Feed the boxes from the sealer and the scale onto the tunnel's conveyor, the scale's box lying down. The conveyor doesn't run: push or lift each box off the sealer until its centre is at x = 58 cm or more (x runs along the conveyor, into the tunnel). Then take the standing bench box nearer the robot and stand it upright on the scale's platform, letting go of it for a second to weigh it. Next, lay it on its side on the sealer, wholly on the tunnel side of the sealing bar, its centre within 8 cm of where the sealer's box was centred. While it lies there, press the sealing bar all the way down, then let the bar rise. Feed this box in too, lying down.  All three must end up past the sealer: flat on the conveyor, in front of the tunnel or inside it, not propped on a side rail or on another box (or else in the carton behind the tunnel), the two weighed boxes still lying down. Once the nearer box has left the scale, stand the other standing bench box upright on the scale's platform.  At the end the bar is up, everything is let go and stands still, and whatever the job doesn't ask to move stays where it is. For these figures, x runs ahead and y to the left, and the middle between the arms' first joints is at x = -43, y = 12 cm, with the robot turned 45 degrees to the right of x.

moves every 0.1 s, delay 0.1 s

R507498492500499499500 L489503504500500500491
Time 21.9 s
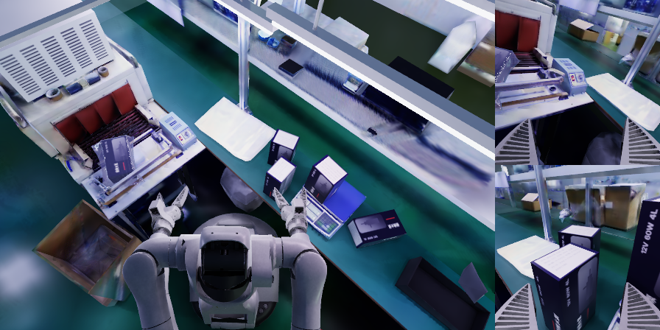C559 R552787388499538592600501501119e533741226 L421791386498542591595472515119e438743226

R514495484500498498500 L477506507500500500491
R517495478499498498500 L473508511500501500482e474521511
R519495477499498498500 L471508513500502500488e464520511
R521494478500497498500e512474488 L471509513500503501483
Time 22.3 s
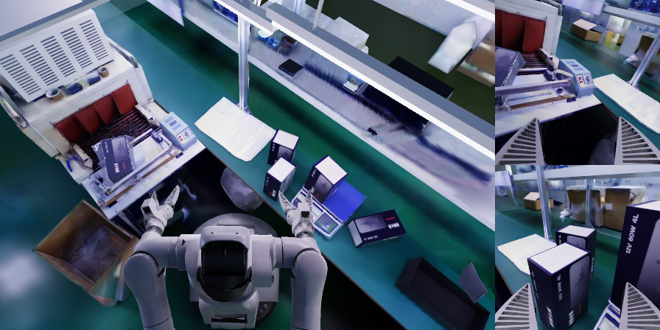C559 R559784381497538592600498504119e534734223 L409794389498542591595473514096e432749229

R523494479499497498500e516475488 L472508514500503501488
R522495481499497497500 L472508515499503501482e467516516
R523494483499497497500 L472508516499503502488e465513517
R527494486499497498500 L471509516499504503482
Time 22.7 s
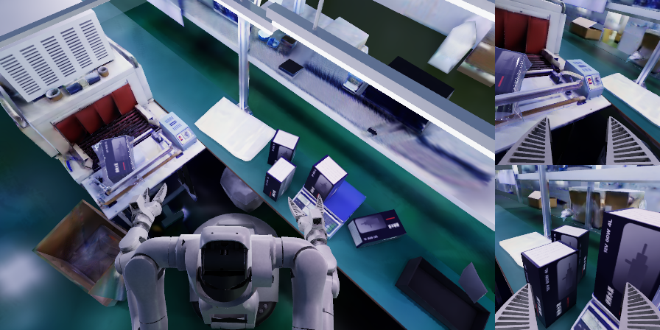C559 R567781375495539592600494508119e538728220 L398798393500543590596475512073e421755235

R527493488500497498500 L472509516499505502487
R527492493500497497500e521499498 L472509517499505502481
R528491497500496497500e526503500 L472509518499506503487
R526491500500496497500 L472508518499507504481
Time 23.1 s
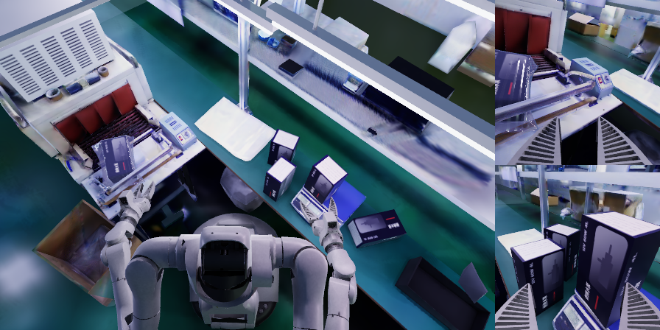C559 R579778370493540592599490512119e545727219 L386802399504544590597479506045e408759242

R527490503500496497500 L470508519499507504487
R527491506500496497500 L469507520499507505482
R527493509500497498500 L469506521499507505488
R526493512500497498500 L470506521499508506487
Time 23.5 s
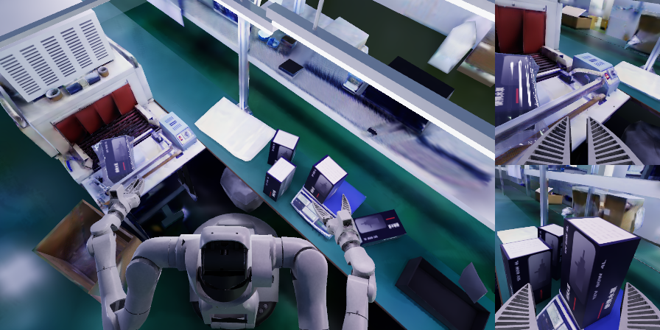C559 R593774372490540591597485517119e558730222 L373807407512547587599484496015e392758253

R525493513500496498500 L470506522498508506492
R523493513500497498500 L471506523498509506491
R520494513500498498500 L473505522499510507500
R510496509 L482502515499506505500
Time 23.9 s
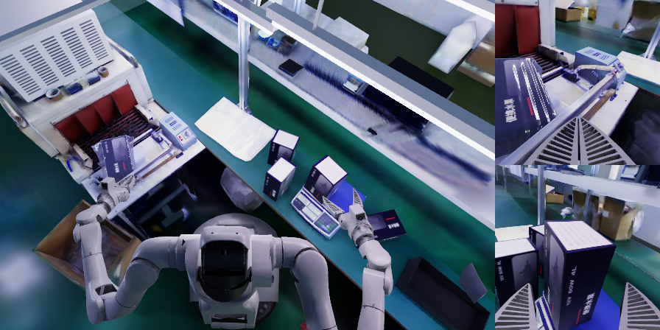C559 R603771377488541591596482521119e569733225 L362810415518551584598492483000e380754264

R503499504 L486501513499505504500
L488504513499506504500
L486502513499506504500
L489501511500504503500
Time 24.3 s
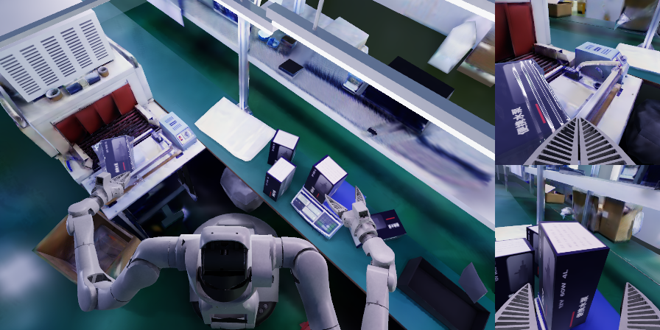C559 R604771378488541591596481521119e572734227 L357812419522554581597496476000e374750273

L490500509500503503500
L493501507500503502500
L494500506500503502500
L495500505500503502500
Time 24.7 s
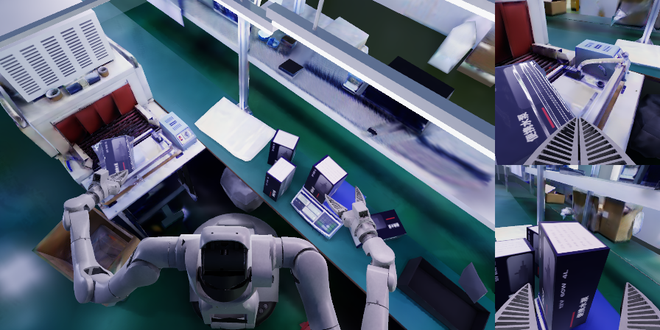C559 R604771378488541591596482521119e572734227 L353813422524555580596498473000e371748278

L496499505
L496500505500502501500
L497501504499502502500
L496500504
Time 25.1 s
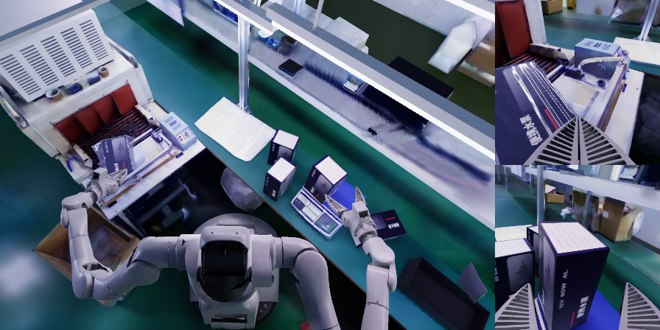C559 R604771378488541590596482521119e572734227 L352813423525555580596499470000e370747281

L498499503
hold
hold
hold
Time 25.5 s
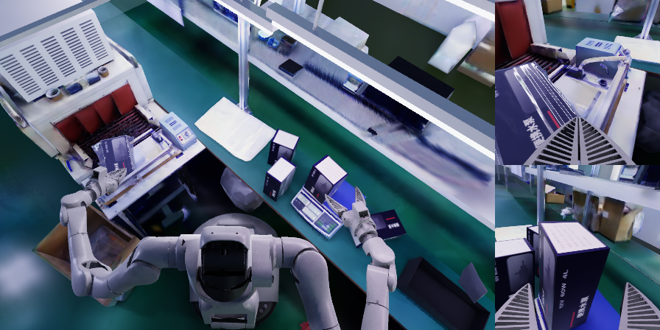C559 R604771378488541590596482521119e572734227 L351813424525556579595500470000e369747282

hold
L500506500500501500500
L499512501
L498514503500501500500
L499514504
L501519502
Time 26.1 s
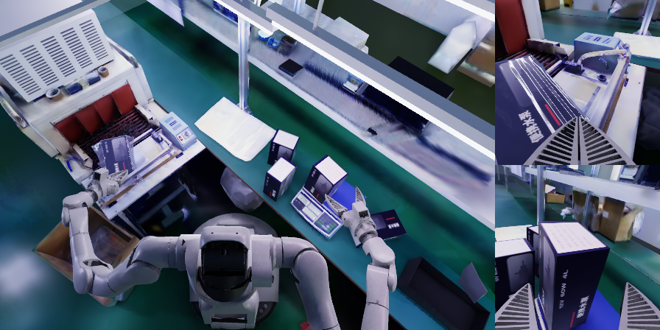C559 R604771378488541590596482521119e572734227 L351819424526556578595500468000e370748284

L504524499
L504528497
L504530495
L497525498e504508508
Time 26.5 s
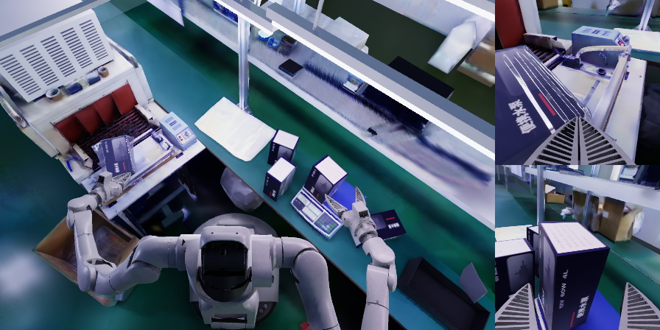C559 R604771378488541590596482521119e572734227 L353825424527555579594501467000e371750286

L492528500e502507515
L489534503497499500500e501506521
L485539505496498500500e501506528
L500500500500500500500
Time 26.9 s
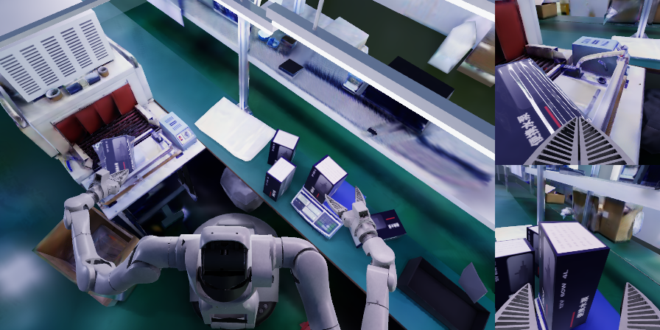C559 R604771378488541590596482521119e572734227 L351820426528552581594502466000e370749286

L500500500
L497507500
L497501501
hold
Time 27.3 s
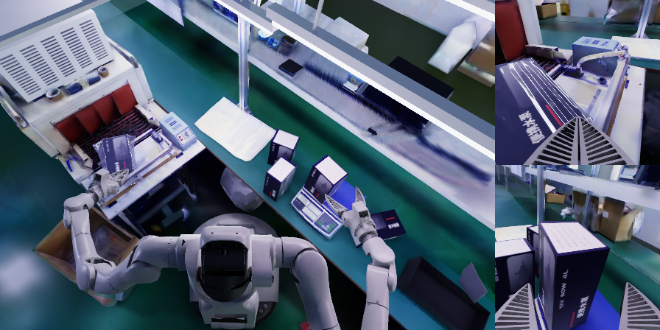C559 R604771378488541590596482521119e572734227 L351820426528552581594502466000e370749286

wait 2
L499498499500495499500
L498496498500490499500
L501498495500488499500
L503501495499493499500
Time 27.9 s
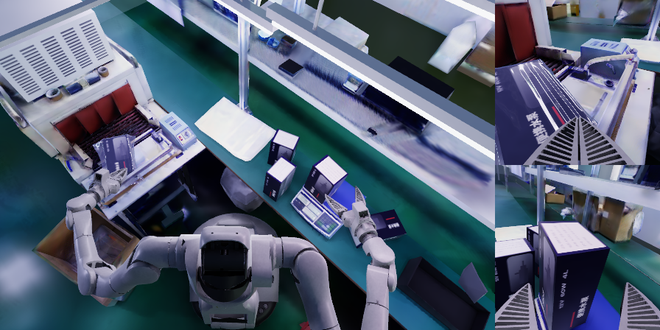C559 R604771378488541590596482521119e572734227 L350818426520552583597503475000e372751282

L503500495499493498500
L499496497500489499500
L502497496499488499500
L502497495499488498500
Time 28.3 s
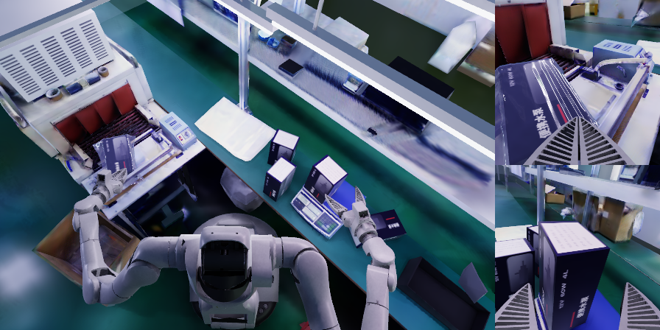C559 R604771378488541590596482521119e572734227 L350817425507552585599503490000e377755275

L501496495500487498500
L502497495500487498500
L502499495499485498500
L500499496499483499500
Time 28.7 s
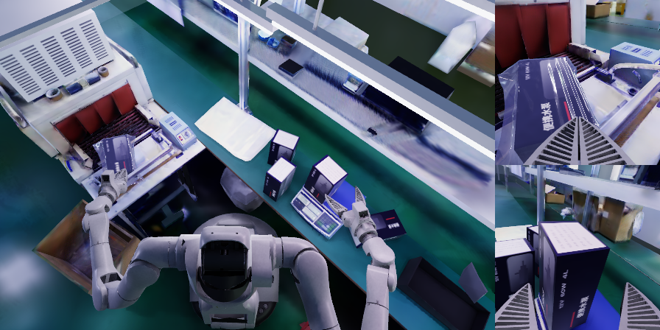C559 R604771378488541590596482521119e572734227 L348815423490553584599502510000e384762272

L503500497500483498500
L504500498500482498500
L504500498500482498500
L503498499501482498500
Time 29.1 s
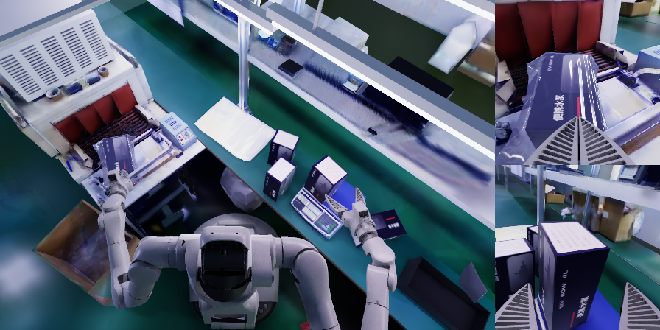C559 R604771378488541590596482521119e572734227 L348815422472554580595502533000e394771274

L501499498500482498500
L502500498500482498500
L502499499500482499500
L502499500500482498500
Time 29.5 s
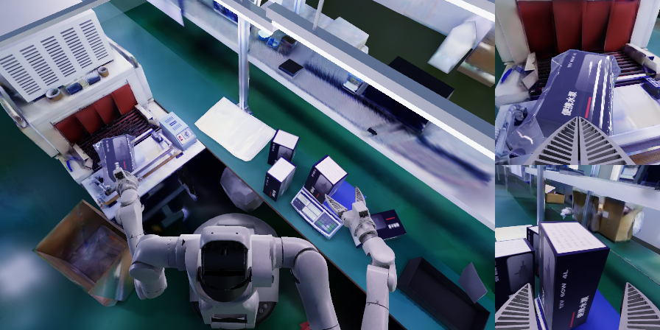C559 R604771378488541590596482521119e572734227 L347815421452554569583502556000e408780283

L502501500501484498500
L502504501501487498500
L501506500500488499500
L501503501500493499500
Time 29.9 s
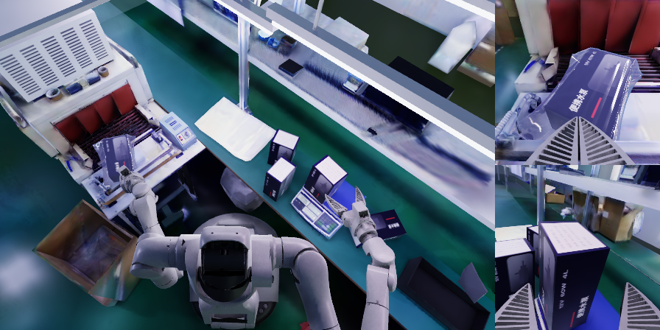C559 R604771378488541590596482521119e572734227 L347816420439555557569501573000e420785293

L501504501501493499500
L498505498500489499500
L501506500500488499500
L502503502501492499500e509500514
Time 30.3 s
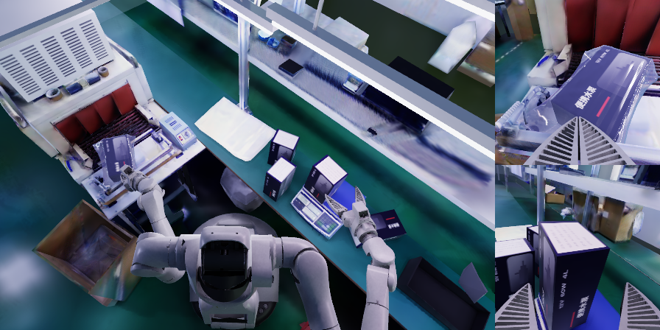C559 R604771378488541590596482521119e572734227 L347818419432555548558501581000e426785299

L502504502
L501505501
L501505501
L501505500
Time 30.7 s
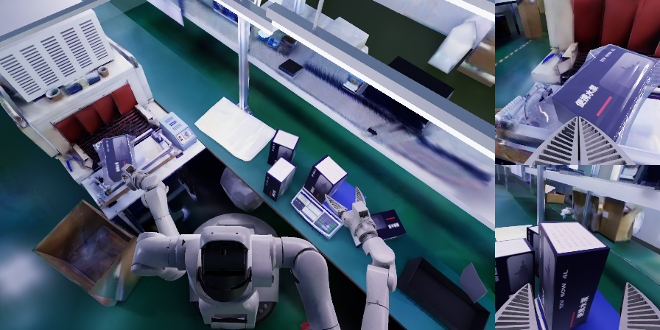C559 R604771378488541590596482521119e572734227 L347820420430555545554500584000e428785302

L501506500
L501506500
L500506500
L501507500
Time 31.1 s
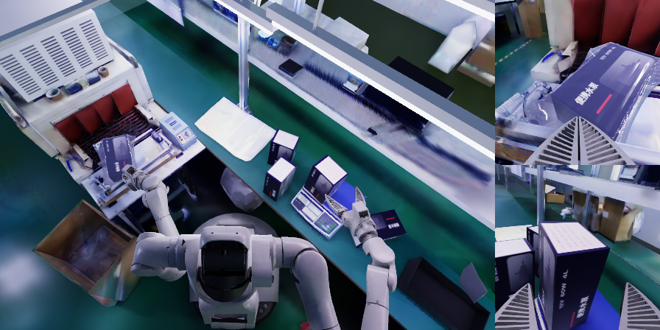C559 R604771378488541590596482521119e572734227 L347821420430555545554500584000e428785302

L501508499
L501508499
L501509499
L501508499
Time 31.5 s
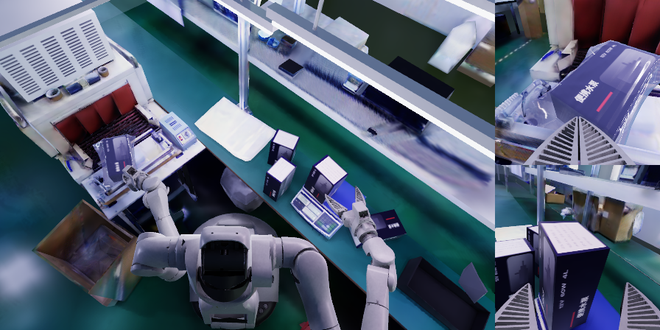C559 R604771378488541590596482521119e572734227 L347823420430555545554500584000e428785302

L501508499
L501508499
L501509499
L501508500
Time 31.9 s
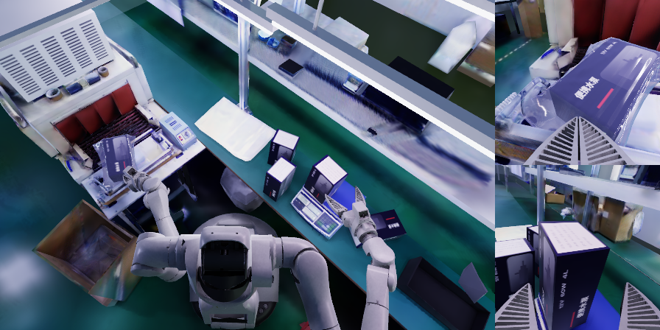C559 R604771378488541590596482521119e572734227 L347825420430555545554500584000e428785301

L501508500
L501508501
L501508501
L501506501
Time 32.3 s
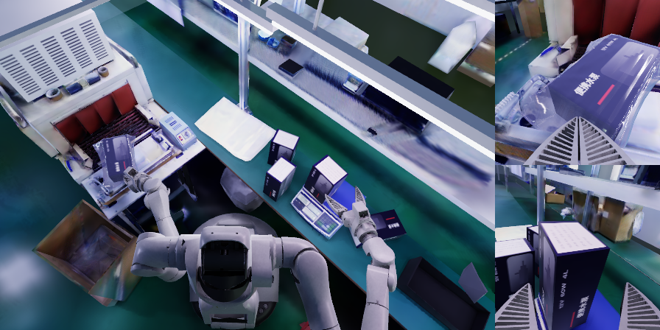C559 R604771378488541590596482521119e572734227 L347827420430555545554500584000e428785301

L501506501
L500506502
L500507503e494500500
L501505502e494500499
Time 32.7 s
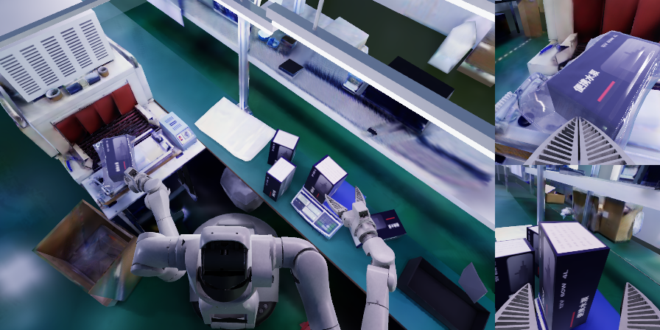C559 R604771378488541590596482521119e572734227 L346829421430555545554500584000e427785301

L501503500
L502503499
L502504499
L502504499
L502504499
L502503499
L501502499
L501502499
L500502507499499499500
L498502516
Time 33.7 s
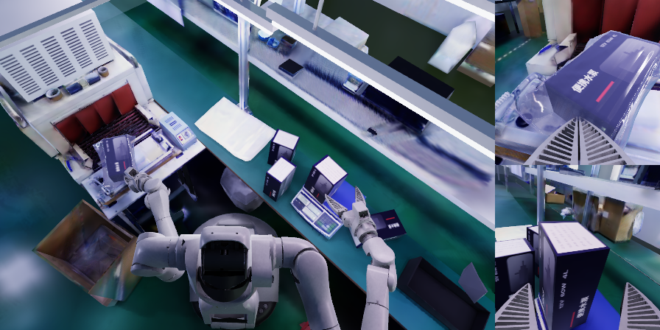C559 R604771378488541590596482521119e572734227 L346829422430555545554500584000e426785302

L498500522499498499500
L498497522500497500500
L499494523501496500500
L499493523501496500500
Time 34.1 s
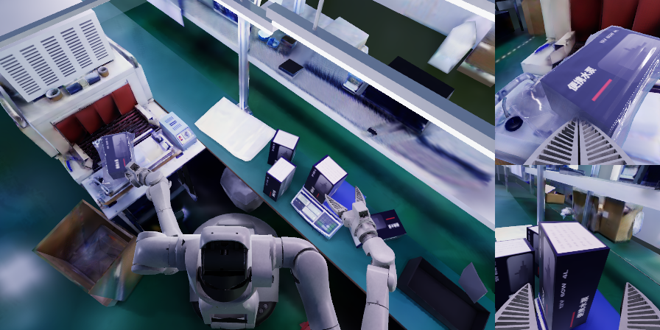C559 R604771378488541590596482521119e572734227 L345830428428556541550502586000e425784312

L501492524501497499500
L500495532500495499500e507490542
L499490534502496500500e508489539
L501493526502497499500
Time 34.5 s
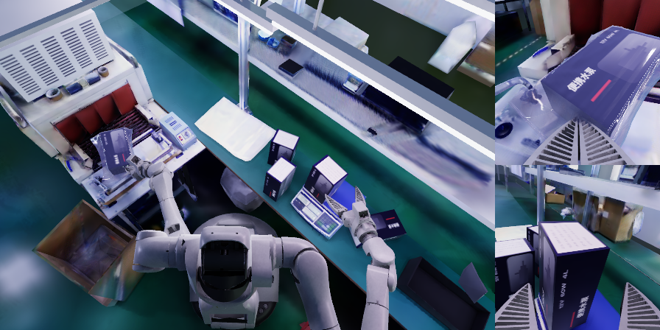C559 R604771378488541590596482521119e572734227 L344829436426557537546502589000e426781322

L498491524502497500500
L497489523501496500500
L495489522501496500500
L495486522502497501500
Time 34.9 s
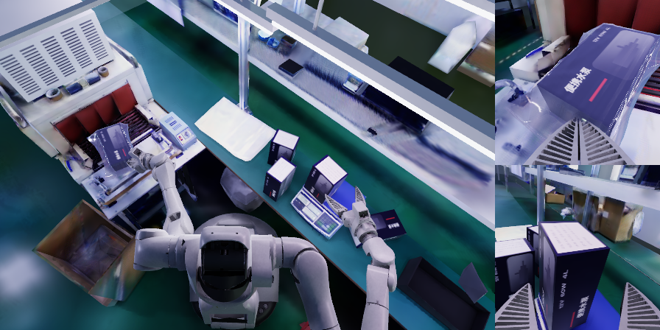C559 R604771378488541590596482521119e572734227 L345828444425557533542502591000e427777333

L494487522
L492491522501498500500e500485525
L491493522e500483526
L498492525
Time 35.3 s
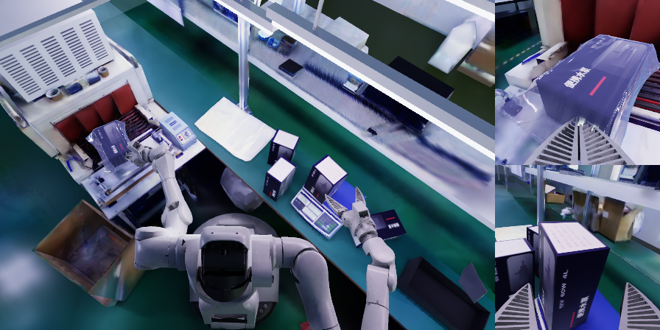C559 R604771378488541590596482521119e572734227 L342825451424557531539502592000e425773341

L500493514502507500500
L499495501501515501500
L500501490500518501500
L500504487499518500500
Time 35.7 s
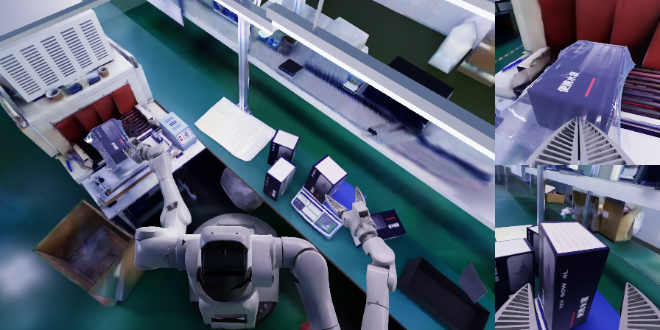C559 R604771378488541590596482521119e572734227 L343823456430556545554500584000e422774337

L497505490499518500500
L493504493499518501500
L493502494499518501500
L493501495499518501500
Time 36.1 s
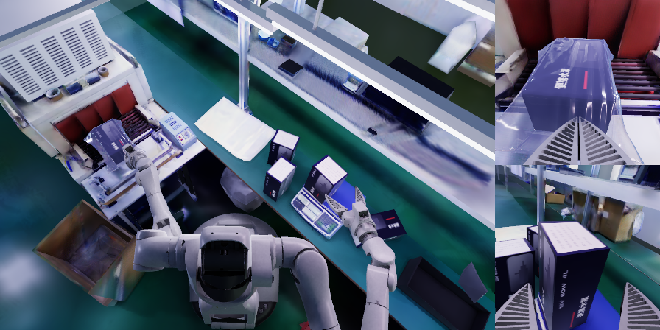C559 R604771378488541590596482521119e572734227 L342824454445556561574500567000e412778323

L492501496499518501500
L492501495499518501500
L491501496500517501500
L491502496500517501500
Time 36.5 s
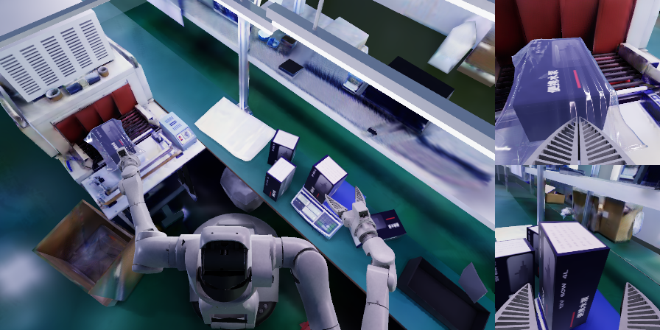C559 R604771378488541590596482521119e572734227 L342825455461556573588499548000e400776313

L490501498500518501500
L490500499500518502500
L490499500500518502500
L492500501500518501500
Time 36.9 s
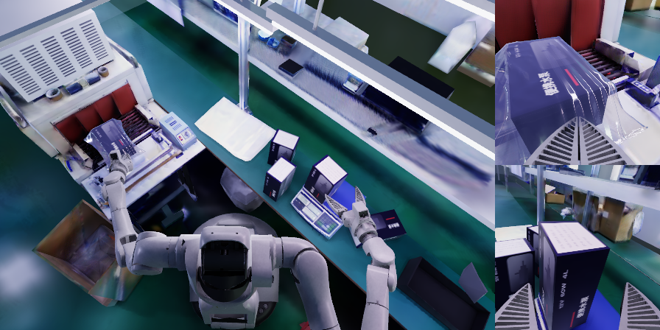C559 R604771378488541590596482521119e572734227 L341826455481556581597500523000e386768308

L492499501500517501500
L492498502500517501500
L492495503501510502500
L491494504501502502500
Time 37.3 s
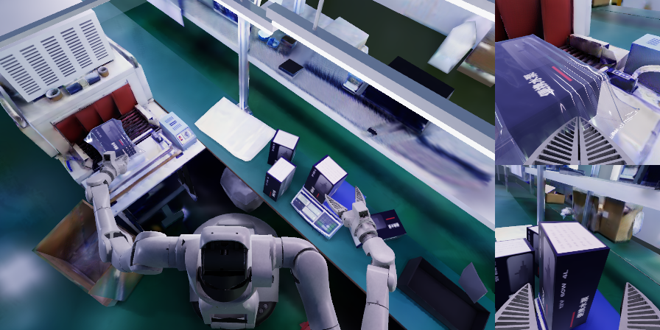C559 R604771378488541590596482521119e572734227 L340828455501557582600499499000e376758310

L499498505
L499498504
L500500500
L500500500
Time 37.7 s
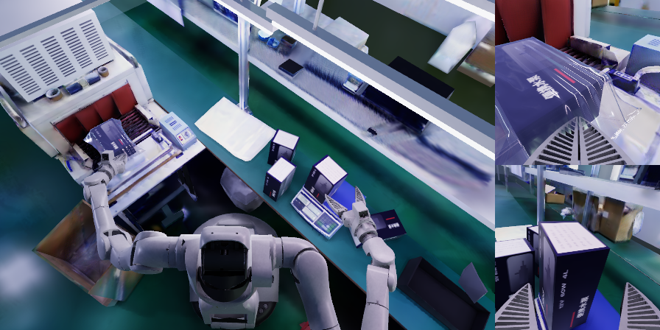C559 R604771378488541590596482521119e572734227 L339828455502557582600500498000e375756312

hold
L499498501
L499498501
L499498501
L499498501
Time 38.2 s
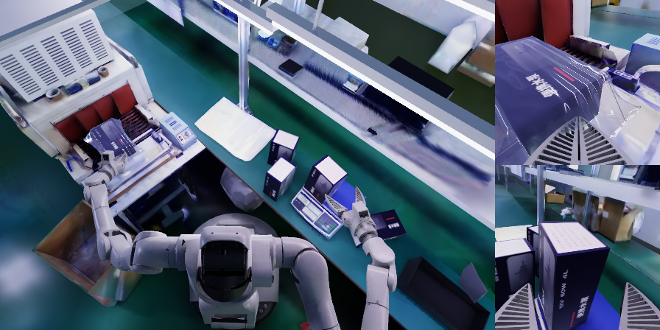C559 R604771378488541590596482521119e572734227 L339828455501557582600500498000e375756312

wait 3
L508494507500506499500
L515489514500511499500
L505489515501507500500
L494492513
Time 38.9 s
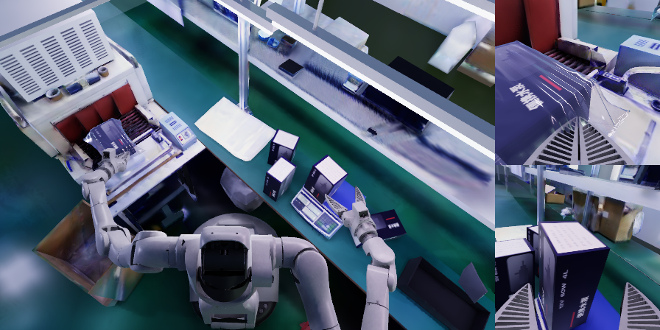C559 R604771378488541590596482521119e572734227 L342826459510556582599500489000e374753317

L490498513500498500500
L485497515500494500500
L483496515500492500500
L486499514500492500500
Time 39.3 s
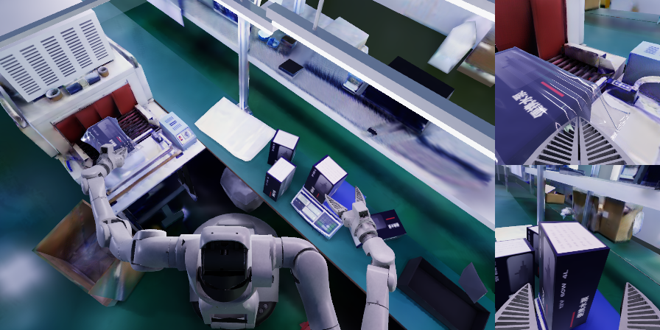C559 R604771378488541590596482521119e572734227 L337824465505556583600500495000e375751323

L485500513500492500500
L486500513500492499500
L485500512500492499500
L486500512500492500500
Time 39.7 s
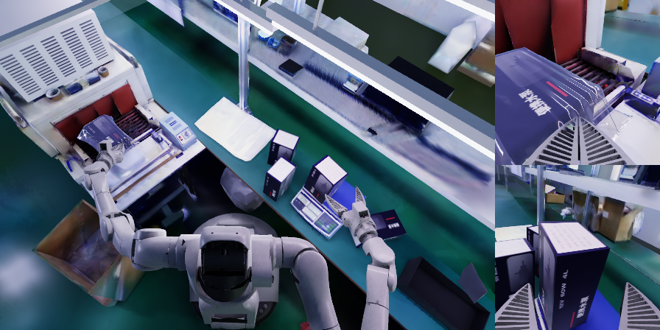C559 R604771378488541590596482521119e572734227 L331824470495555583600500506000e377751328

L486500513501490500500
L487500514501489500500
L487501513501489499500
L486502514501488499500
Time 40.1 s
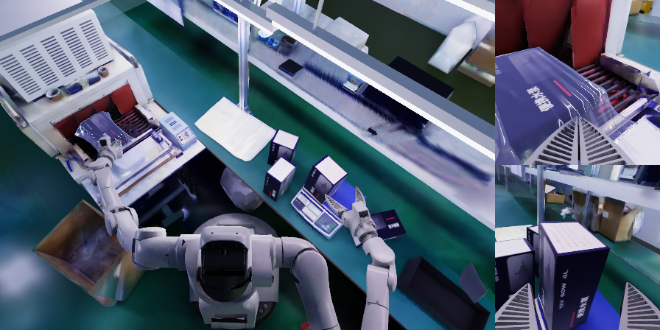C559 R604771378488541590596482521119e572734227 L326823475484554583598500518000e379751333

L488501514501488500500
L491498513501489500500
L493498510501490500500
L497498506501494500500
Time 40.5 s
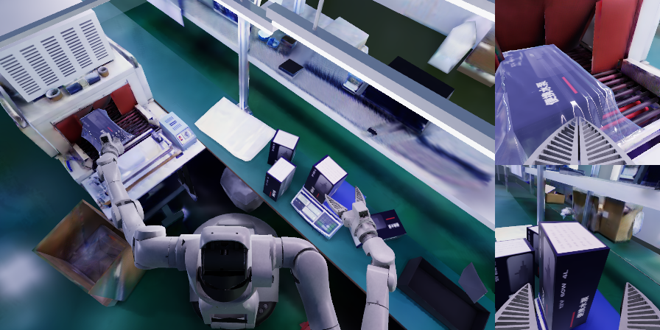C559 R604771378488541590596482521119e572734227 L321824479470553580594500535000e383751338

L498498505501496500500
L495504506500493499500e506493515
L497501508501494499500
L494507509500492499500e506485523
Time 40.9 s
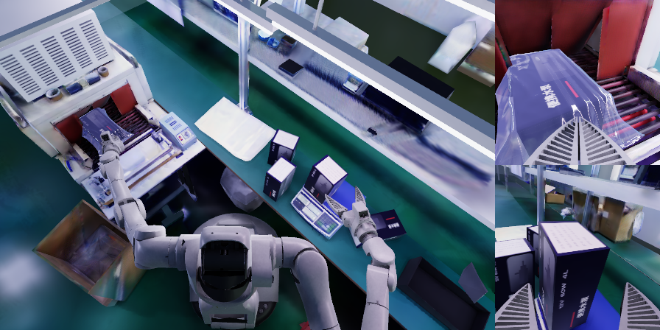C559 R604771378488541590596482521119e572734227 L319823480465552578592501540000e385751340

L498501511500494499500
L498498507500496499500
L497501506500496500500e503485516
L498501505500497500500e503487514
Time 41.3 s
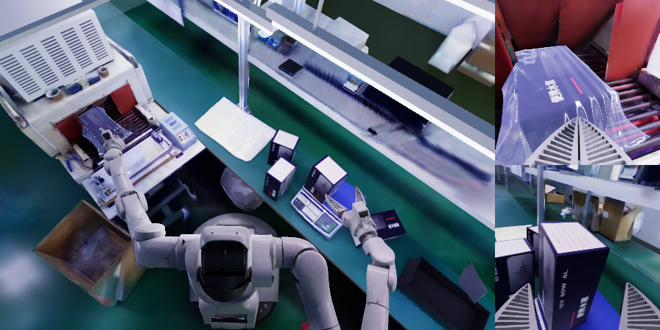C559 R604771378488541590596482521119e572734227 L317824482460551576589501547000e386747346

L503499505
L500500502
L499502502
L500500500
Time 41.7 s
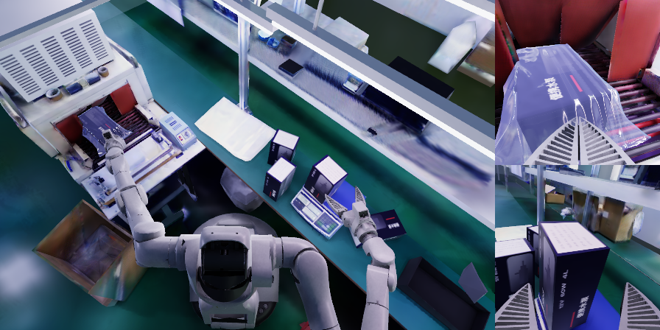C559 R604771378488541590596482521119e572734227 L317825484458552575587500549000e387743350

L500500500
L500502499
hold
hold
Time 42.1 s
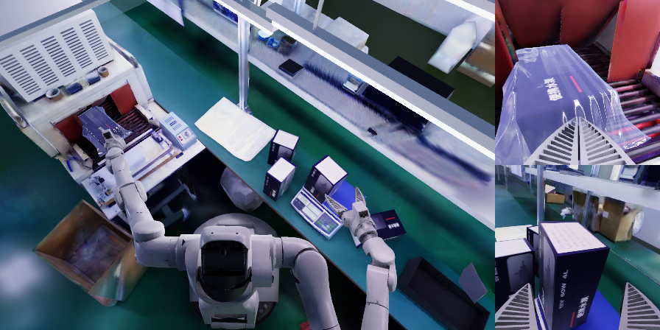C559 R604771378488541590596482521119e572734227 L317825484458551575588500548000e386741351

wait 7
R499504505500496500500 L501500496
R499504505500496500500 L505498493
R499504508500494500500 L511499485
R498509513500492500500 L516494484499502500540
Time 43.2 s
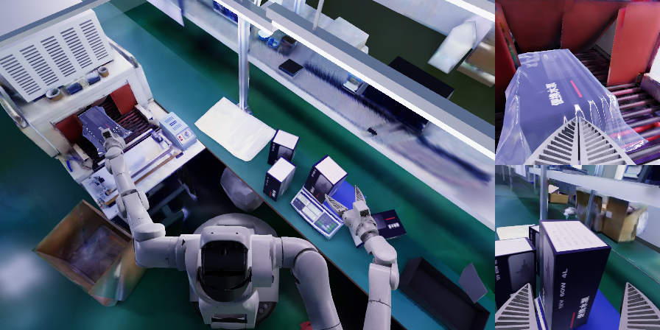C559 R604772379484541590595482525119e576735229 L317821483458550576587500549000e387749345

R497512518500491499500 L519489486499503500540
R495511522501494499500 L522484489499504500540
R493511525 L525482490499505500540
R494506522 L527483494500505500540
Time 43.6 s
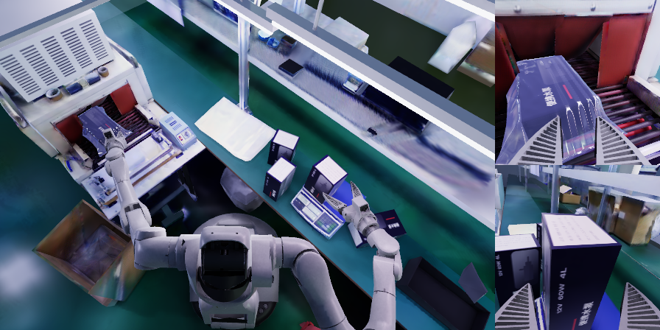C559 R602778387476541588592482534119e584739236 L325812479461550578590501544062e389760334

R496502517 L529485497500505500540
R497501514 L531487502500506499540
R497500513 L532489506501506499528
R498500508499500500460 L535490509501507500512
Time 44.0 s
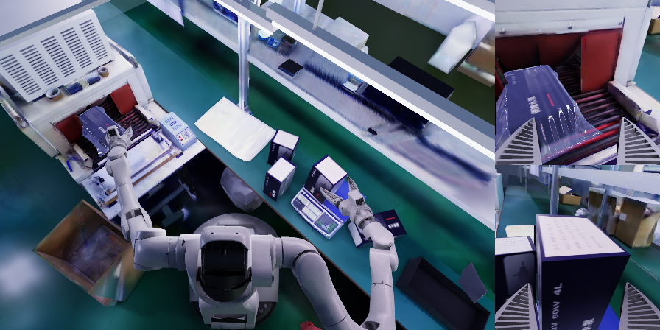C559 R601778393476541588592481534119e587741240 L336805480466548581593501538116e389763330

R498500503500500501460 L536492510500507500500
R498500501500500501467 L535491510500507499500
R498500500500500500467 L536491511501507499500
R499500500500500500467 L536489511501507499500
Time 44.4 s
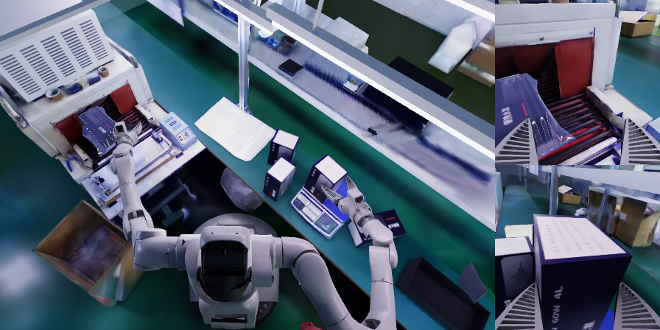C559 R600778394476541588592481534103e588742241 L349799484473546585596501529118e391764330

L536490510501507499500
R499494500 L535490510501506500500
R499488500 L536490511501506500500
R502490502500496500490 L535490510501507499500
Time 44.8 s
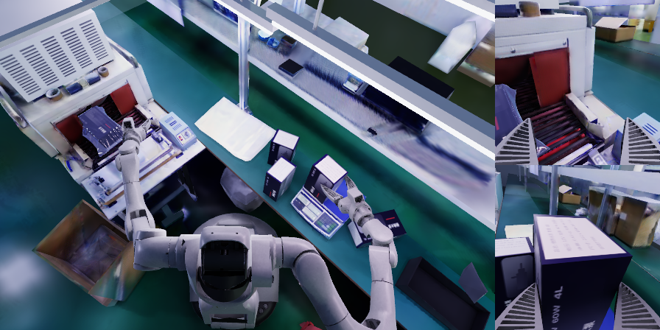C559 R600776394476541588592481534103e589742242 L362795488480544588598501521118e392764331

R504497503500493500490 L535489509501507499500
R507496507502491500490 L536490508501507500500
R507493509502490499490 L537490507501507500500
R507495510502491499490 L537492506501507499500
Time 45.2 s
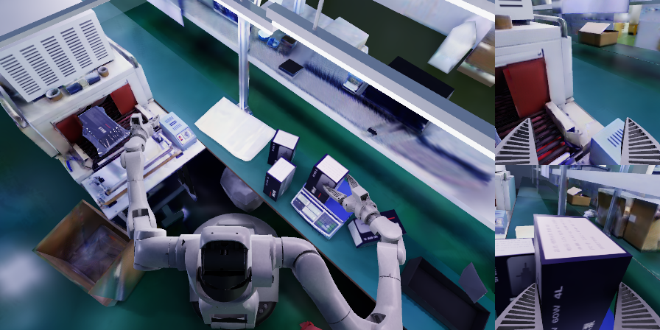C559 R602777394467542585589483543103e593742246 L373790492487542590599501514118e393764333

R506495509502491499490 L538492505501508499500
R506496509502490499490 L538493504500508499500
R506496509502490499490 L537493503500507499500
R507495509502491499490 L537492503501507499500
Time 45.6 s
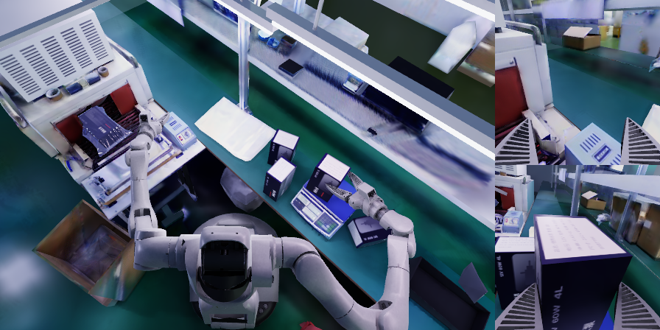C559 R605777397455541579581482556103e601743256 L388785494497540591600501503118e394764334

R507495509502491499490 L539494502501508499500
R506496509502491499490 L539495500501508499500
R505496509502492499490 L539495499501508500500
R503498507502495499490 L539496498501508500500
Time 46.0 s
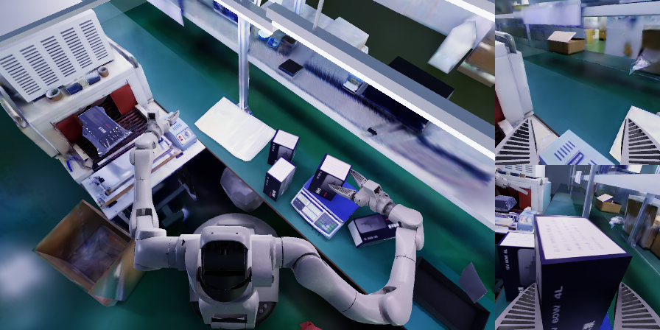C559 R607778398447541574575482564103e605743265 L401782495505538592600501494118e394765334

R502501505e506492505 L538496498501508499500
R501500503501500500517e505489499 L538496497501508499500
R500500501500500500517 L539496497501508499500
R500500500500500499516 L540496496501508499500
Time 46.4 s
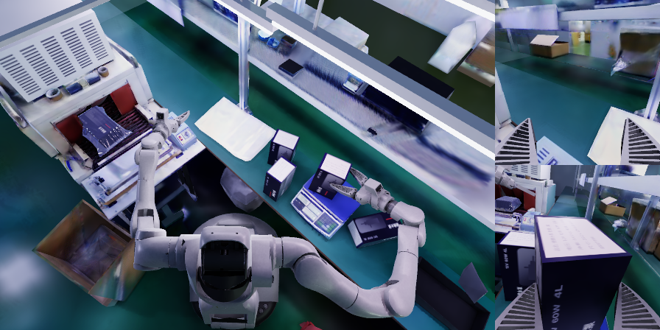C559 R607778400445540573573481566116e607741268 L417780494516536592599501483118e395765335

L539496496501508499500
L539496496501508499500
Re504491498 L539496496501508499500
R508493494500501500500e503487493 L539495496501508499500
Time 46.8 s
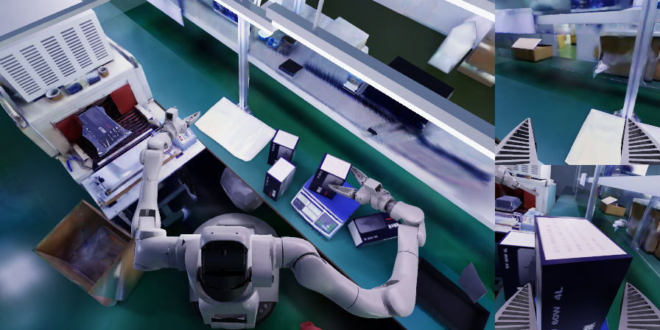C559 R607778400445540573573480566118e608741268 L429778493524535591597501474118e396765335

R514488487500502500500 L539494496501508499500
R519484483500503500500 L539493496502508499500
R521483481499504501500 L539493496502508499500
R521483481499505501500 L538494496501508499500
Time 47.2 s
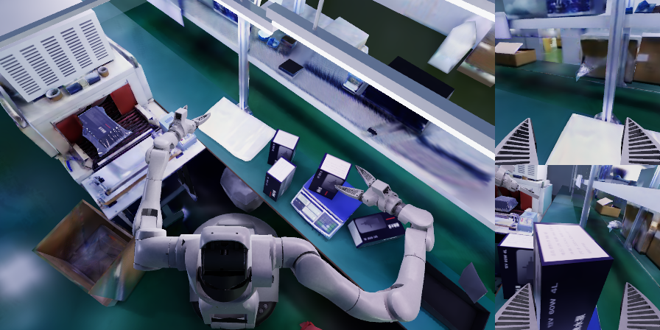C559 R614772396448540575575479563118e608737265 L444776492533533588594501465118e397765337

R520484481499504501500e499484484 L537494496501508499500
R512491487e501483489 L524496498501505499500
R509496490499502500500 L520498498500504499500
R508493492 L523498497500505499500
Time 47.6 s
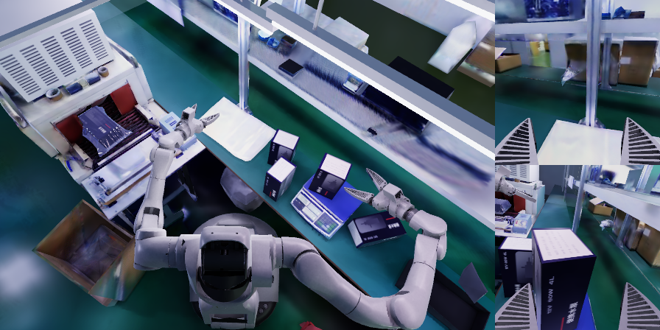C559 R621766390451540577578480560118e608732260 L456774491541531586590501457118e399765339

R509492492500502500500 L523498497501505499500
R507494493e501488493 L517499498500504499500
R503497496e502486495 L514500498500503500500
L513500498500503500500
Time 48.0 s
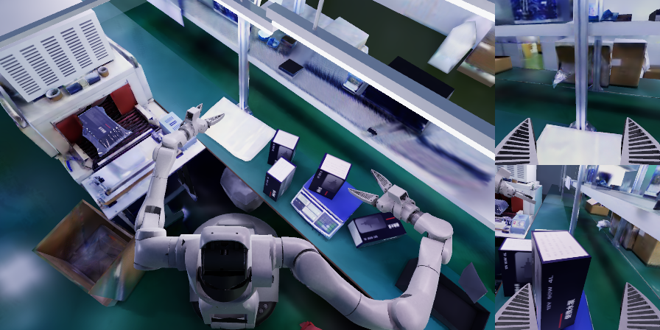C559 R624763387452540578579480558118e608730258 L462773491545530584588501453118e399764340

L512500498
R500498502 L510500498
R500498502 L509501498500502499500
Re502489498 L508501498
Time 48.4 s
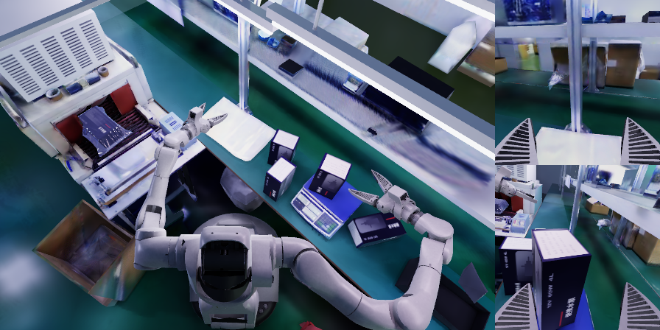C559 R624763387453540578579480558118e608728258 L465772490547529583587501451118e400764341

Re502487498 L508502498499502500500
R500503499 L508501498
L506502498
L505504498
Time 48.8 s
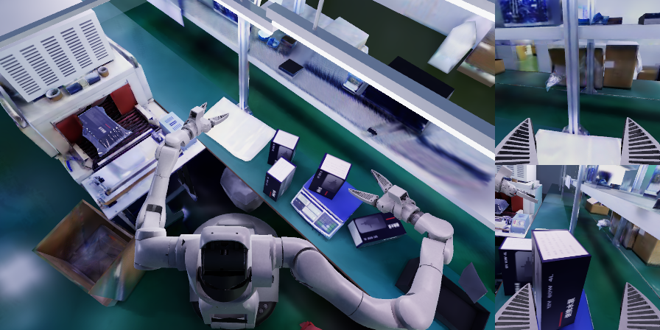C559 R624763387453540578579480558118e609726258 L467771490548529583586501450118e400764341

L504504498
L502504498
L502504498
L502504498
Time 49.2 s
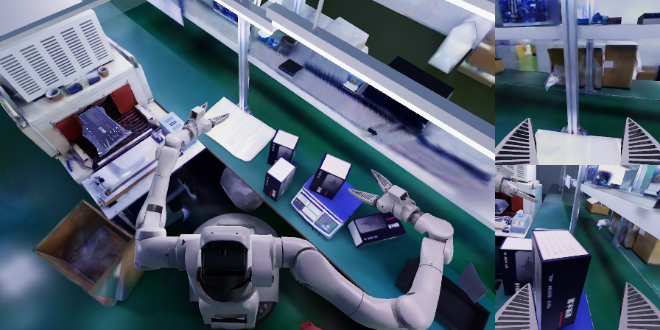C559 R624763387453540578579480558118e609725258 L468771490548529583586501450118e400764341

L502503499
L501501499
hold
hold
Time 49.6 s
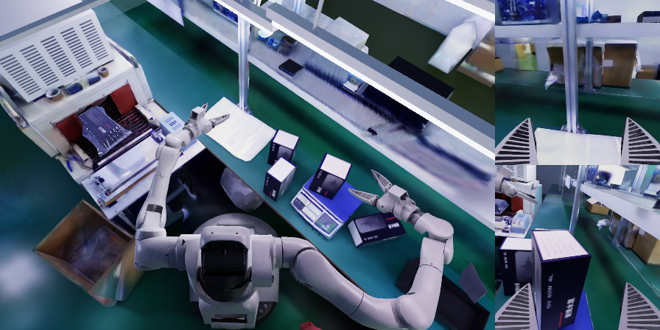C559 R624763387453540578579480558118e609725258 L468772490548530582586501449118e401764342

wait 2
L518499497501504499500e502499503
L563497487502514497500e510498510
L617491469504526495500e522496520
L656484444506536495500e533493528
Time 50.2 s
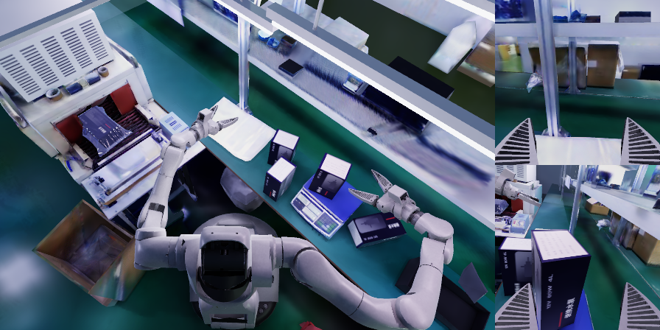C559 R624763387453540578579480558118e609725258 L487773485561528574578499437118e403763344

L597485462505523497500e522494519
L598484445506526497500e524491520
L633490402507539498500e535487525
L588490430505526498500e526491518
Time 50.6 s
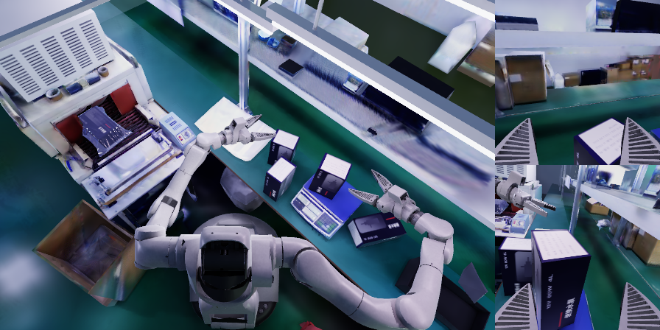C559 R624763387453540578579480558118e609725258 L539770458589521541541501409118e414760353

L568492429506524499500e524489515
L578503398507533501500e531486518
L565503399507532502500e531485516
L533501441506519501500e519489510
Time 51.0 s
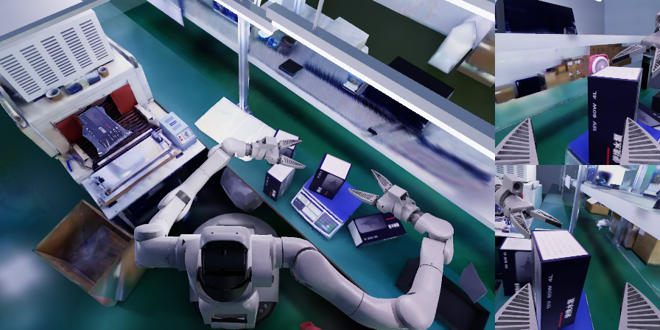C559 R624763387453540578579480558118e609725258 L572771420598521500498508400118e425756360

L512499479503507500500e508495504
L503498497
L501498500
hold
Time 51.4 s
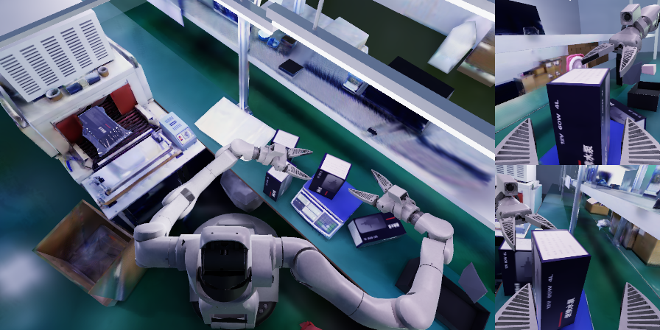C559 R624763387453540578579480558118e609725258 L578772409597521490487511401118e431753362

hold
L509506500
L516513500501501500500
L522515499
L525513499
L527509498
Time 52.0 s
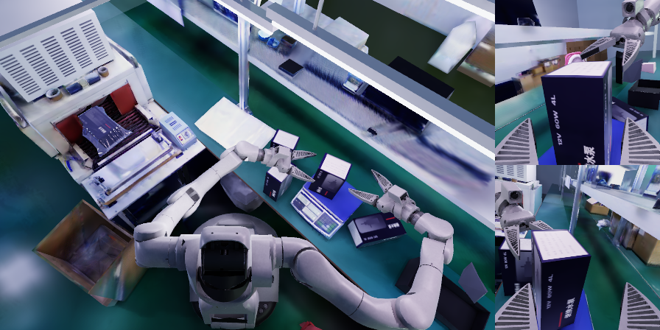C559 R624763387453540578579480558118e609725258 L585778409597522489486511402118e437752363

L527506498
L522502498
L517499499
L514498499
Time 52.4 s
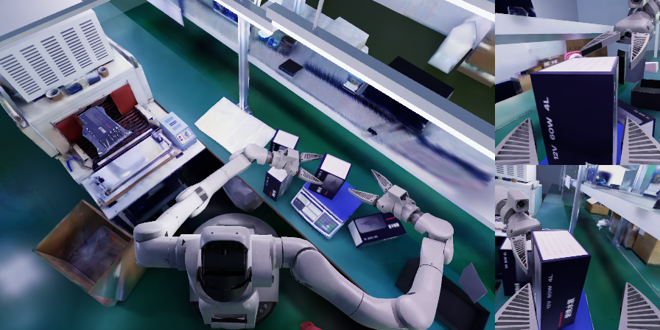C559 R624763387453540578579480558118e609725258 L594779408597522489486511402118e445749364

L514498499
L509498499501500499460
L503499500502500499460
L501500500501500500460
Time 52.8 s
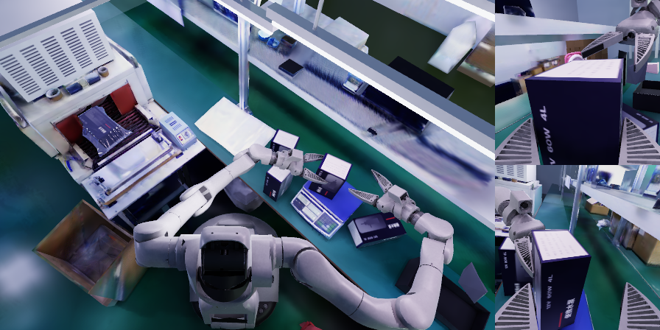C559 R624763387453540578579480558118e609725258 L597779408597521489486512402112e448748364

L501500500500500500460
L501500500500500500460
hold
L499492501503501500490
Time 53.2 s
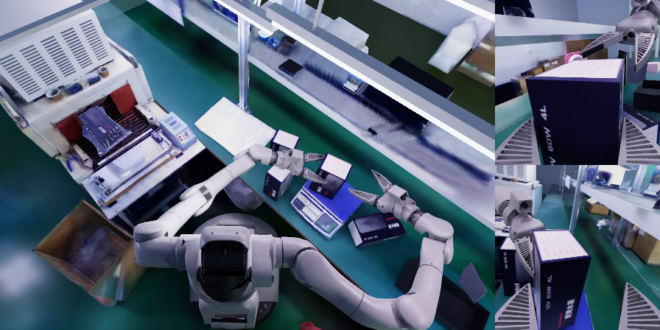C559 R624763387453540578579480558118e609725258 L597779408597521489486512402112e448747364

L497484502505501500490
L493469505509502500460
L490460507513503500460e484485513
L487451509515504499460e482480515
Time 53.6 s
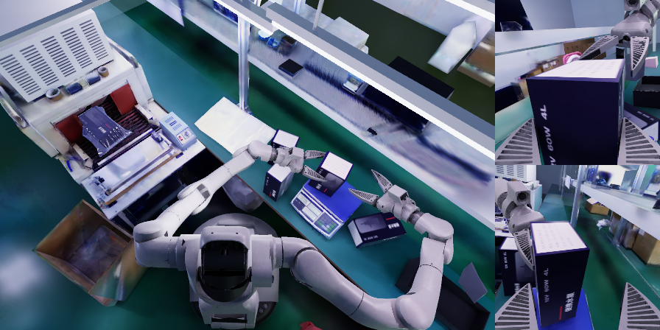C559 R624763387453540578579480558118e609725258 L596772408597523488483521404110e445746366

L484446511516504499490
L483444510516504499490
L482444510515503499490
L481446510514503500490
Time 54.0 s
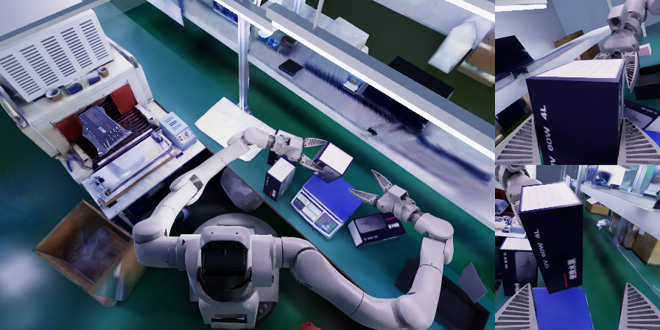C559 R624763387453540578579480558118e609725258 L590752411596525487478541412110e438738371

L482447509514503500490
L485456508512502500490
L488464506509502499490
L493480504505501499490
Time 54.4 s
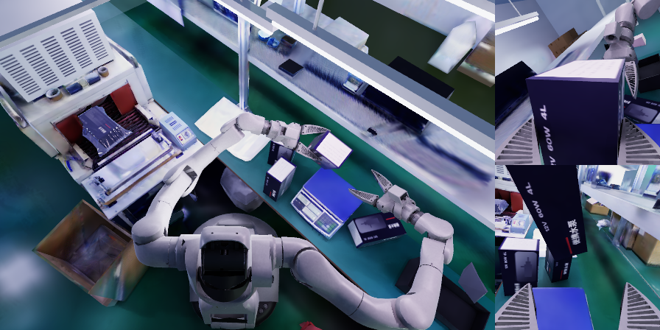C559 R624763387453540578579480558118e609725258 L584735413595528488474555421110e434730375

L498489503
L499495501
L499495501
L500495501
L500495501
L500496501
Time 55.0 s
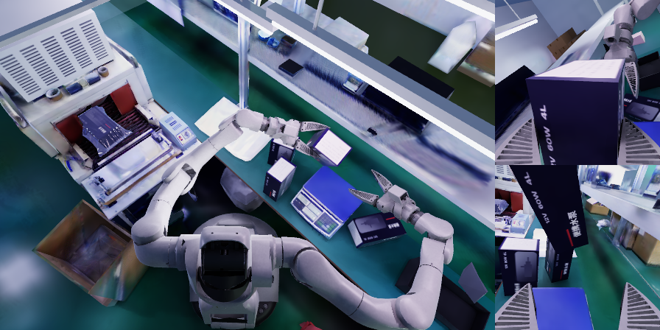C559 R624763387453540578579480558118e609725258 L583732414595528488473557422110e433728375

L500497501
L500498501
hold
hold
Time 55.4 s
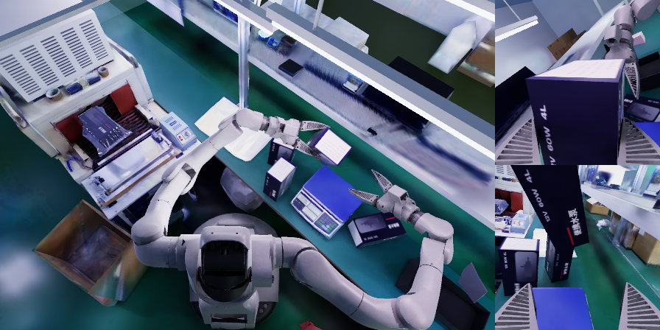C559 R624763387453540578579480558118e609725258 L582731414595528488474558423110e432728375

hold
L497500505501499500490e499499500
L489503521504497501490e494499500
L476508543508493502490e488500500
L461515562512490503490e480500499
L446520576516487505490e474500498
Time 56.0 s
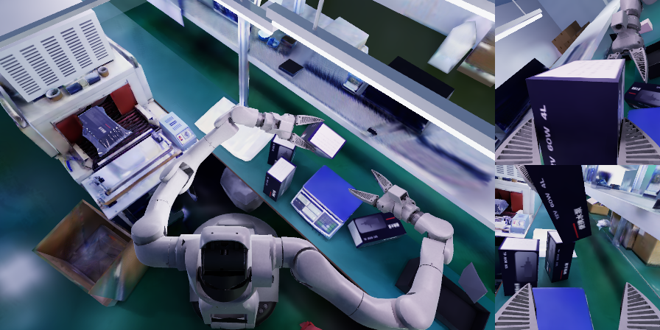C559 R624763387453540578579480558118e609725258 L574733429595530500479566428110e428727375

L430524588519485507490e469500497
L414527591520485510490e466499495
L397531590521485514490e463498493
L382534585521485517490e460497490
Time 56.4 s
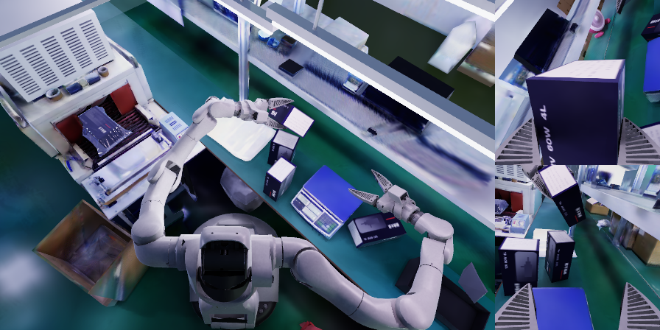C559 R624763387453540578579480558118e609725258 L546741461589537526482581444110e417727374

L369538576520486520490e458496487
L358542564518487524490e458494485
L350543550514489526490e459492483
L345543534510490527490e461490481
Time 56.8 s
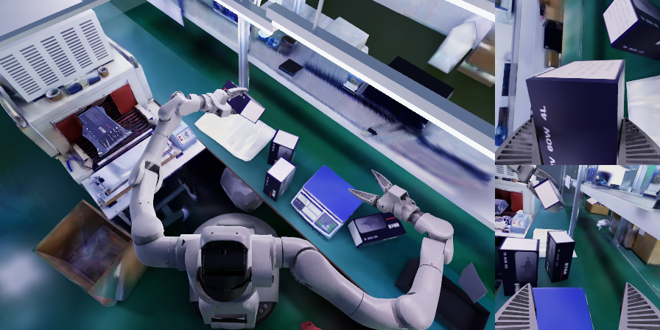C559 R624763387453540578579480558118e609725258 L484758493564552556461585465110e399724367

L343544518506491528490e463490479
L346541502503492528490e465490477
L353539488499493526490e468489477
L362534477496493523490e473489478
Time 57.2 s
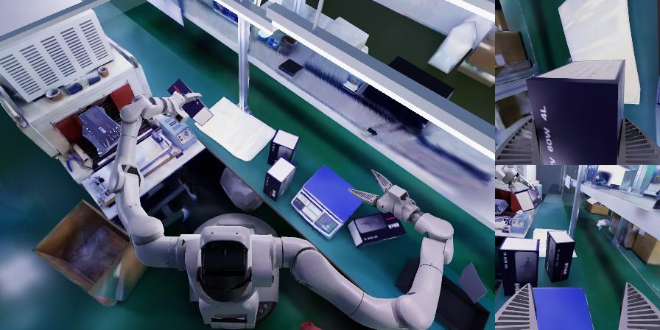C559 R624763387453540578579480558118e609725258 L430773496537567564437569465110e387720360

L375529469494494520490e476490479
L394523466494495517490e480491481
L415518467494495513490e484492483
L437512473495496509490e488494487
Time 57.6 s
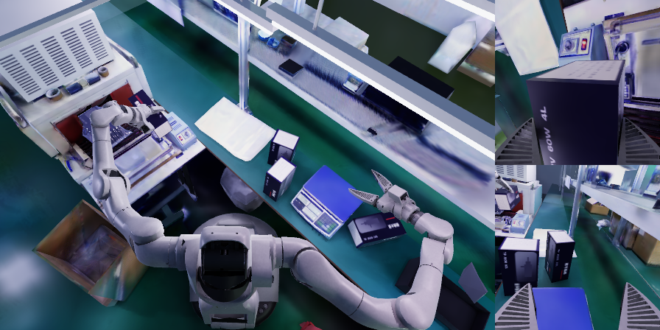C559 R624763387453540578579480558118e609725258 L379784482511579560423545455110e378716352

L461508482497497506490e493497492
L484502493e497499496
L494501499
L496501500
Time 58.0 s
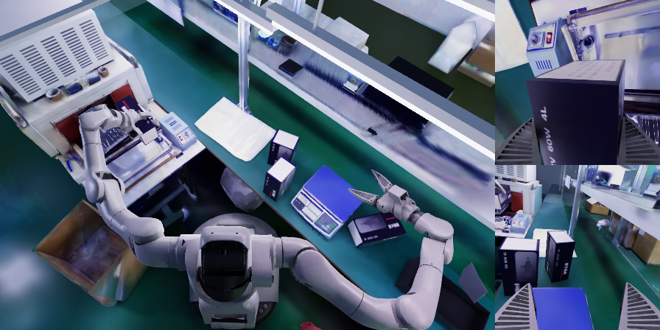C559 R624763387453540578579480558118e609725258 L370786478506581558422540452110e375715350

L496501500
L496501501
L496500501
L497500501
L497500500
hold
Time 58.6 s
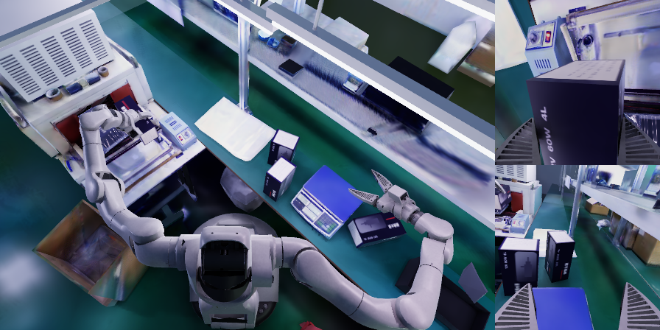C559 R624763387453540578579480558118e609725258 L370786478505581558422540452110e375716349

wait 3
L501512497499499501490
L502523493499497503490
L503532495499497503490
L502538497499498502490
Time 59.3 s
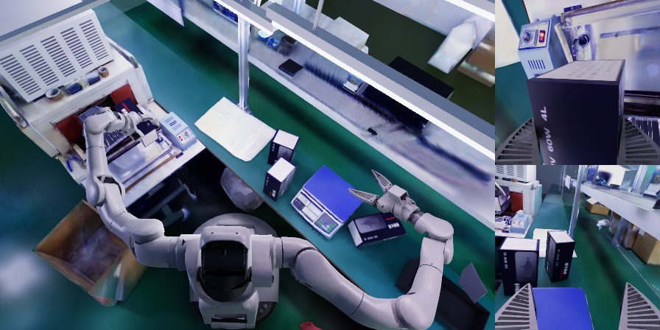C559 R624763387453540578579480558118e609725258 L369791477501582558422537449110e375719348

L501538501499498501490
L503536503
L502522502
L501518502500499501490
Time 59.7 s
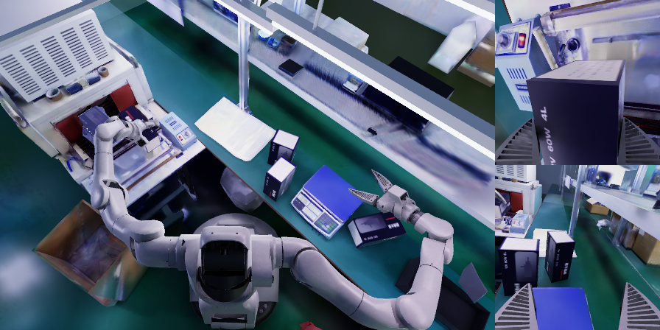C559 R624763387453540578579480558118e609725258 L369806477498582557423535447110e376725348

L501519504
L503517503
L502512502
L500510503
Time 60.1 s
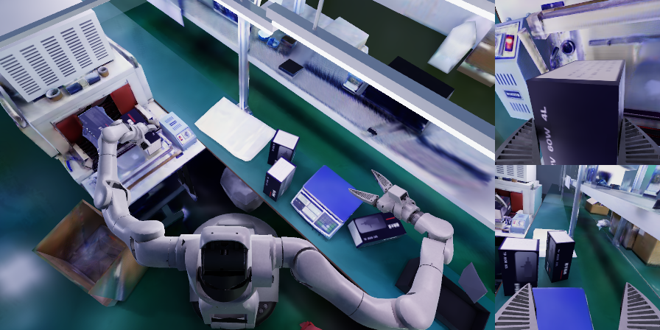C559 R624763387453540578579480558118e609725258 L369812478497582557423534446110e378726349

L501510503
L501508503
L501506504
L501503503
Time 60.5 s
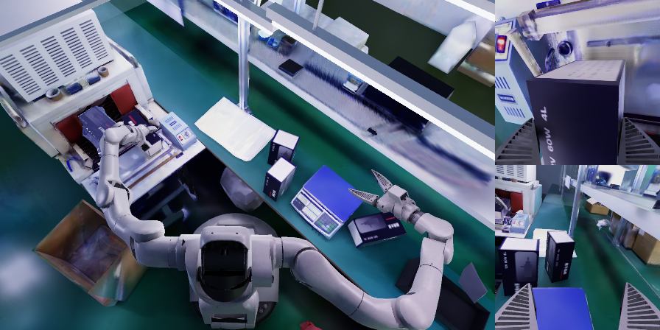C559 R624763387453540578579480558118e609725258 L369816479497582557423534446110e379727350

L501502502
L501503502
L501505502
L501505503
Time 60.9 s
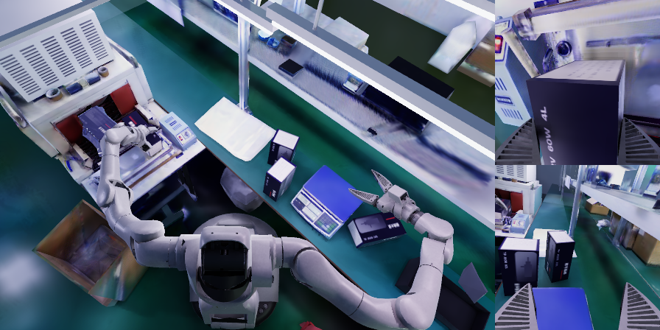C559 R624763387453540578579480558118e609725258 L369818479497582557423534446110e379727351

L501503503
L501500502500499500514
L501499501500500500511
L502499501500500500510
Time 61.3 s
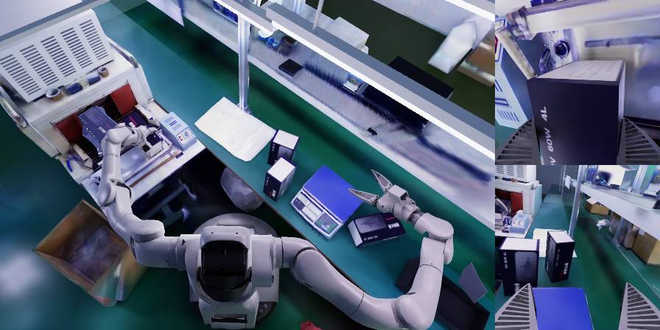C559 R624763387453540578579480558118e609725258 L369819480496582557423534446116e380727352

L502500500
L502501500
L502501500
hold
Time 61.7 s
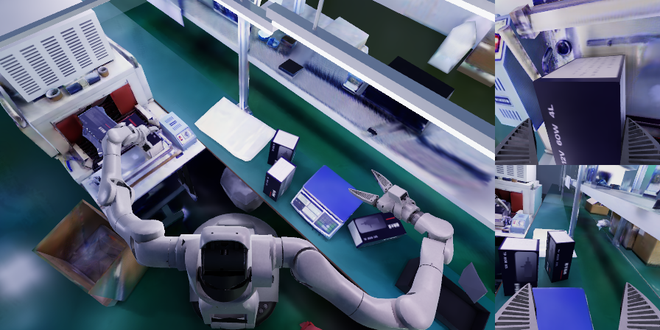C559 R624763387453540578579480558118e609725258 L369818480496582557423534446118e379728351

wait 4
L503489495501499502500
L506477490502497504500
L507473485503496507500
L508472482502495508500
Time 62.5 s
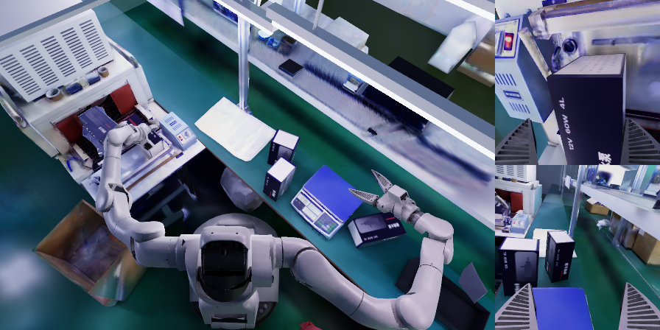C559 R624763387453540578579480558118e609725258 L371811478491581558424532444118e377731346

L513480478502497506472
L516487475502498504472
L513499478502496506479
L511505485503495509493
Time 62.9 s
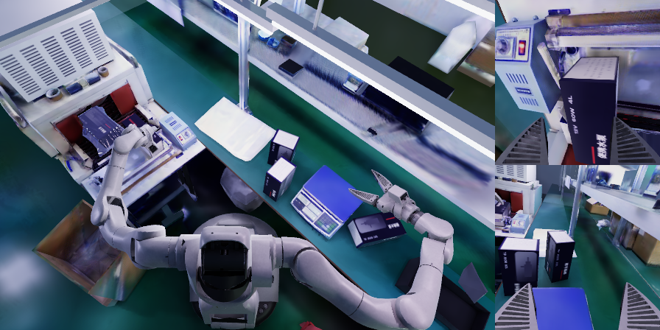C559 R624763387453540578579480558118e609725258 L376802469480577561424527440085e374738336

L510507488503494509489
L512507489503495508493e504511496
L511505491504495507490e504508498
L507502492504495508493
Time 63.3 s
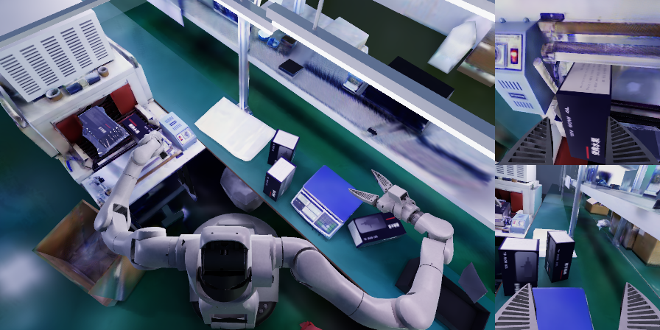C559 R624763387453540578579480558118e609725258 L380804465467572562426521436071e375743334

L507503492503495507492
L509503493503496506495
L508506494503497505494
L508510494502497504500
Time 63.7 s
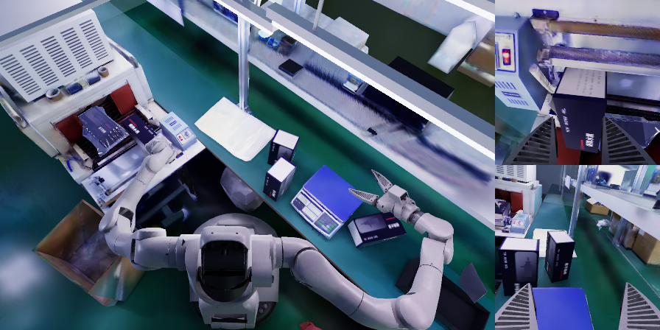C559 R624763387453540578579480558118e609725258 L382805462455564562429516432059e378748334

L506514495501497503500
L504514497
L502519498e504504501
L501522499
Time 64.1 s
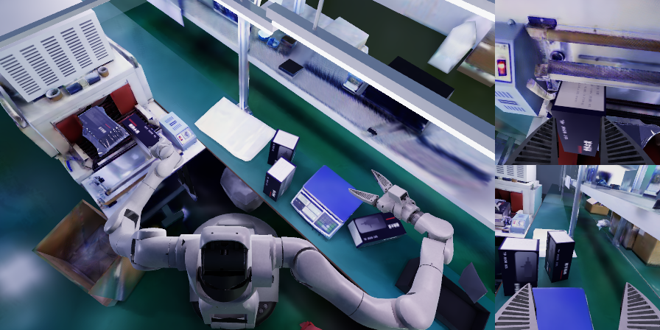C559 R624763387453540578579480558118e609725258 L384811461452563562430515430057e381751335

L499521500
L500521500
L500515499
L500508500
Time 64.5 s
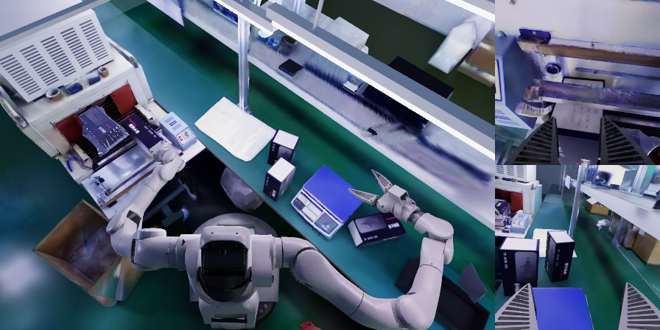C559 R624763387453540578579480558118e609725258 L384819461452563561430515430057e382753335

L498504503
L496502505
L495499506
L495499507
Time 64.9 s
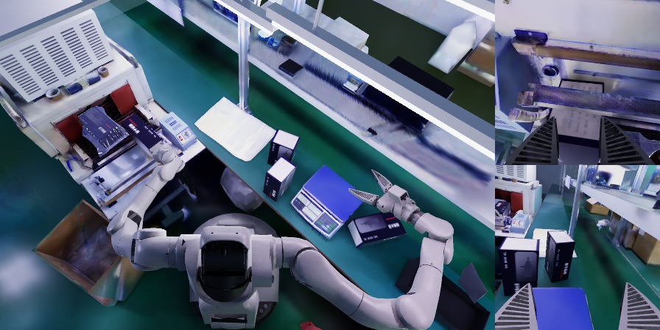C559 R624763387453540578579480558118e609725258 L382821461452563561430515430057e383753335

L493497509
L492494511
L490492512
L488491513
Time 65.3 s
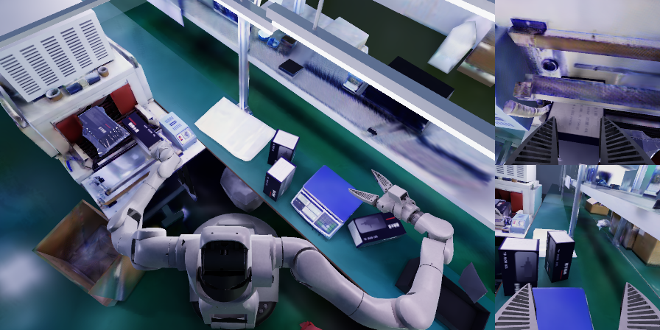C559 R624763387453540578579480558118e609725258 L379819465452563561430515430057e383751337

L486492514
L486493514
L486493513e502498505
L487493513e502498505
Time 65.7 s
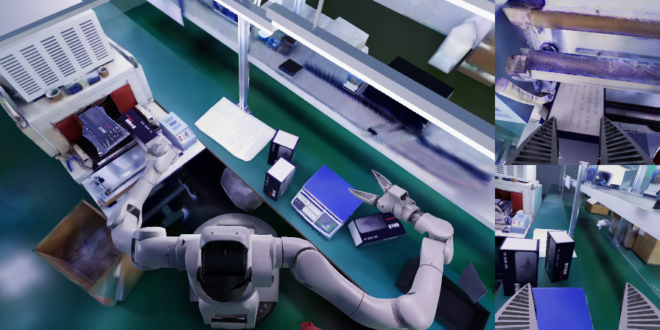C559 R624763387453540578579480558118e609725258 L374817470452562561430515430057e383749339

L489496512
L489495513
L488494513
L488495513
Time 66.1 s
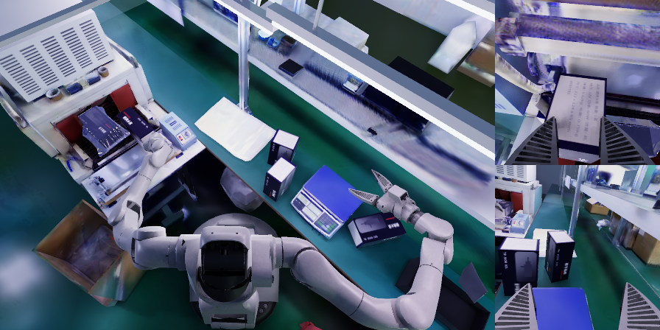C559 R624763387453540578579480558118e609725258 L370815474452562561430515430057e383748342

L489495513
L489495513
L489496513
L489496513
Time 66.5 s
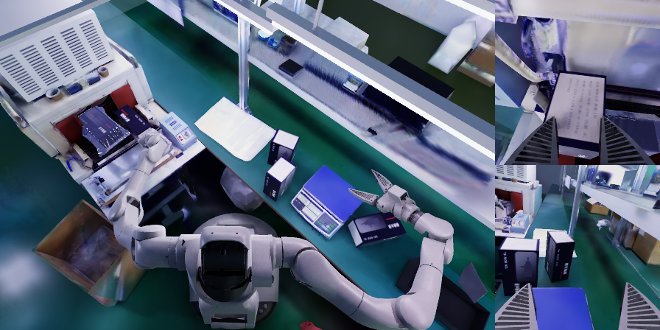C559 R624763387453540578579480558118e609725258 L365814479452563561430515430057e384745345

L488496514
L488496514
L488496513
L488496513
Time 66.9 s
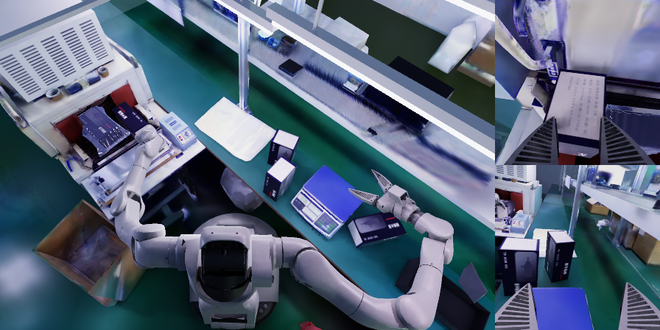C559 R624763387453540578579480558118e609725258 L360813484452563561430515430057e385742349

L488496514
L488496513
L498495503
L508494493
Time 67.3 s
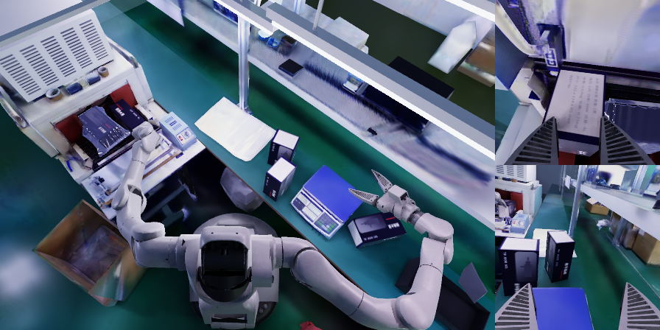C559 R624763387453540578579480558118e609725258 L356812488452562562430515430057e386739352

L518478492502504496514
L523462495503507492514
L523453496504508491525
L524454496503508491519
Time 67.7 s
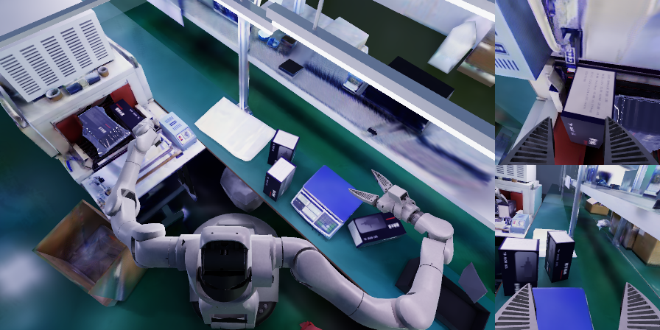C559 R624763387453540578579480558118e609725258 L364800487461564567428524435073e381738346

L524455495503508491526
L525453496504508490518
L525454496504508491525
L525454496503509491519
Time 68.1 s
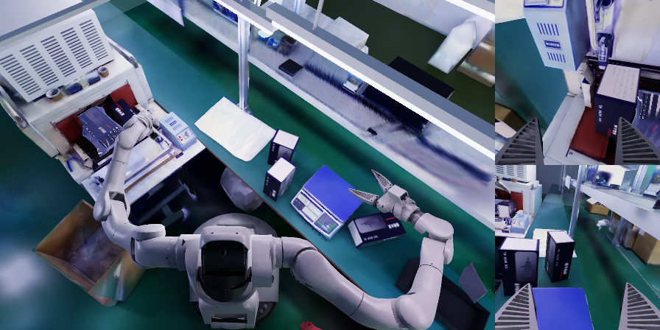C559 R624763387453540578579480558118e609725258 L375781486479564574427539445106e375734341

L514473497502505495510
L501490499
hold
hold
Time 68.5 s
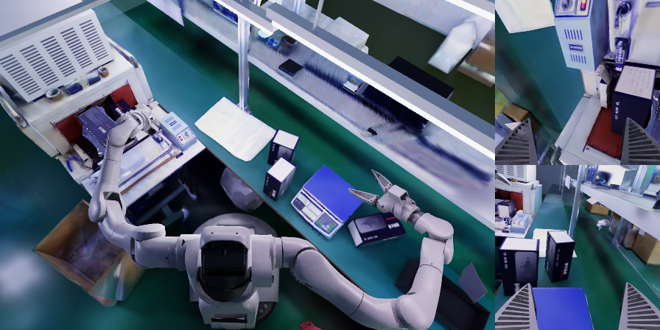C559 R624763387453540578579480558118e609725258 L380772485488564576426545450119e373732339

L498498500
L498498500
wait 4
L507501501500501499500e500500501
L526505502501505496500e501501501
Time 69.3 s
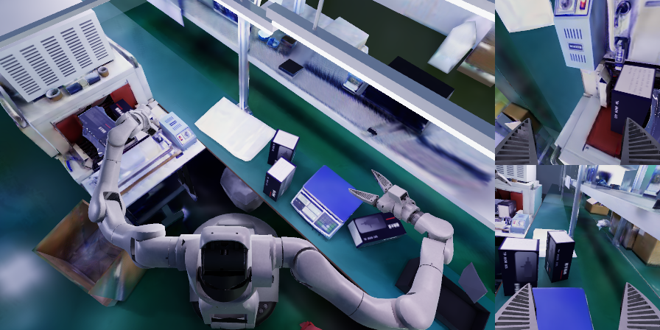C559 R624763387453540578579480558118e609725258 L380772485488564576426545450119e373732339

L555509503502510491500e501504500
L581514500502513486500e502507499
L603515493502516481500e503510498
L620513483502518477500e503512497
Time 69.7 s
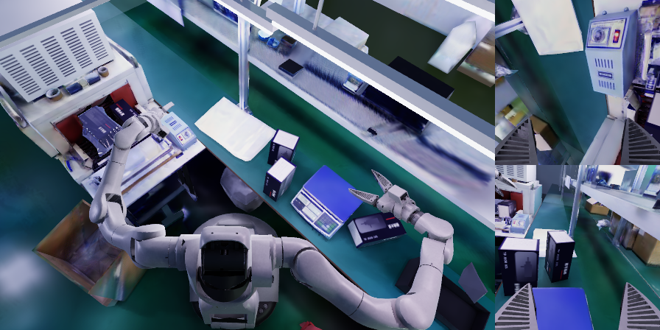C559 R624763387453540578579480558118e609725258 L405775485509561578428558463119e373734338

L632510470501519472500e504514496
L637503457499518468500e504516494
L634496444496516465500e505517493
L625487434494514461500e505518491
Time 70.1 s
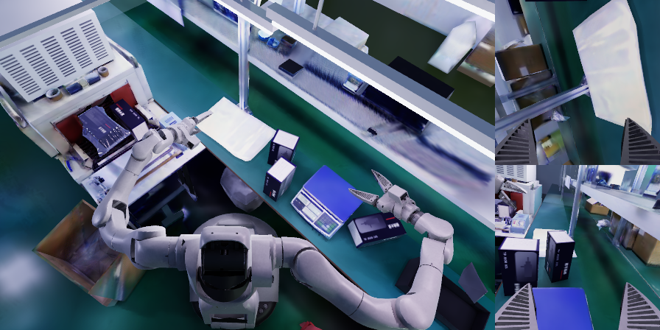C559 R624763387453540578579480558118e609725258 L460776472553547571452585479119e375739336

L611481429490511459500e505519489
L590479430485507459500e505519488
L571478436482502459500e505519486
L552484443478498461500e505519485
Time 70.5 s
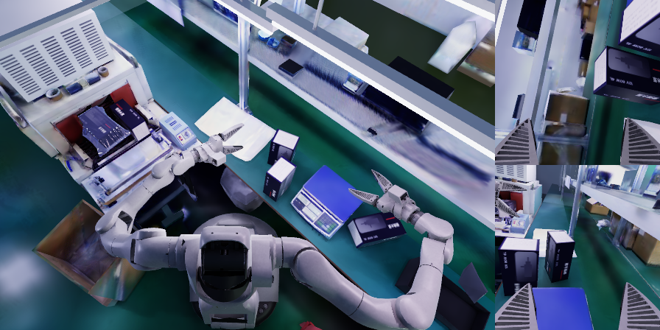C559 R624763387453540578579480558118e609725258 L507765441582511556512593465119e377748331

L536495451474495465500e505519483
L523508458471492470500e505518482
L515521461470490474500e505517482
L510532461469490479500e504515482
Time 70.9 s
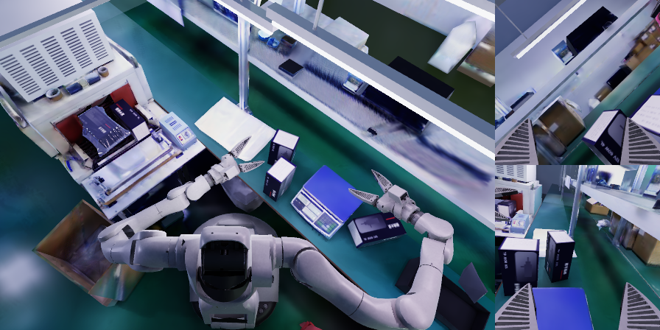C559 R624763387453540578579480558118e609725258 L518767423577497564554557438119e379755325

L506541460470490484500e504513482
L505545458471491489500e503512483
L504545457473493493500e503509484
L503540458477495495500e502508486
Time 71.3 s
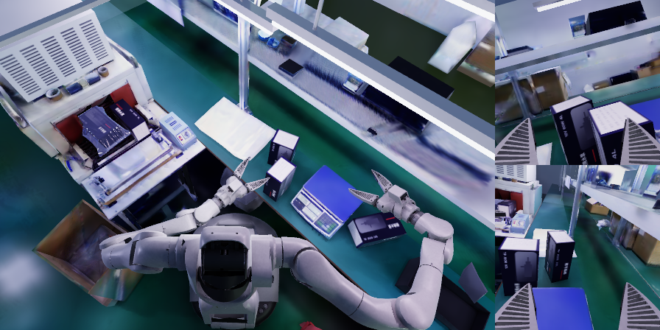C559 R624763387453540578579480558118e609725258 L519784407568513572570517430119e380760319

L503534462482496497500e502506489
L502526471487497498500e502505492
L501514482492498499500e501503495
L500506492496499500500e500501498
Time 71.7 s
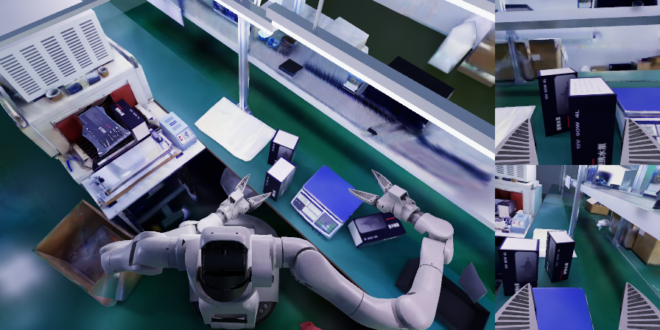C559 R624763387453540578579480558118e609725258 L520794396566524571573502432119e381762315

L501502497
hold
hold
hold
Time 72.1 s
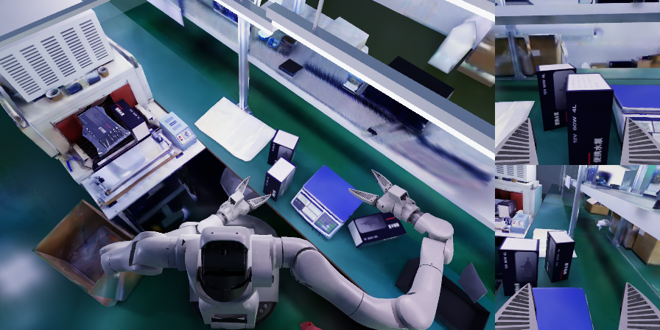C559 R624763387453540578579480558118e609725258 L520795395566526571573501432119e382763314

L506505502501496500500
L512510503502493501500
L516513504502490501500
L518513505502489501500
L520513505502489501500
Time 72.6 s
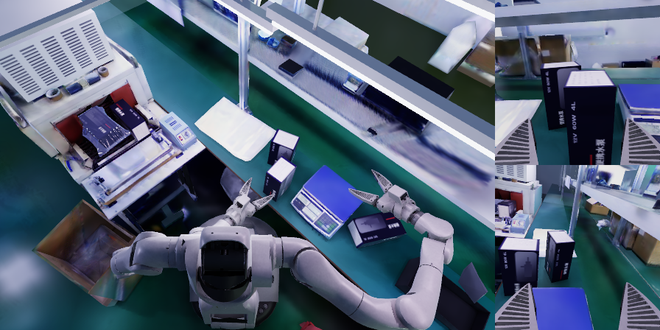C559 R624763387453540578579480558118e609725258 L524799396557525578580504440119e392771313

L520512505502489501500
L520513506502489501500
L520513507502489501500
L518511512502491500500e546515481
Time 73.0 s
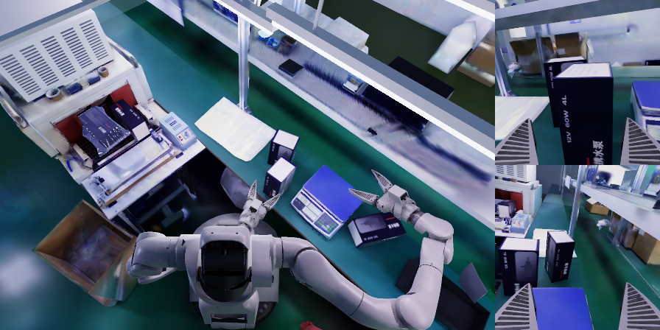C559 R624763387453540578579480558118e609725258 L531805399543524587589508454119e410781310

L516508516501492499500e541510480
L514510515499494499500
L512505519500495499500
L507500520501497499500
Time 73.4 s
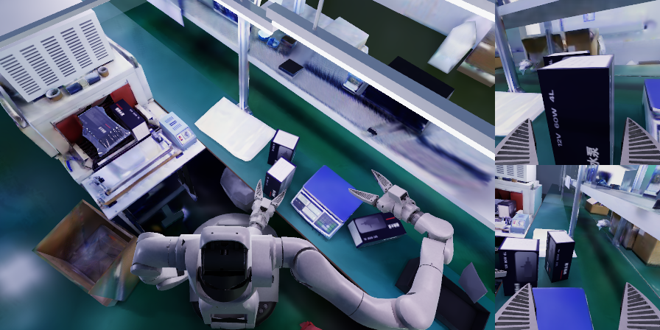C559 R624763387453540578579480558118e609725258 L538811405533523591593509464119e426785305

L506496516e514501494
L505496514e512501491
L506501509
L503501506500500500460
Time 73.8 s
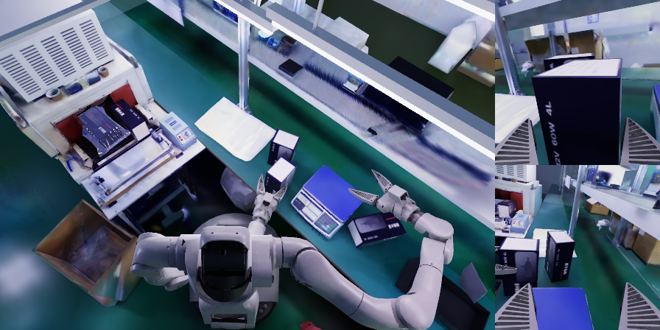C559 R624763387453540578579480558118e609725258 L539809411532522592593508465119e431785305

L501499503500500500460
L500500501500500500463
L500500501500500500463
L500500501500500500464
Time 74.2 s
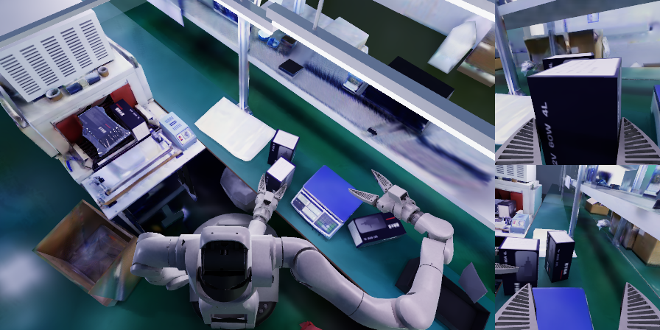C559 R624763387453540578579480558118e609725258 L540809412532522592593508465107e431785305

L500491501
L500482501
L503472502501503500465
L504465502501505499465e495500499
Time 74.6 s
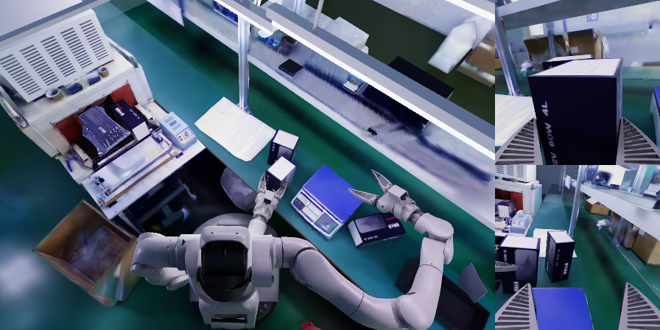C559 R624763387453540578579480558118e609725258 L540806411533523591593509464106e431785306

L506454503501510499465e487499506
L509446502501514499490
L510442504502516499490
L510441505502516500490
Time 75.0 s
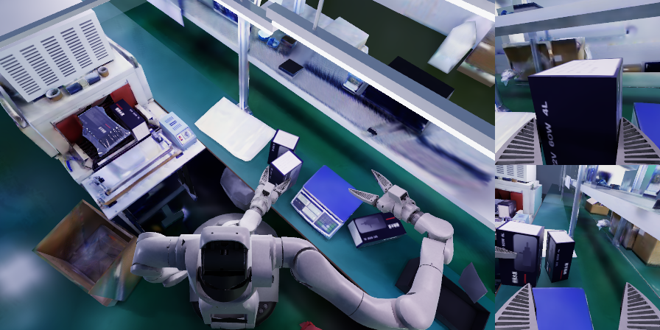C559 R624763387453540578579480558118e609725258 L544790411548524585586508449106e426784309

L508451504502513500490
L506459503502509499490
L503477502502504499490
L501488502
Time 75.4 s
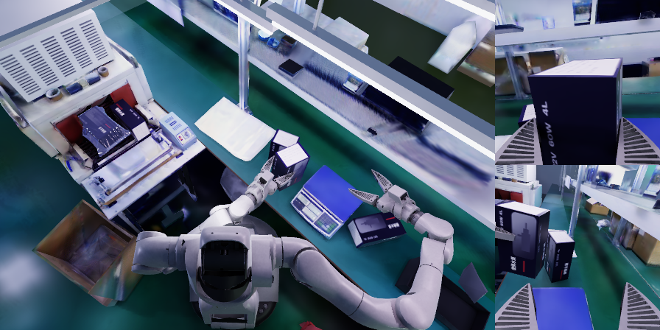C559 R624763387453540578579480558118e609725258 L547774412561524576577509436106e422782319

L500494501
L501494501
L501493501
L501493501
L501494501
L500496501
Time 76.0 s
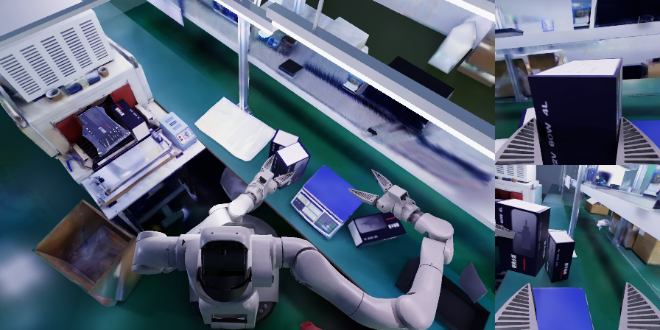C559 R624763387453540578579480558118e609725258 L547773412561523576576509436106e422782320

L500497501
hold
hold
hold
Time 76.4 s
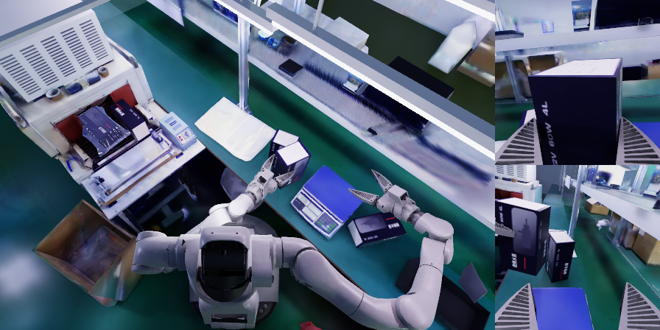C559 R624763387453540578579480558118e609725258 L547772413561522576576509436106e422782320

hold
L512500499500504500490
L524501497500508500490
L532502496500510500490
L535501496500510500490
L535500497501510500490
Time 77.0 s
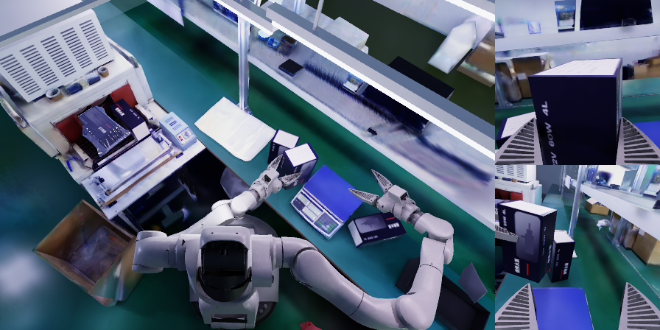C559 R624763387453540578579480558118e609725258 L557772411569522569569509428105e423780325

L535500497501510499490
L535501497500510499490
L536501496500511500490
L536501496501511500490
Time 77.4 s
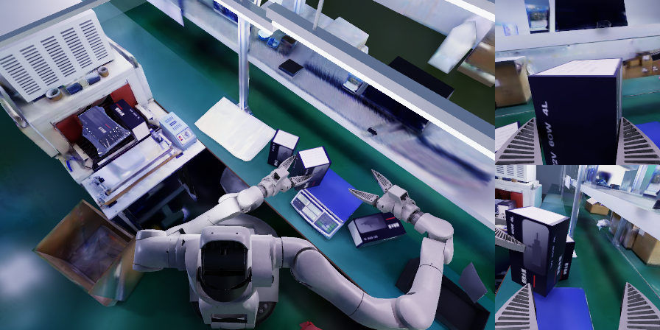C559 R624763387453540578579480558118e609725258 L573773409580521556556509417105e428776335

L535500497501510499490
L535500497500510499490
L535500497500510500490
L535500497501510500490
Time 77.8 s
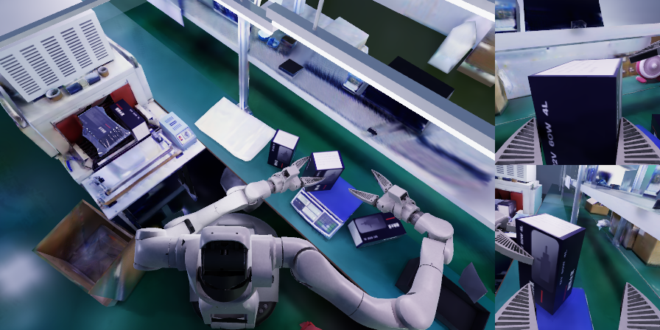C559 R624763387453540578579480558118e609725258 L587773408587520544543510410105e433771343

L535500497501510499490
L526503498500508499490
L516505499500505500490
L509508499
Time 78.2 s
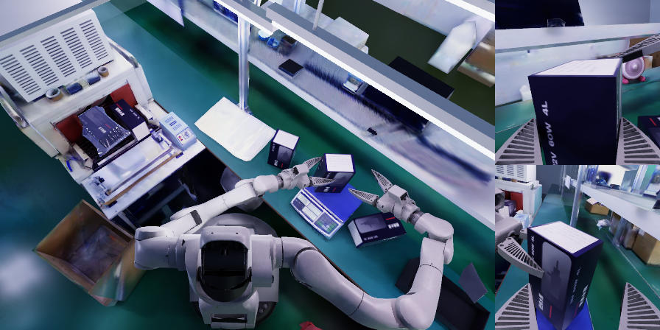C559 R624763387453540578579480558118e609725258 L597774407592519535533511406105e438767349

L505509499
L502510500
L501511500
L501508500499501500515
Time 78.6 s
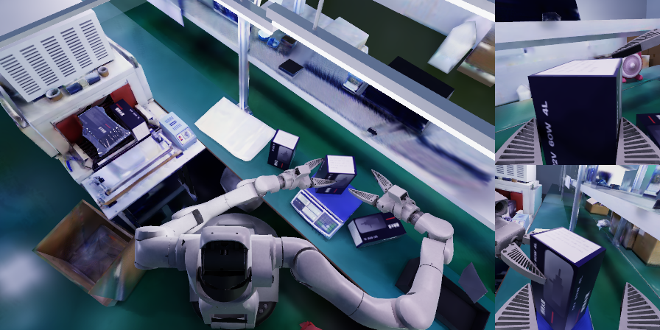C559 R624763387453540578579480558118e609725258 L599777407592519534532512406105e439766350

L500504499499501500515
L500501500499500500514
L499504500
L499506501
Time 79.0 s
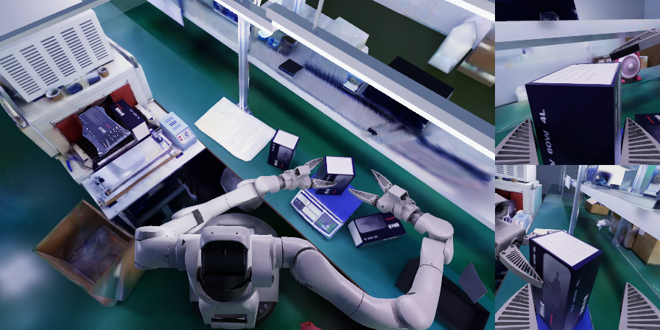C559 R624763387453540578579480558118e609725258 L600777406593518533531512406118e439766350

L498507501
L498506501
L493503500
L488500498
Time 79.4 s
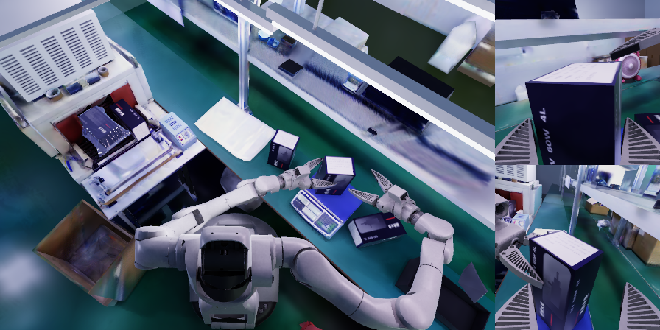C559 R624763387453540578579480558118e609725258 L599778406593519533531511406118e438766349

L486498497
L485498497
L491499498
L492500498
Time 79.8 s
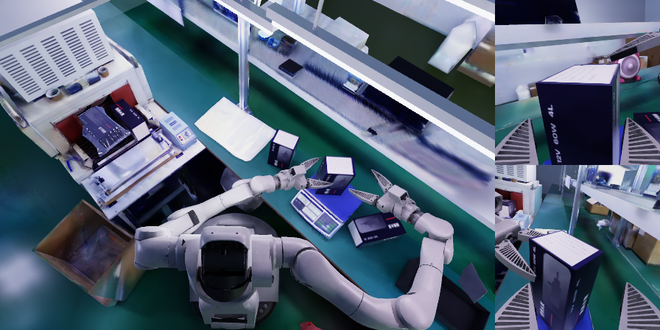C559 R624763387453540578579480558118e609725258 L594776405592519533531511406118e434767349

L491499498
L491500498
L494501498
L495501499
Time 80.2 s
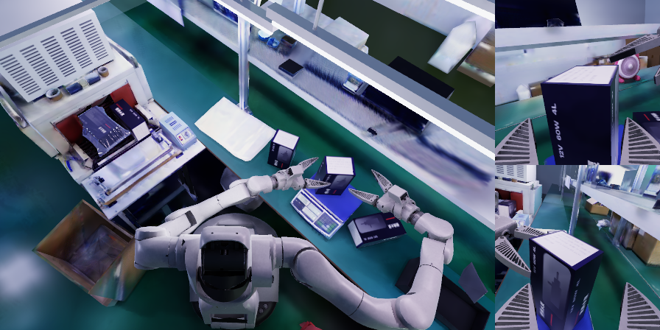C559 R624763387453540578579480558118e609725258 L591775405592519533531511406118e432768348

L495500499
L494500498
L494500498
L494501498
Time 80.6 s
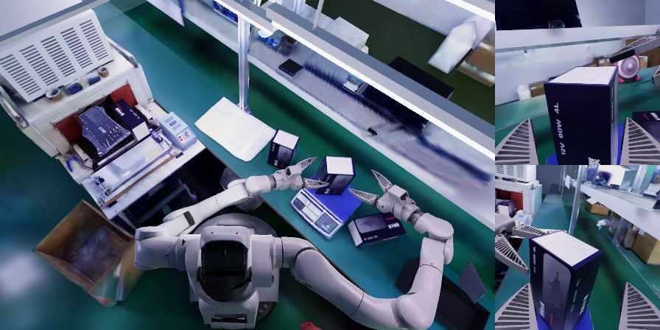C559 R624763387453540578579480558118e609725258 L589774405592519533532511406118e430768348

L496501498
L498502499
L500502499
L500502499
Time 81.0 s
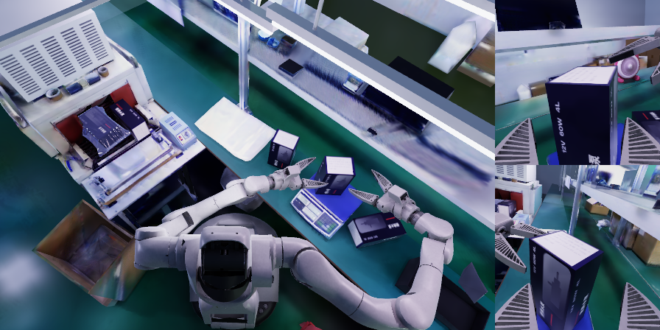C559 R624763387453540578579480558118e609725258 L588774404592519533531511406118e430768348

L500502499
L500502499
hold
L506508500500501500500
L512515501500502501500
L518511503
L520505506
L518499505
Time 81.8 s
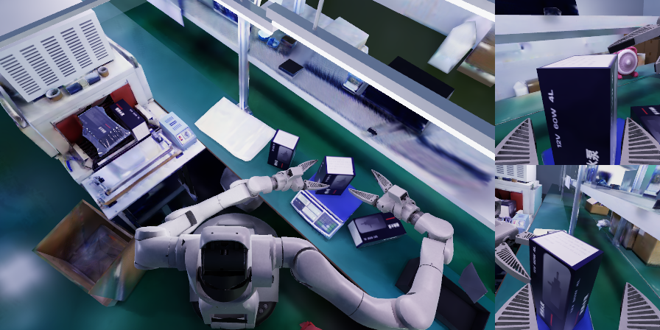C559 R624763387453540578579480558118e609725258 L594781405593521531530510405118e434767349

L515495504
L513494503
L513494503
L508495502501501499460
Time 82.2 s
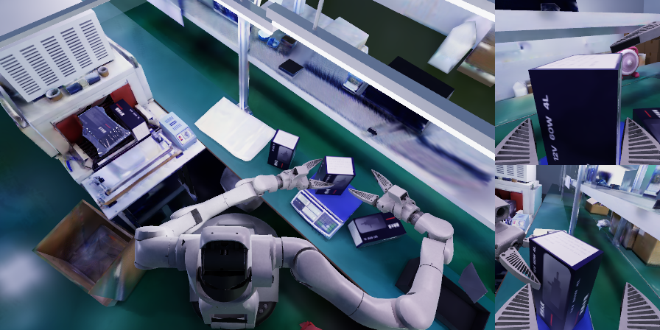C559 R624763387453540578579480558118e609725258 L598781407593521531530510405118e438766350

L504495501501501499460
L502496500501500500463
L501497500501500500464
L501497500501500500464
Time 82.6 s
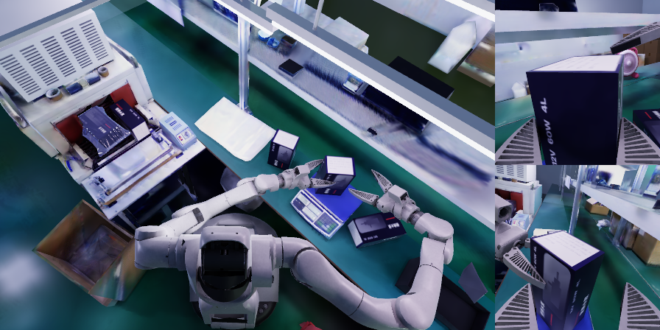C559 R624763387453540578579480558118e609725258 L599780407593521531529510405107e439765351

L501497500
L499489501502501499490
L497480501503501499490
L492471502504502498490
L487466503504502498490
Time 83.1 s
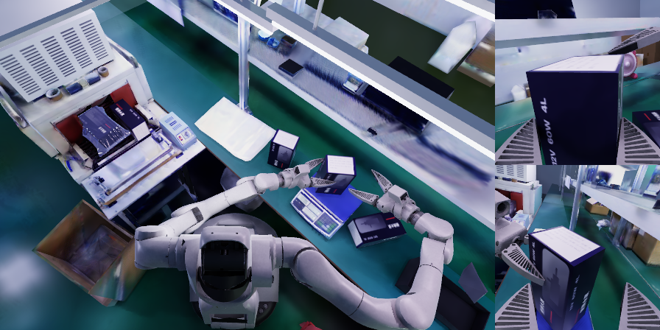C559 R624763387453540578579480558118e609725258 L599776407593520530528512405107e438764352

L478461505505503498490
L472455504506504497490
L467455507506503498490
L466459506505503498490
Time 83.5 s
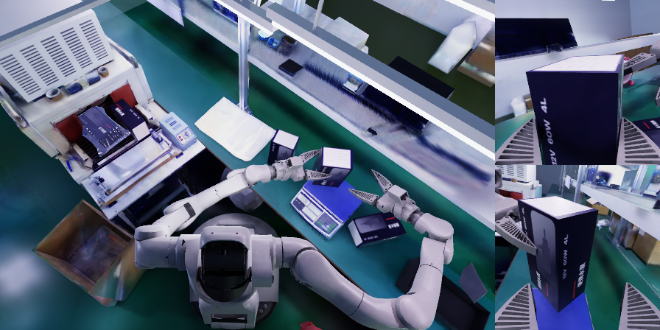C559 R624763387453540578579480558118e609725258 L590760408595515527524518405107e430762355

L472467504504502498490
L478476503503501499490
L488487501
L496494502
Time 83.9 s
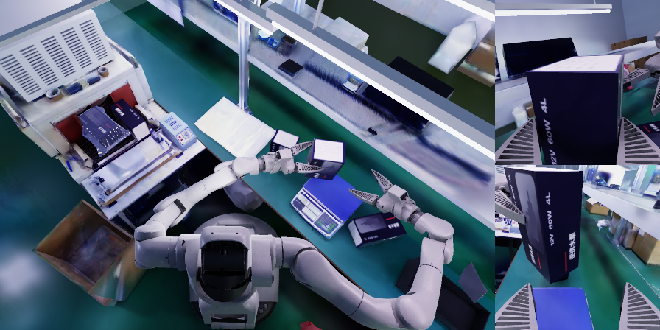C559 R624763387453540578579480558118e609725258 L580749409596512525522523405107e421759356

L499497500
L499497500
L499497500
L500497500
L500498500
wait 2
L497498505501500500490e498499500
L490497518504498500490e494499500
L478496537508494500490e489498499
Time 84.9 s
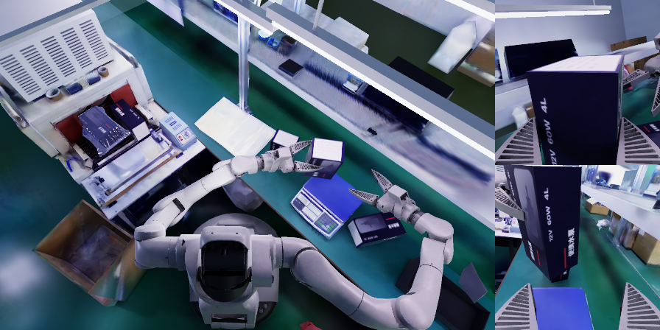C559 R624763387453540578579480558118e609725258 L578748411596512525522524405107e419758356

L466495553512492500490e483497498
L454495563516491502490e478496497
L441496569519489504490e474494496
L431498570522489507490e470492494
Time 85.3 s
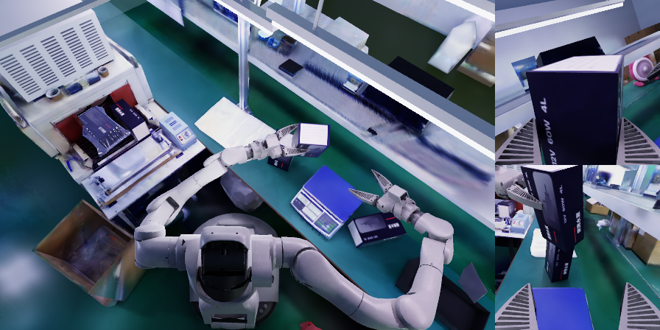C559 R624763387453540578579480558118e609725258 L563745433592507538532542415107e412757356

L421502569524490512490e468490493
L413507564525491516490e466488491
L407514557525492521490e464486489
L401524549524493526490e464484487
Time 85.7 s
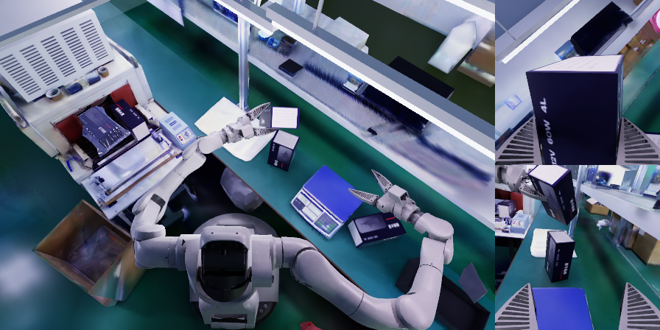C559 R624763387453540578579480558118e609725258 L525745463584508554529578444107e398751352

L394532542522494531490e464482485
L387542535519495535490e465479483
L379548528514495538490e466477482
L369553520509495540490e468476481
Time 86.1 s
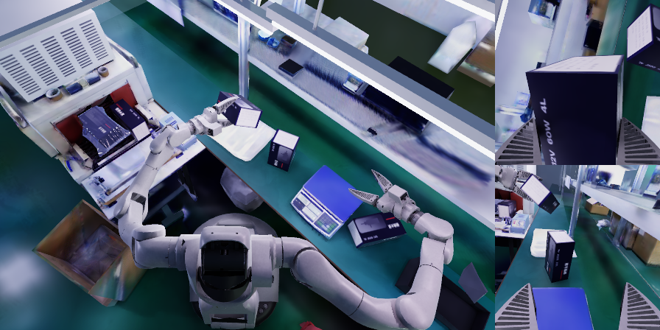C559 R624763387453540578579480558118e609725258 L485757476573526564494595468107e385745347

L360553512505495540490e471476480
L354551501501494540490e474476479
L351545490497493538490e477476479
L353536480494493535490e480476480
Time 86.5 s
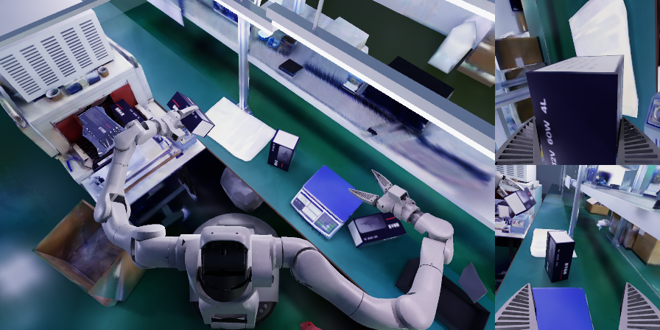C559 R624763387453540578579480558118e609725258 L428777480543556570444578472107e374735339

L360528472492493532490e483478482
L373518467491493528490e487480484
L390511464491493523490e489483485
L410504467493493518490e492486487
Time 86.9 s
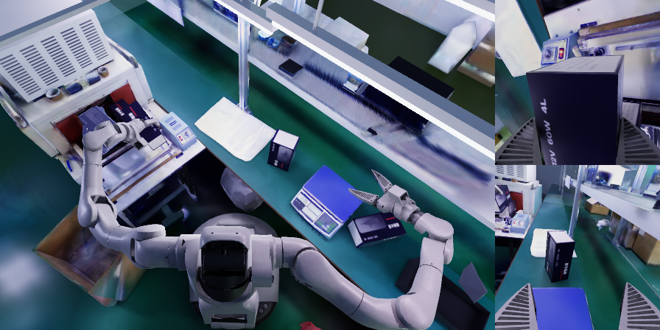C559 R624763387453540578579480558118e609725258 L374787468507575565420544459107e368727332

L434502473494495513490e494489491
L461503482496497507490e497493495
L483500493498498503490e499497498
L493500498
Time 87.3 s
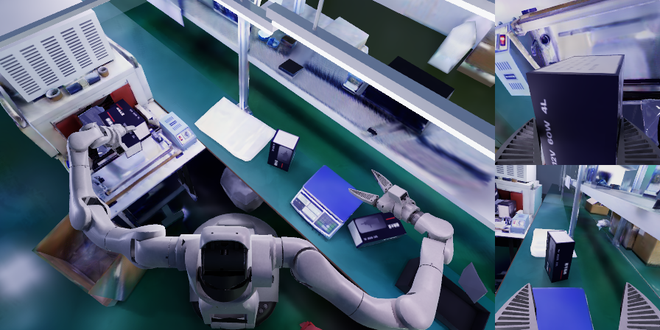C559 R624763387453540578579480558118e609725258 L352787459492580560417528452107e366723329

L496501500
L498502500
L498502500
L498502500
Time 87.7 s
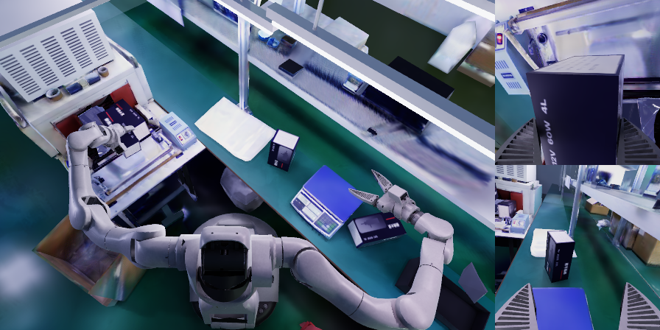C559 R624763387453540578579480558118e609725258 L351787459491580560417527451107e366723329

L498502500
hold
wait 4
R493505508 L495509496499499497490
R486510516500499500500 L491518492498497494490
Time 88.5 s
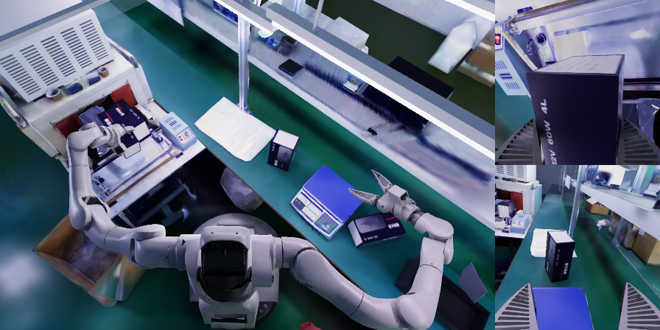C559 R623763388453540578579480558118e609725258 L351788459492580559418528451107e366723329

R481514520499498500500 L489528491497497494490
R480514523499498500500 L492534493497498495490
R479514524499497500500 L495536495497498496490
R479514524 L496535497498499496490
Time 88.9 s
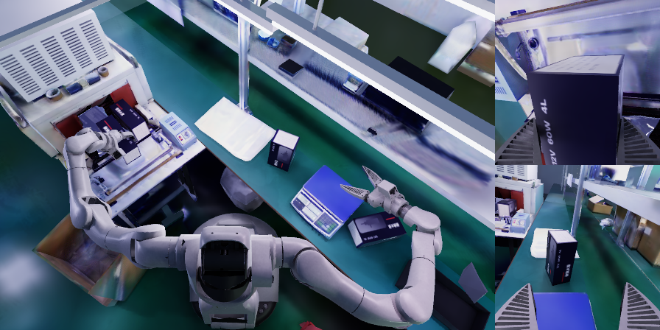C559 R615770397450541577577481560118e610726262 L346801456495583556422532446107e366724331

R480514524500498500500 L497531499499499497490e503499507
R479514524500497500500 L497526500499499498490
R480512525 L495516502
R480511525500498500500 L496511502
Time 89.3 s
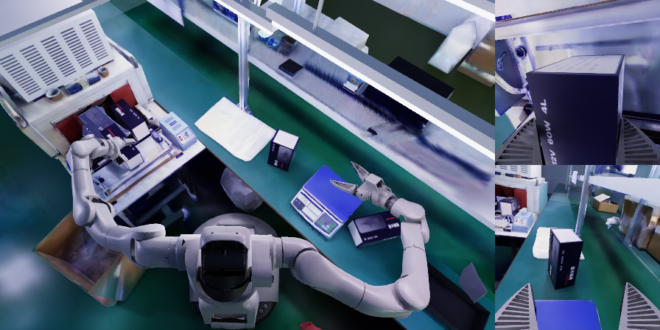C559 R608775405449541575576482562118e612727268 L345813455497584554423533445107e368724333

R479512524500497500500 L500510502501499499490
R479511526 L499511501
R479509527501498500500 L499513500499500499490
R479509525501497500500 L499513500
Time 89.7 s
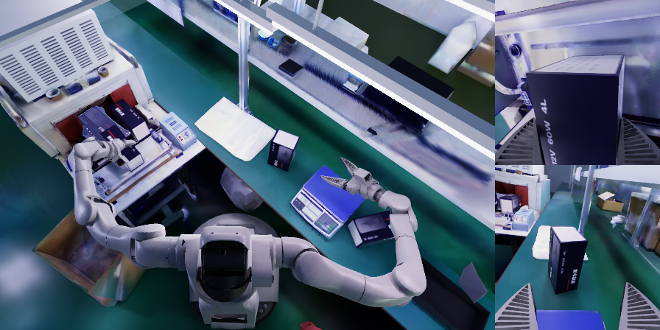C559 R599783415446542573574483565118e614728276 L344818456497584554424533444106e368725334

R480509526501497500500 L501504501500500499514
R480508527e502507525 L502501500500500499514
R479508527501498500500e501508525 L501500500500500500514
R480505529501497500500
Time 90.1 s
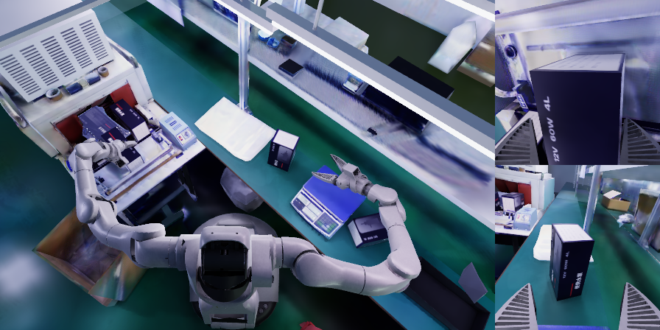C559 R592789422444543571573484567118e615729284 L344819456498584554424534444117e369725336

R481503530
R480504529502498500500 L500502498
R479507527501497500500e499512526
R482492536504498499500
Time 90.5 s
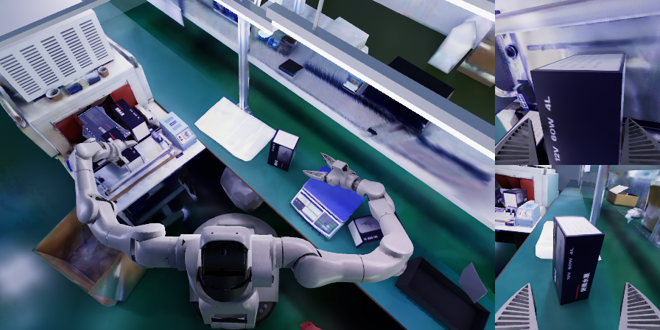C559 R584798429442544568571487569118e616729295 L344819456498584554424534444119e369725335

R487484532505498499500
R488483532505499500500e493527515
R488491526503499501500e489535512
R487497520
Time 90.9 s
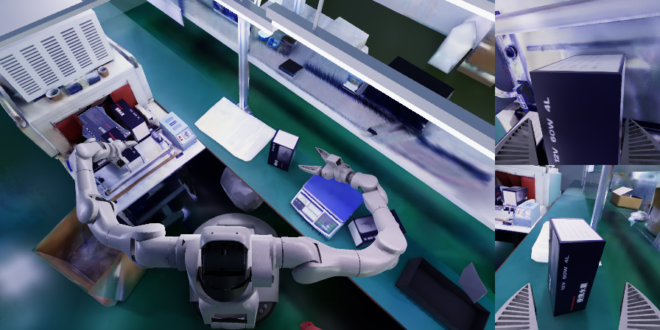C559 R578799438440544567568484571118e614737301 L344819456498584554424534444119e369725335

R492496515
R494498511
R495502508500499500500e489522507
R495502508e488523507
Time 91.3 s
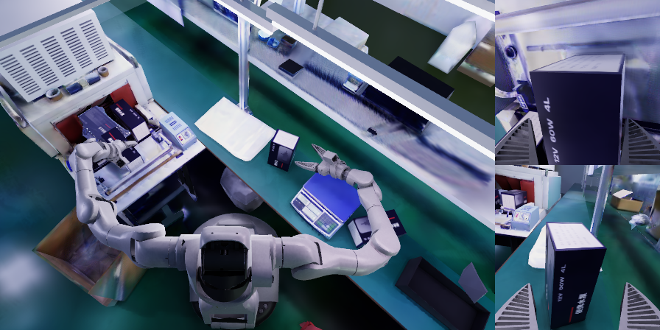C559 R575799443439543567568484572118e611745304 L344819456498584554424534444119e369725335

R495502507
R496502505
R497502504
R497502504
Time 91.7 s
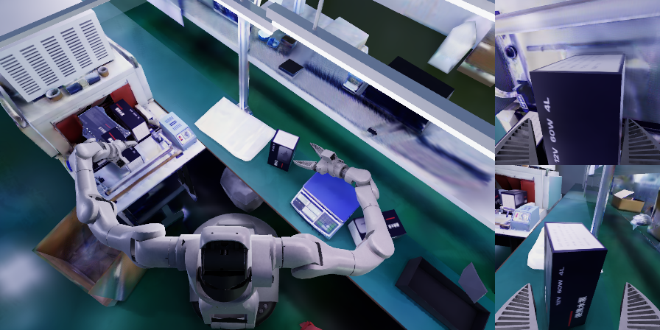C559 R574800445439542567568484572118e608750306 L344819456498584554424534444119e369725335

R497503504e493511506
R498502504e493511505
R498500502
hold
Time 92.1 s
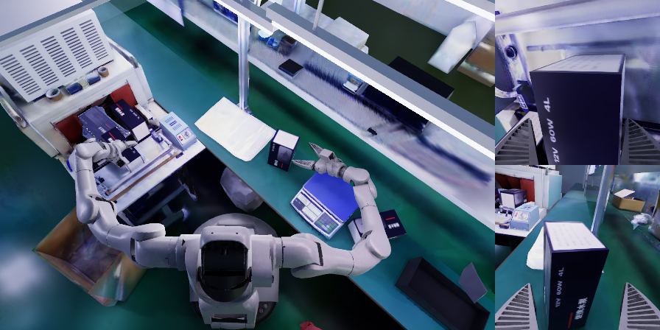C559 R573801446439542567568485572118e606752307 L344819456498584554424534444119e369725335

hold
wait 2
R494506504 L503490496501498502500
R488512509500499499500 L505480492503497504500
R485514513 L505481486502497506500
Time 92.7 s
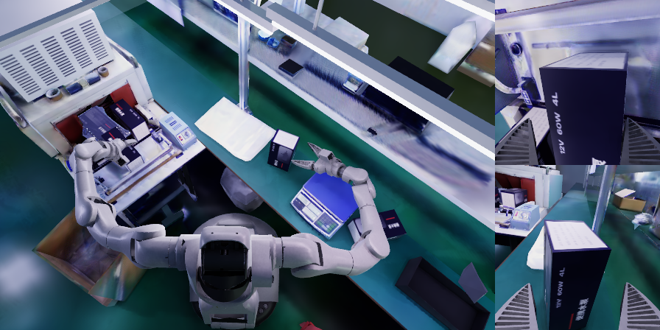C559 R570804447439543566567484572118e605754309 L346813456495582557425535443119e367727330

R485510517 L505483483501497507500
R485510519 L508482484502497507496
R486508520 L510484483502497506500
R489502517 L513493479501498504477
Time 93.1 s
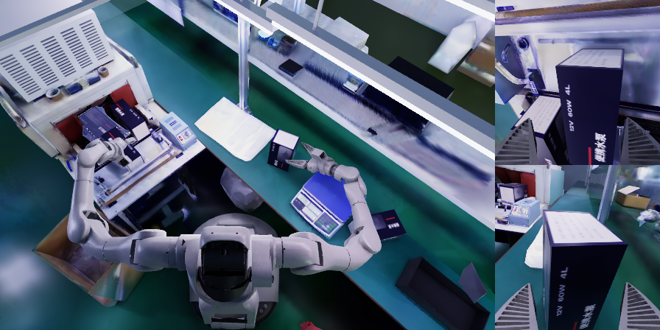C559 R565809452439544566567484573118e601758313 L348804451486579559425531441116e364728319

R491498514 L515500477500499502480
R492498511 L514507479500498504483
R492498511 L512508483502497506492
R495499507500500500460 L511508487503497506491
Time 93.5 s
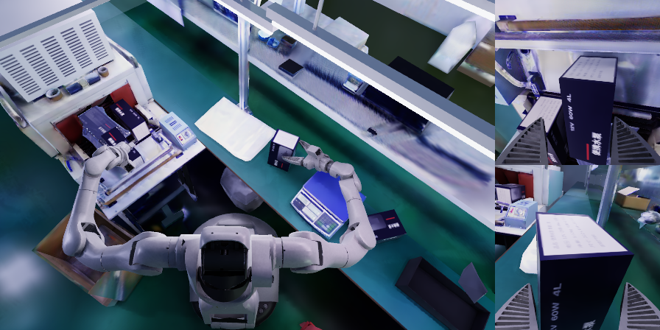C559 R561809457439543566567484572118e598760317 L353801444480577561425528440086e363731309

R499499504500500500460 L510509489503496506495
R500500500500500500463 L509506491503496506492
R500500500500500500463 L510504492504496506494
R499500500500500500463 L509504492504496506492
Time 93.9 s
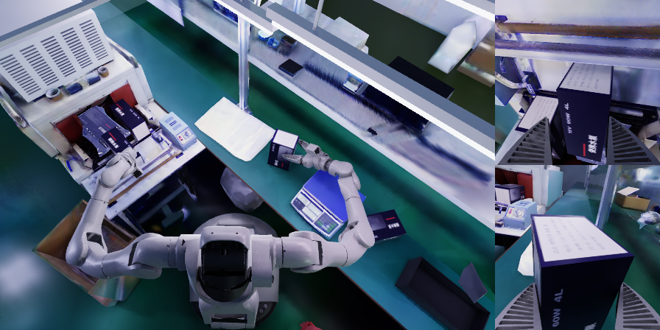C559 R560809458439543566567484572107e598760319 L356803440469572563426523437075e364736304

L510506491504496506495
R500492500 L509504492504495506493e503507497
R501484499 L510504492504495506495e502505500
R504475496501502500490 L507503493504496507492
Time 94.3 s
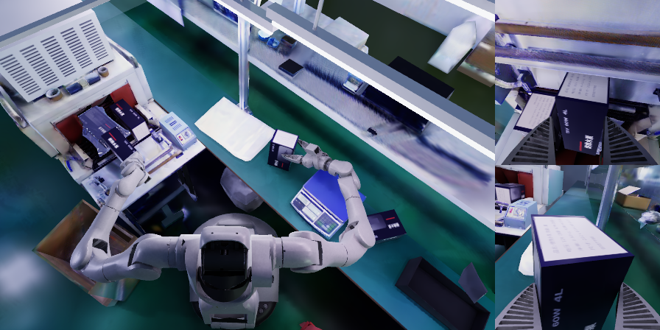C559 R560808458439544566567484573107e599759318 L359805437459565564428520433064e366741302

R507472494 L508505493504496506494
R510474486500503500490e515487479 L507511495503497504495
R514472483500505501490 L505514498502498502500
R510480481499504501490 L502512499
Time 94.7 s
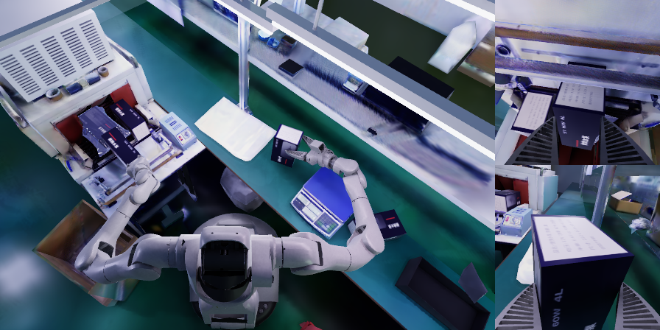C559 R564795455442542570570483569107e604754312 L362809434451559564430516431056e368745302

R510485479498503500490 L501512500
R512478480499504500490 L501513501
R511481480498503500490 L501513501
R509486478497503500490e501499478 L501512502
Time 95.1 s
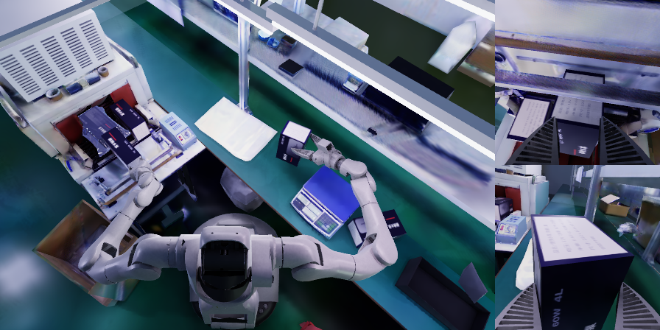C559 R570782448447542573575483564107e609748301 L362815433450559564430516430055e369749302

R511481479498504500490e498505478 L501511502
R509483481499504501490 L500509501
R507488482499503501490 L501510500
R507487485499503501490 L502512499e507511497
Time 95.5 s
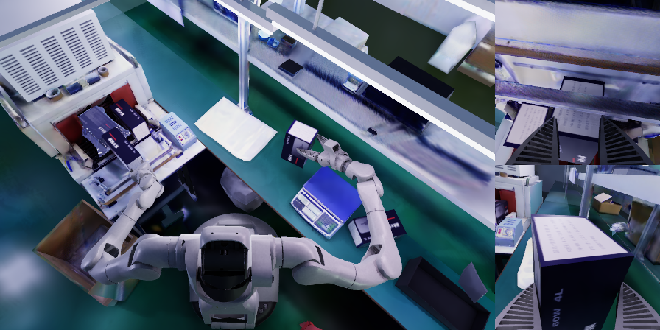C559 R575774442451543576578483560107e610747295 L362819433450558564430517430055e371750302

R504492491 L502510499e506510497
R500499496 L504512498
R498499499 L503513498
R499497500 L503514498
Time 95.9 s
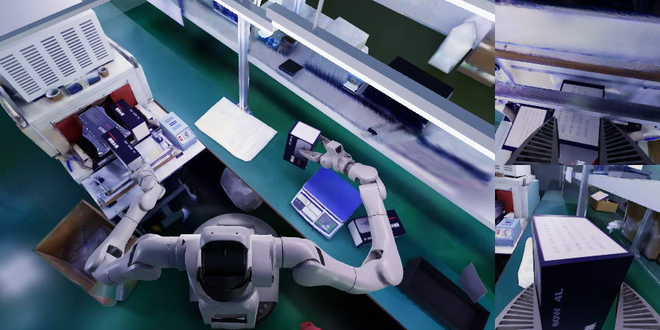C559 R577772440452543576579484559107e609747292 L363823433450558564430517430055e372753301

R499497500 L503512499
R499497500 L502511499
R499497500 L502511499
R499498500 L502509500
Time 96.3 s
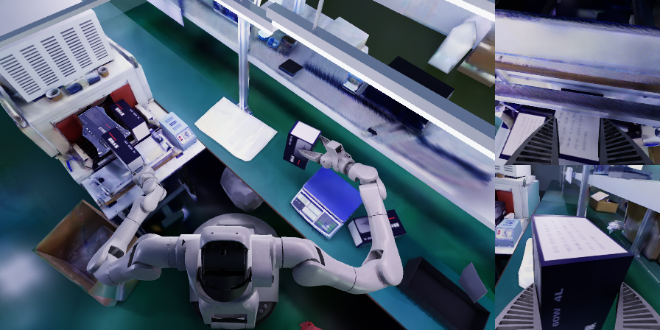C559 R577772439452543576579484559107e609747292 L363827432450558564430517430055e373755301

L502508500
L501505500
L501505500e505507497
L502506500e506508497
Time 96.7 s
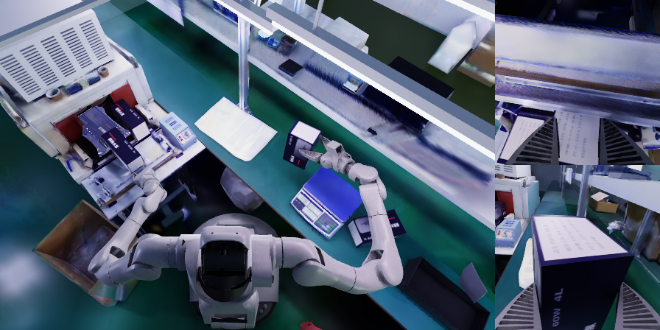C559 R576772439452543576579484559107e609747292 L363828432450558564430517430055e374756301

L503508499
L503508499
L503508499
L503506499
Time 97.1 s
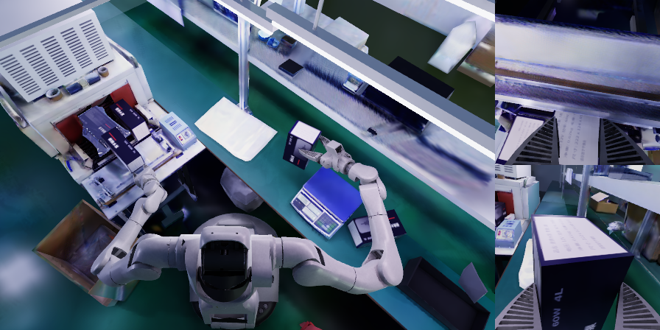C559 R576771439452543576579484559107e609747292 L363829433449558564431517430055e375758301

L502504500
L502504500
L503503500
L503503499
L503503500
L503503500
L503503500
L503502500
L503502500
L503503500
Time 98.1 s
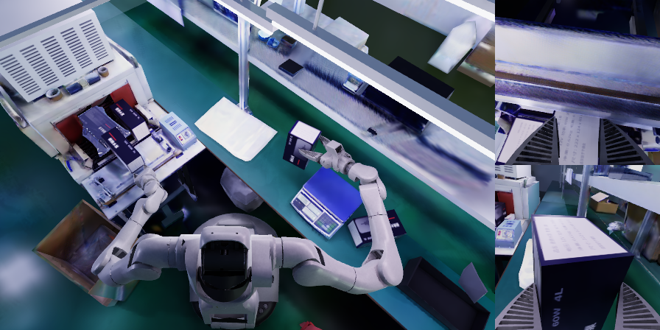C559 R576771439452543576579484559107e609747292 L363830433449558564431517430055e375758301

L503504500
L503505500
L502506500
L502506500
L502505500
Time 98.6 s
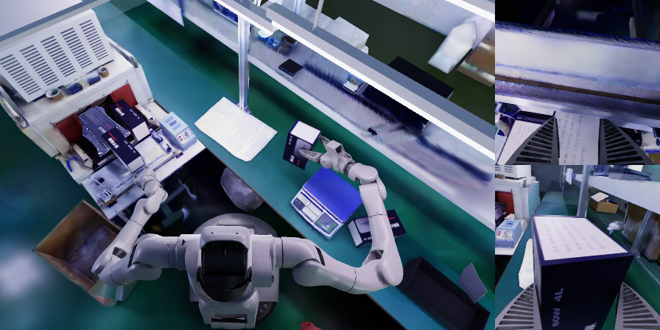C559 R576771439452543576579484559107e609747292 L363832432450558564430517430055e376758301

L502504500
L502504500
L502505500e505506498
L502505500e505507497
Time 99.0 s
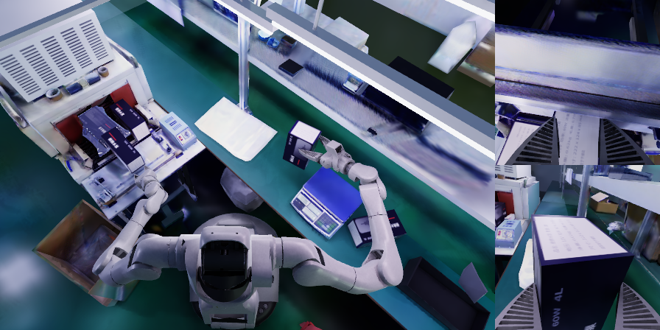C559 R576771439452543576579484559107e609747292 L363833432449558564431517430055e376759301

L502506500
L502506499
L502506499
L502507499
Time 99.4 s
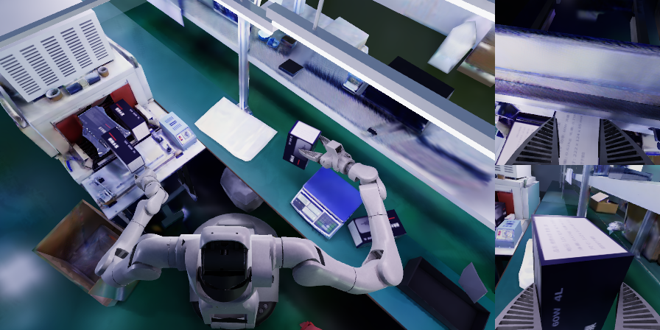C559 R576771439452543576579484559107e609747292 L363833433449557564431517430055e377760300

L502508499
L500500500500500500500
L500500500
hold
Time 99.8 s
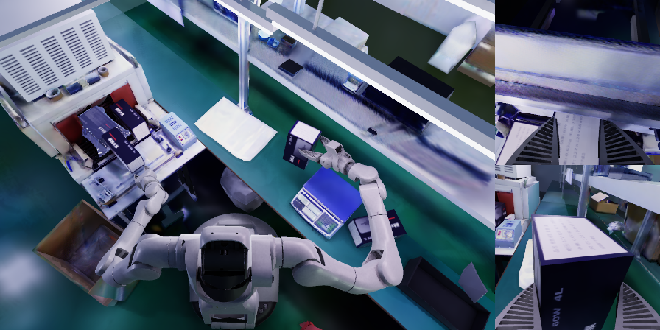C559 R576771439452543576579484559107e609747291 L363833433449557565430517430055e377760300

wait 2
R508500491500501500490 L501488500
R515500483501502500490 L502475499
R520507476500503500490 L500472502497501499500
R521509473499504500490 L498477504493502497500
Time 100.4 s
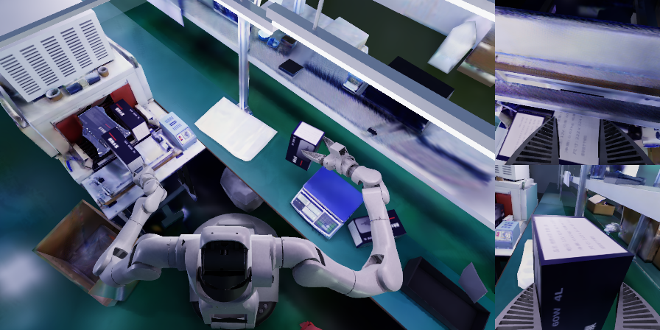C559 R580770436453541578580483557107e608748287 L362827433449557564431517430055e376758300

R522508472499504500490 L495484508495502499500
R522509472499504500490 L493491510
R523508472499504500490 L493498508
R522506472500504500490 L494499508
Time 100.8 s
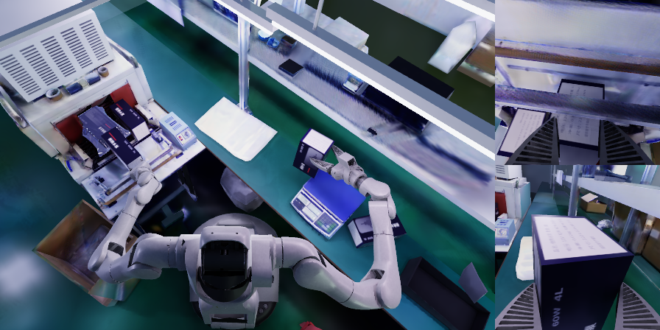C559 R589770425458541581583483552107e605751277 L360822436451562562430515430055e373754303

R522507473500504500490 L493494509
R522507473499504500490 L492490510
R522506473499504500490 L490487511
R522506473500504500490 L488484512
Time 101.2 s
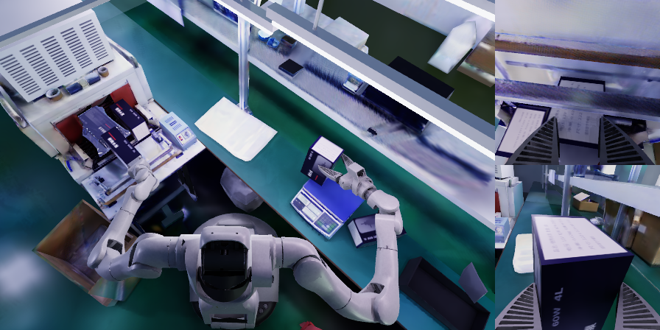C559 R598771415462540583586483548107e601752267 L358820438452562561430514430055e372753305

R523506473500504500490 L488487512e500499506
R523505473500504500490 L486487514e500499507
R522506473500504500490 L487490514
R522507473499504500490 L486490514
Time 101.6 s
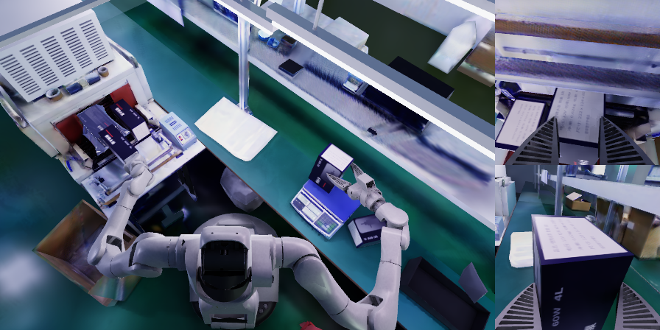C559 R607771405466539586589483543107e596752259 L353817442452562561430514430055e372752308

R517509481499503500490 L487492512
R511512488 L489494512
R505513493 L490495511
R502513496 L490495511
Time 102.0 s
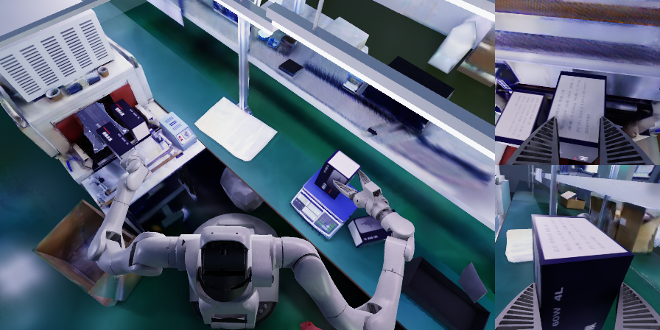C559 R613774398469539587590483540107e593752255 L349815447451562562430515430055e372751311

R500512498 L490495511
R500500500 L500500500
R500500500 L500500500500500500500
R499502500 L501503500
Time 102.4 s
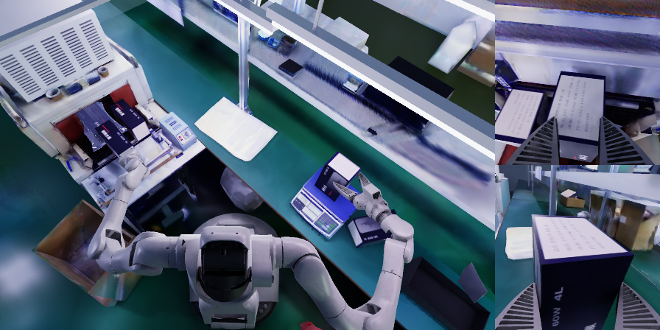C559 R614776398470539587590482540107e592753254 L348815448452562562430514430055e371750312

R498504500 L499500503
R499503500
R499503500
hold
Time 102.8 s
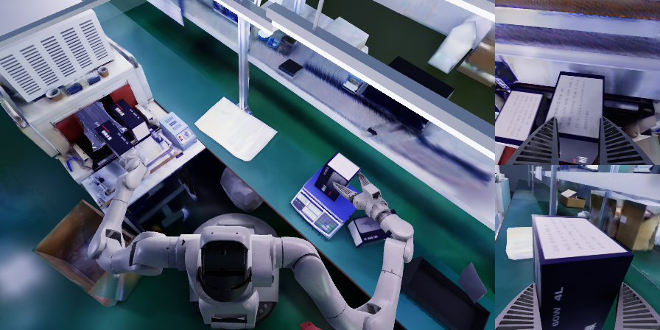C559 R613776397469540587590483540107e592753254 L348815448452562561430514430055e372750312

R500506500500500500514 L500503502
R499511499500501501514 L499507503
R500507500500501501513 L498508504501500500500
R502504500 L497507504
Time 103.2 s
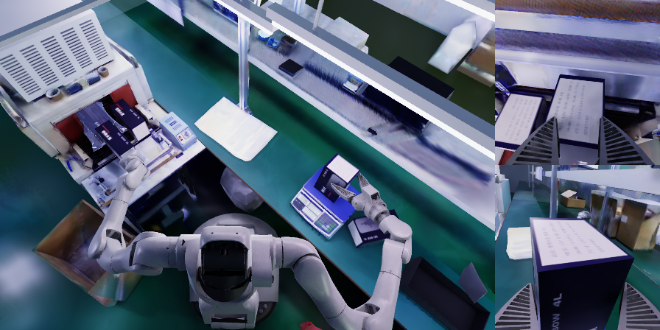C559 R613778397469539587590484540118e592753254 L348818448452563561430514430055e372750313

R502502500 L495501506
R502502500 L493494508
R500500500 L500500500500500500500
L500500500
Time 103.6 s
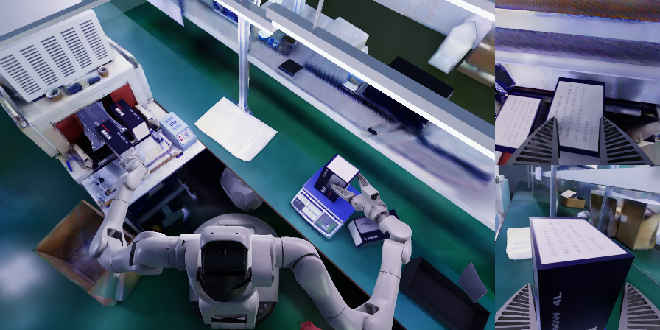C559 R613778397469539587590484539118e591754254 L347819449452563561430515430055e372751313

L503503497
R502502499 L502501498
R502502499
R501502499 L499498501
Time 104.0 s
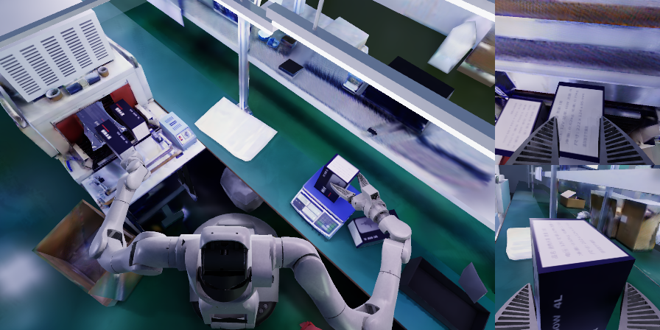C559 R613778398469539587590484539118e591754254 L348820448453563561429514431055e372751313

L499498501
L498498501
L499498501
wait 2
R502501500 L502501499501499501500
R504502499 L504504499502499501500
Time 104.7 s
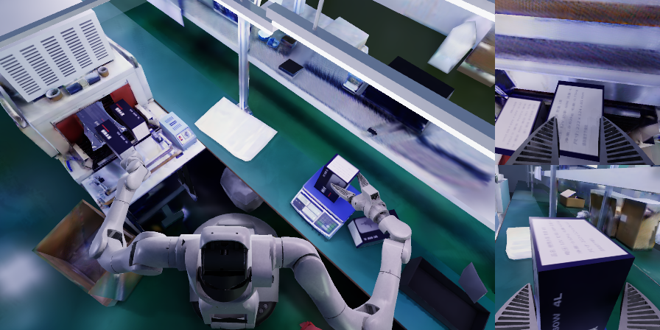C559 R613778397470539587591484539118e591753254 L348819448452562561430514430055e372751313

R503501499 L502505500
L499503503
R504491493501501499500 L495498506
R509485485501502499500 L494494508
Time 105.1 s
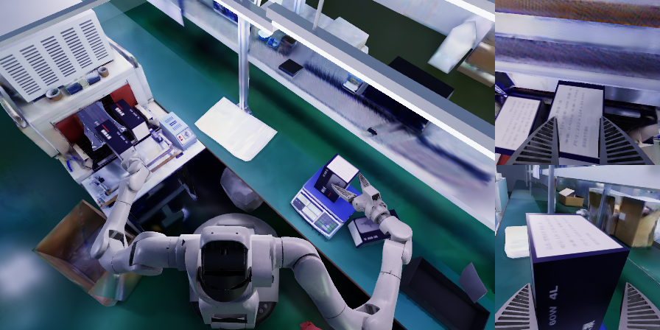C559 R615779397471540587591484538118e591753254 L348820449451561562431515430055e373752313

R511483479500503501500 L494493507
R511482477499503502500 L493492507
R512482476499503501500 L492491508
R512482475500503501500 L492491508
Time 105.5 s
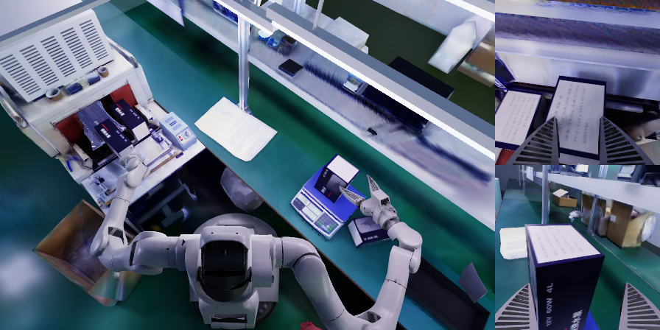C559 R621771389475540588593483534118e590750249 L346818451451562562430515430055e373751315

R510483477500503501500 L491492508
R509485480500503501500 L492494509
R504492489 L492494510
R499498496 L491493510
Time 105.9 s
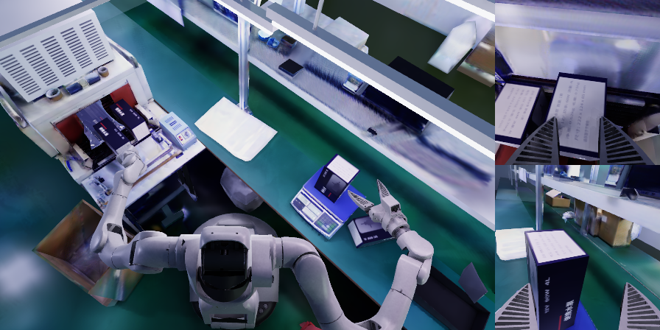C559 R626764381479540589594483529118e587748244 L342815454451562562431515430055e372749318

R497499499 L490493510
R497499500 L490493510
R497499500 L490493511
R497499500 L489492511
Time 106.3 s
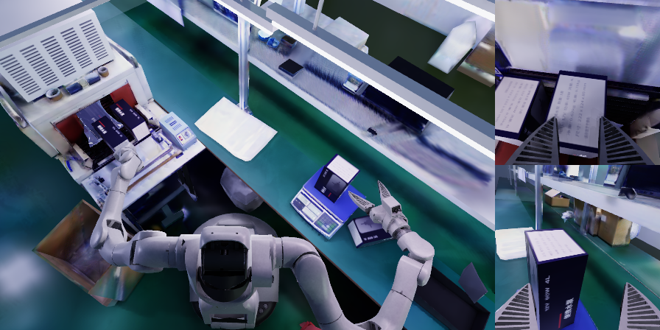C559 R626764380480540589594483529118e587747244 L339814458451562562430515430055e372748321

R498499500 L489493511
L489494511
L488494510
L488494510
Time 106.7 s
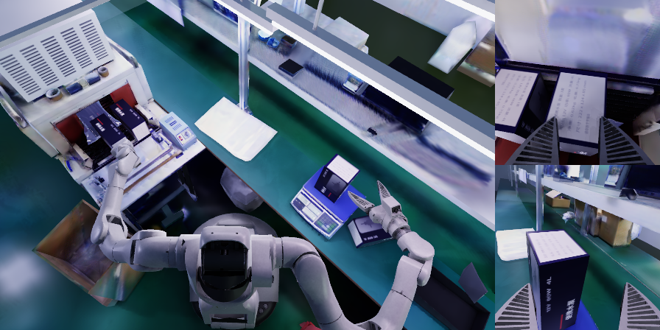C559 R625764380479540589594483530118e587747244 L335812462451562562430515430055e373746325

L489494511
L489494511
L499494501
L509495491
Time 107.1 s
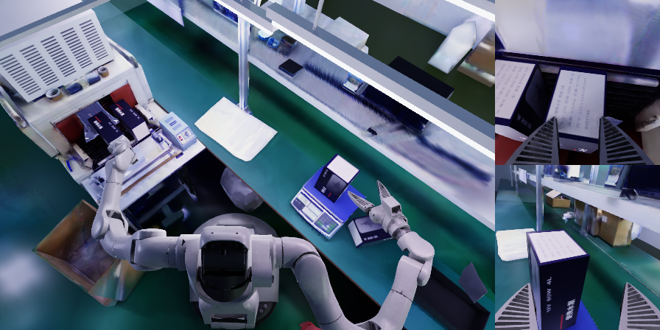C559 R625764380479539589594483530118e587747244 L332810465451561562430515430055e373744327

L514489486500500500518
L514483485500500500518
L509487491500501500510
L508491492499501500518
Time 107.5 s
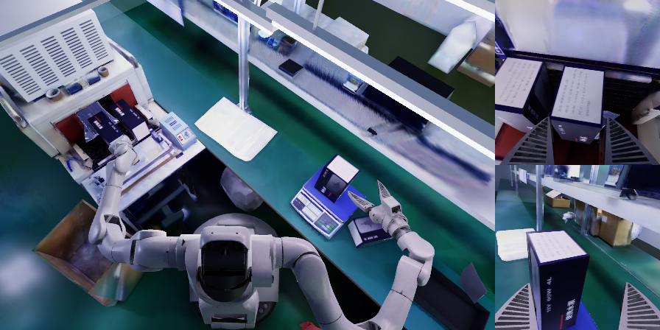C559 R625764380479539589594483530118e587747244 L336805461451561562431516430071e371745323

L507489490499500500517
L508488492499501500509
L507493493
L506494494499501500513
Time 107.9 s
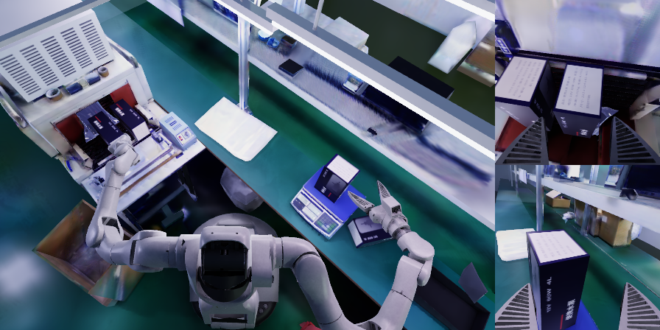C559 R625764380479539589594483530118e587747244 L339799458451561562431516430087e370744320

L505496495499500500513
L504496496499500500507
L504497497
L504497497
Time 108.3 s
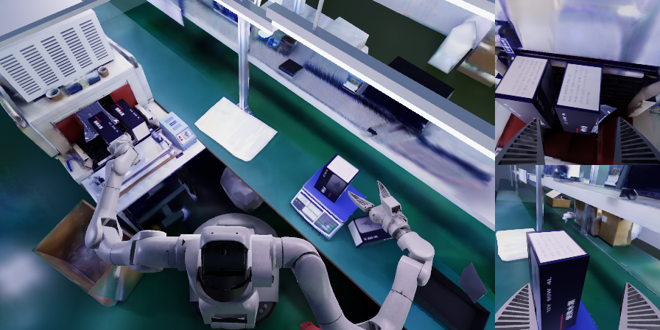C559 R625764380479539589594483530118e587747244 L340797457450561562431515429098e370744319

L504498496
L503498496
L503498497
L502499498
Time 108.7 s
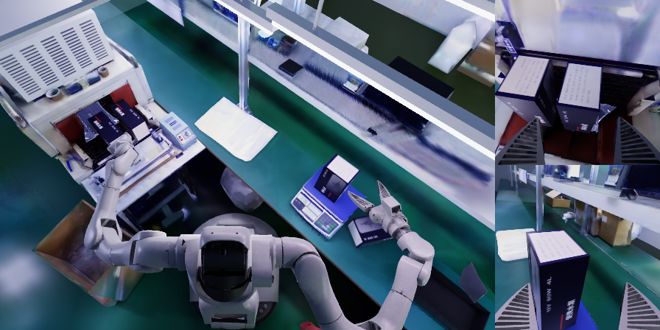C559 R625764380479539589594483530118e587747244 L341796456450561562431515429098e369744319

L502501499
L501501499
L501501499
L501502499
L501501499
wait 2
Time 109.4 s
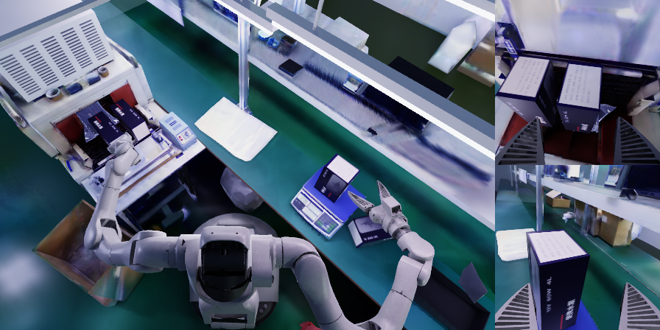C559 R625764380479539589594483530118e587747244 L342795455451561562431515430098e369743318

hold
hold
hold
hold
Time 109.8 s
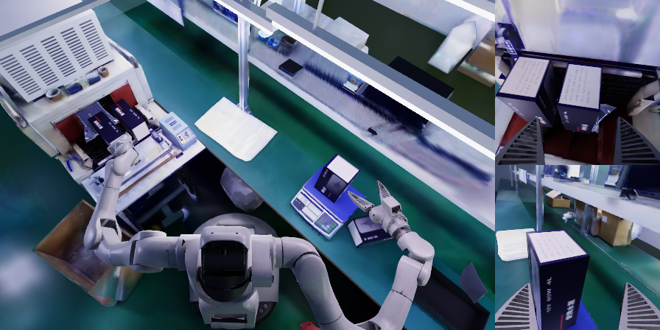C559 R625764380479539589594484530118e587747244 L342795455451561562431515430098e369743318

hold
hold
hold
hold
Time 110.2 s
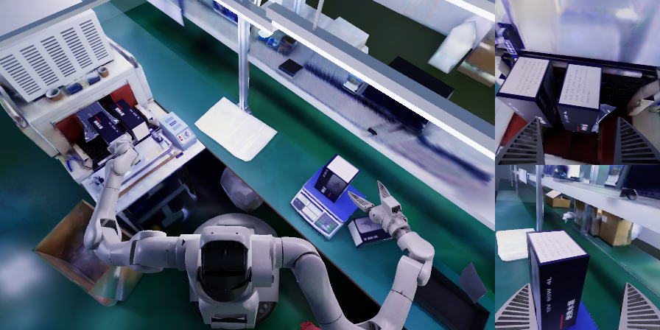C559 R625764380479539589594483530118e587747244 L342795455451561562431515430098e369743318

hold
hold
hold
hold
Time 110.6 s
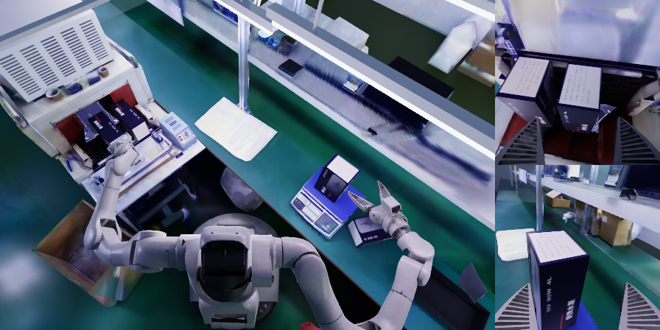C559 R625764380479539589594484530118e587747244 L342795455451561562431515430098e369743318

done
